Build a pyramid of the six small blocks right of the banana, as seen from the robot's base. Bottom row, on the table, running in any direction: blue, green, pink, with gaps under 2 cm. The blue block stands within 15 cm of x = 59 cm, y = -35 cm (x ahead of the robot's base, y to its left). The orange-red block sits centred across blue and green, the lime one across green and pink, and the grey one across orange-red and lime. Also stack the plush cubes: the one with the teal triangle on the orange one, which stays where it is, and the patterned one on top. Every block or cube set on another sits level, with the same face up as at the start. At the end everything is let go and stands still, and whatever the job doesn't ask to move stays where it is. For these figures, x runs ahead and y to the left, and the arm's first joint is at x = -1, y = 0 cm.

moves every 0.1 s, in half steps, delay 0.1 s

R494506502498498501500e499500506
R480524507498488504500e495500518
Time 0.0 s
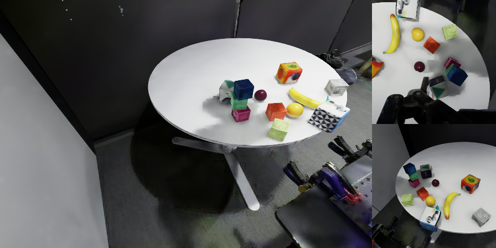C546 R578526380497600492425493434088e636458278

R459552514494476509500e490500539
R433586523493462515500e479502561
R411620531491452519500e466504580
R397650531491442519500e447510591
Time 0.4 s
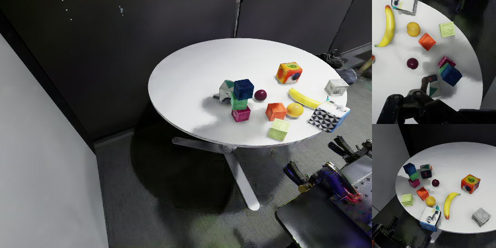C546 R572533381495599490434489426088e634458283

R393670529494436516500e426516593
R395682525499432513500e407522587
R403684522504430509500e395528574
R416676520509430506500e385534556
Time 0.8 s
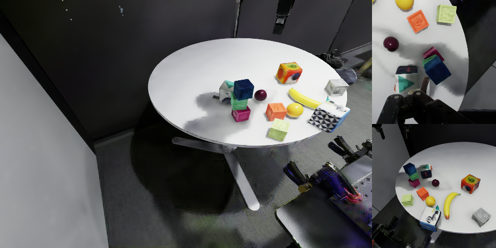C546 R558558384492598485461483410088e624460295

R429660521515432504500e379538534
R441642524522432499500e376540512
R455618529527436496500e383540494
R469590532525444494500e399536485
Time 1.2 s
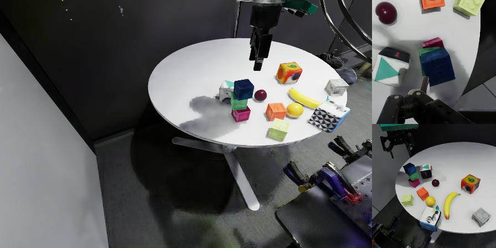C546 R547582385496599488492488401088e609465301

R479560532524456496500e423530481
R489534530518470497500e450520484
R496514522510482500500e473510490
R500502514505490504500
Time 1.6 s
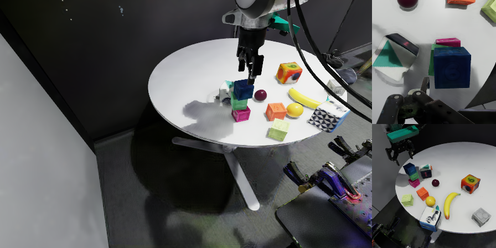C546 R544592388502600498513498401088e597469299

R500496510503494505500
R497494510503496505500
R496494505
R494496502
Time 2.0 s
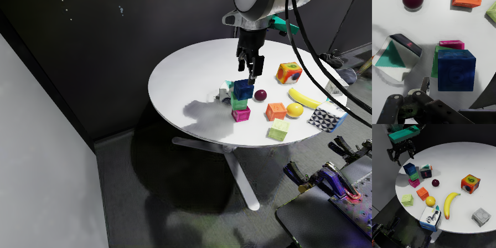C546 R544593389502600499515499401088e595470299

R496496501
hold
hold
hold
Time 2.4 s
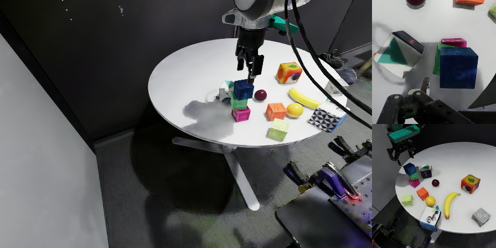C546 R544592390500600500517500401088e595470298

hold
hold
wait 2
R501526502498500501490
R502554506498500501490
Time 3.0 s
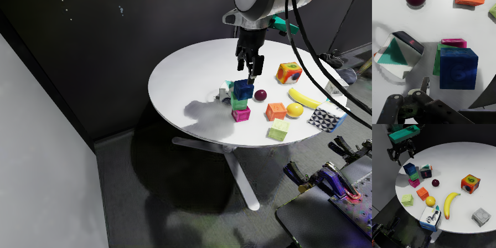C546 R544592390500600500517500401087e595470299

R505582507499500498492
R507602507
R507584510501500494492
R505558511501500494492
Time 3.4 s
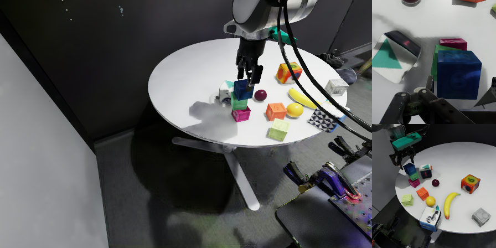C546 R544601389498600499516500401078e592472299

R501530512500500497492
R498514511
R496506512
R497506510
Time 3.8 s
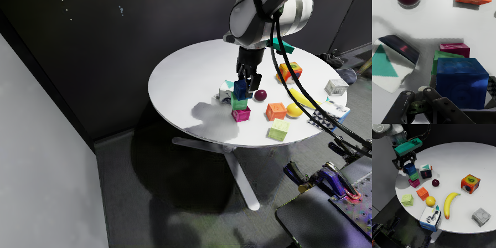C546 R545606389500600500516500401070e589474300

R497506510
R496504508
R495504506
R495504503
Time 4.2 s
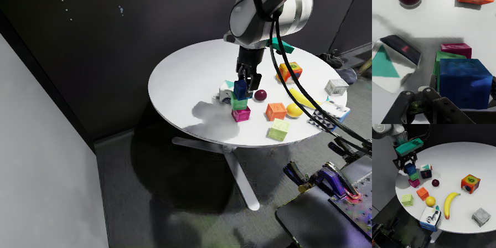C546 R545606390499600500516500401070e589475301

R498504501499500498494
R500504500499500498494
R502502499499500498495
hold
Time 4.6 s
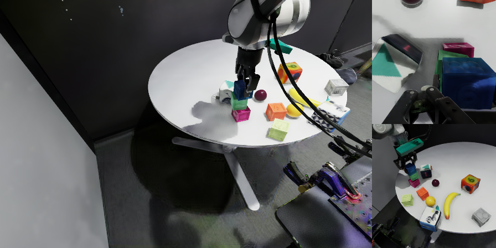C546 R544607390500600500517500401064e588475302

R502498496
R502496496
R502496496
R500496497
R502496499
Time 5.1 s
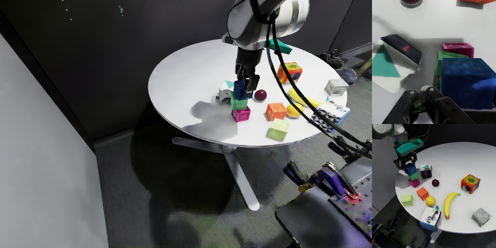C546 R544607390500600500517500401064e588476302

R502496499
R502498499500500500461
R502498499500500500461
R502498499500500500463
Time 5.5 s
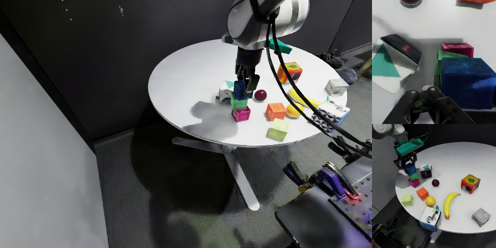C546 R544607390500600499517499401057e588476302

R502498499500500500473
R503500498500500500479
R502500496500500500479
R502500496500500500479
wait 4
R502486496
R503472498
R522458507
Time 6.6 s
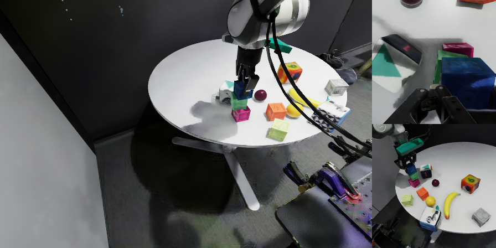C546 R544606391500600499516499401046e588475302

R540450516
R563456527
R578466531
R585480533
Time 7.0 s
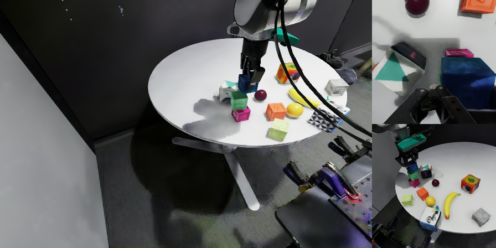C546 R550601394500600500516500401046e591473302

R589488535
R588494538
R586496539
R583498542
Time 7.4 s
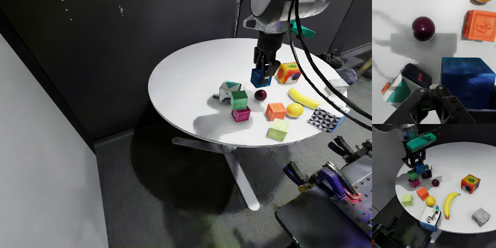C546 R563600399500600499515499401046e595471304

R582498543
R582500543
R581500546
R581502546
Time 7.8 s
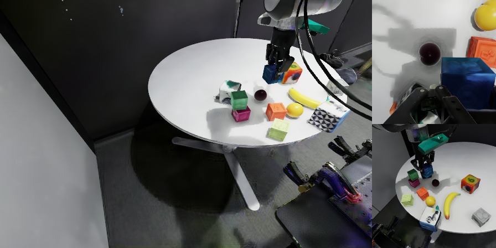C546 R576600405500600499516499401046e598471307

R581504548
R581508548
R580510551
R580512554
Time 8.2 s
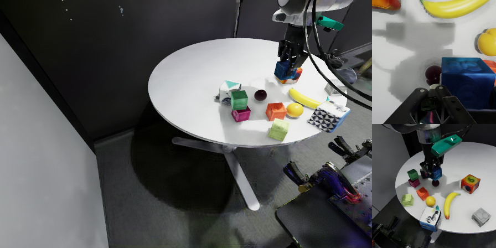C546 R589600410500600499516499401046e601471311

R578514558
R575514562
R575514565
R575514565
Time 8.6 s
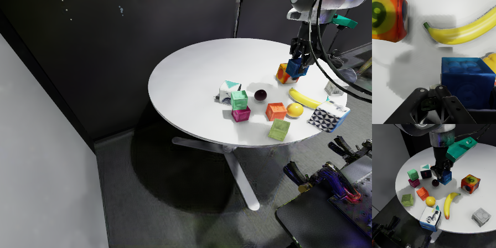C546 R603601415500600499516499401046e603473315

R575514565
R573516566
R573516566
R573516566
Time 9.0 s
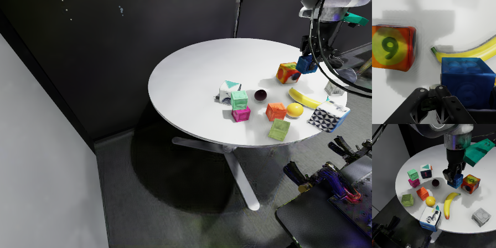C546 R616602421500600499516499401046e604475321

R575518565
R576518566
R576518566
R576520566
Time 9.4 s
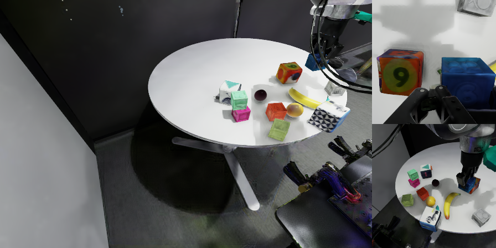C546 R628603428500600499516499401046e606479327

R576520566
R574524567
R574526567
R574530567
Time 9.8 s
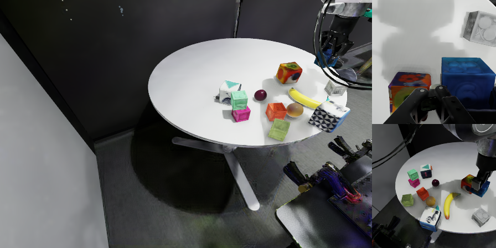C546 R641604434500600499516499401046e609483333

R576534566
R575540565
R573546566
R569556564
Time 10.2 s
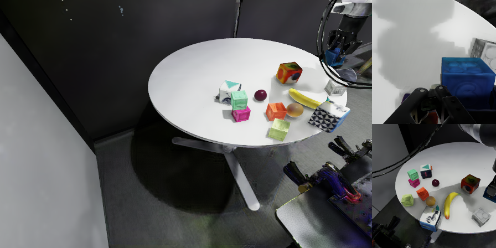C546 R653607440501600499515499401046e613489340

R567564563
R561576559
R554582555
R534570545
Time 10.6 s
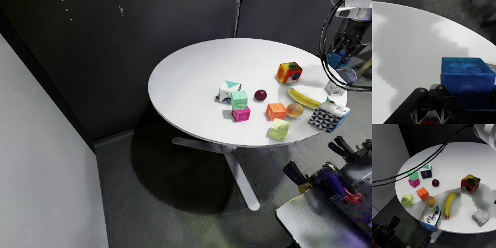C546 R664613446501600499515499401046e618496347

R520570539
R509566533
R505562531
R505558528
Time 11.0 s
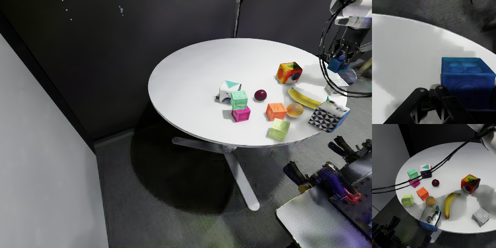C546 R669621448501600498516498401046e621504352

R504552527
R503548525
R500544524
R499542523
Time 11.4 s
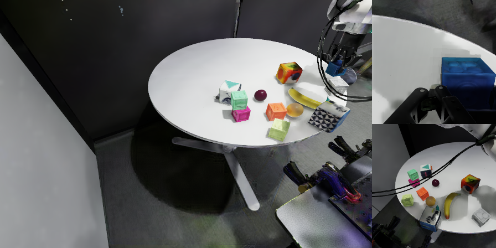C546 R669626449501600497516497401046e622507354

R499540523
R501540522
R501538522
R501532522
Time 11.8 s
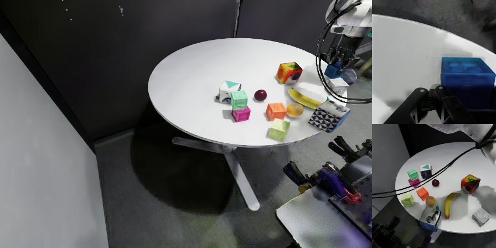C546 R669629449501600497516497401046e622509355

R501526522
R501522522
R501520522
R502520516
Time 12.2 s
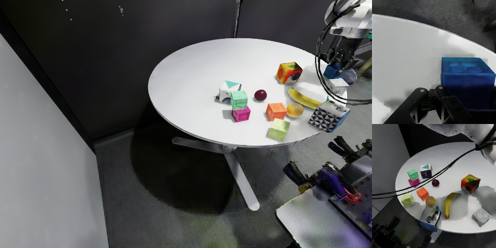C546 R669631450500600498516498401046e622511355

R502516510
R502510506
R500502503
R498498501
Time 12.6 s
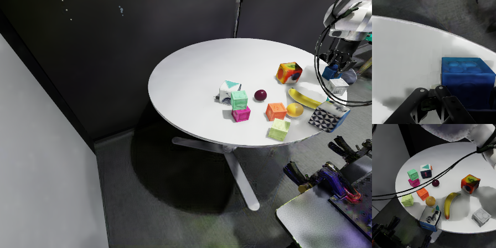C546 R669633451500600499516499401046e624513356

hold
hold
hold
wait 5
R499498498500502500534
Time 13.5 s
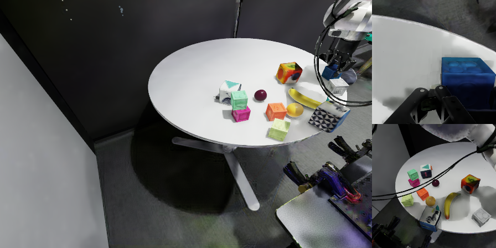C546 R669633452500600499517499401046e624513356

R499498498500502500534
R499498498500502500534
R499498498500502500526
R500498497500502500517
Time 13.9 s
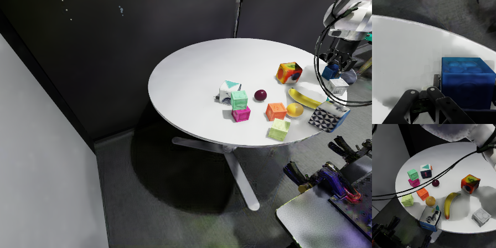C546 R669633452500600499516499401067e624513356

R500498497500502500509
hold
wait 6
R496484498
R497470500
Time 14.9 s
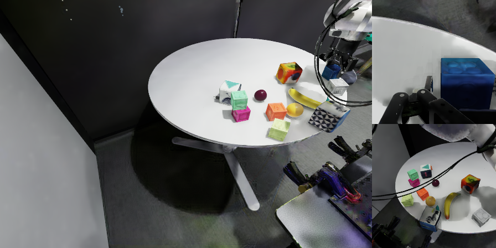C546 R669633452500600499516499401080e624513356

R492444496
R487424492
R462424478497506500500
R439430462496512501500
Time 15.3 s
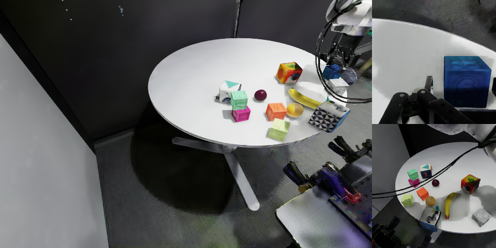C546 R669627453500600502515502401080e622509355

R422448448493518500500
R411460440493522500500
R412470437494524499500
R415474438494526499500
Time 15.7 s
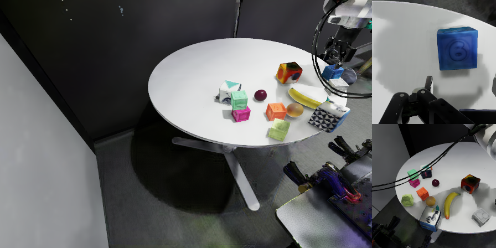C546 R658619449499600501505501400080e616502350

R419474440496530498500
R419476444498532497500
R422476448499534496500
R420476449500534497500
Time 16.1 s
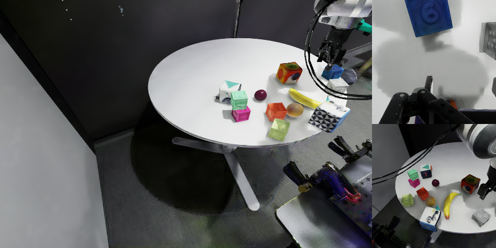C546 R645617442499600499489499401080e609495344

R419476452500536497500
R419478452502536499500
R419476454502538499500
R419478454502540499500
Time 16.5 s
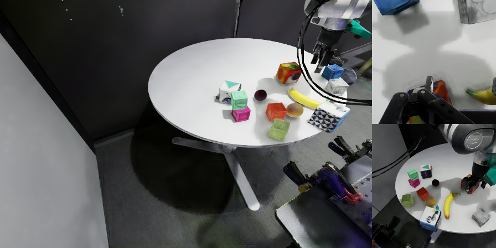C546 R632615435500600499471499404080e602491337

R418476457502542499500
R417476458503542500500
R418476460503542500500
R418476460503542500500
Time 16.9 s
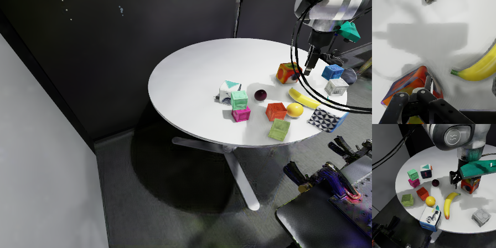C546 R620613428500600498452498412080e596487330

R417476463504542499500
R417476463504542499500
R416476464504542499500
R416476464502542499500
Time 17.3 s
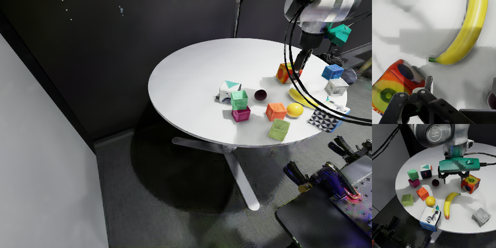C546 R607611422500600498434499425080e591484322

R417476466503542500500
R418476467503542500500
R417476466503542500500
R417476466503542500500
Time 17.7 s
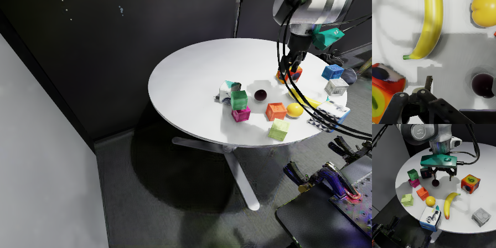C546 R594610416500600498419499441080e587482315

R417476466503540500500
R415476467503540500500
R415474467502538499500
R415474467502538499500
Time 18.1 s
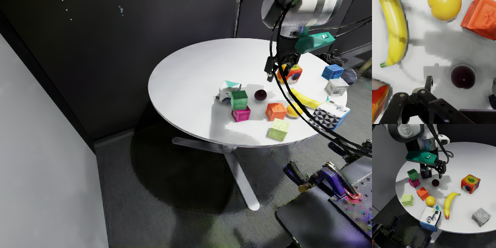C546 R581608410500600499409499459080e584481308

R414474465502536499500
R414476465500536500500
R413478463500534500500
R414480465500532500500
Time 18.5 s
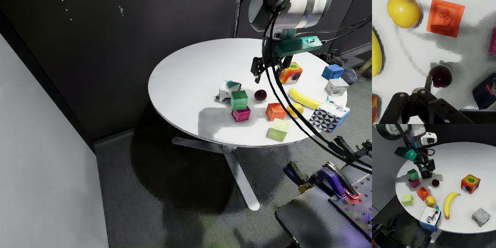C546 R568606404500600500403500477080e581481301

R414482465500530500500
R417484468500526500500
R440486481500518497500
R446488486500514497500
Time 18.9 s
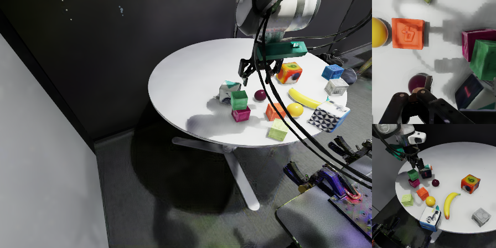C546 R556605397499600500400499492080e579481296

R451490493500512497500
R453492496500512497500
R454492498500510497500
R465494505501506494500
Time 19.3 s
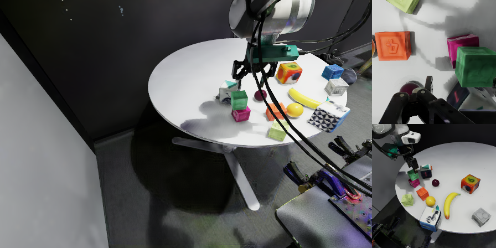C546 R550605393498600500400498499080e578481293

R469498507
R473500510
R473504510
R470506506
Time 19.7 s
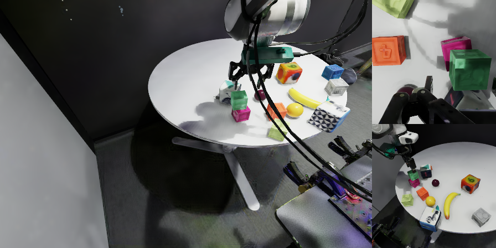C546 R547605392499600500400499502080e577482292

R469506505
R467506506
R471504508
R475500510
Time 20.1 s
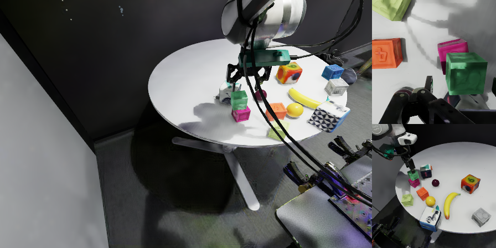C546 R545607391499600499400499502080e576483291

R479498512
R482496513
R482496513
R482496513
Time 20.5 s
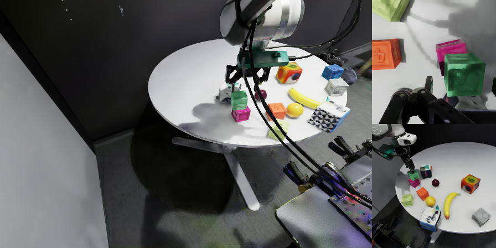C546 R545607390499600500400499502080e575483291

R485498513
R492500510
R499500508
R503500505
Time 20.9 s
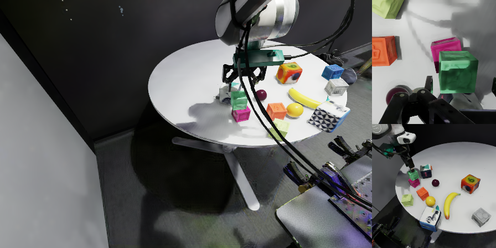C546 R542607391500600500400500501080e574485291

R505498504
R504496502
R503496500
hold
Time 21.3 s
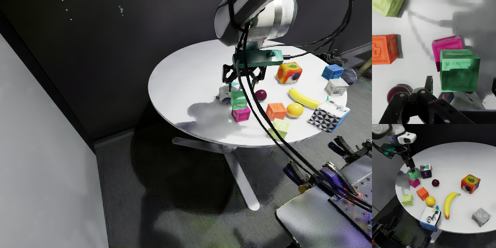C546 R543607392501600500400501501080e573486291

R499498496
R498498497
R498498497
R498498497
R498498497
R496524498
R494550499500496503500
R496576498
R503592505501494502500
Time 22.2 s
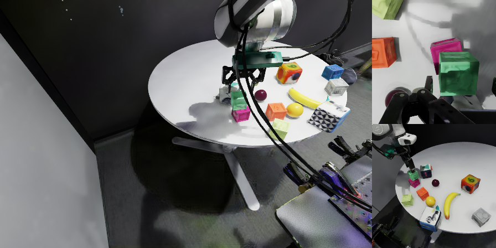C546 R542610391500600499400500502080e573486292

R510574510504494499490
R510550515505496497490
R506526515506496498492
R500512517507496500500
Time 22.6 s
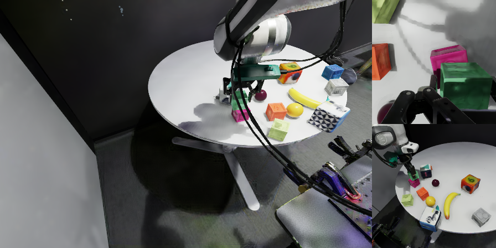C546 R543619390500600497400500501070e571490294

R499508516507496500500
R500510514507496500500
R502510510
R505510507
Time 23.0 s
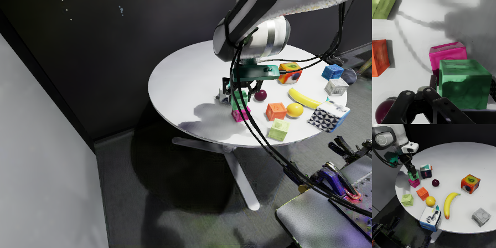C546 R542619391499600499400499500070e570490294

R505508504
R504504502
R500500500500500500494
R500498500498500501494
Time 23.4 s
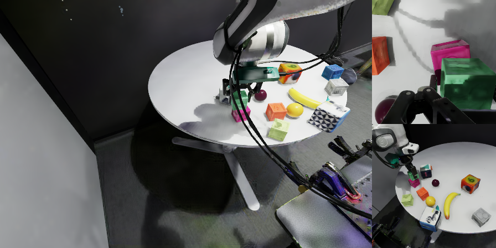C546 R543620392500600501400500499070e569491295

R499498498498500501495
hold
R498498497
R496498498
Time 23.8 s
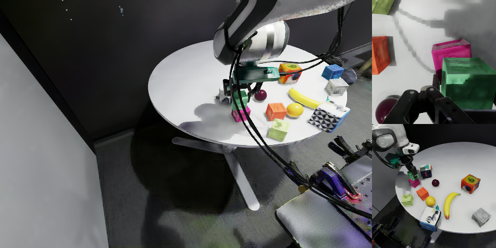C546 R543620392500600501400500499064e569491295

R496498498
R498498497
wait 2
R500498497498500501461
R500498497498500501461
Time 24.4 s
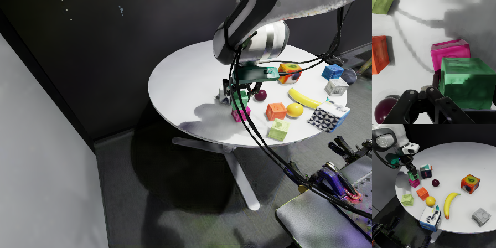C546 R543620392500600501400500499063e569491295

R500498497498500501463
R499498496497500500472
R500498497499500498476
R500500497499500498477
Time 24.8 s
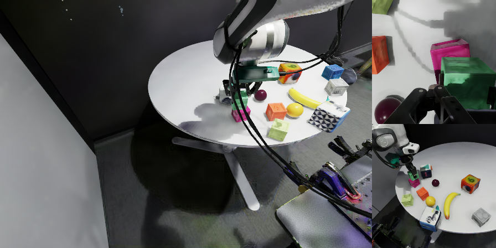C546 R542620392499600500400499499048e569491295

R500500497499500498477
R500500497499500498477
hold
hold
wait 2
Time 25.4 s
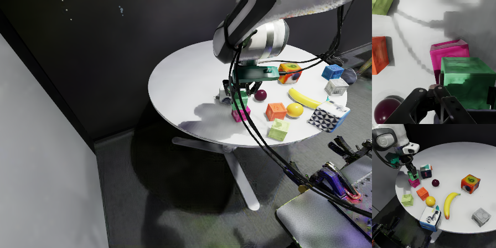C546 R542620392499600500400499499048e569491295

R502486499
R502470499
R521454509502496499490
R541442520503494500490
R564442531503488500490
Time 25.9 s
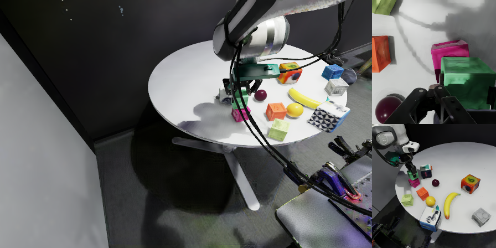C546 R543617393500600499400500498048e570490295

R581450536501480502490
R591464536501474502490
R596472535500470503490
R595478538500468503490
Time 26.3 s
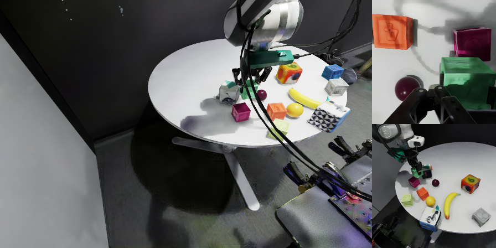C546 R553611399500600500401500489048e574486298

R593480538501466502490
R591480539501464502490
R590482537501462502490
R589484540501460502490
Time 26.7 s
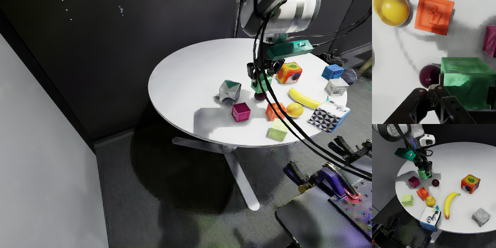C546 R567609405500600499404500472048e578484303

R589486540501458502490
R586486539501456502490
R584488539501456502490
R582486540502456503490
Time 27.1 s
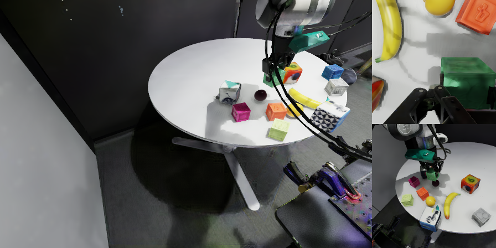C546 R581608412501600499411500454048e583483309

R580486544502454503490
R581486548502454503490
R578484552502454503490
R578484552503454500490
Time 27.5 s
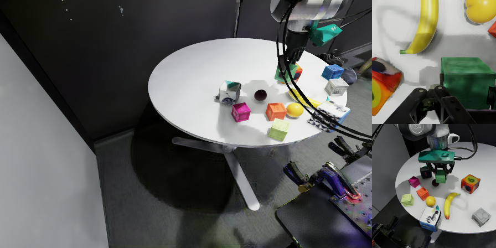C546 R594607417500600498424499435048e588482315

R578486552503452500490
R578486552503452500490
R578488552501452502490
R581488553501454502490
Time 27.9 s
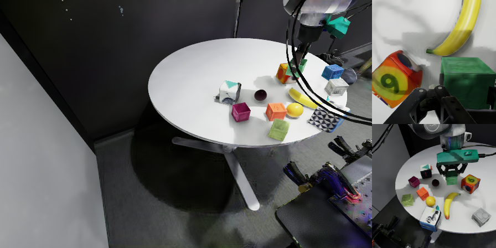C546 R607605424500600499440499420048e593482321

R582488554503454500490
R584492553502454499490
R582494554502454499490
R584502556502456499490
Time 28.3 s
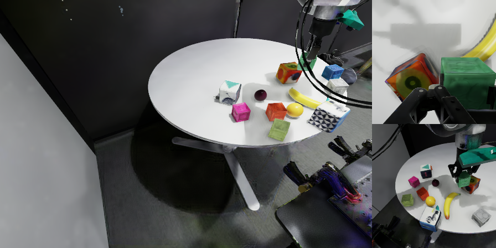C546 R619603430499600499460498408048e599482327

R585508558502456496490
R588518558502458496490
R588526558501458494490
R585538558501460494490
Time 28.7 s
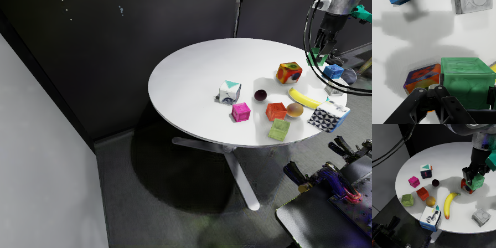C546 R632603436498600499479499402048e605485333

R585546558501462494490
R578560555501462494490
R571572553499464496490
R558586547499466496490
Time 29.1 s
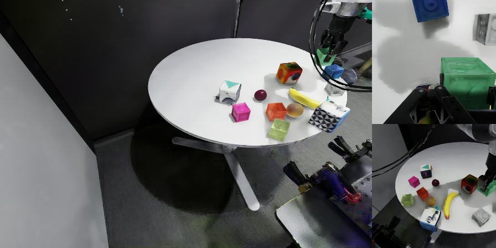C546 R644607442498600499498499400048e610490340

R547594543500470497490
R530576535502478496490
R519574533503484498490
R510566532506490498490
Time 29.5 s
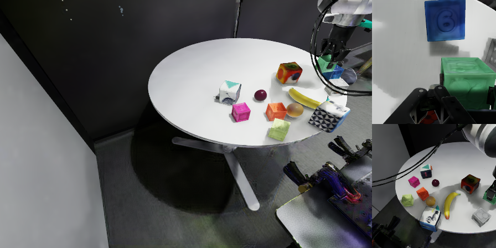C546 R651617445499600496511497401048e614498347

R507564531507492500490
R510558527507494500490
R513552525506496498490
R512546524506498498490
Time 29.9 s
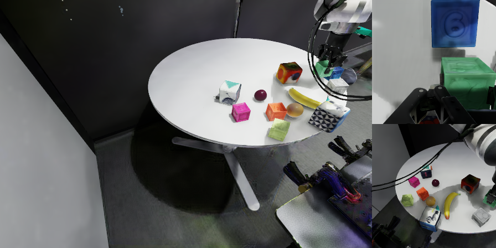C546 R652624446499600496515496401048e615502350

R509542523507498500490
R509540523507498500490
R508538521507500500490
R509538520509500499490
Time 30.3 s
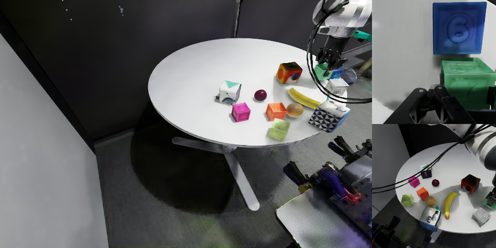C546 R653628446499600496515496401048e616505352

R508536521509500499490
R507530520507498500490
R505524518507498500490
R504520519507500500490
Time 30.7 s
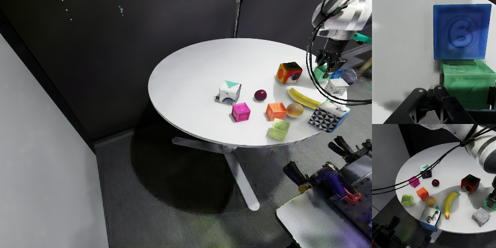C546 R654630447500600496515496401048e616506352

R504518519507500500490
R503518518506500498490
R505518514
R504514509
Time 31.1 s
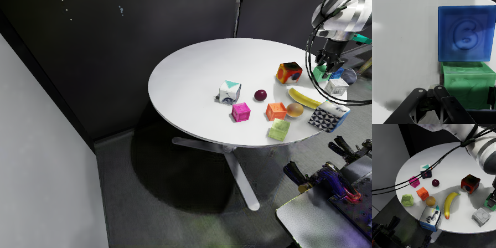C546 R654631448500600498515498401048e616507353

R502508506
hold
R500496500
hold
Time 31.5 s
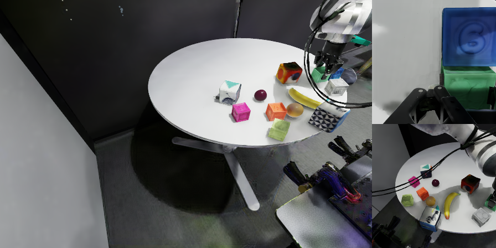C546 R654633449500600499516499401049e616509353

hold
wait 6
R500498497500500500532
R500498497500500500532
R500498497500500500532
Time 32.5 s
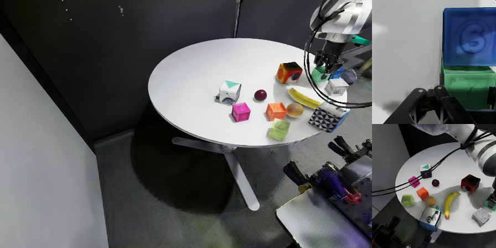C546 R654633449500600499516499401052e616509353

R500498497500500500524
R500498497500500500516
R498498497500500500507
R498498497
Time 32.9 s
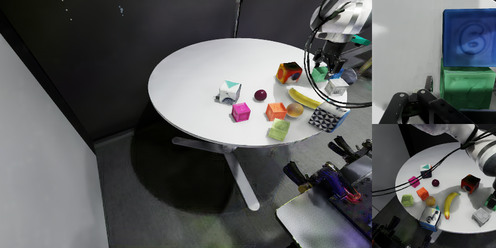C546 R654633449500600499516499401080e616509353

R498498497
R498498497
R498498497
R498498497
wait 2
R497484500
R497470500
R497444500
R497424495
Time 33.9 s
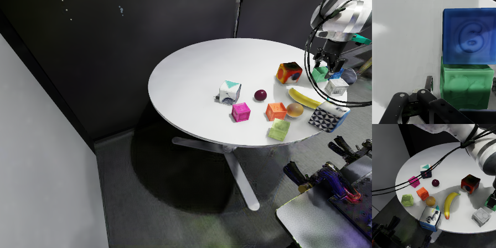C546 R654631450500600500515500401080e616507353

R482416481498506501500
R465414468496512501500
R445430453493520500500
R432444445492526499500
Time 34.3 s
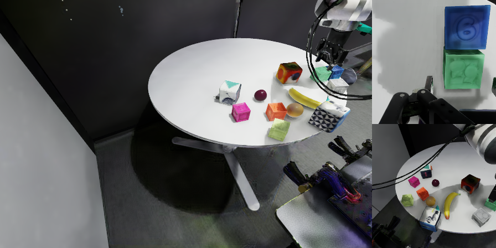C546 R651620450499600502513502401080e614501349

R423462439493530497500
R422472435493534497500
R423480437495536496500
R427482441497538495500
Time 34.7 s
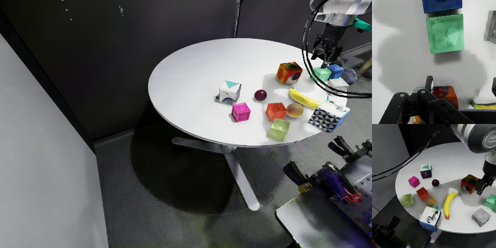C546 R639614443497600500501500400080e608493342

R428486446498540494500
R429488447498540494500
R428490450499542496500
R428490453499544496500
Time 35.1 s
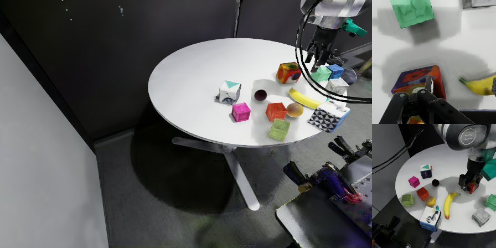C546 R626613434498600499483499401080e601488335

R426492454502546496500
R426492457502546496500
R424492458502548496500
R422490459503548498500
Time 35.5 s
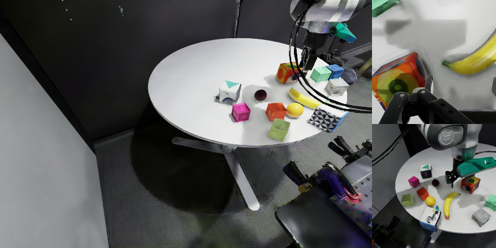C546 R614614426499600498464498407080e596485328

R422490462503548498500
R423490464503548498500
R423490464503548498500
R423490466504548499500
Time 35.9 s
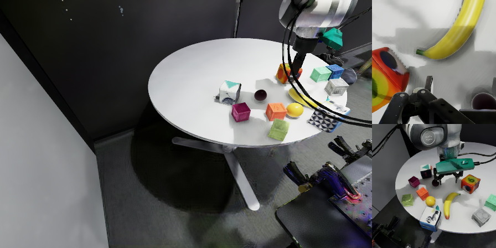C546 R601614418500600498446498416080e591483321

R423490466504548499500
R421490468504548499500
R421490468503548498500
R419490469503548498500
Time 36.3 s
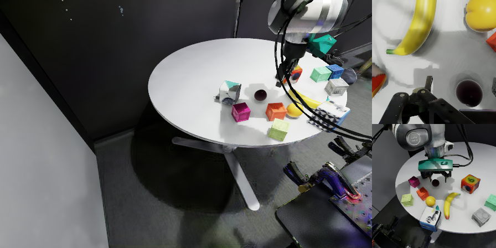C546 R589615411499600498429498429080e587482314

R418490470503546498500
R419490472504546499500
R419490472504544499500
R420492473506542498500
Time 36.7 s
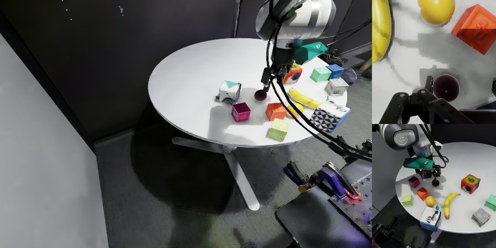C546 R576615403499600498416498445080e583482308

R420492473505540497500
R417494473505540497500
R417496476505538497500
R421500478505534497500
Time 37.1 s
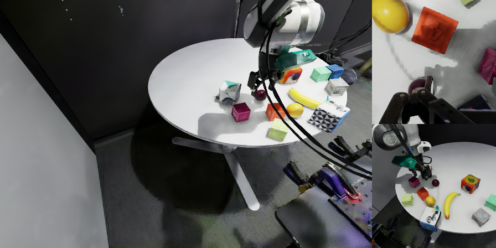C546 R564615396499600498408498461080e580481302

R444500493505526497500
R453504499505522497500
R459508504507520495500
R459508507507518495500
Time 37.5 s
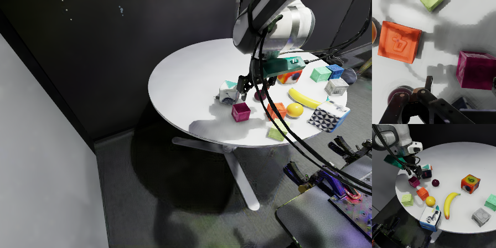C546 R554616390498600497404497471080e578482297

R459508507507516495500
R461512510507512495500
R466512514507510495500
R469514519505508497500
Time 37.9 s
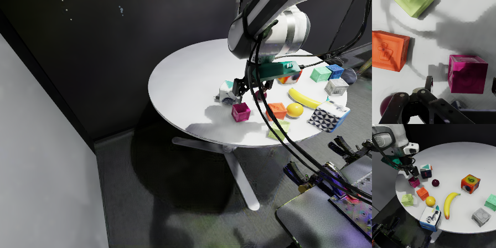C546 R550617387498600498403498476080e577483295

R471514521505506497500
R470514524505506497500
R470514524507506495500
R471512525507506495500
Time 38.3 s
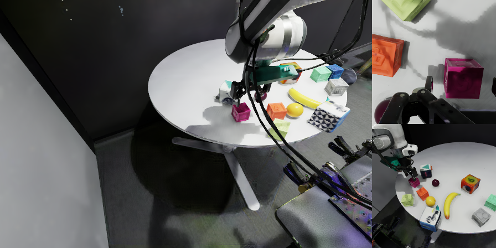C546 R549619385498600497403498476080e576484294

R475508527505506497500
R478506528505506497500
R479504529505506497500
R481502528505504497500
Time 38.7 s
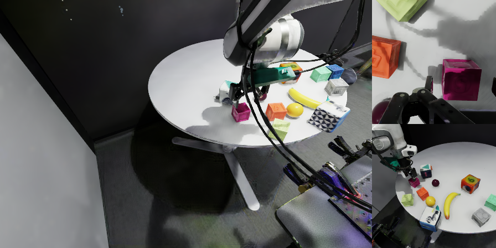C546 R548620385499600498403498476080e575485294

R481502528505504497500
R483502524505504497500
R491504519
R495504511
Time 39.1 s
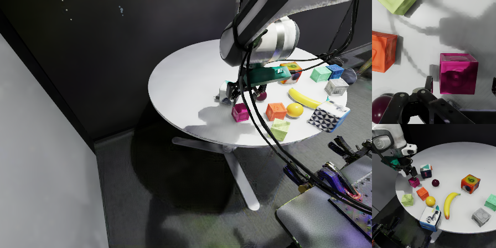C546 R545620387500600500402499478080e573486294

R501502504
hold
R502496496
R501496494
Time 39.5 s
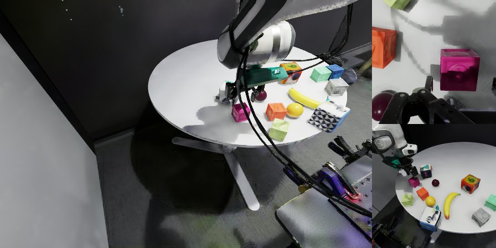C546 R545621389501600501402501479080e572488294

R500496493
R498496494
R498496494
R498494494
R498494494
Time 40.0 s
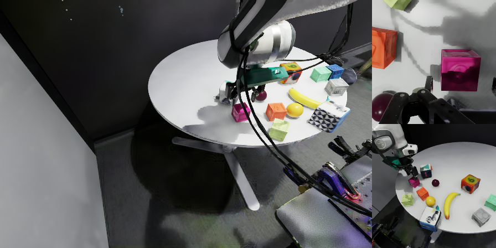C546 R545621389501600501402501479080e572488295

R499494496
R499496496
R502498496
R503500498
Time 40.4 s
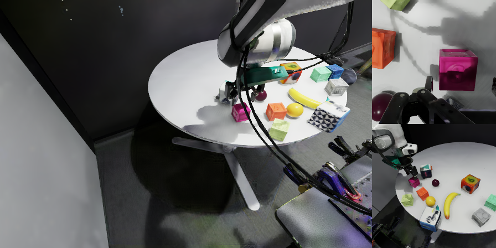C546 R545620389500600500402500479080e572487295

R506502498
R506502498
R506502498
R503502498
R503500498
hold
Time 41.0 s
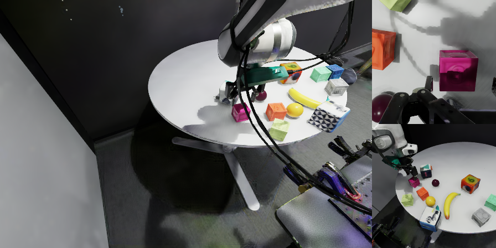C546 R545620388500600500402500479080e573487295

hold
hold
hold
hold
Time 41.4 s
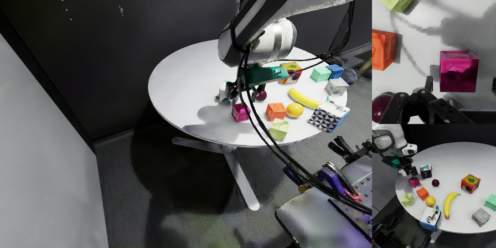C546 R545620388500600500402500479080e573487295

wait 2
R500526503
R499552506
R501576504
R503594508
R504578512503500500490
R502556516504500499490
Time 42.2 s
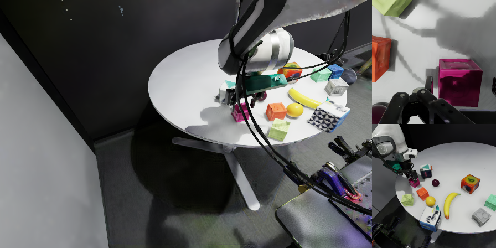C546 R545627386500600498403499477079e572489297

R497534520504502499492
R491520521
R488514521
R489514520
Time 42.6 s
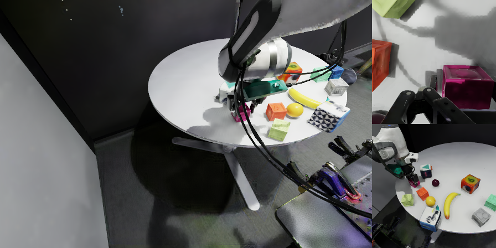C546 R547631386501600499403500477070e570492298

R493516517
R498514514
R501510509
R501506504
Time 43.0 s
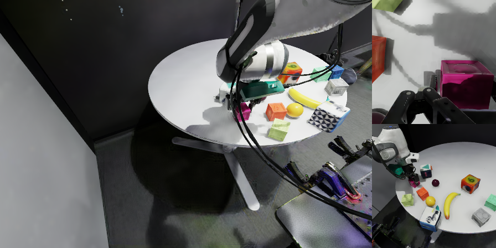C546 R545633388500600500402500478070e568494298

R500500500500498500494
R499496498498500501494
R498494497500500503495
R499494496
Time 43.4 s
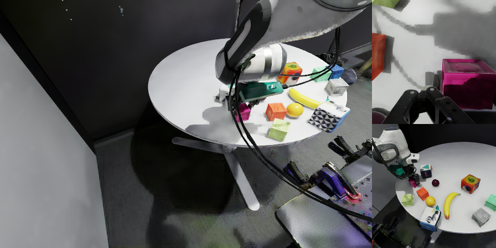C546 R546634389501600500402501478064e567495299

R499494496
R501494494
R501494494
R501496494
R501496494
R501496494
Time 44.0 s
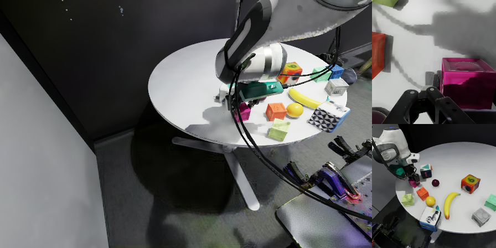C546 R545634389500600500402500478064e568495299

R503498493498500501462
R503498493500500500462
R504500495499500498463
R502502496499500498472
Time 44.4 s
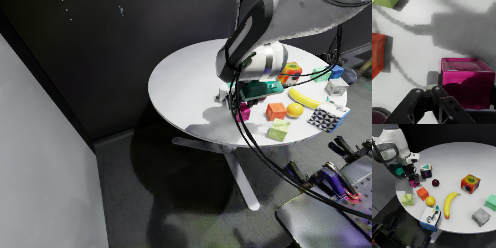C546 R545633388499600500402499478051e568494299

R502504496499500498476
R502504496499500498478
R503504498499500498478
R503504498499500498478
R503504498
R503504498
R503504498
R503504498
R503490498
R503474498
R504448499499496498490
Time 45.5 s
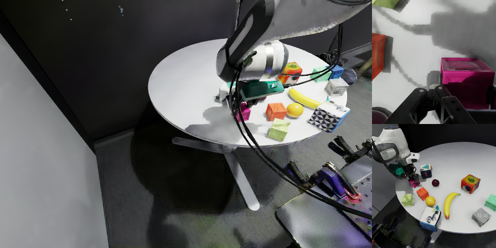C546 R545633388499600500402499478047e569494299

R508420501499492498490
R516398513500486500490
R524388517501482502490
R542396524500476503490
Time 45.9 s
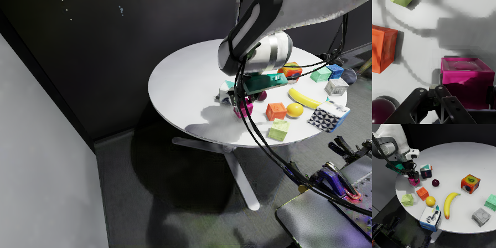C546 R547625389501600500404501473047e571490298

R555408530500472503490
R568428538498468504490
R573442544500466503490
R576456549500464503490
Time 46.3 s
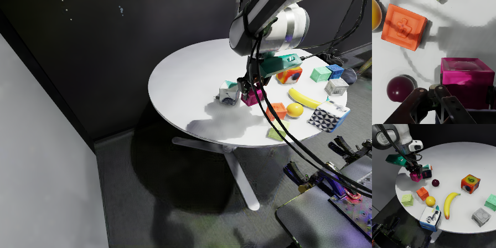C546 R556615394501600500408501460047e577483298

R577462553500464503490
R576466556500462503490
R575468557500460503490
R575468557500458503490
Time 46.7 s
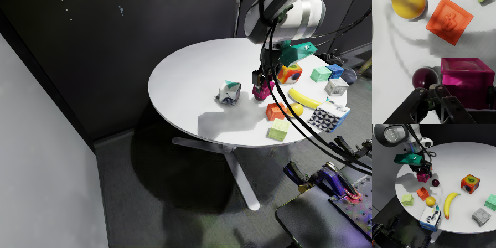C546 R568612401501600500417501444047e582481303

R571468560500458503490
R568468562501456504490
R566468566501456504490
R566466569501456504490
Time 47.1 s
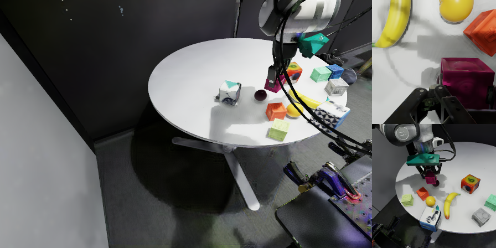C546 R582611408501600499431500428047e586480309

R567466570502456503490
R568466572501456502490
R568468572501456502490
R568468572501456502490
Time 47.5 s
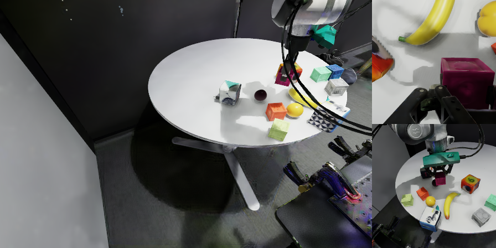C546 R594609415501600499448500415047e591480316

R571470573501456502490
R573470573501456502490
R573472573502456499490
R575474575502458499490
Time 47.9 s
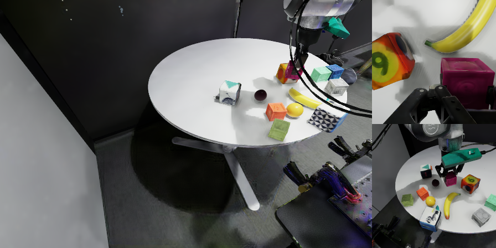C546 R605607423499600499467499406047e596480321

R576478576502458499490
R577480578500460497490
R580484578500462497490
R583490579501464494490
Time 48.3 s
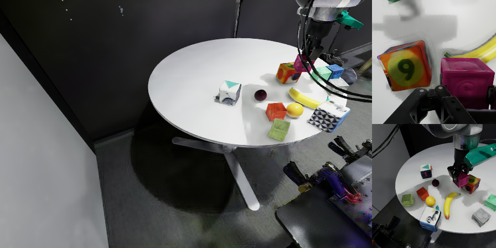C546 R617604430498600499487499401047e602481327

R583496579501464494490
R579510577501466494490
R576524576499468496490
R564546567499472496490
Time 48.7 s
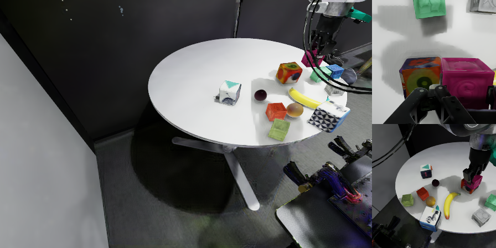C546 R629604438498600500503500400047e606485334

R554566562499476496490
R533582550500484497490
R516590543500490497490
R504570541503494498490
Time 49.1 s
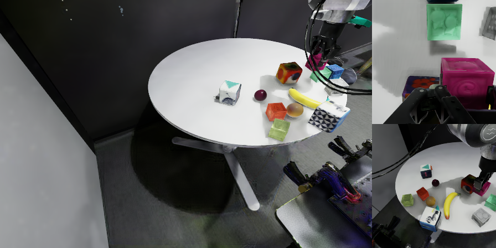C546 R637613441499600497514497401047e609492341

R500562539506496498490
R500552539507498500490
R502546538507500500490
R504540537507500500490
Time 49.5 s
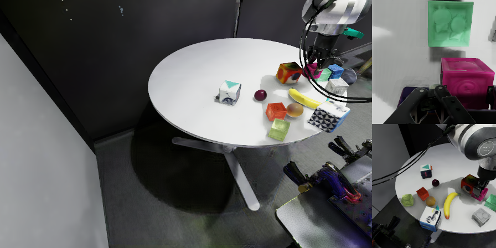C546 R637623442500600496516496401047e609498345

R507534537507500500490
R505530535507500500490
R507526534507500500490
R507522534507498500490
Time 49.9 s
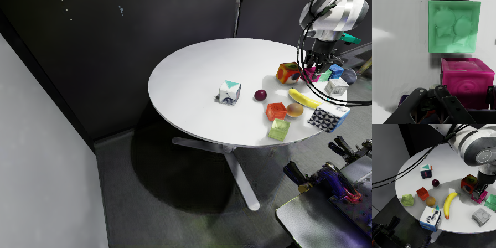C546 R638628442500600496515496401047e609501347

R507522534507498500490
R507520534507500500490
R506518533507500500490
R504514534506500501490
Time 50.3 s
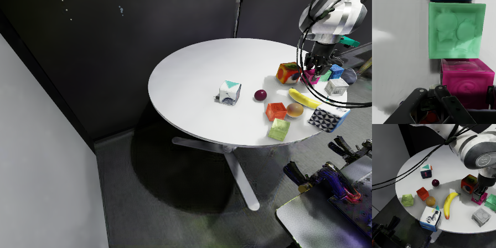C546 R639631443500600497516497401047e609502348

R503510532506500501490
R501506533506500501490
R500502532506500501490
R501504529506500501490
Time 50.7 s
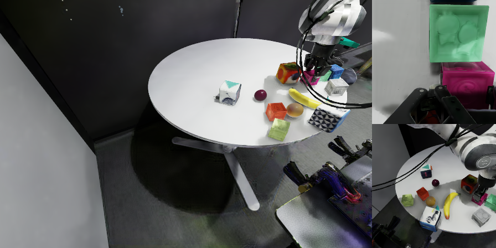C546 R639632443500600497515497401047e609503349

R501504529
R502504523
R503504518
R502502510
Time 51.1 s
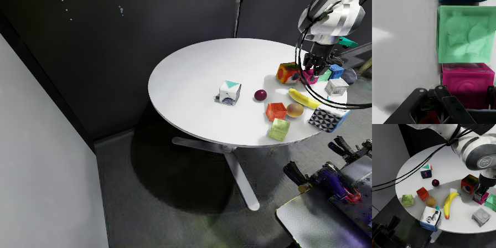C546 R639632446499600499515499401047e609505350

R502502506
hold
hold
hold
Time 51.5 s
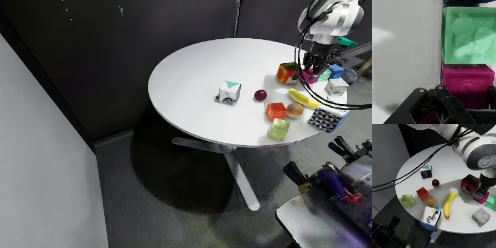C546 R639632447499600499515499401047e609505350

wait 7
R502502499500500497534
R502502499499500498534
R502502499500500500534
R500500497500500500525
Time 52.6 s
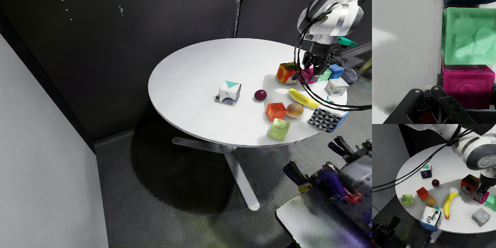C546 R639633447500600499516499401059e609506350

R497494500501500502517
R496490501501500502508
R494488499
R493490497
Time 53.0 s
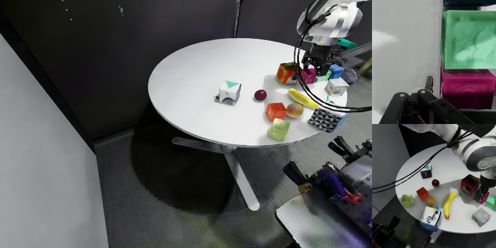C546 R640634447501600499516499401080e609507350

R495490496
R497492495
R497492495
R497494492
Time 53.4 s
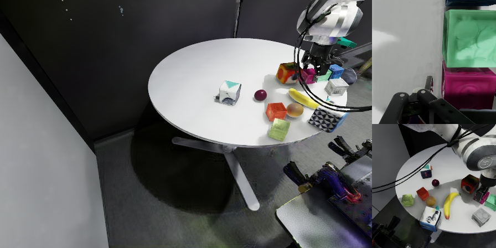C546 R639633448501600500516500401080e609507350

R497498492
R498486490
R498472490
R498446490
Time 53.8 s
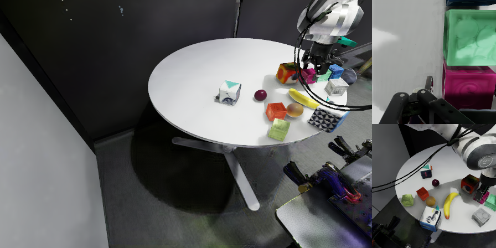C546 R639632448500600500516500401080e609505350

R498424490
R489412478
R483408465
R468420447
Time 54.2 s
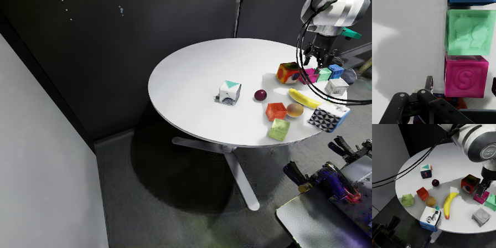C546 R638622448499600502516502401080e609500347

R456434433495504496500
R445452422495506496500
R441464417495506496500
R443476415497506495500
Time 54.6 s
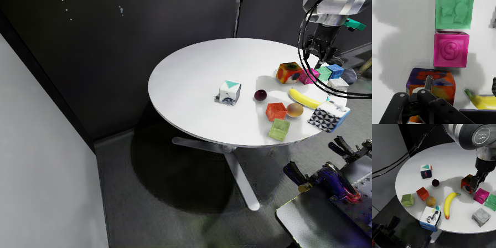C546 R631613441497600501516501401080e606491339

R445482419498508494500
R446488420500508493500
R446490423500508493500
R447494425501508494500
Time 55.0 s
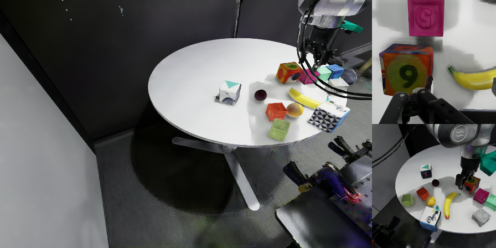C546 R620611430497600499515499401080e603484331

R447494428501508494500
R449496428503508493500
R449496431503508493500
R447496432503508493500
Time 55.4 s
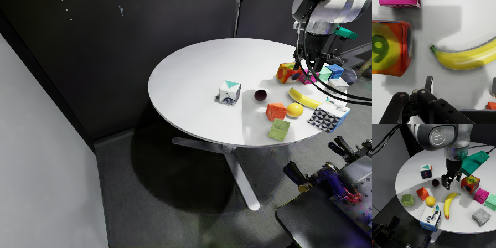C546 R610612419498600498513499401080e600479324

R446496433504508495500
R447496435504508495500
R448496436504508495500
R449496438504508495500
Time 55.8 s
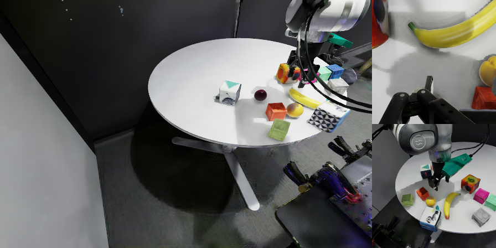C546 R600614408498600498511498401080e599476317

R449496441504508495500
R447500442504508495500
R449500445505506497500
R466498465505506497500
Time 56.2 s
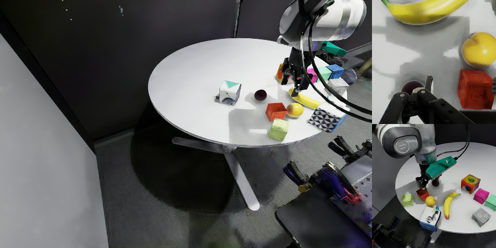C546 R590616397499600497509498400080e598473311

R472498474505506497500
R476498480505506497500
R476500483505506497500
R475500486505506497500
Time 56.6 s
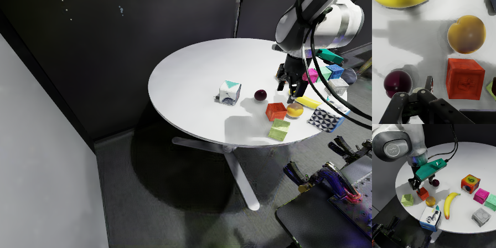C546 R585617390499600497509497400080e597472308

R479502491506506498500
R483504497506504498500
R487504502504504499500
R488504504504506499500
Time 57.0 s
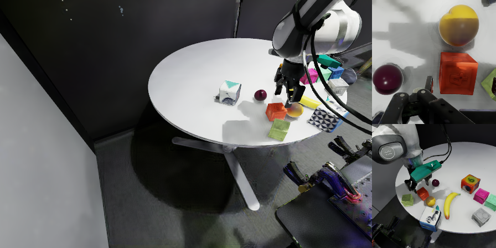C546 R582619387500600497509497400080e596472306

R487504506504506499500
R486506508504506499500
R489506508504506499500
R492504513506508498500
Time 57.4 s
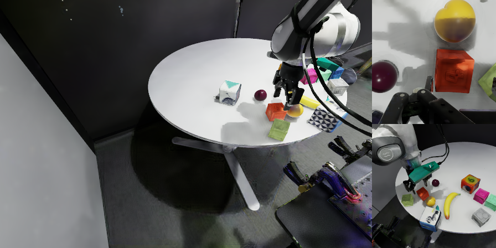C546 R581620385500600497510497401080e596472306

R497502517506508498500
R498500518506508498500
R497500520506506498500
R497500520506506498500
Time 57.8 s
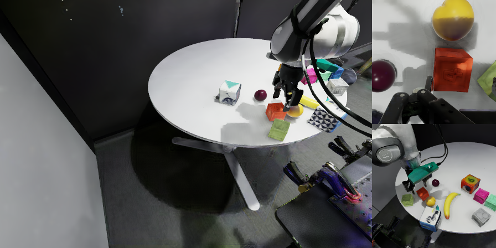C546 R580620384500600497509497400080e596472306

R497500517504504499500
R499502513
R500502510
R500502507
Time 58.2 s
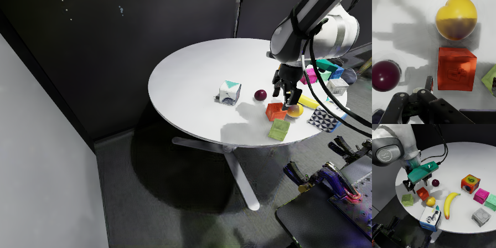C546 R580620386500600499507499400080e596472306

R499502506
R499502506
R499502506
hold
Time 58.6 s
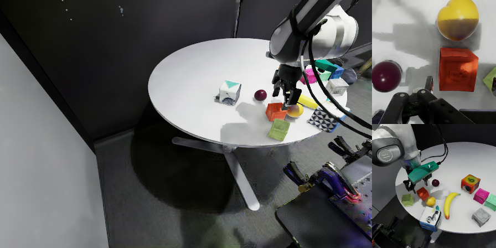C546 R580620386500600500507500400080e595472306

hold
hold
hold
hold
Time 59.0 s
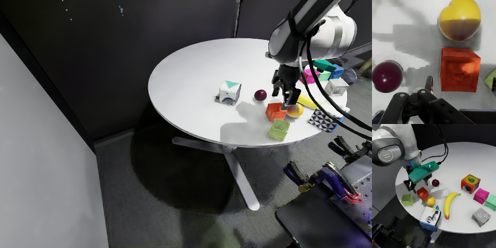C546 R580621387500600500507500400080e595473306

hold
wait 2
R499524498
R498550501500502500500
R503572500
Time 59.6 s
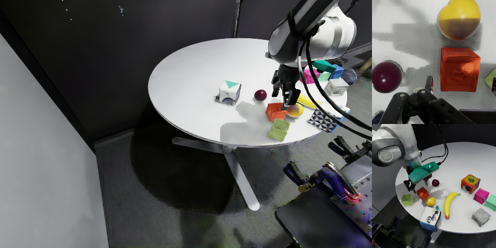C546 R579622386499600499506499400080e594473307

R510588503
R512570506502498496490
R511544509502496496490
R506520513503496498492
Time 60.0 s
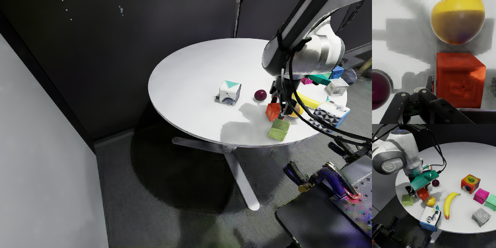C546 R580632385500600498504498400074e590478312

R502502513
R501498512
R501498509
R502498506
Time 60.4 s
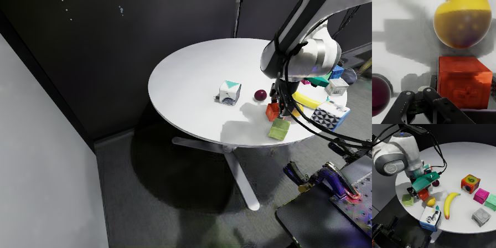C546 R580633386500600499504499400070e588480313

hold
hold
hold
R500502497499500498494
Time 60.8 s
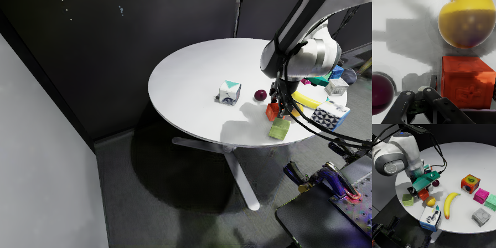C546 R580633387500600500505500400070e588480313

R502502496499500498494
R502502496499500498495
R499502496
R499504496
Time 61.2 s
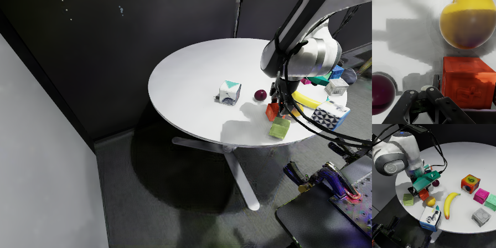C546 R580633387500600500506500400064e588480313

R499504496
R499504496
R499504496
R499504496
R499504496
R499504496499500498461
R501504494499500498461
R500502497499500498463
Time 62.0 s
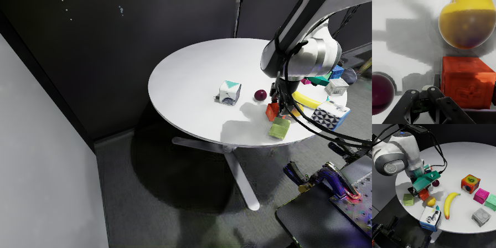C546 R581633387500600500506500400057e588480313

R494504495500502500473
R490506492500502500481
R490506492500502500481
R490506492500502500481
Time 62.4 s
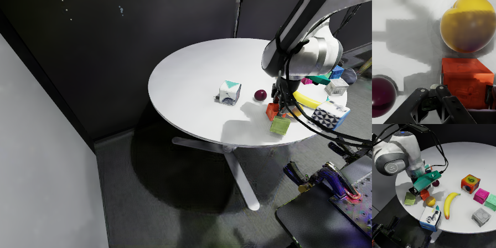C546 R581633387500600500506500400045e589480313

R490506492
R490506492
R490506492
R490506492
R490490492
R490476492
R494450495
R496422498
R509400506500500503490
R521386512499500506490
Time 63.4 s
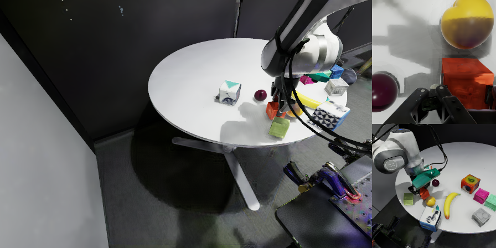C546 R581629388503600500507500400045e589478311

R539388517499500508490
R551396520497502510490
R562414525497502510490
R567428529496500508490
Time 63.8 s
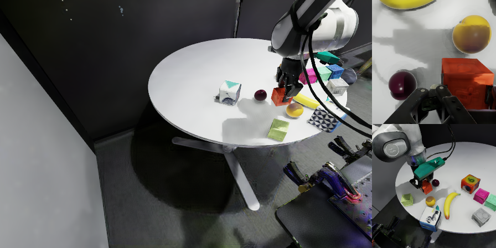C546 R586616393504600501508501400045e595473307

R569442535497498507490
R572452543497496507490
R574460553497494507490
R579466560497494507490
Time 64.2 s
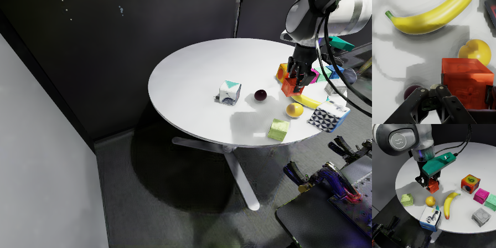C546 R596611399503600500506500400045e601470308

R579472564499494506490
R582480567499494506490
R580488568501492504490
R576494569499492506490
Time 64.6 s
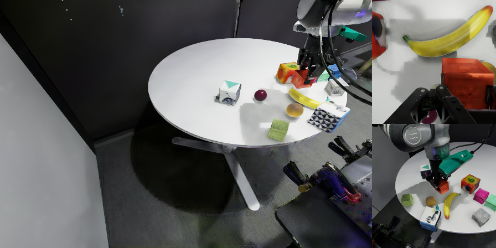C546 R608608407502600500508499400045e604471313

R572498571499494506490
R573498573499494506490
R573498576501494504490
R573498576501494504490
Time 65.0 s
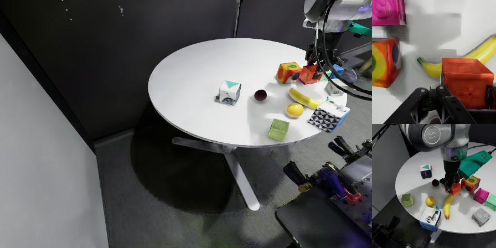C546 R620608415502600499510499400045e604475320

R573496576501494504490
R573496576502494506490
R574496577502494506490
R576496576502494506490
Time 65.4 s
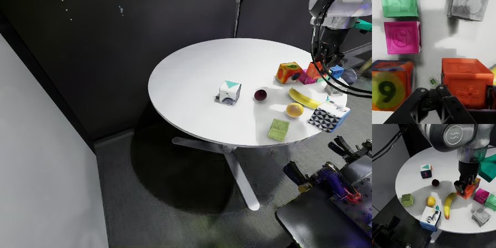C546 R631609424503600499511498401045e605480328

R577496578502494506490
R577496578502494506490
R575498579502494506490
R575498579502494506490
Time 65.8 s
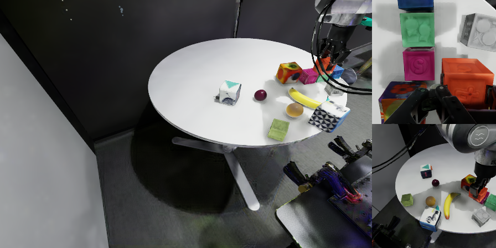C546 R642611432503600498513498401045e608486335

R576500581502494506490
R575502579503494508490
R555498564503496508490
R548500557503496508490
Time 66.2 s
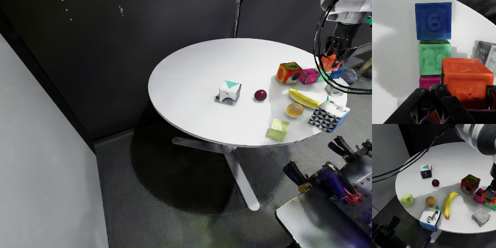C546 R653613441503600498514498401045e612492343

R540500553503496505490
R536500551503496505490
R532498546505496507490
R524500537505496507490
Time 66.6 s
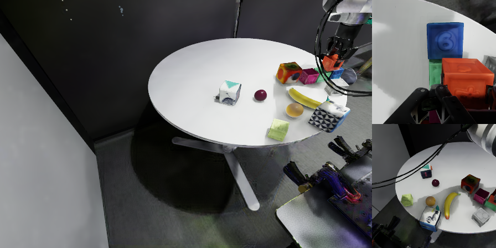C546 R659616446503600497514497401045e616498348

R518502529505496507490
R512500524505496507490
R508500521505496507490
R508498521505496507490
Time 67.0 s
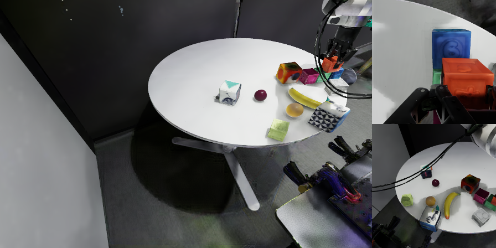C546 R661619448503600497514497401045e617501350

R509500520505498507490
R509502520505498507490
R509502520505498507490
R509500520506498505490
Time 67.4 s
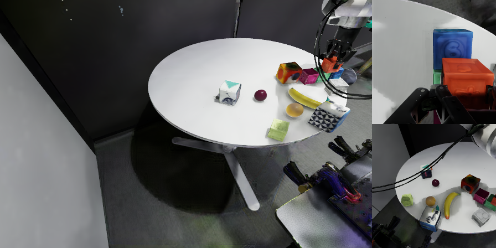C546 R661619448502600497515497401045e617502350

R509500520506498505490
R509500520506498505490
R509500520506498505490
R509500520505498504490
R509500520505496504490
R509500520505496504490
R508500519505498504490
R508500519505498504490
R508500519505498504490
R508500519505498504490
R508500519505498504490
R510498525506498505490
R514498530509498506490
R515498536511498505490
R517498537511498505490
R517496535511496505490
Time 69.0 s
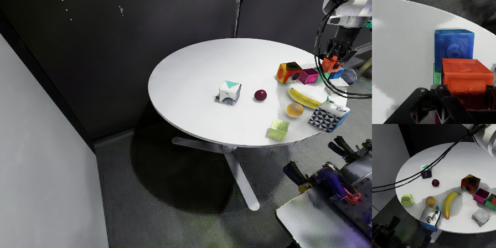C546 R661619449501600498514497401045e618502351

R516498533510496503490
R515498528510496503490
R514498527510498503490
R514496527510498503490
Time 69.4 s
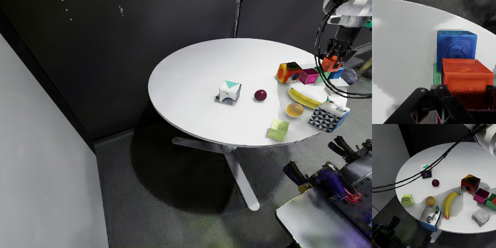C546 R661619450501600498515498401045e619503351

R514496527510498503490
R512498524508498501490
R509498516
R504498509
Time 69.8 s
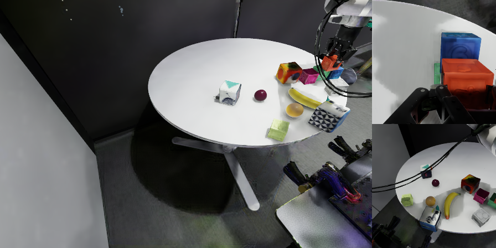C546 R663619452500600501515501401045e620503352

R502498503
hold
hold
hold
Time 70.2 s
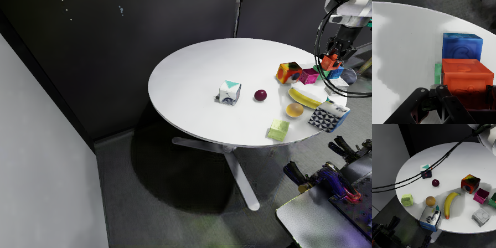C546 R663619453500600502516502401045e620504352

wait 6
R497498492497500500490
R495496486
R492496481493500500490
R490496475493500500490
R490496475493500500490
R490496475493500500490
R490496475493500500490
R490496475493500500490
R493496476493500500490
R494496477493500500490
R496496481
R498496484
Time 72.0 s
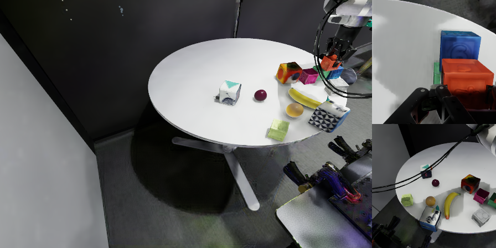C546 R662619452500600500517500401045e619503352

R500496490
R501496494
hold
R501498504
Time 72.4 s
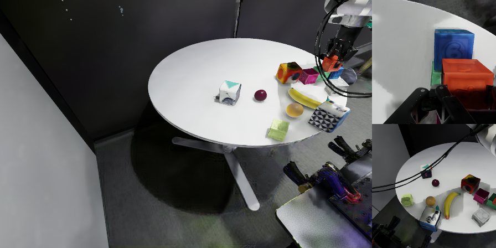C546 R662619449500600498517498401045e619503351

R500498507
R500498507
R500498507
R500498507
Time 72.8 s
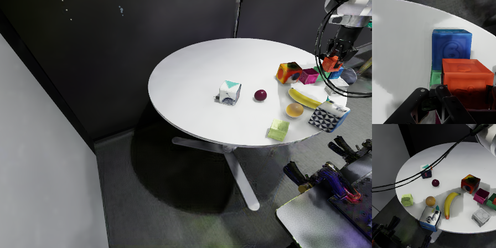C546 R662619449500600498516498401045e619502351

R500498507
R500498507
R501492509
R501486512
R503484515
R505484521
R505488521
R508496521
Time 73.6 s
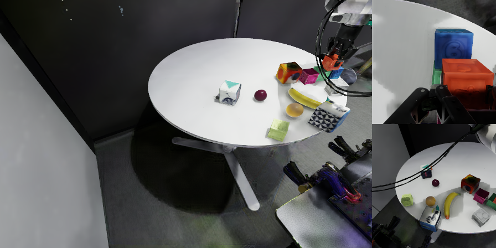C546 R662617450500600499516499401045e619502351

R509502520
R510508518
R510514515
R509516513
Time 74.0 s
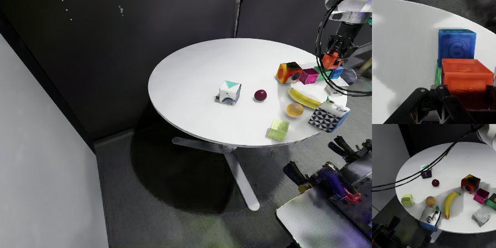C546 R662616451500600500516500401045e619502351

R508516514
R508516514
R509514516
R509512516
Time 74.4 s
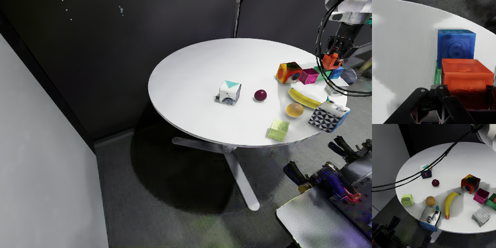C546 R662617451500600499516499401045e620502351

R509512516
R508510514
R505508511
R500506507
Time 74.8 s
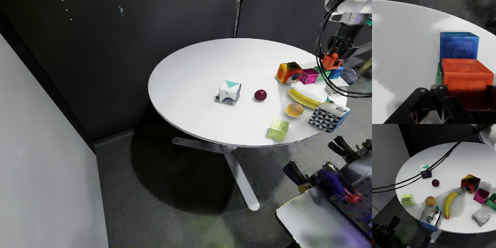C546 R663618452500600499516499401045e620504352

R498502504
R496498501
R496496498
R498496497
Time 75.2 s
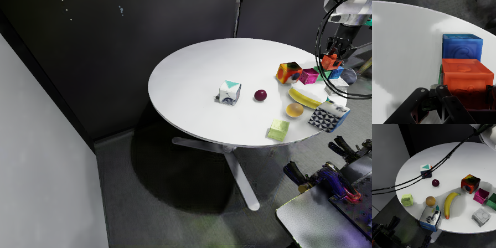C546 R663619453500600499516499401045e621505353

R498498497
R498498497
R498498497
R498498497
R498498497
R498498497
R498498497500502500536
R498498497500502500536
R498498497500500500536
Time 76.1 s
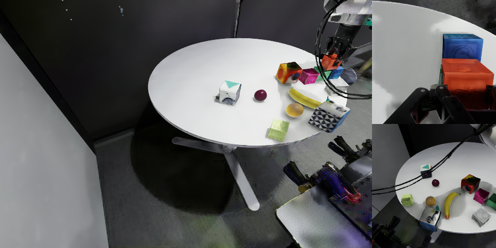C546 R663619454500600499516499401049e621505353

R498498497500500500527
R498498497500500500518
R498498497500500500509
R498498497
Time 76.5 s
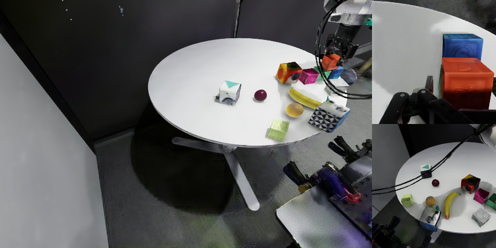C546 R663619454500600499516499401080e621505353

R499498496
R499498496
hold
hold
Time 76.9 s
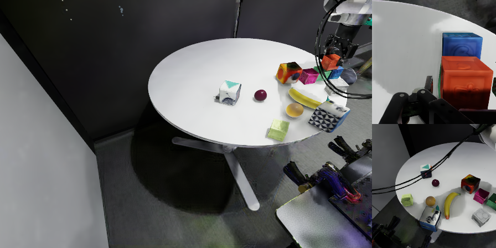C546 R663618453500600499516499401080e620505353

hold
hold
R501486502
R501472502503500500500
R499446498
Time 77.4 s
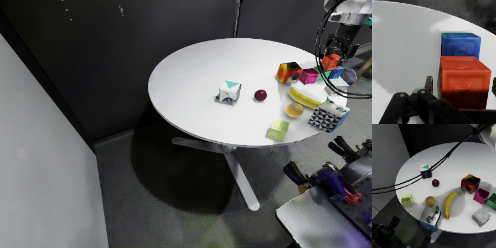C546 R663618453500600499516499401080e620504352

R494426495
R477424475501502502500
R460432457500504500500
R446454438499508498500
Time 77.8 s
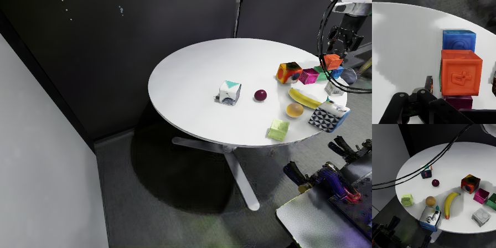C546 R661608453499600501515501401080e619499349

R437470425496510498500
R436486420498512497500
R439492421501512494500
R443498423501512494500
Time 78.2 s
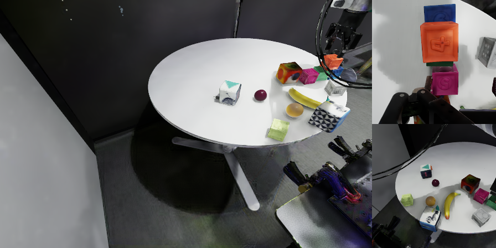C546 R651604444497600499509500400080e613490342

R445498422503514493500
R445498426503514493500
R447496428503516493500
R446496430503516493500
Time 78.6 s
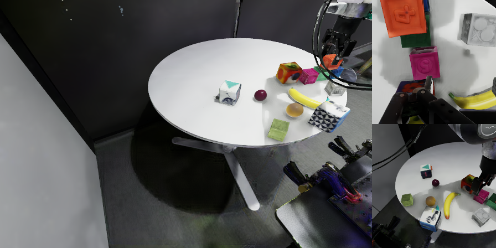C546 R641605432498600499501499400080e608483333

R446496433504516495500
R445496436504516495500
R446496438505516494500
R447494439505516494500
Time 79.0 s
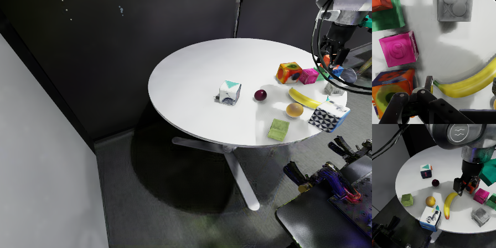C546 R630607420498600498492497400080e605478325

R446494440505516494500
R445494443507516495500
R446492445507518495500
R445492446507518495500
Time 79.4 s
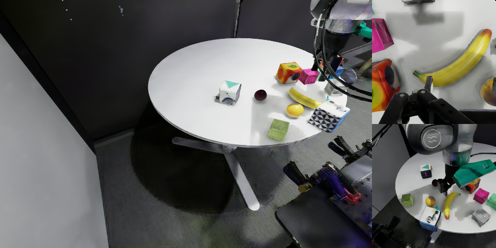C546 R620609409499600497483497401080e604473317

R446492448507518495500
R443492450508516497500
R444492452508516497500
R443490454508516497500
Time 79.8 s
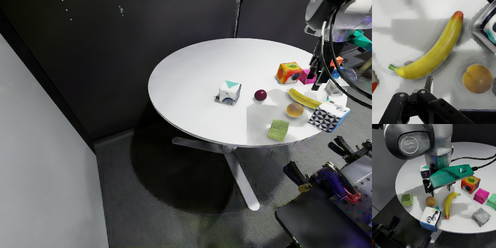C546 R611611398499600496474496404080e604470310

R442490455508516497500
R441490458510516498500
R440490459510516498500
R440492459509516499500
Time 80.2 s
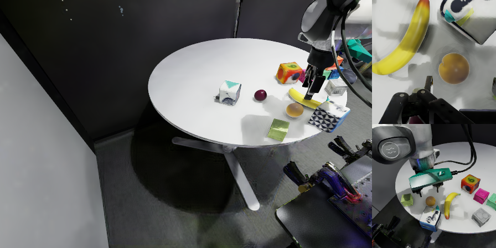C546 R601612387500600496465496406080e605467304

R438492461509516499500
R437494463510514500500
R436494464510514500500
R434496466510512500500
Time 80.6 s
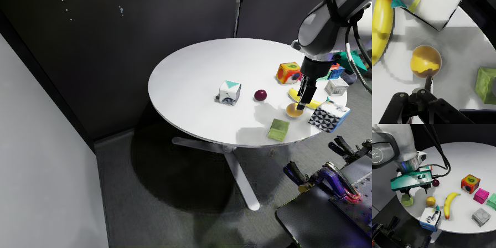C546 R592614376501600496457496410080e606465299

R436498469510512500500
R453494489512508499500
R459496497512506499500
R463496504510506500500
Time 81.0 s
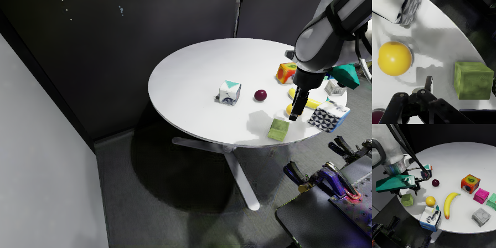C546 R583616366501600496452497412080e606464295

R463496507511506502500
R463496509511504502500
R465498513511504502500
R468500517510502503500
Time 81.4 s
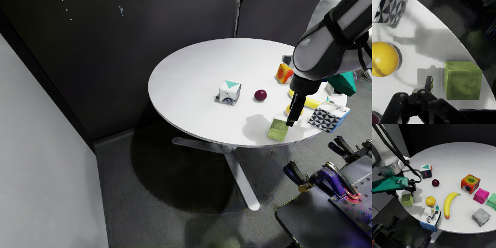C546 R580618362502600496450497413080e605464294

R472502522510502503500
R477502526511502502500
R482504530512500499500
R486506532512500499500
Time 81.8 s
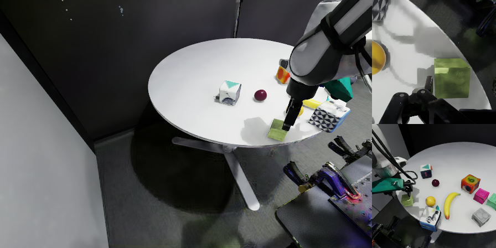C546 R576619358500600495449496414080e604464293

R488504535512498499500
R492502540510498498500
R494498543510498498500
R495496545512498499500
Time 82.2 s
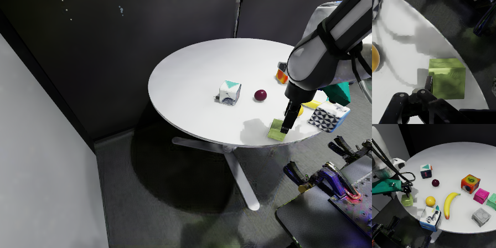C546 R575620357500600496449496414080e603465293

R493496546510498500500
R493494546510498500500
R494496541507498500500
R495496531506496498500
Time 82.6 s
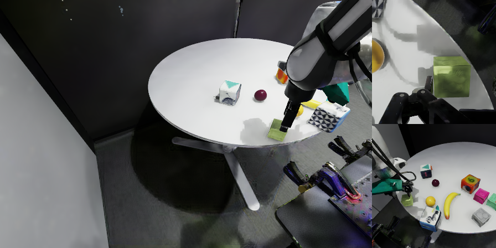C546 R575620359500600498448498414080e602465293

R495498518
R497500507
hold
hold
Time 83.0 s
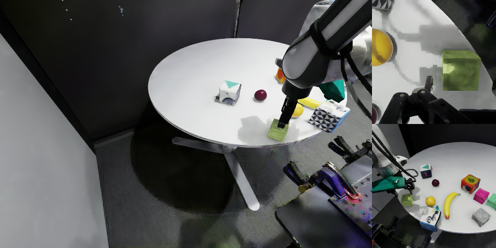C546 R575620363501600500450501414080e600466293

hold
R499498496
R498498497
R498498497
R498498497
R499498496
R499498496
R499498496
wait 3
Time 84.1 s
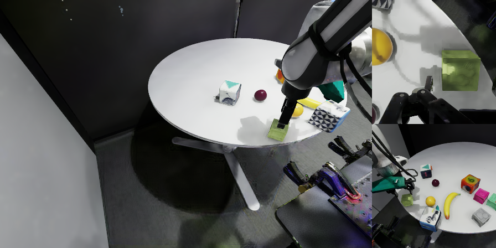C546 R574620363501600501450501413080e600466293

hold
R499524498
R494552499
R499576498498498501500
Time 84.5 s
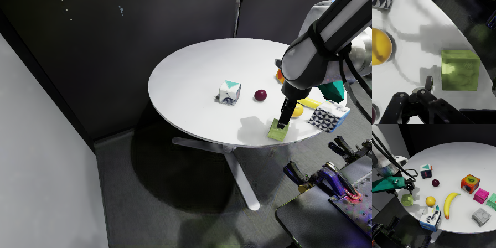C546 R574620362500600500450500414080e599467294

R510594503
R511578509501496494490
R508558514501498494490
R502536513499498496492
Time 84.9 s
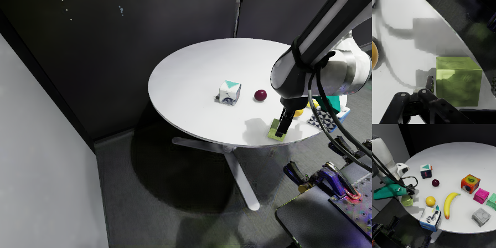C546 R575629360499600500450500413074e593471297

R496522512
R495516511
R496514508
R499514506
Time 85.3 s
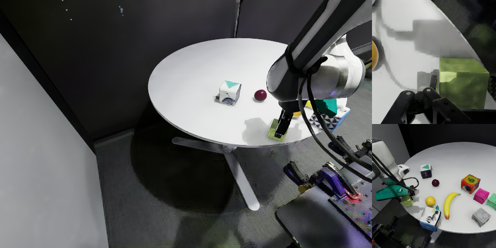C546 R574631361500600501451500413070e590473298

R501512502
R500510500
R499506498
R498502497498500501494
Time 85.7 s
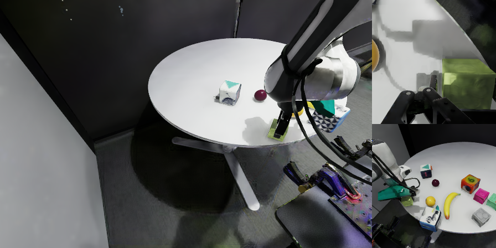C546 R575633362501600500451501413070e588474299

R498498497498500501494
R499496498498500501495
R499496498
R502496499
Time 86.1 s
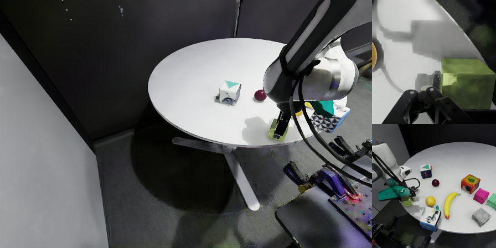C546 R574633362500600500451500413064e588475299

R502496499
R502496499
R502496499
R502496499
R502496499
R500496497500500500461
R500496497500500500461
R498496497500500500463
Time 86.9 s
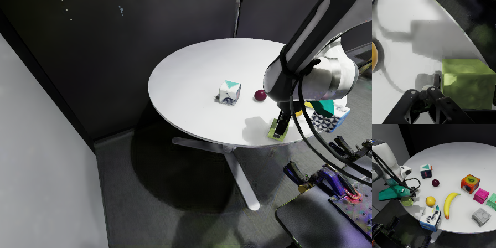C546 R574633362500600500451500413057e588475299

R499496496500500500473
R500498497502498499481
R502500496502498499481
R502500496502498499481
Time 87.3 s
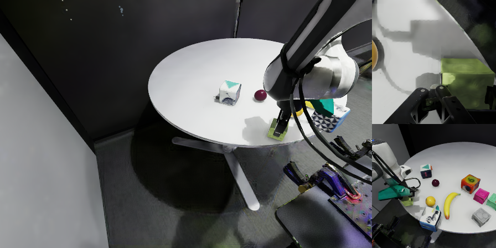C546 R574633362500600499451499413045e588474299

R502500496
hold
hold
hold
R501484502
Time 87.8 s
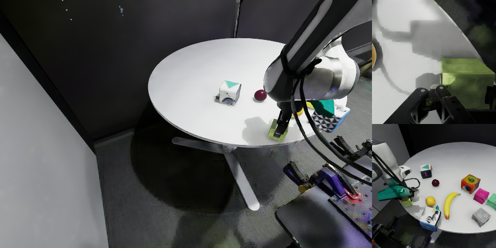C546 R574633362500600499451500413045e588474299

R501470502
R505444507
R507424510498502501490
R515418518497500502490
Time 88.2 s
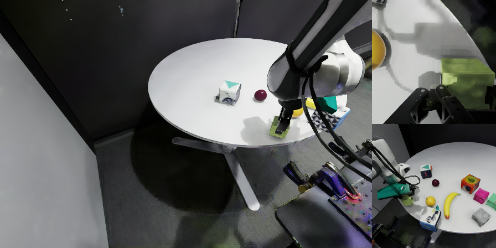C546 R575629364502600502454502411045e591472297

R522418524496498505490
R535428536495496506490
R541438544493496505490
R546450555495494503490
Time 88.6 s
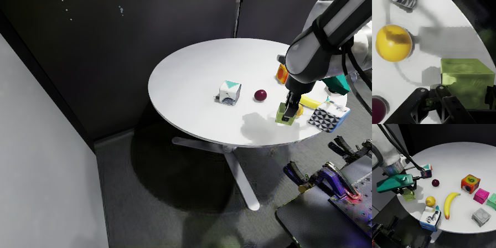C546 R580618369502600502458503409045e602466295

R548456564497492502490
R547462574497488502490
R552466584498484501490
R556470593498484501490
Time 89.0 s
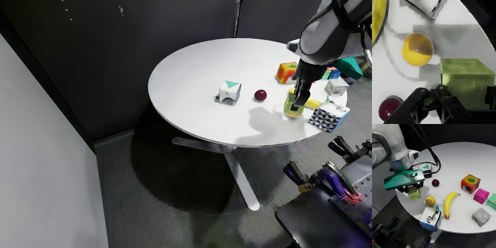C546 R588613376500600501463501407045e609464298

R559472598499482498490
R560478599499482498490
R559484598499482496490
R559490598499482496490
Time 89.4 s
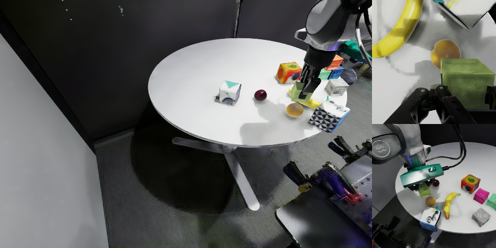C546 R597608387498600501471500404045e611464301

R556494597499482496490
R556496597498482497490
R555498598498482497490
R556500600498480497490
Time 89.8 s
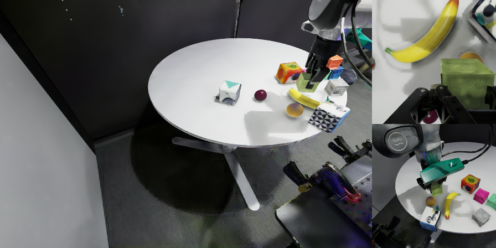C546 R607606398499600501481501402045e609466306

R556500600498480497490
R555502598498480497490
R552504598496482498490
R552504598496482498490
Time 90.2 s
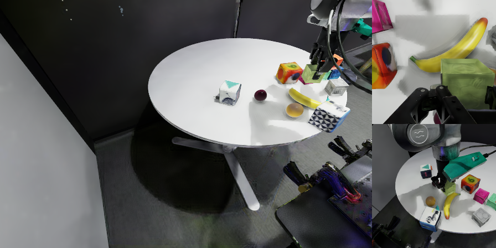C546 R616604409500600502491502400045e607470313

R552506598496482498490
R550508599497482500490
R549512597496482501490
R549516597496482501490
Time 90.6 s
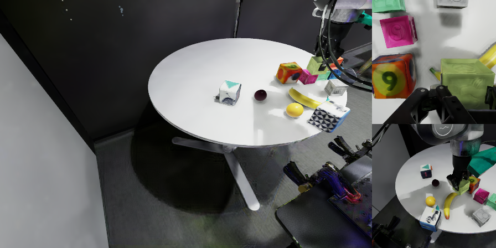C546 R626602421501600502500502400045e607474321

R549520597496484501490
R548526599496484501490
R546532600496484501490
R545542598495486503490
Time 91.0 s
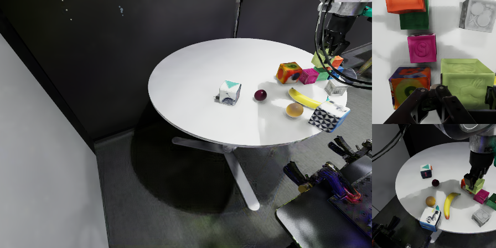C546 R636601432501600502508502400045e608480329

R541550593495486503490
R525548573495490503490
R517558562495492503490
R507562551495494503490
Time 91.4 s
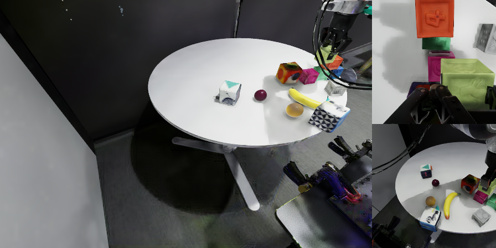C546 R644604442502600502513502401045e610487338

R501564546495496506490
R500562539495496506490
R497560531495498506490
R493556525497498507490
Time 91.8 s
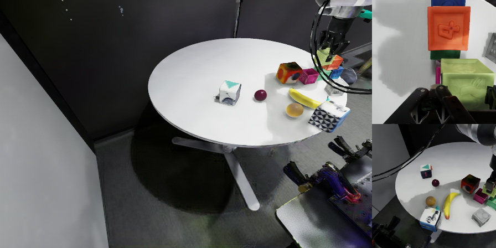C546 R647609446503600501515501401045e611492343

R489552520497498507490
R487550516497498507490
R488548518497498507490
R490548517497498507490
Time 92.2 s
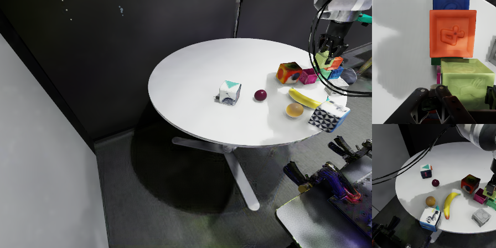C546 R648612447503600500515500401045e612495345

R491546519497498507490
R490542517500500507490
R487538516500500507490
R485534518500500507490
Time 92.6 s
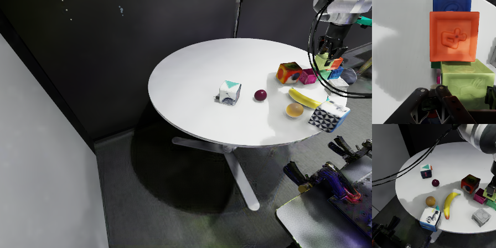C546 R649615447503600500515499401045e612496346

R485532518499498506490
R485530518499498506490
R487532516499498506490
R489530512
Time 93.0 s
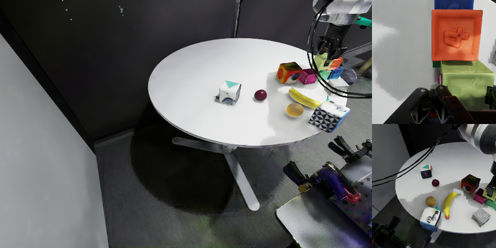C546 R648615448502600500515500401045e612497346

R494522509
R496510505
hold
R497494500
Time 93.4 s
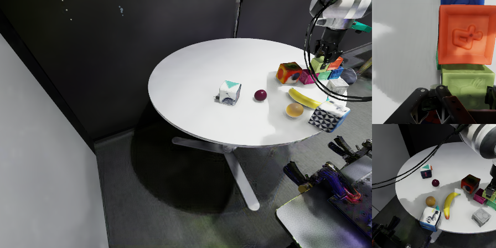C546 R647619450501600500516500401045e612501348

R498496497
R498498494
R498498494
R499498496
R499498496
R499498496
R499498496
R499498496
R499498496500502500536
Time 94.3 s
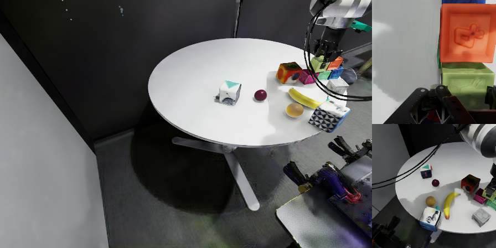C546 R647619450500600500516500401045e613501348

R499498496500502500536
R499498496500502500536
R499498496500502500527
R499498496500502500518
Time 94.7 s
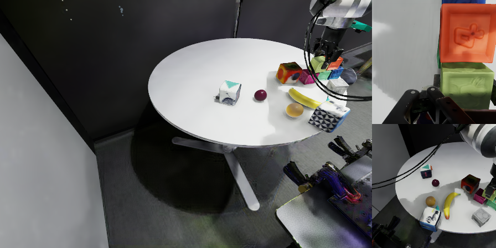C546 R647619450500600500516500401067e613501348

R499498496500502500509
R499498496
R499498496
R499496498
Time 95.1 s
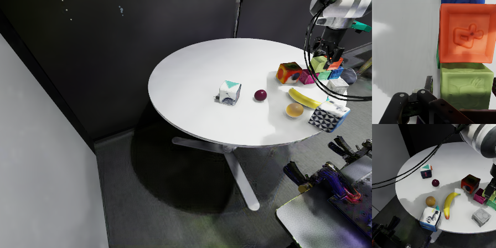C546 R647619450500600499516499401080e612501348

R499496498
hold
hold
hold
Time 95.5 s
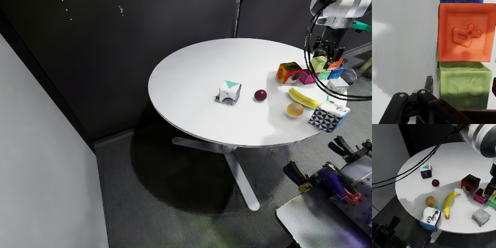C546 R647619449500600499515499401080e612500348

R501486502
R501474502
R502450499
R501432494
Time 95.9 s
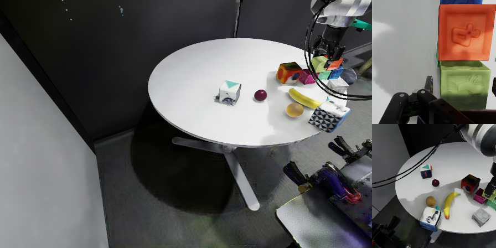C546 R647617450500600500515500401080e612499347

R505432482498510501500
R509440471497522500500
R514458461496534498500
R515474455496542498500
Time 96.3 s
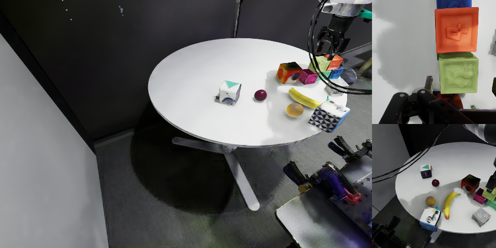C546 R647607449498600501507501400080e612494344

R515486455495546496500
R513492456498546497500
R512492462498548497500
R511492468500548497500
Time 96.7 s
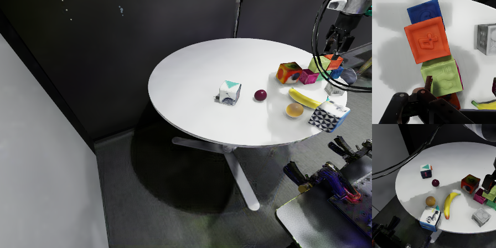C546 R649605442499600499484499401080e611490341

R510492473500550497500
R511494478502550499500
R511494480503550498500
R511496480503550498500
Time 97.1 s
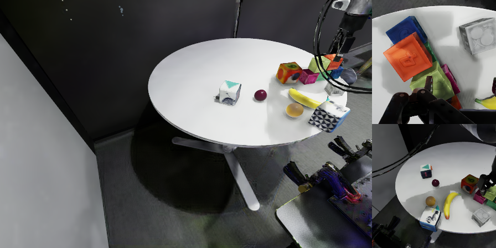C546 R651604437499600498459498409080e609488338

R512496482503550498500
R510496483505550497500
R511496485505550497500
R511496485505550497500
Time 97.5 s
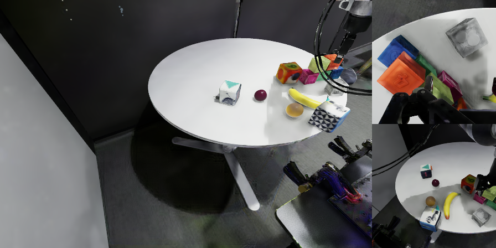C546 R652605433499600498437498422080e607487336

R511498485505550497500
R512498486505550497500
R512502486505550497500
R512502486505550497500
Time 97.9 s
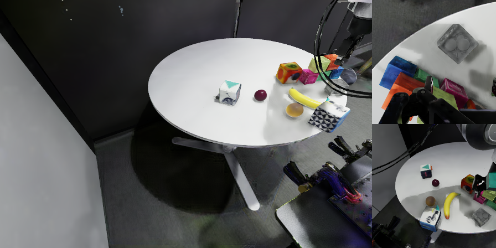C546 R653605429499600498419498442080e605486335

R512506489504550495500
R512508489504550495500
R513512491504550495500
R514516492504550495500
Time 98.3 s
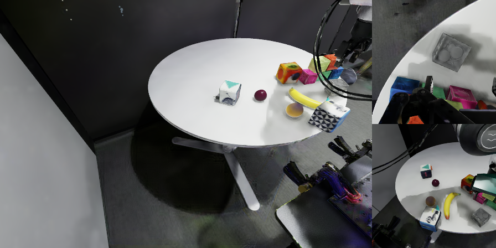C546 R654607424498600498406497465080e604486333

R517522496504550495500
R519528499503550493500
R520536503501544492500
R522540507502536489500
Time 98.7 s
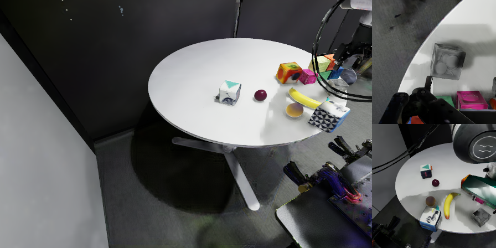C546 R654610421496600499401496491080e602486333

R520536511502526489500
R518534515502516489500
R514530517503508490500
R514528520503502490500
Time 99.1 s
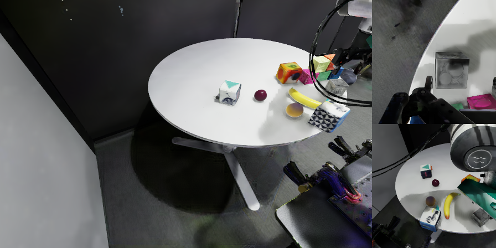C546 R655614419497600499400497505080e601488334

R512528521503500493500
R512528521503498493500
R515528521503498493500
R517524520503498493500
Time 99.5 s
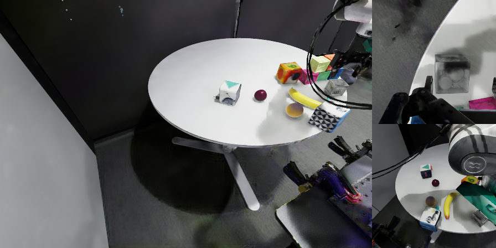C546 R655617419497600499400497507080e600490335

R518518522503498493500
R518512522503498493500
R516510523504496495500
R514508524504496495500
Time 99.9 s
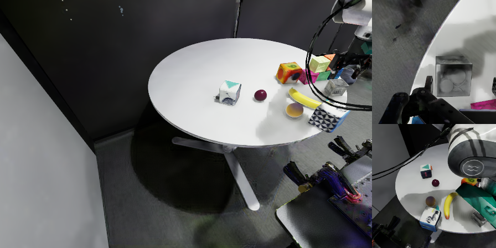C546 R655619418498600498400498507080e599491336

R514508524504496495500
R512508521
R510506518
R508504514
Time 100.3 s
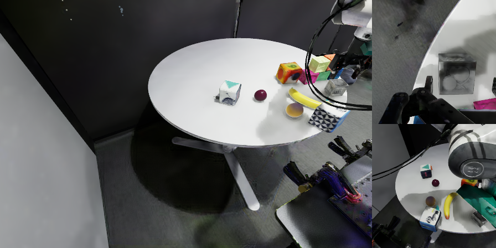C546 R656620420499600500400499507080e599491336

R504502509
R501500504
hold
hold
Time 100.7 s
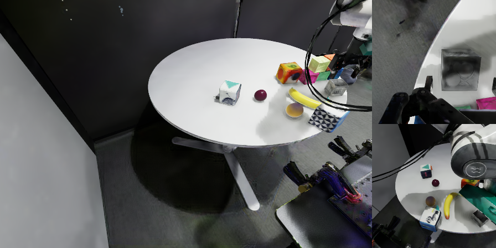C546 R657620422501600500400501506080e600493338

R496498498
R498498497
R498498497
R498498497
R498498497
R498498497
R498498497
R497524500
R497550500
R500574497
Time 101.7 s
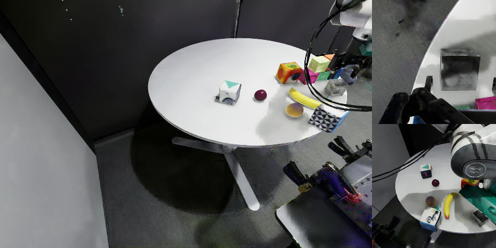C546 R656621422500600500400500505080e600493338

R507590495
R513570501499500496490
R513546505499500496490
R512520511499500496492
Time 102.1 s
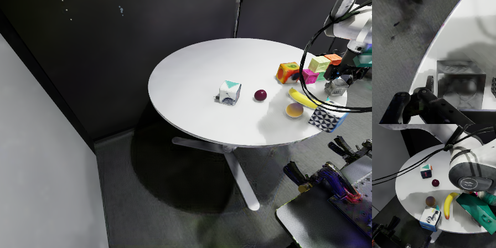C546 R655631419498600499400498506074e600497341

R508506514
R506502513
R507502510
R506504505
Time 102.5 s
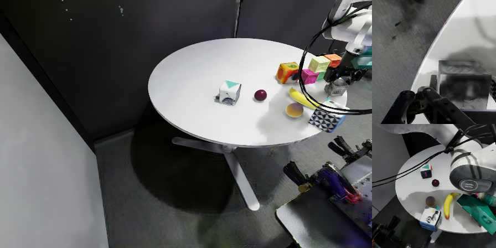C546 R656632420499600499400499505070e600499342

R505504504
R503504500
hold
R500502500502500499494
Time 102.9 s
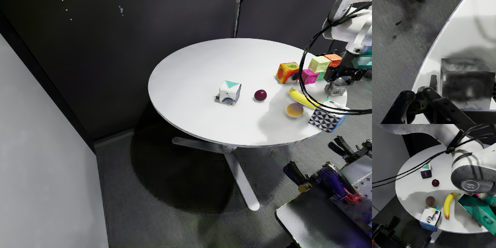C546 R657633421499600499400499505070e600500343

R500500500500500500494
R500500500500502500495
hold
hold
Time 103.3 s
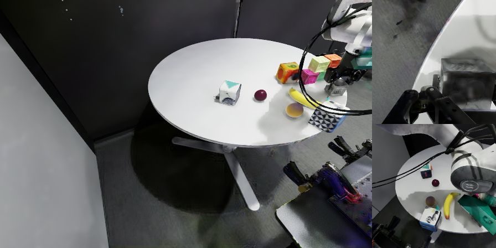C546 R657633421500600500400500505064e600500343

hold
hold
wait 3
R497498500500500500461
R497498500500500500461
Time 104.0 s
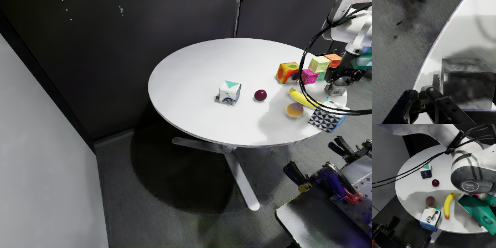C546 R657633421500600500400500506063e600500343

R497498500500500500463
R499498498500498500473
R499500498500498500481
R499500498500498500481
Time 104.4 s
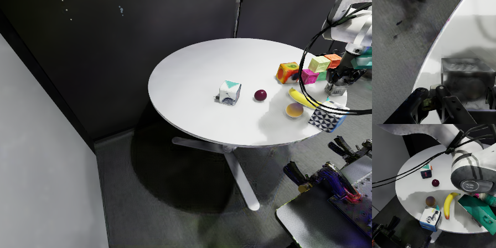C546 R657633421500600500400500506045e600500343

R499500498500498500481
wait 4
R499486498
R499472498
R499446498
R499422498
R496400498498494501490
R493390493498494504490
R490388492496492505490
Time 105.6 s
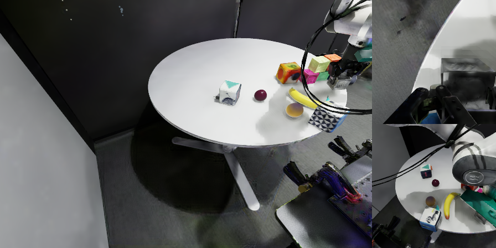C546 R658625424502600501400502503045e599497340

R489392491496492505490
R488396496496492505490
R489400505495492503490
R488408521495490503490
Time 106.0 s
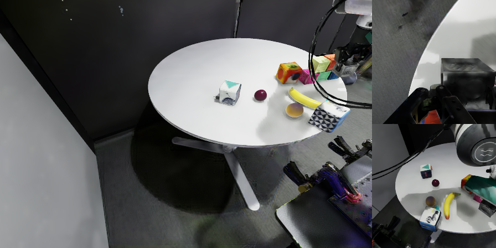C546 R658610426501600501400501496045e601490336

R489414540497490502490
R490434559497490502490
R492450572496490501490
R496472581494492502490
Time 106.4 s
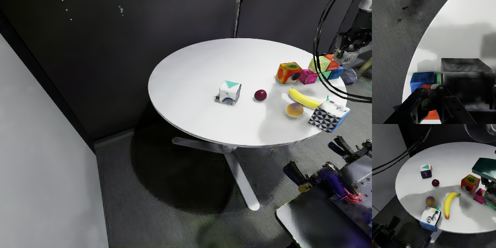C546 R655599433500600502401500489045e603487334

R503490584494492499490
R508502563492496496490
R509518555492498496490
R505524548492500496490
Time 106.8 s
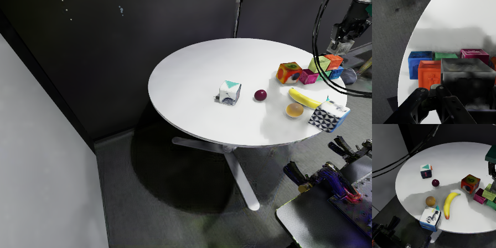C546 R654596444498600503401499485045e606491339

R503526547492500496490
R502522540493502497490
R504522529493502497490
R503522518494502499490
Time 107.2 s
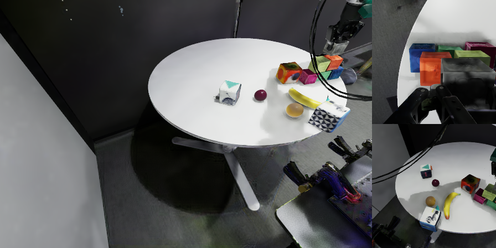C546 R654599450500600502401500483045e607496344

R500522510
R499522506
R497522507
R497522507
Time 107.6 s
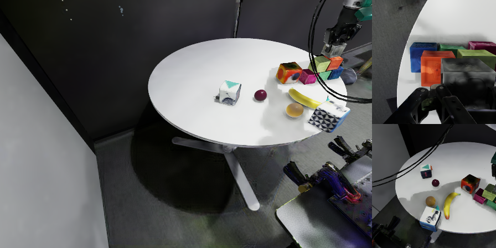C546 R655602451500600500402501483045e608499346

R499518508
R499512508
R499508508
R499504508
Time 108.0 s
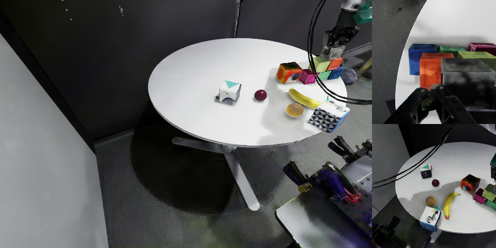C546 R655604451500600500402500482045e608500347

R499504508
R500504507
R500504503
hold
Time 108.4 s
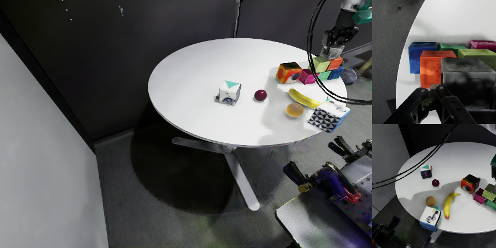C546 R655605452500600500401500484045e608501347

hold
hold
hold
hold
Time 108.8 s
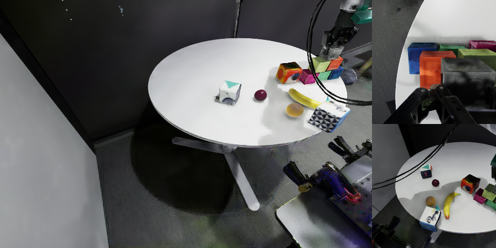C546 R655605452500600499401500484045e608502348

hold
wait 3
R502498499500500500536
R500498497500500500536
R500498497500500500536
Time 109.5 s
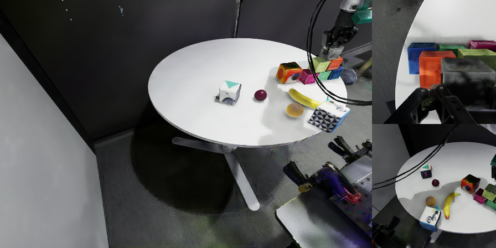C546 R655605452500600499401500484049e608502348

R499498498500500500527
R499498498500500500518
R499498498500500500509
hold
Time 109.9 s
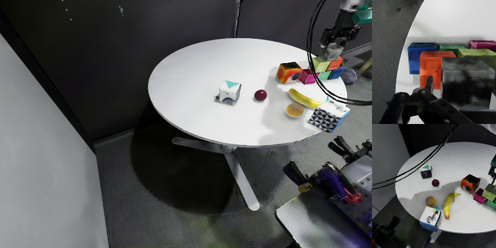C546 R655605452500600499401500484080e608502348

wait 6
R499484498
R499470498
R496444498
R493424497
R470424489499496498500
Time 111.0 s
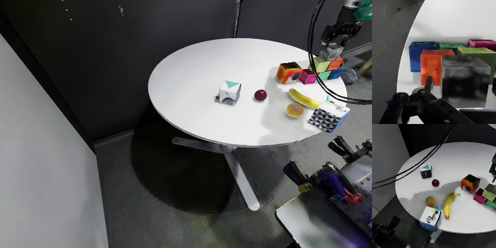C546 R654601452499600500401499484080e608500347

R450434481499492498500
R427456473498488497500
R416478464498486497500
R413496456497484495500
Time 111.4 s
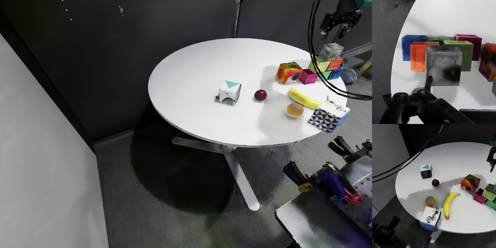C546 R647591452498600501402498481080e606495342

R414506455499482496500
R421510458499482496500
R424512461501480494500
R426512461502478496500
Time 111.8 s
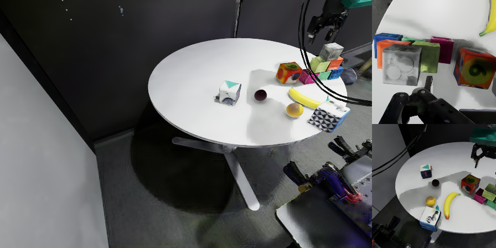C546 R631591447498600499404498473080e600492337

R426512464504474495500
R424514465503472498500
R424516465503470498500
R423518466503470498505
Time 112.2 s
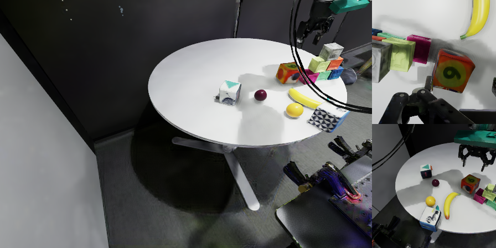C546 R618593443499600498407498464080e595490332

R423518466503468498505
R421516468503468498505
R422516469503466498500
R422516469505466497500
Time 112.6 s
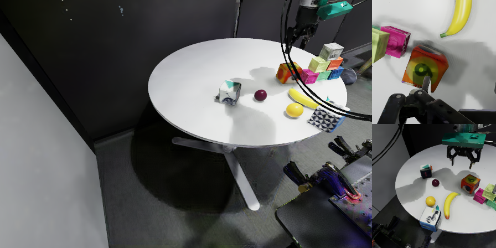C546 R605596438499600498412498452085e591489328

R423516471505466497500
R423516471504468499500
R423516471504468499500
R423516471504468499500
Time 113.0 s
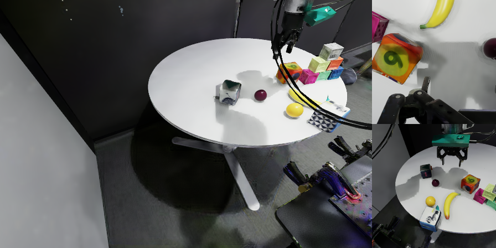C546 R591598434499600498419498441086e588488324

R424516473503468498500
R424516473505468497500
R423516474505468497500
R422516476506468498500
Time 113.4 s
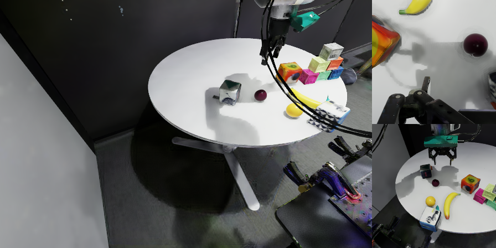C546 R577601430499600498427498431086e585488321

R422516476504468499500
R423518478504470499500
R423518481505472497500
R421518485505472497500
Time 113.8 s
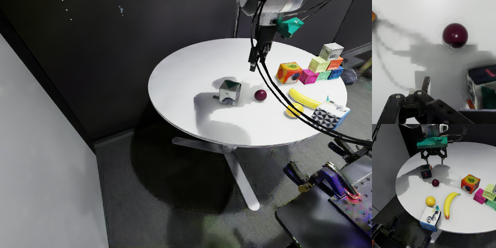C546 R564604424499600497436497423086e582489318

R420520488507472495500
R421526492507474495500
R426530496507476495500
R450528506507480495500
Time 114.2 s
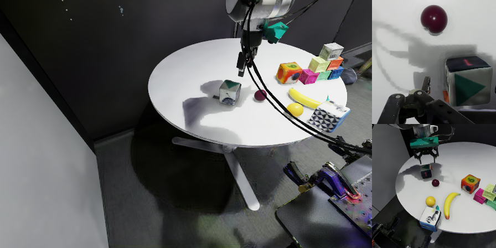C546 R551605419498600497444496417086e580489316

R460534509508484494500
R466534511508488494500
R466534511507488495500
R468532510507490495500
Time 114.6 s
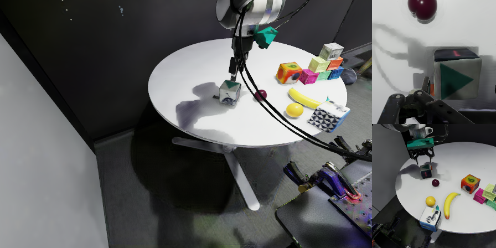C546 R543608417498600497448496414086e578492315

R476534514507492495500
R485534518507494495500
R491536519507496495500
R494536519508498497500
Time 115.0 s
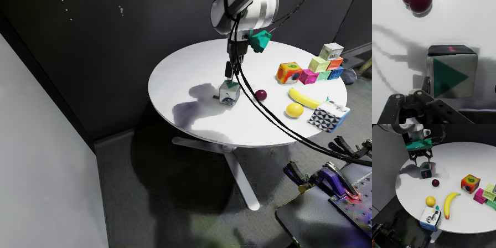C546 R540611416499600497451497413086e576494316

R494536519506498498500
R493536517
R491530519
R491524519
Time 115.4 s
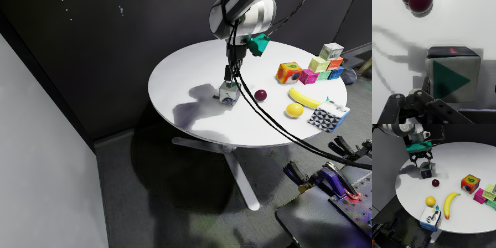C546 R540614416500600497451498413086e575495316

R492520520
R494516519
R494516519
R494516519
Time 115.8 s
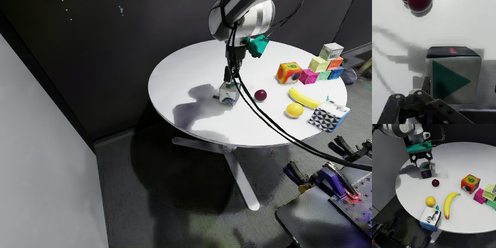C546 R539615416501600498452498413086e574496316

R497516517
R498512511
R499506508
hold
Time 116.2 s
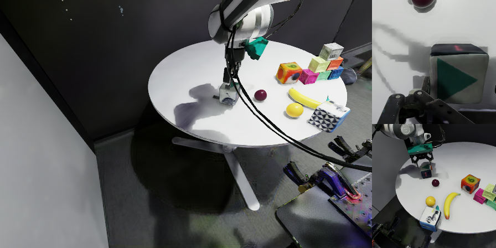C546 R539617418500600500451500413086e574498317

hold
R499496498
R500498497
R502498496
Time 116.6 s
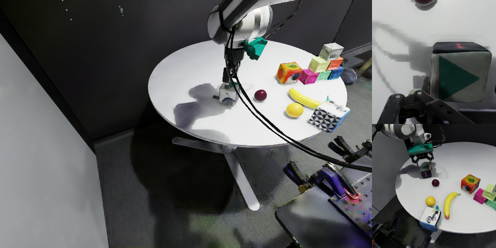C546 R538617419500600500451500413086e574499318

R502498496
R502498496
R502498496
R502498496
R502498496
R500522497
R500546500
R503568498
R507584500502502499500
R507566503
R505542507
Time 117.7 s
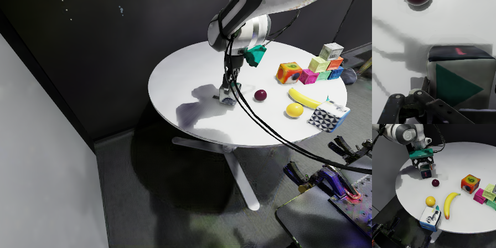C546 R539625417500600498451498413086e573501319

R500518507
R497504510
R494500509
R496500508
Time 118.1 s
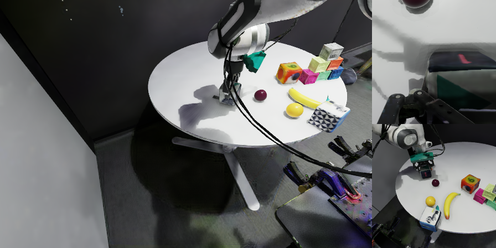C546 R539629417500600499450499413086e572504320

R497500507
R499502506
R501504504
R501504502
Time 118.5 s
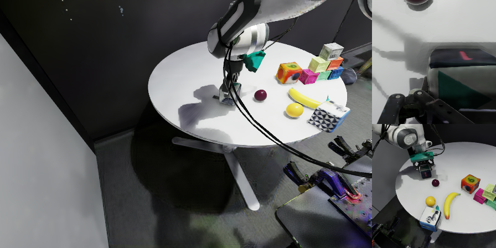C546 R539628418500600500450500413086e572504320

R501504502
hold
hold
hold
hold
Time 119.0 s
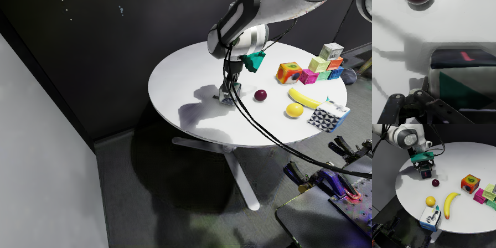C546 R539629418500600500451500413086e572504320

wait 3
R500500500500500500460
R500500500500500500460
R500500500500500500460
R500500500500500500460
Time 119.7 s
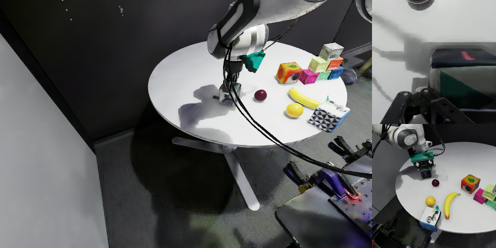C546 R539629418500600500451500413071e572504320

R502500499500500500460
R502500499500500500460
R502500499500500500460
hold
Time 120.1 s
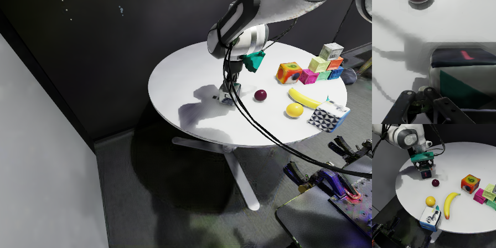C546 R539629418500600500451500413068e572504320

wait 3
R502486499
R502474499
R512450504499502498490
R522430507499506498490
R540418508497512500490
R556416507496518501490
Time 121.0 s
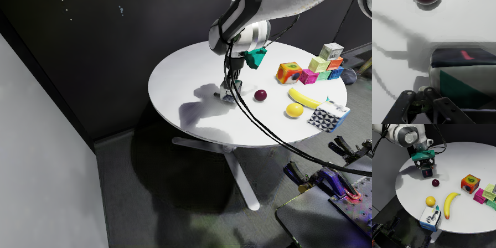C546 R541625421500600502449501414068e573503320

R571426506494524499490
R581436504494530499490
R584446504493534497490
R587452505493536497490
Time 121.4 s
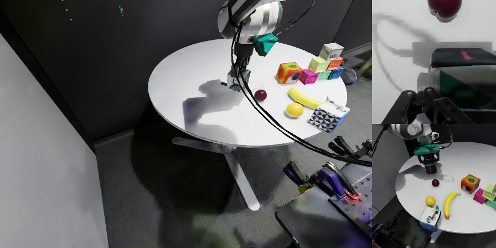C546 R550616427499600502441502419068e576499320

R585456506494538499490
R585458506494540499490
R583460507493542500490
R581462507493542500490
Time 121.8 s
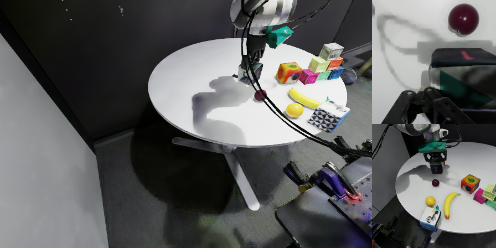C546 R563611432501600503429502430068e579496322

R579462508494544502490
R579462511494544502490
R577464509495544503490
R576464510493544505490
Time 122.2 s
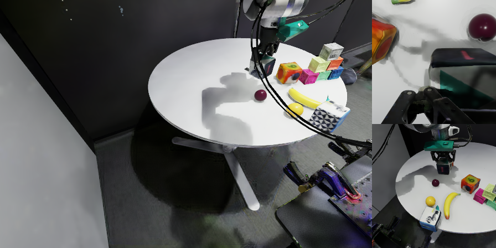C546 R576607437502600502417503444068e582495325

R574464511493544505490
R574464514493544505490
R571466518495542503490
R569466522495540503490
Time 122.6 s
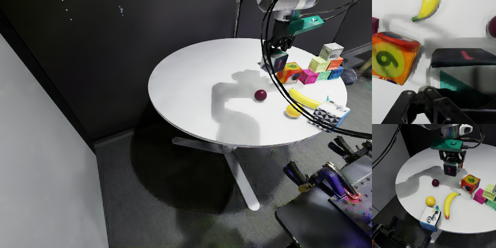C546 R590604441502600502408502461068e585495328

R569470525495538503490
R570472526495536503490
R572480530497534502490
R571486531496532501490
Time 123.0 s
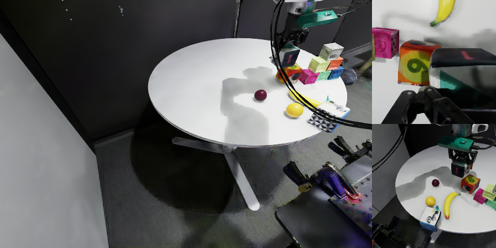C546 R602601445500600501403500477068e589495332

R549492521494524499490
R539504521494518499490
R530512518496514498490
R526516516496512498490
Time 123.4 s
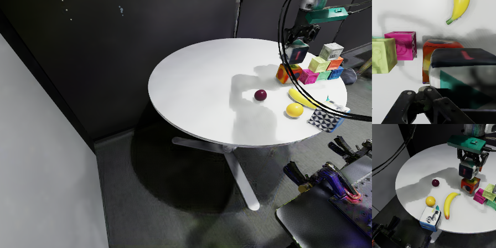C546 R612600449499600501401499486068e593496336

R522516514496510498490
R512518511496508498490
R503518508496506501490
R496518505496506501490
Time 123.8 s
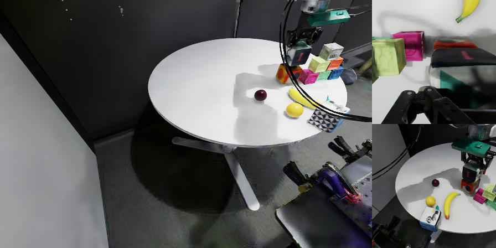C546 R616603451500600501401500489068e594499338

R493518505497506500490
R493516505
R493516505
R495512506
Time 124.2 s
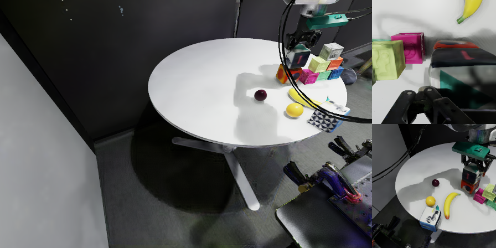C546 R616607450500600500401500489068e593500339

R496506508
R496502508
R496498508
R496498508
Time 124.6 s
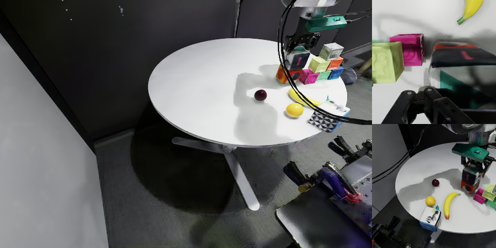C546 R616608450500600500401500489068e593501340

R495498506
R498498504
hold
hold
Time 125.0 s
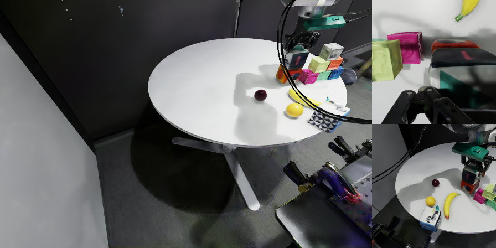C546 R615608451500600500400500491068e593501340

hold
hold
hold
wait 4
R500500497498498501520
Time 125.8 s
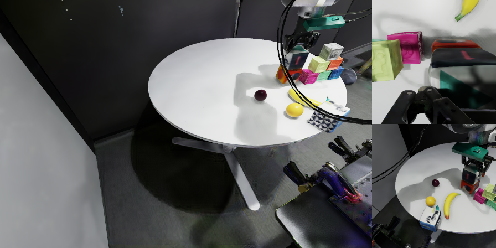C546 R615608451500600500400500492068e594502340

R500500497498498501520
R499500498498498501520
R499498498498498501514
R498498497498500501505
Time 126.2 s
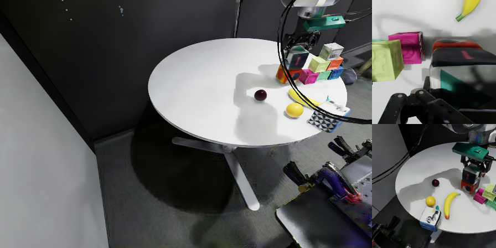C546 R616608451500600500400500491086e594502340

hold
hold
hold
hold
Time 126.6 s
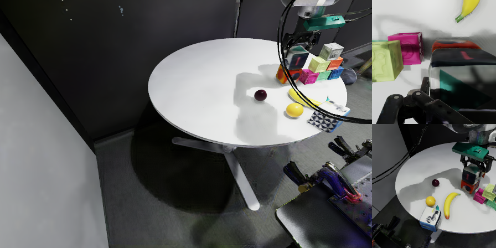C546 R615608451500600499400500491088e594501340

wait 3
R500484500
R500470500
R502442499
R500418497
R501422467501498502500
R499434437501496502500
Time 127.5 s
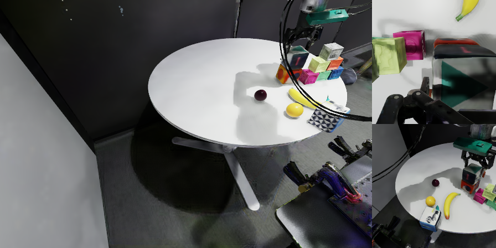C546 R616601452500600499400500490088e594499339

R500462407500492500500
R500486382498486501500
R503502376501482502500
R506510373502478503500
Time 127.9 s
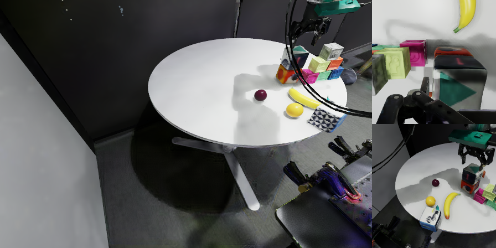C546 R617595443501600498401501488088e594491332

R509512374504476502500
R509512374502476503500
R507512375503474505500
R508512377503474505500
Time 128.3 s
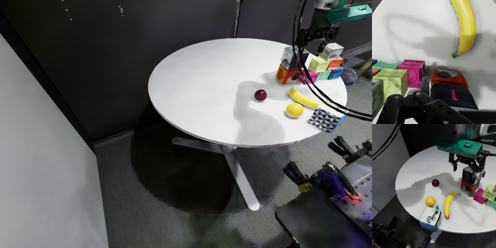C546 R618597429502600498403502478088e593483322

R507512378503474505500
R507514378505472507500
R505516379505472507500
R505518379505472507500
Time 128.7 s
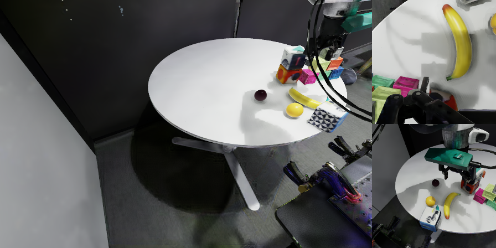C546 R620598414503600498406502466088e596475313

R505520382505474507500
R503522383504474509500
R501528384504476509500
R500532385502476510500
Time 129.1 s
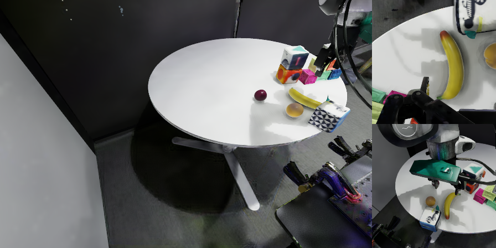C546 R622600399504600498410503456088e602468304

R499540388502478510500
R500544395503480508500
R501536421505484507500
R502538437503488505500
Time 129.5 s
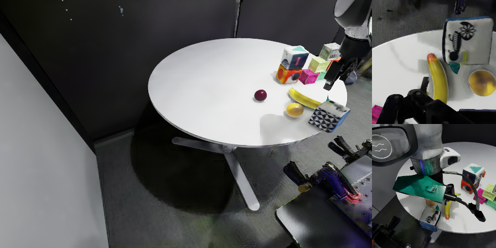C546 R622604384502600498415500447088e609463296

R505536452505492504500
R506536459505494504500
R507532465506496505500
R503532476506498505500
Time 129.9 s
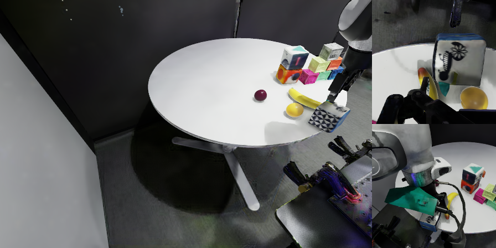C546 R622609377502600497418500443088e611462295

R501532484506500505500
R501530492506500505500
R505526497505502504500
R508524497505502504500
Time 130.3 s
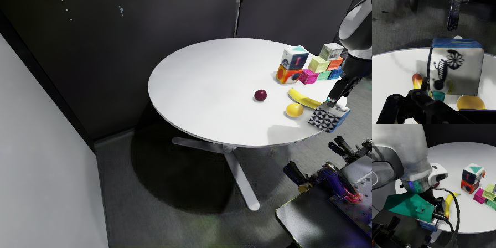C546 R622613374501600497418500443088e613462297

R508524497505502504500
R508520497506502501500
R508514497506500501500
R506508498507500503500
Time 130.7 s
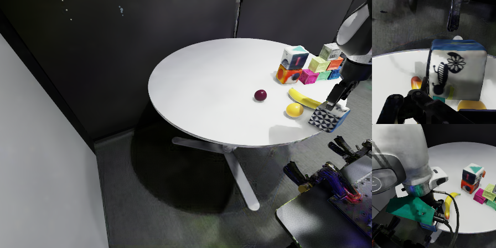C546 R622616374501600497418499443088e614463300

R508506497505502504500
R509504496505502504500
R509504496
R507504495e502500499
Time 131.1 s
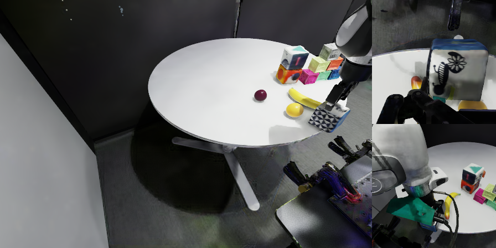C546 R622616374501600498418500443088e614463301

R504502495e500500497
R502502496
hold
hold
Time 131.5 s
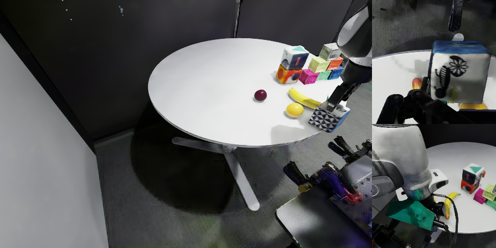C546 R623617374500600500418500443088e615463301

hold
hold
R498522504
R497546507
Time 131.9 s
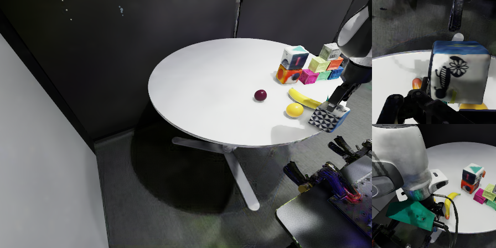C546 R623617374499600500418499443088e614463302

R502568503
R513582501498500494500
R518568502496500491500
R516550501493498490500
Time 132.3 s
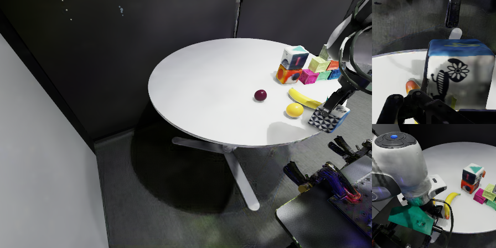C546 R621624373496600502417498444088e610466307

R509532506494498492500
R505520507497500495500
R502514506
R503514505
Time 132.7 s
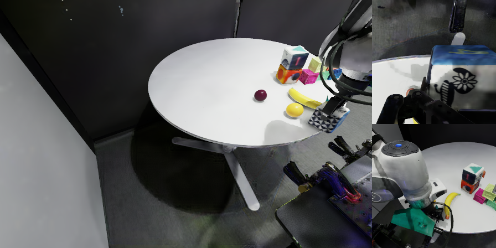C546 R622627373499600501418500443088e606469310

R504512502
R503510500
R500508500
R498504497497500500494
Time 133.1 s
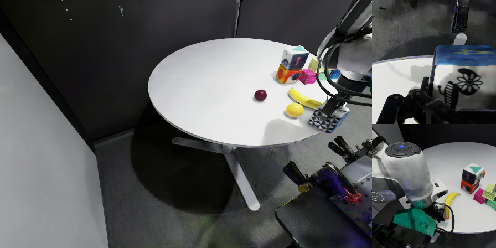C546 R623628374501600501417501444088e604470311

R496500498498500501494
R496498498498500501495
R496498498
hold
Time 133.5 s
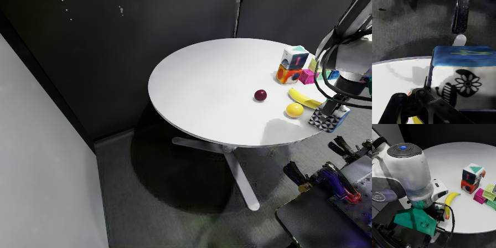C546 R623629374501600500418500443082e603471312

hold
hold
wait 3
R500496500500500500460
R499496498500500500460
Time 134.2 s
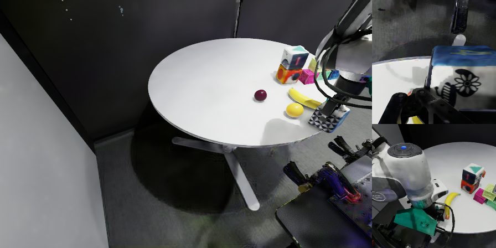C546 R623629374501600499418500443081e603471312

R499498498500500500460
R498498497500500500460
R499498498500500500460
R499498498500500500460
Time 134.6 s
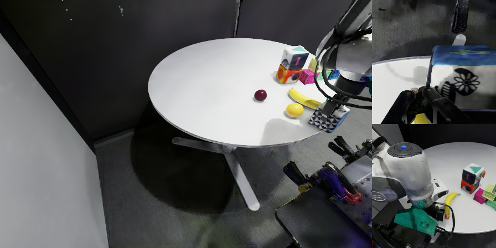C546 R623629374501600500418500443070e603471312

hold
hold
hold
hold
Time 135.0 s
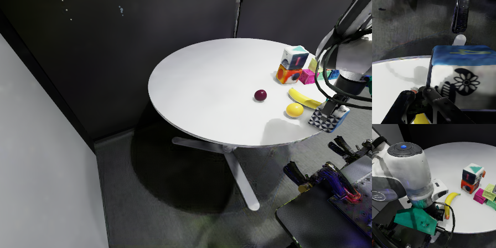C546 R623629374501600500418500443070e603471312

R499486498
R500472497
R498446501
R493426505
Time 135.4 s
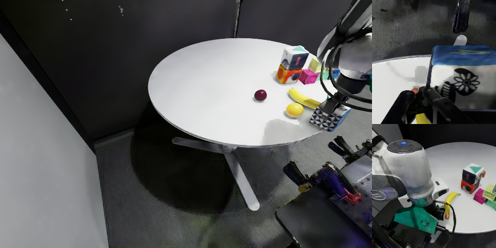C546 R624627374502600499418501443070e605469310

R488416518502506506490
R482416527501512509490
R478428542501516509490
R480434558500518507490
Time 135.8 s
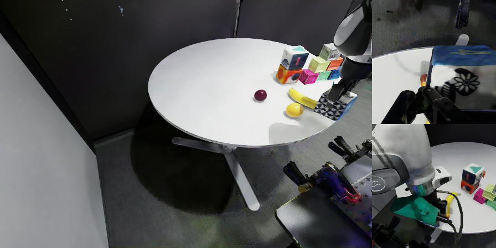C546 R624615377503600499416502445070e613464302

R482438579501518504490
R488436594503518500490
R491434602503518498490
R499434603504518495490
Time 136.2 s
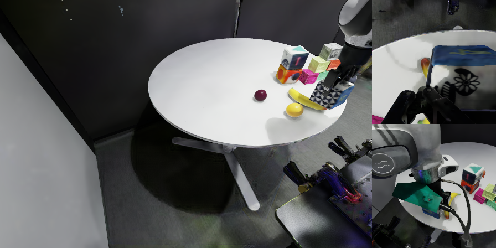C546 R620607385498600498412497454070e617462300

R502436604503518493490
R501436602503518493490
R497438600501518492490
R494440599501518494490
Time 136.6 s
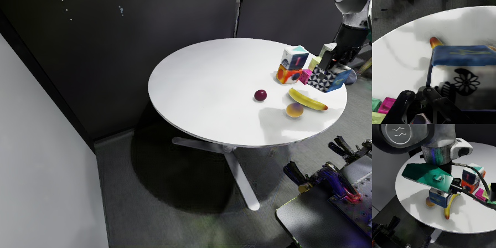C546 R620598397497600499408497462070e614463302

R491442599501518494490
R490444600501518494490
R488448601501518494490
R487452602501516494490
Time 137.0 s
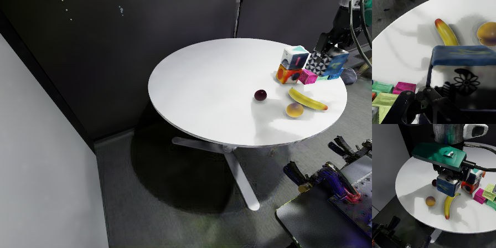C546 R620589408498600499404498471070e610465305

R485458604501516494490
R483462605499516496490
R480470607499516496490
R480474610499516496490
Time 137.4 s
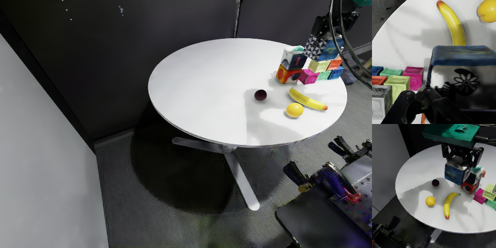C546 R620581420498600500402498479070e605469310

R478484611499516496490
R476492615498516497490
R474508616498514497490
R475520613498510497490
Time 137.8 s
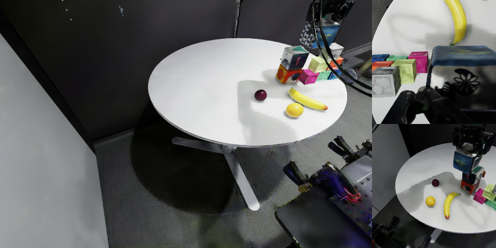C546 R619575433499600501401499489070e601475318

R475530589496506498490
R474548574
R474560560
R472564554
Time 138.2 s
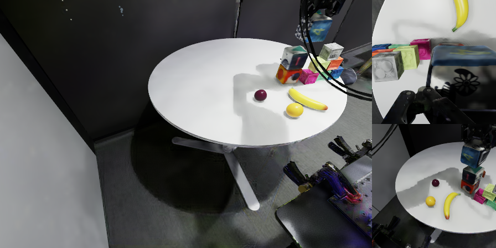C546 R619575444500600501400501494070e599483327

R475562547
R475558537
R475554530
R475552523
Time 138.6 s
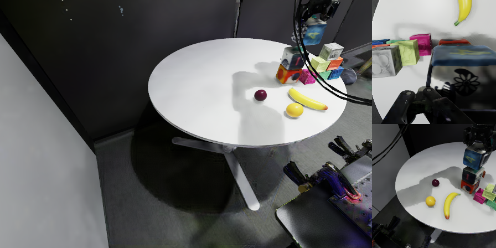C546 R619580448502600500400502494070e598487332

R473550521
R475550520
R476550522
R476548522
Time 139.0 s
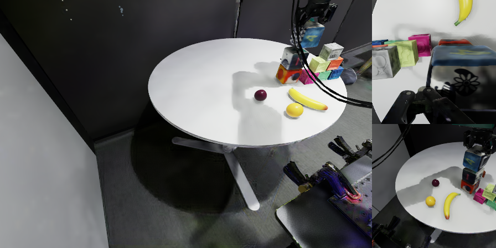C546 R618583449502600499400502494070e597489333

R478542521
R478538521501496504490
R476534522501496504490
R476532522501496504490
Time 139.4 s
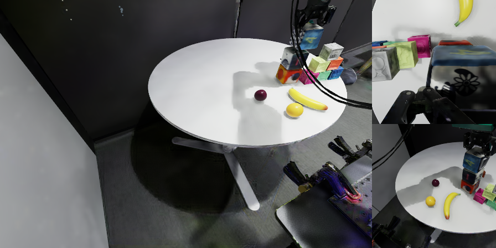C546 R618584449502600499400502494070e597490334

R476532522501496504490
R484530519
R492524513
R499512508
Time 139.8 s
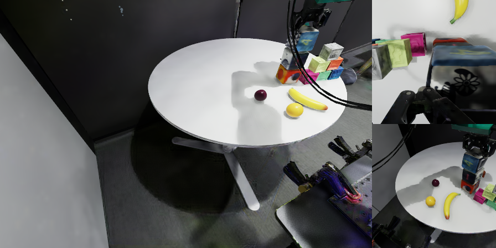C546 R616587450500600499400500494070e597492335

R501502504
R500494503
R499492498
R499494496
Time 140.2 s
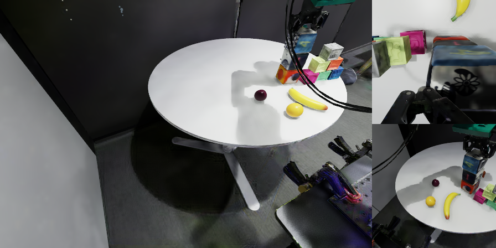C546 R616589452501600499400500493070e597494337

R499496496
R498496494
R498496494
R498496494
R498496494
R498496494
R500498493
R500500493
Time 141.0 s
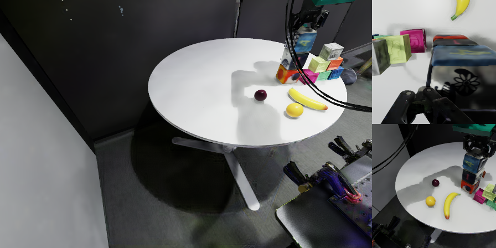C546 R615588452500600499400500493070e597494337

R500502493
R500502493
R499502496
R498502497
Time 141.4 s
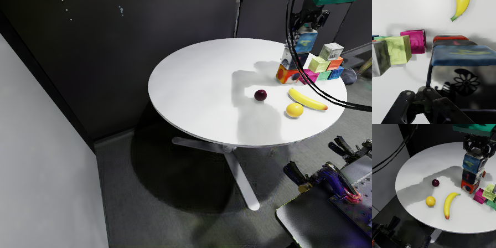C546 R616588452500600499400500493070e597493336

hold
hold
hold
hold
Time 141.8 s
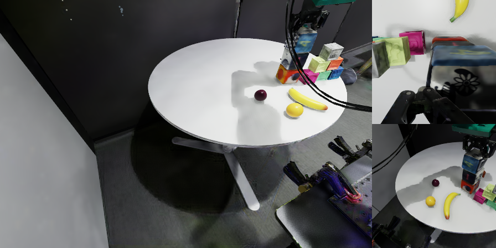C546 R615588451500600499400500493070e597493336

hold
hold
R503498500502500499519
R503500500502500499519
R503500500502500499519
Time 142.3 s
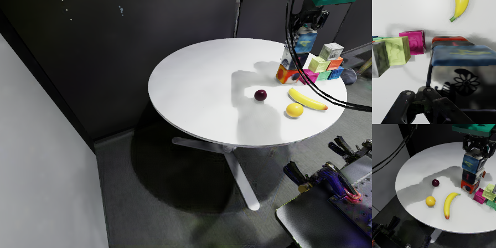C546 R615588451500600499400500493073e597493336

R502500499500500500513
hold
hold
hold
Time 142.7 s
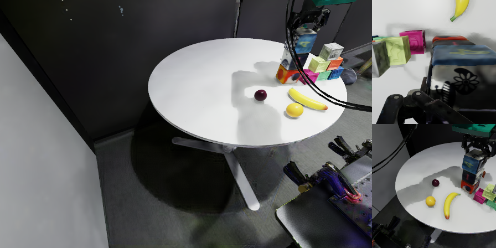C546 R615588451500600500400500493088e597493336

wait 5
R500488500
R500476500
R500450500
R499430498
R498410497
R498398497
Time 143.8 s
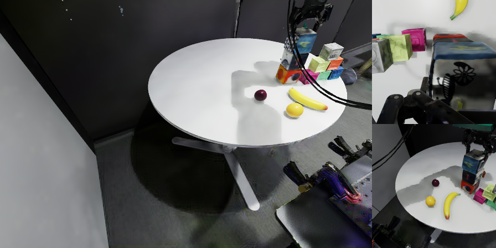C546 R616582452499600501400499493088e597491334

R499398498
R499404498
R498422501497502495500
R498440501497504495500
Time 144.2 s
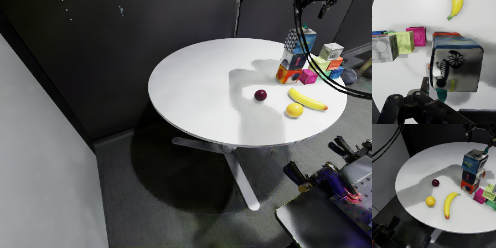C546 R616568451498600501400498490088e600487332

R498464501497506495500
R498482501495506493500
R500492500495506493500
R501494502495506493500
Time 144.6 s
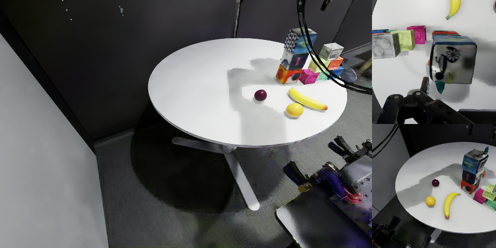C546 R615563451497600501401497490088e601485331

R500494503495506493500
R500494503495506493500
R499496506497504495500
R500500507
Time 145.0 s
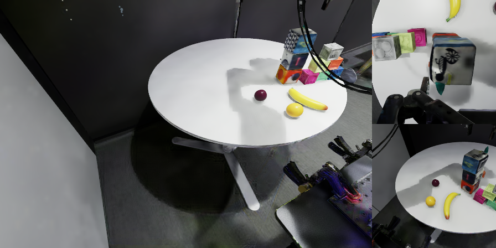C546 R615562450499600500400499492088e601485331

R503504508
R505508507
R505506507
R502504503
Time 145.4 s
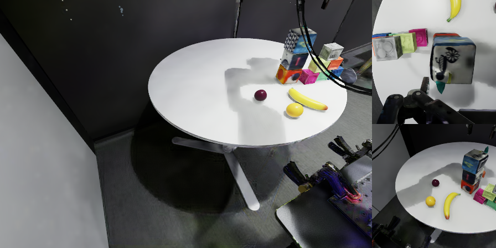C546 R615562451500600499400500493088e601486332

hold
R497498500
R496496498
R496498498
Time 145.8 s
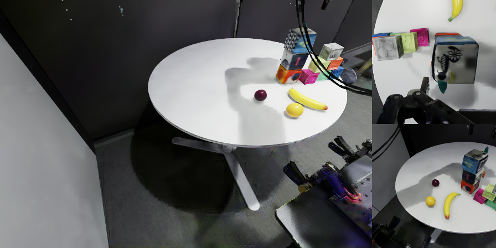C546 R616562452501600499400500493088e601487333

R498498497
hold
hold
hold
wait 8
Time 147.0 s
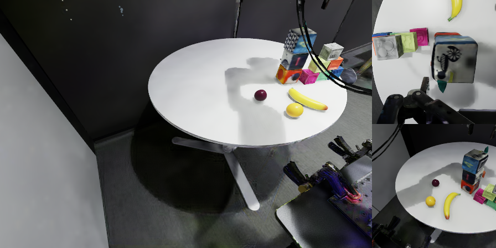C546 R616562452500600499400500492088e601486333

done
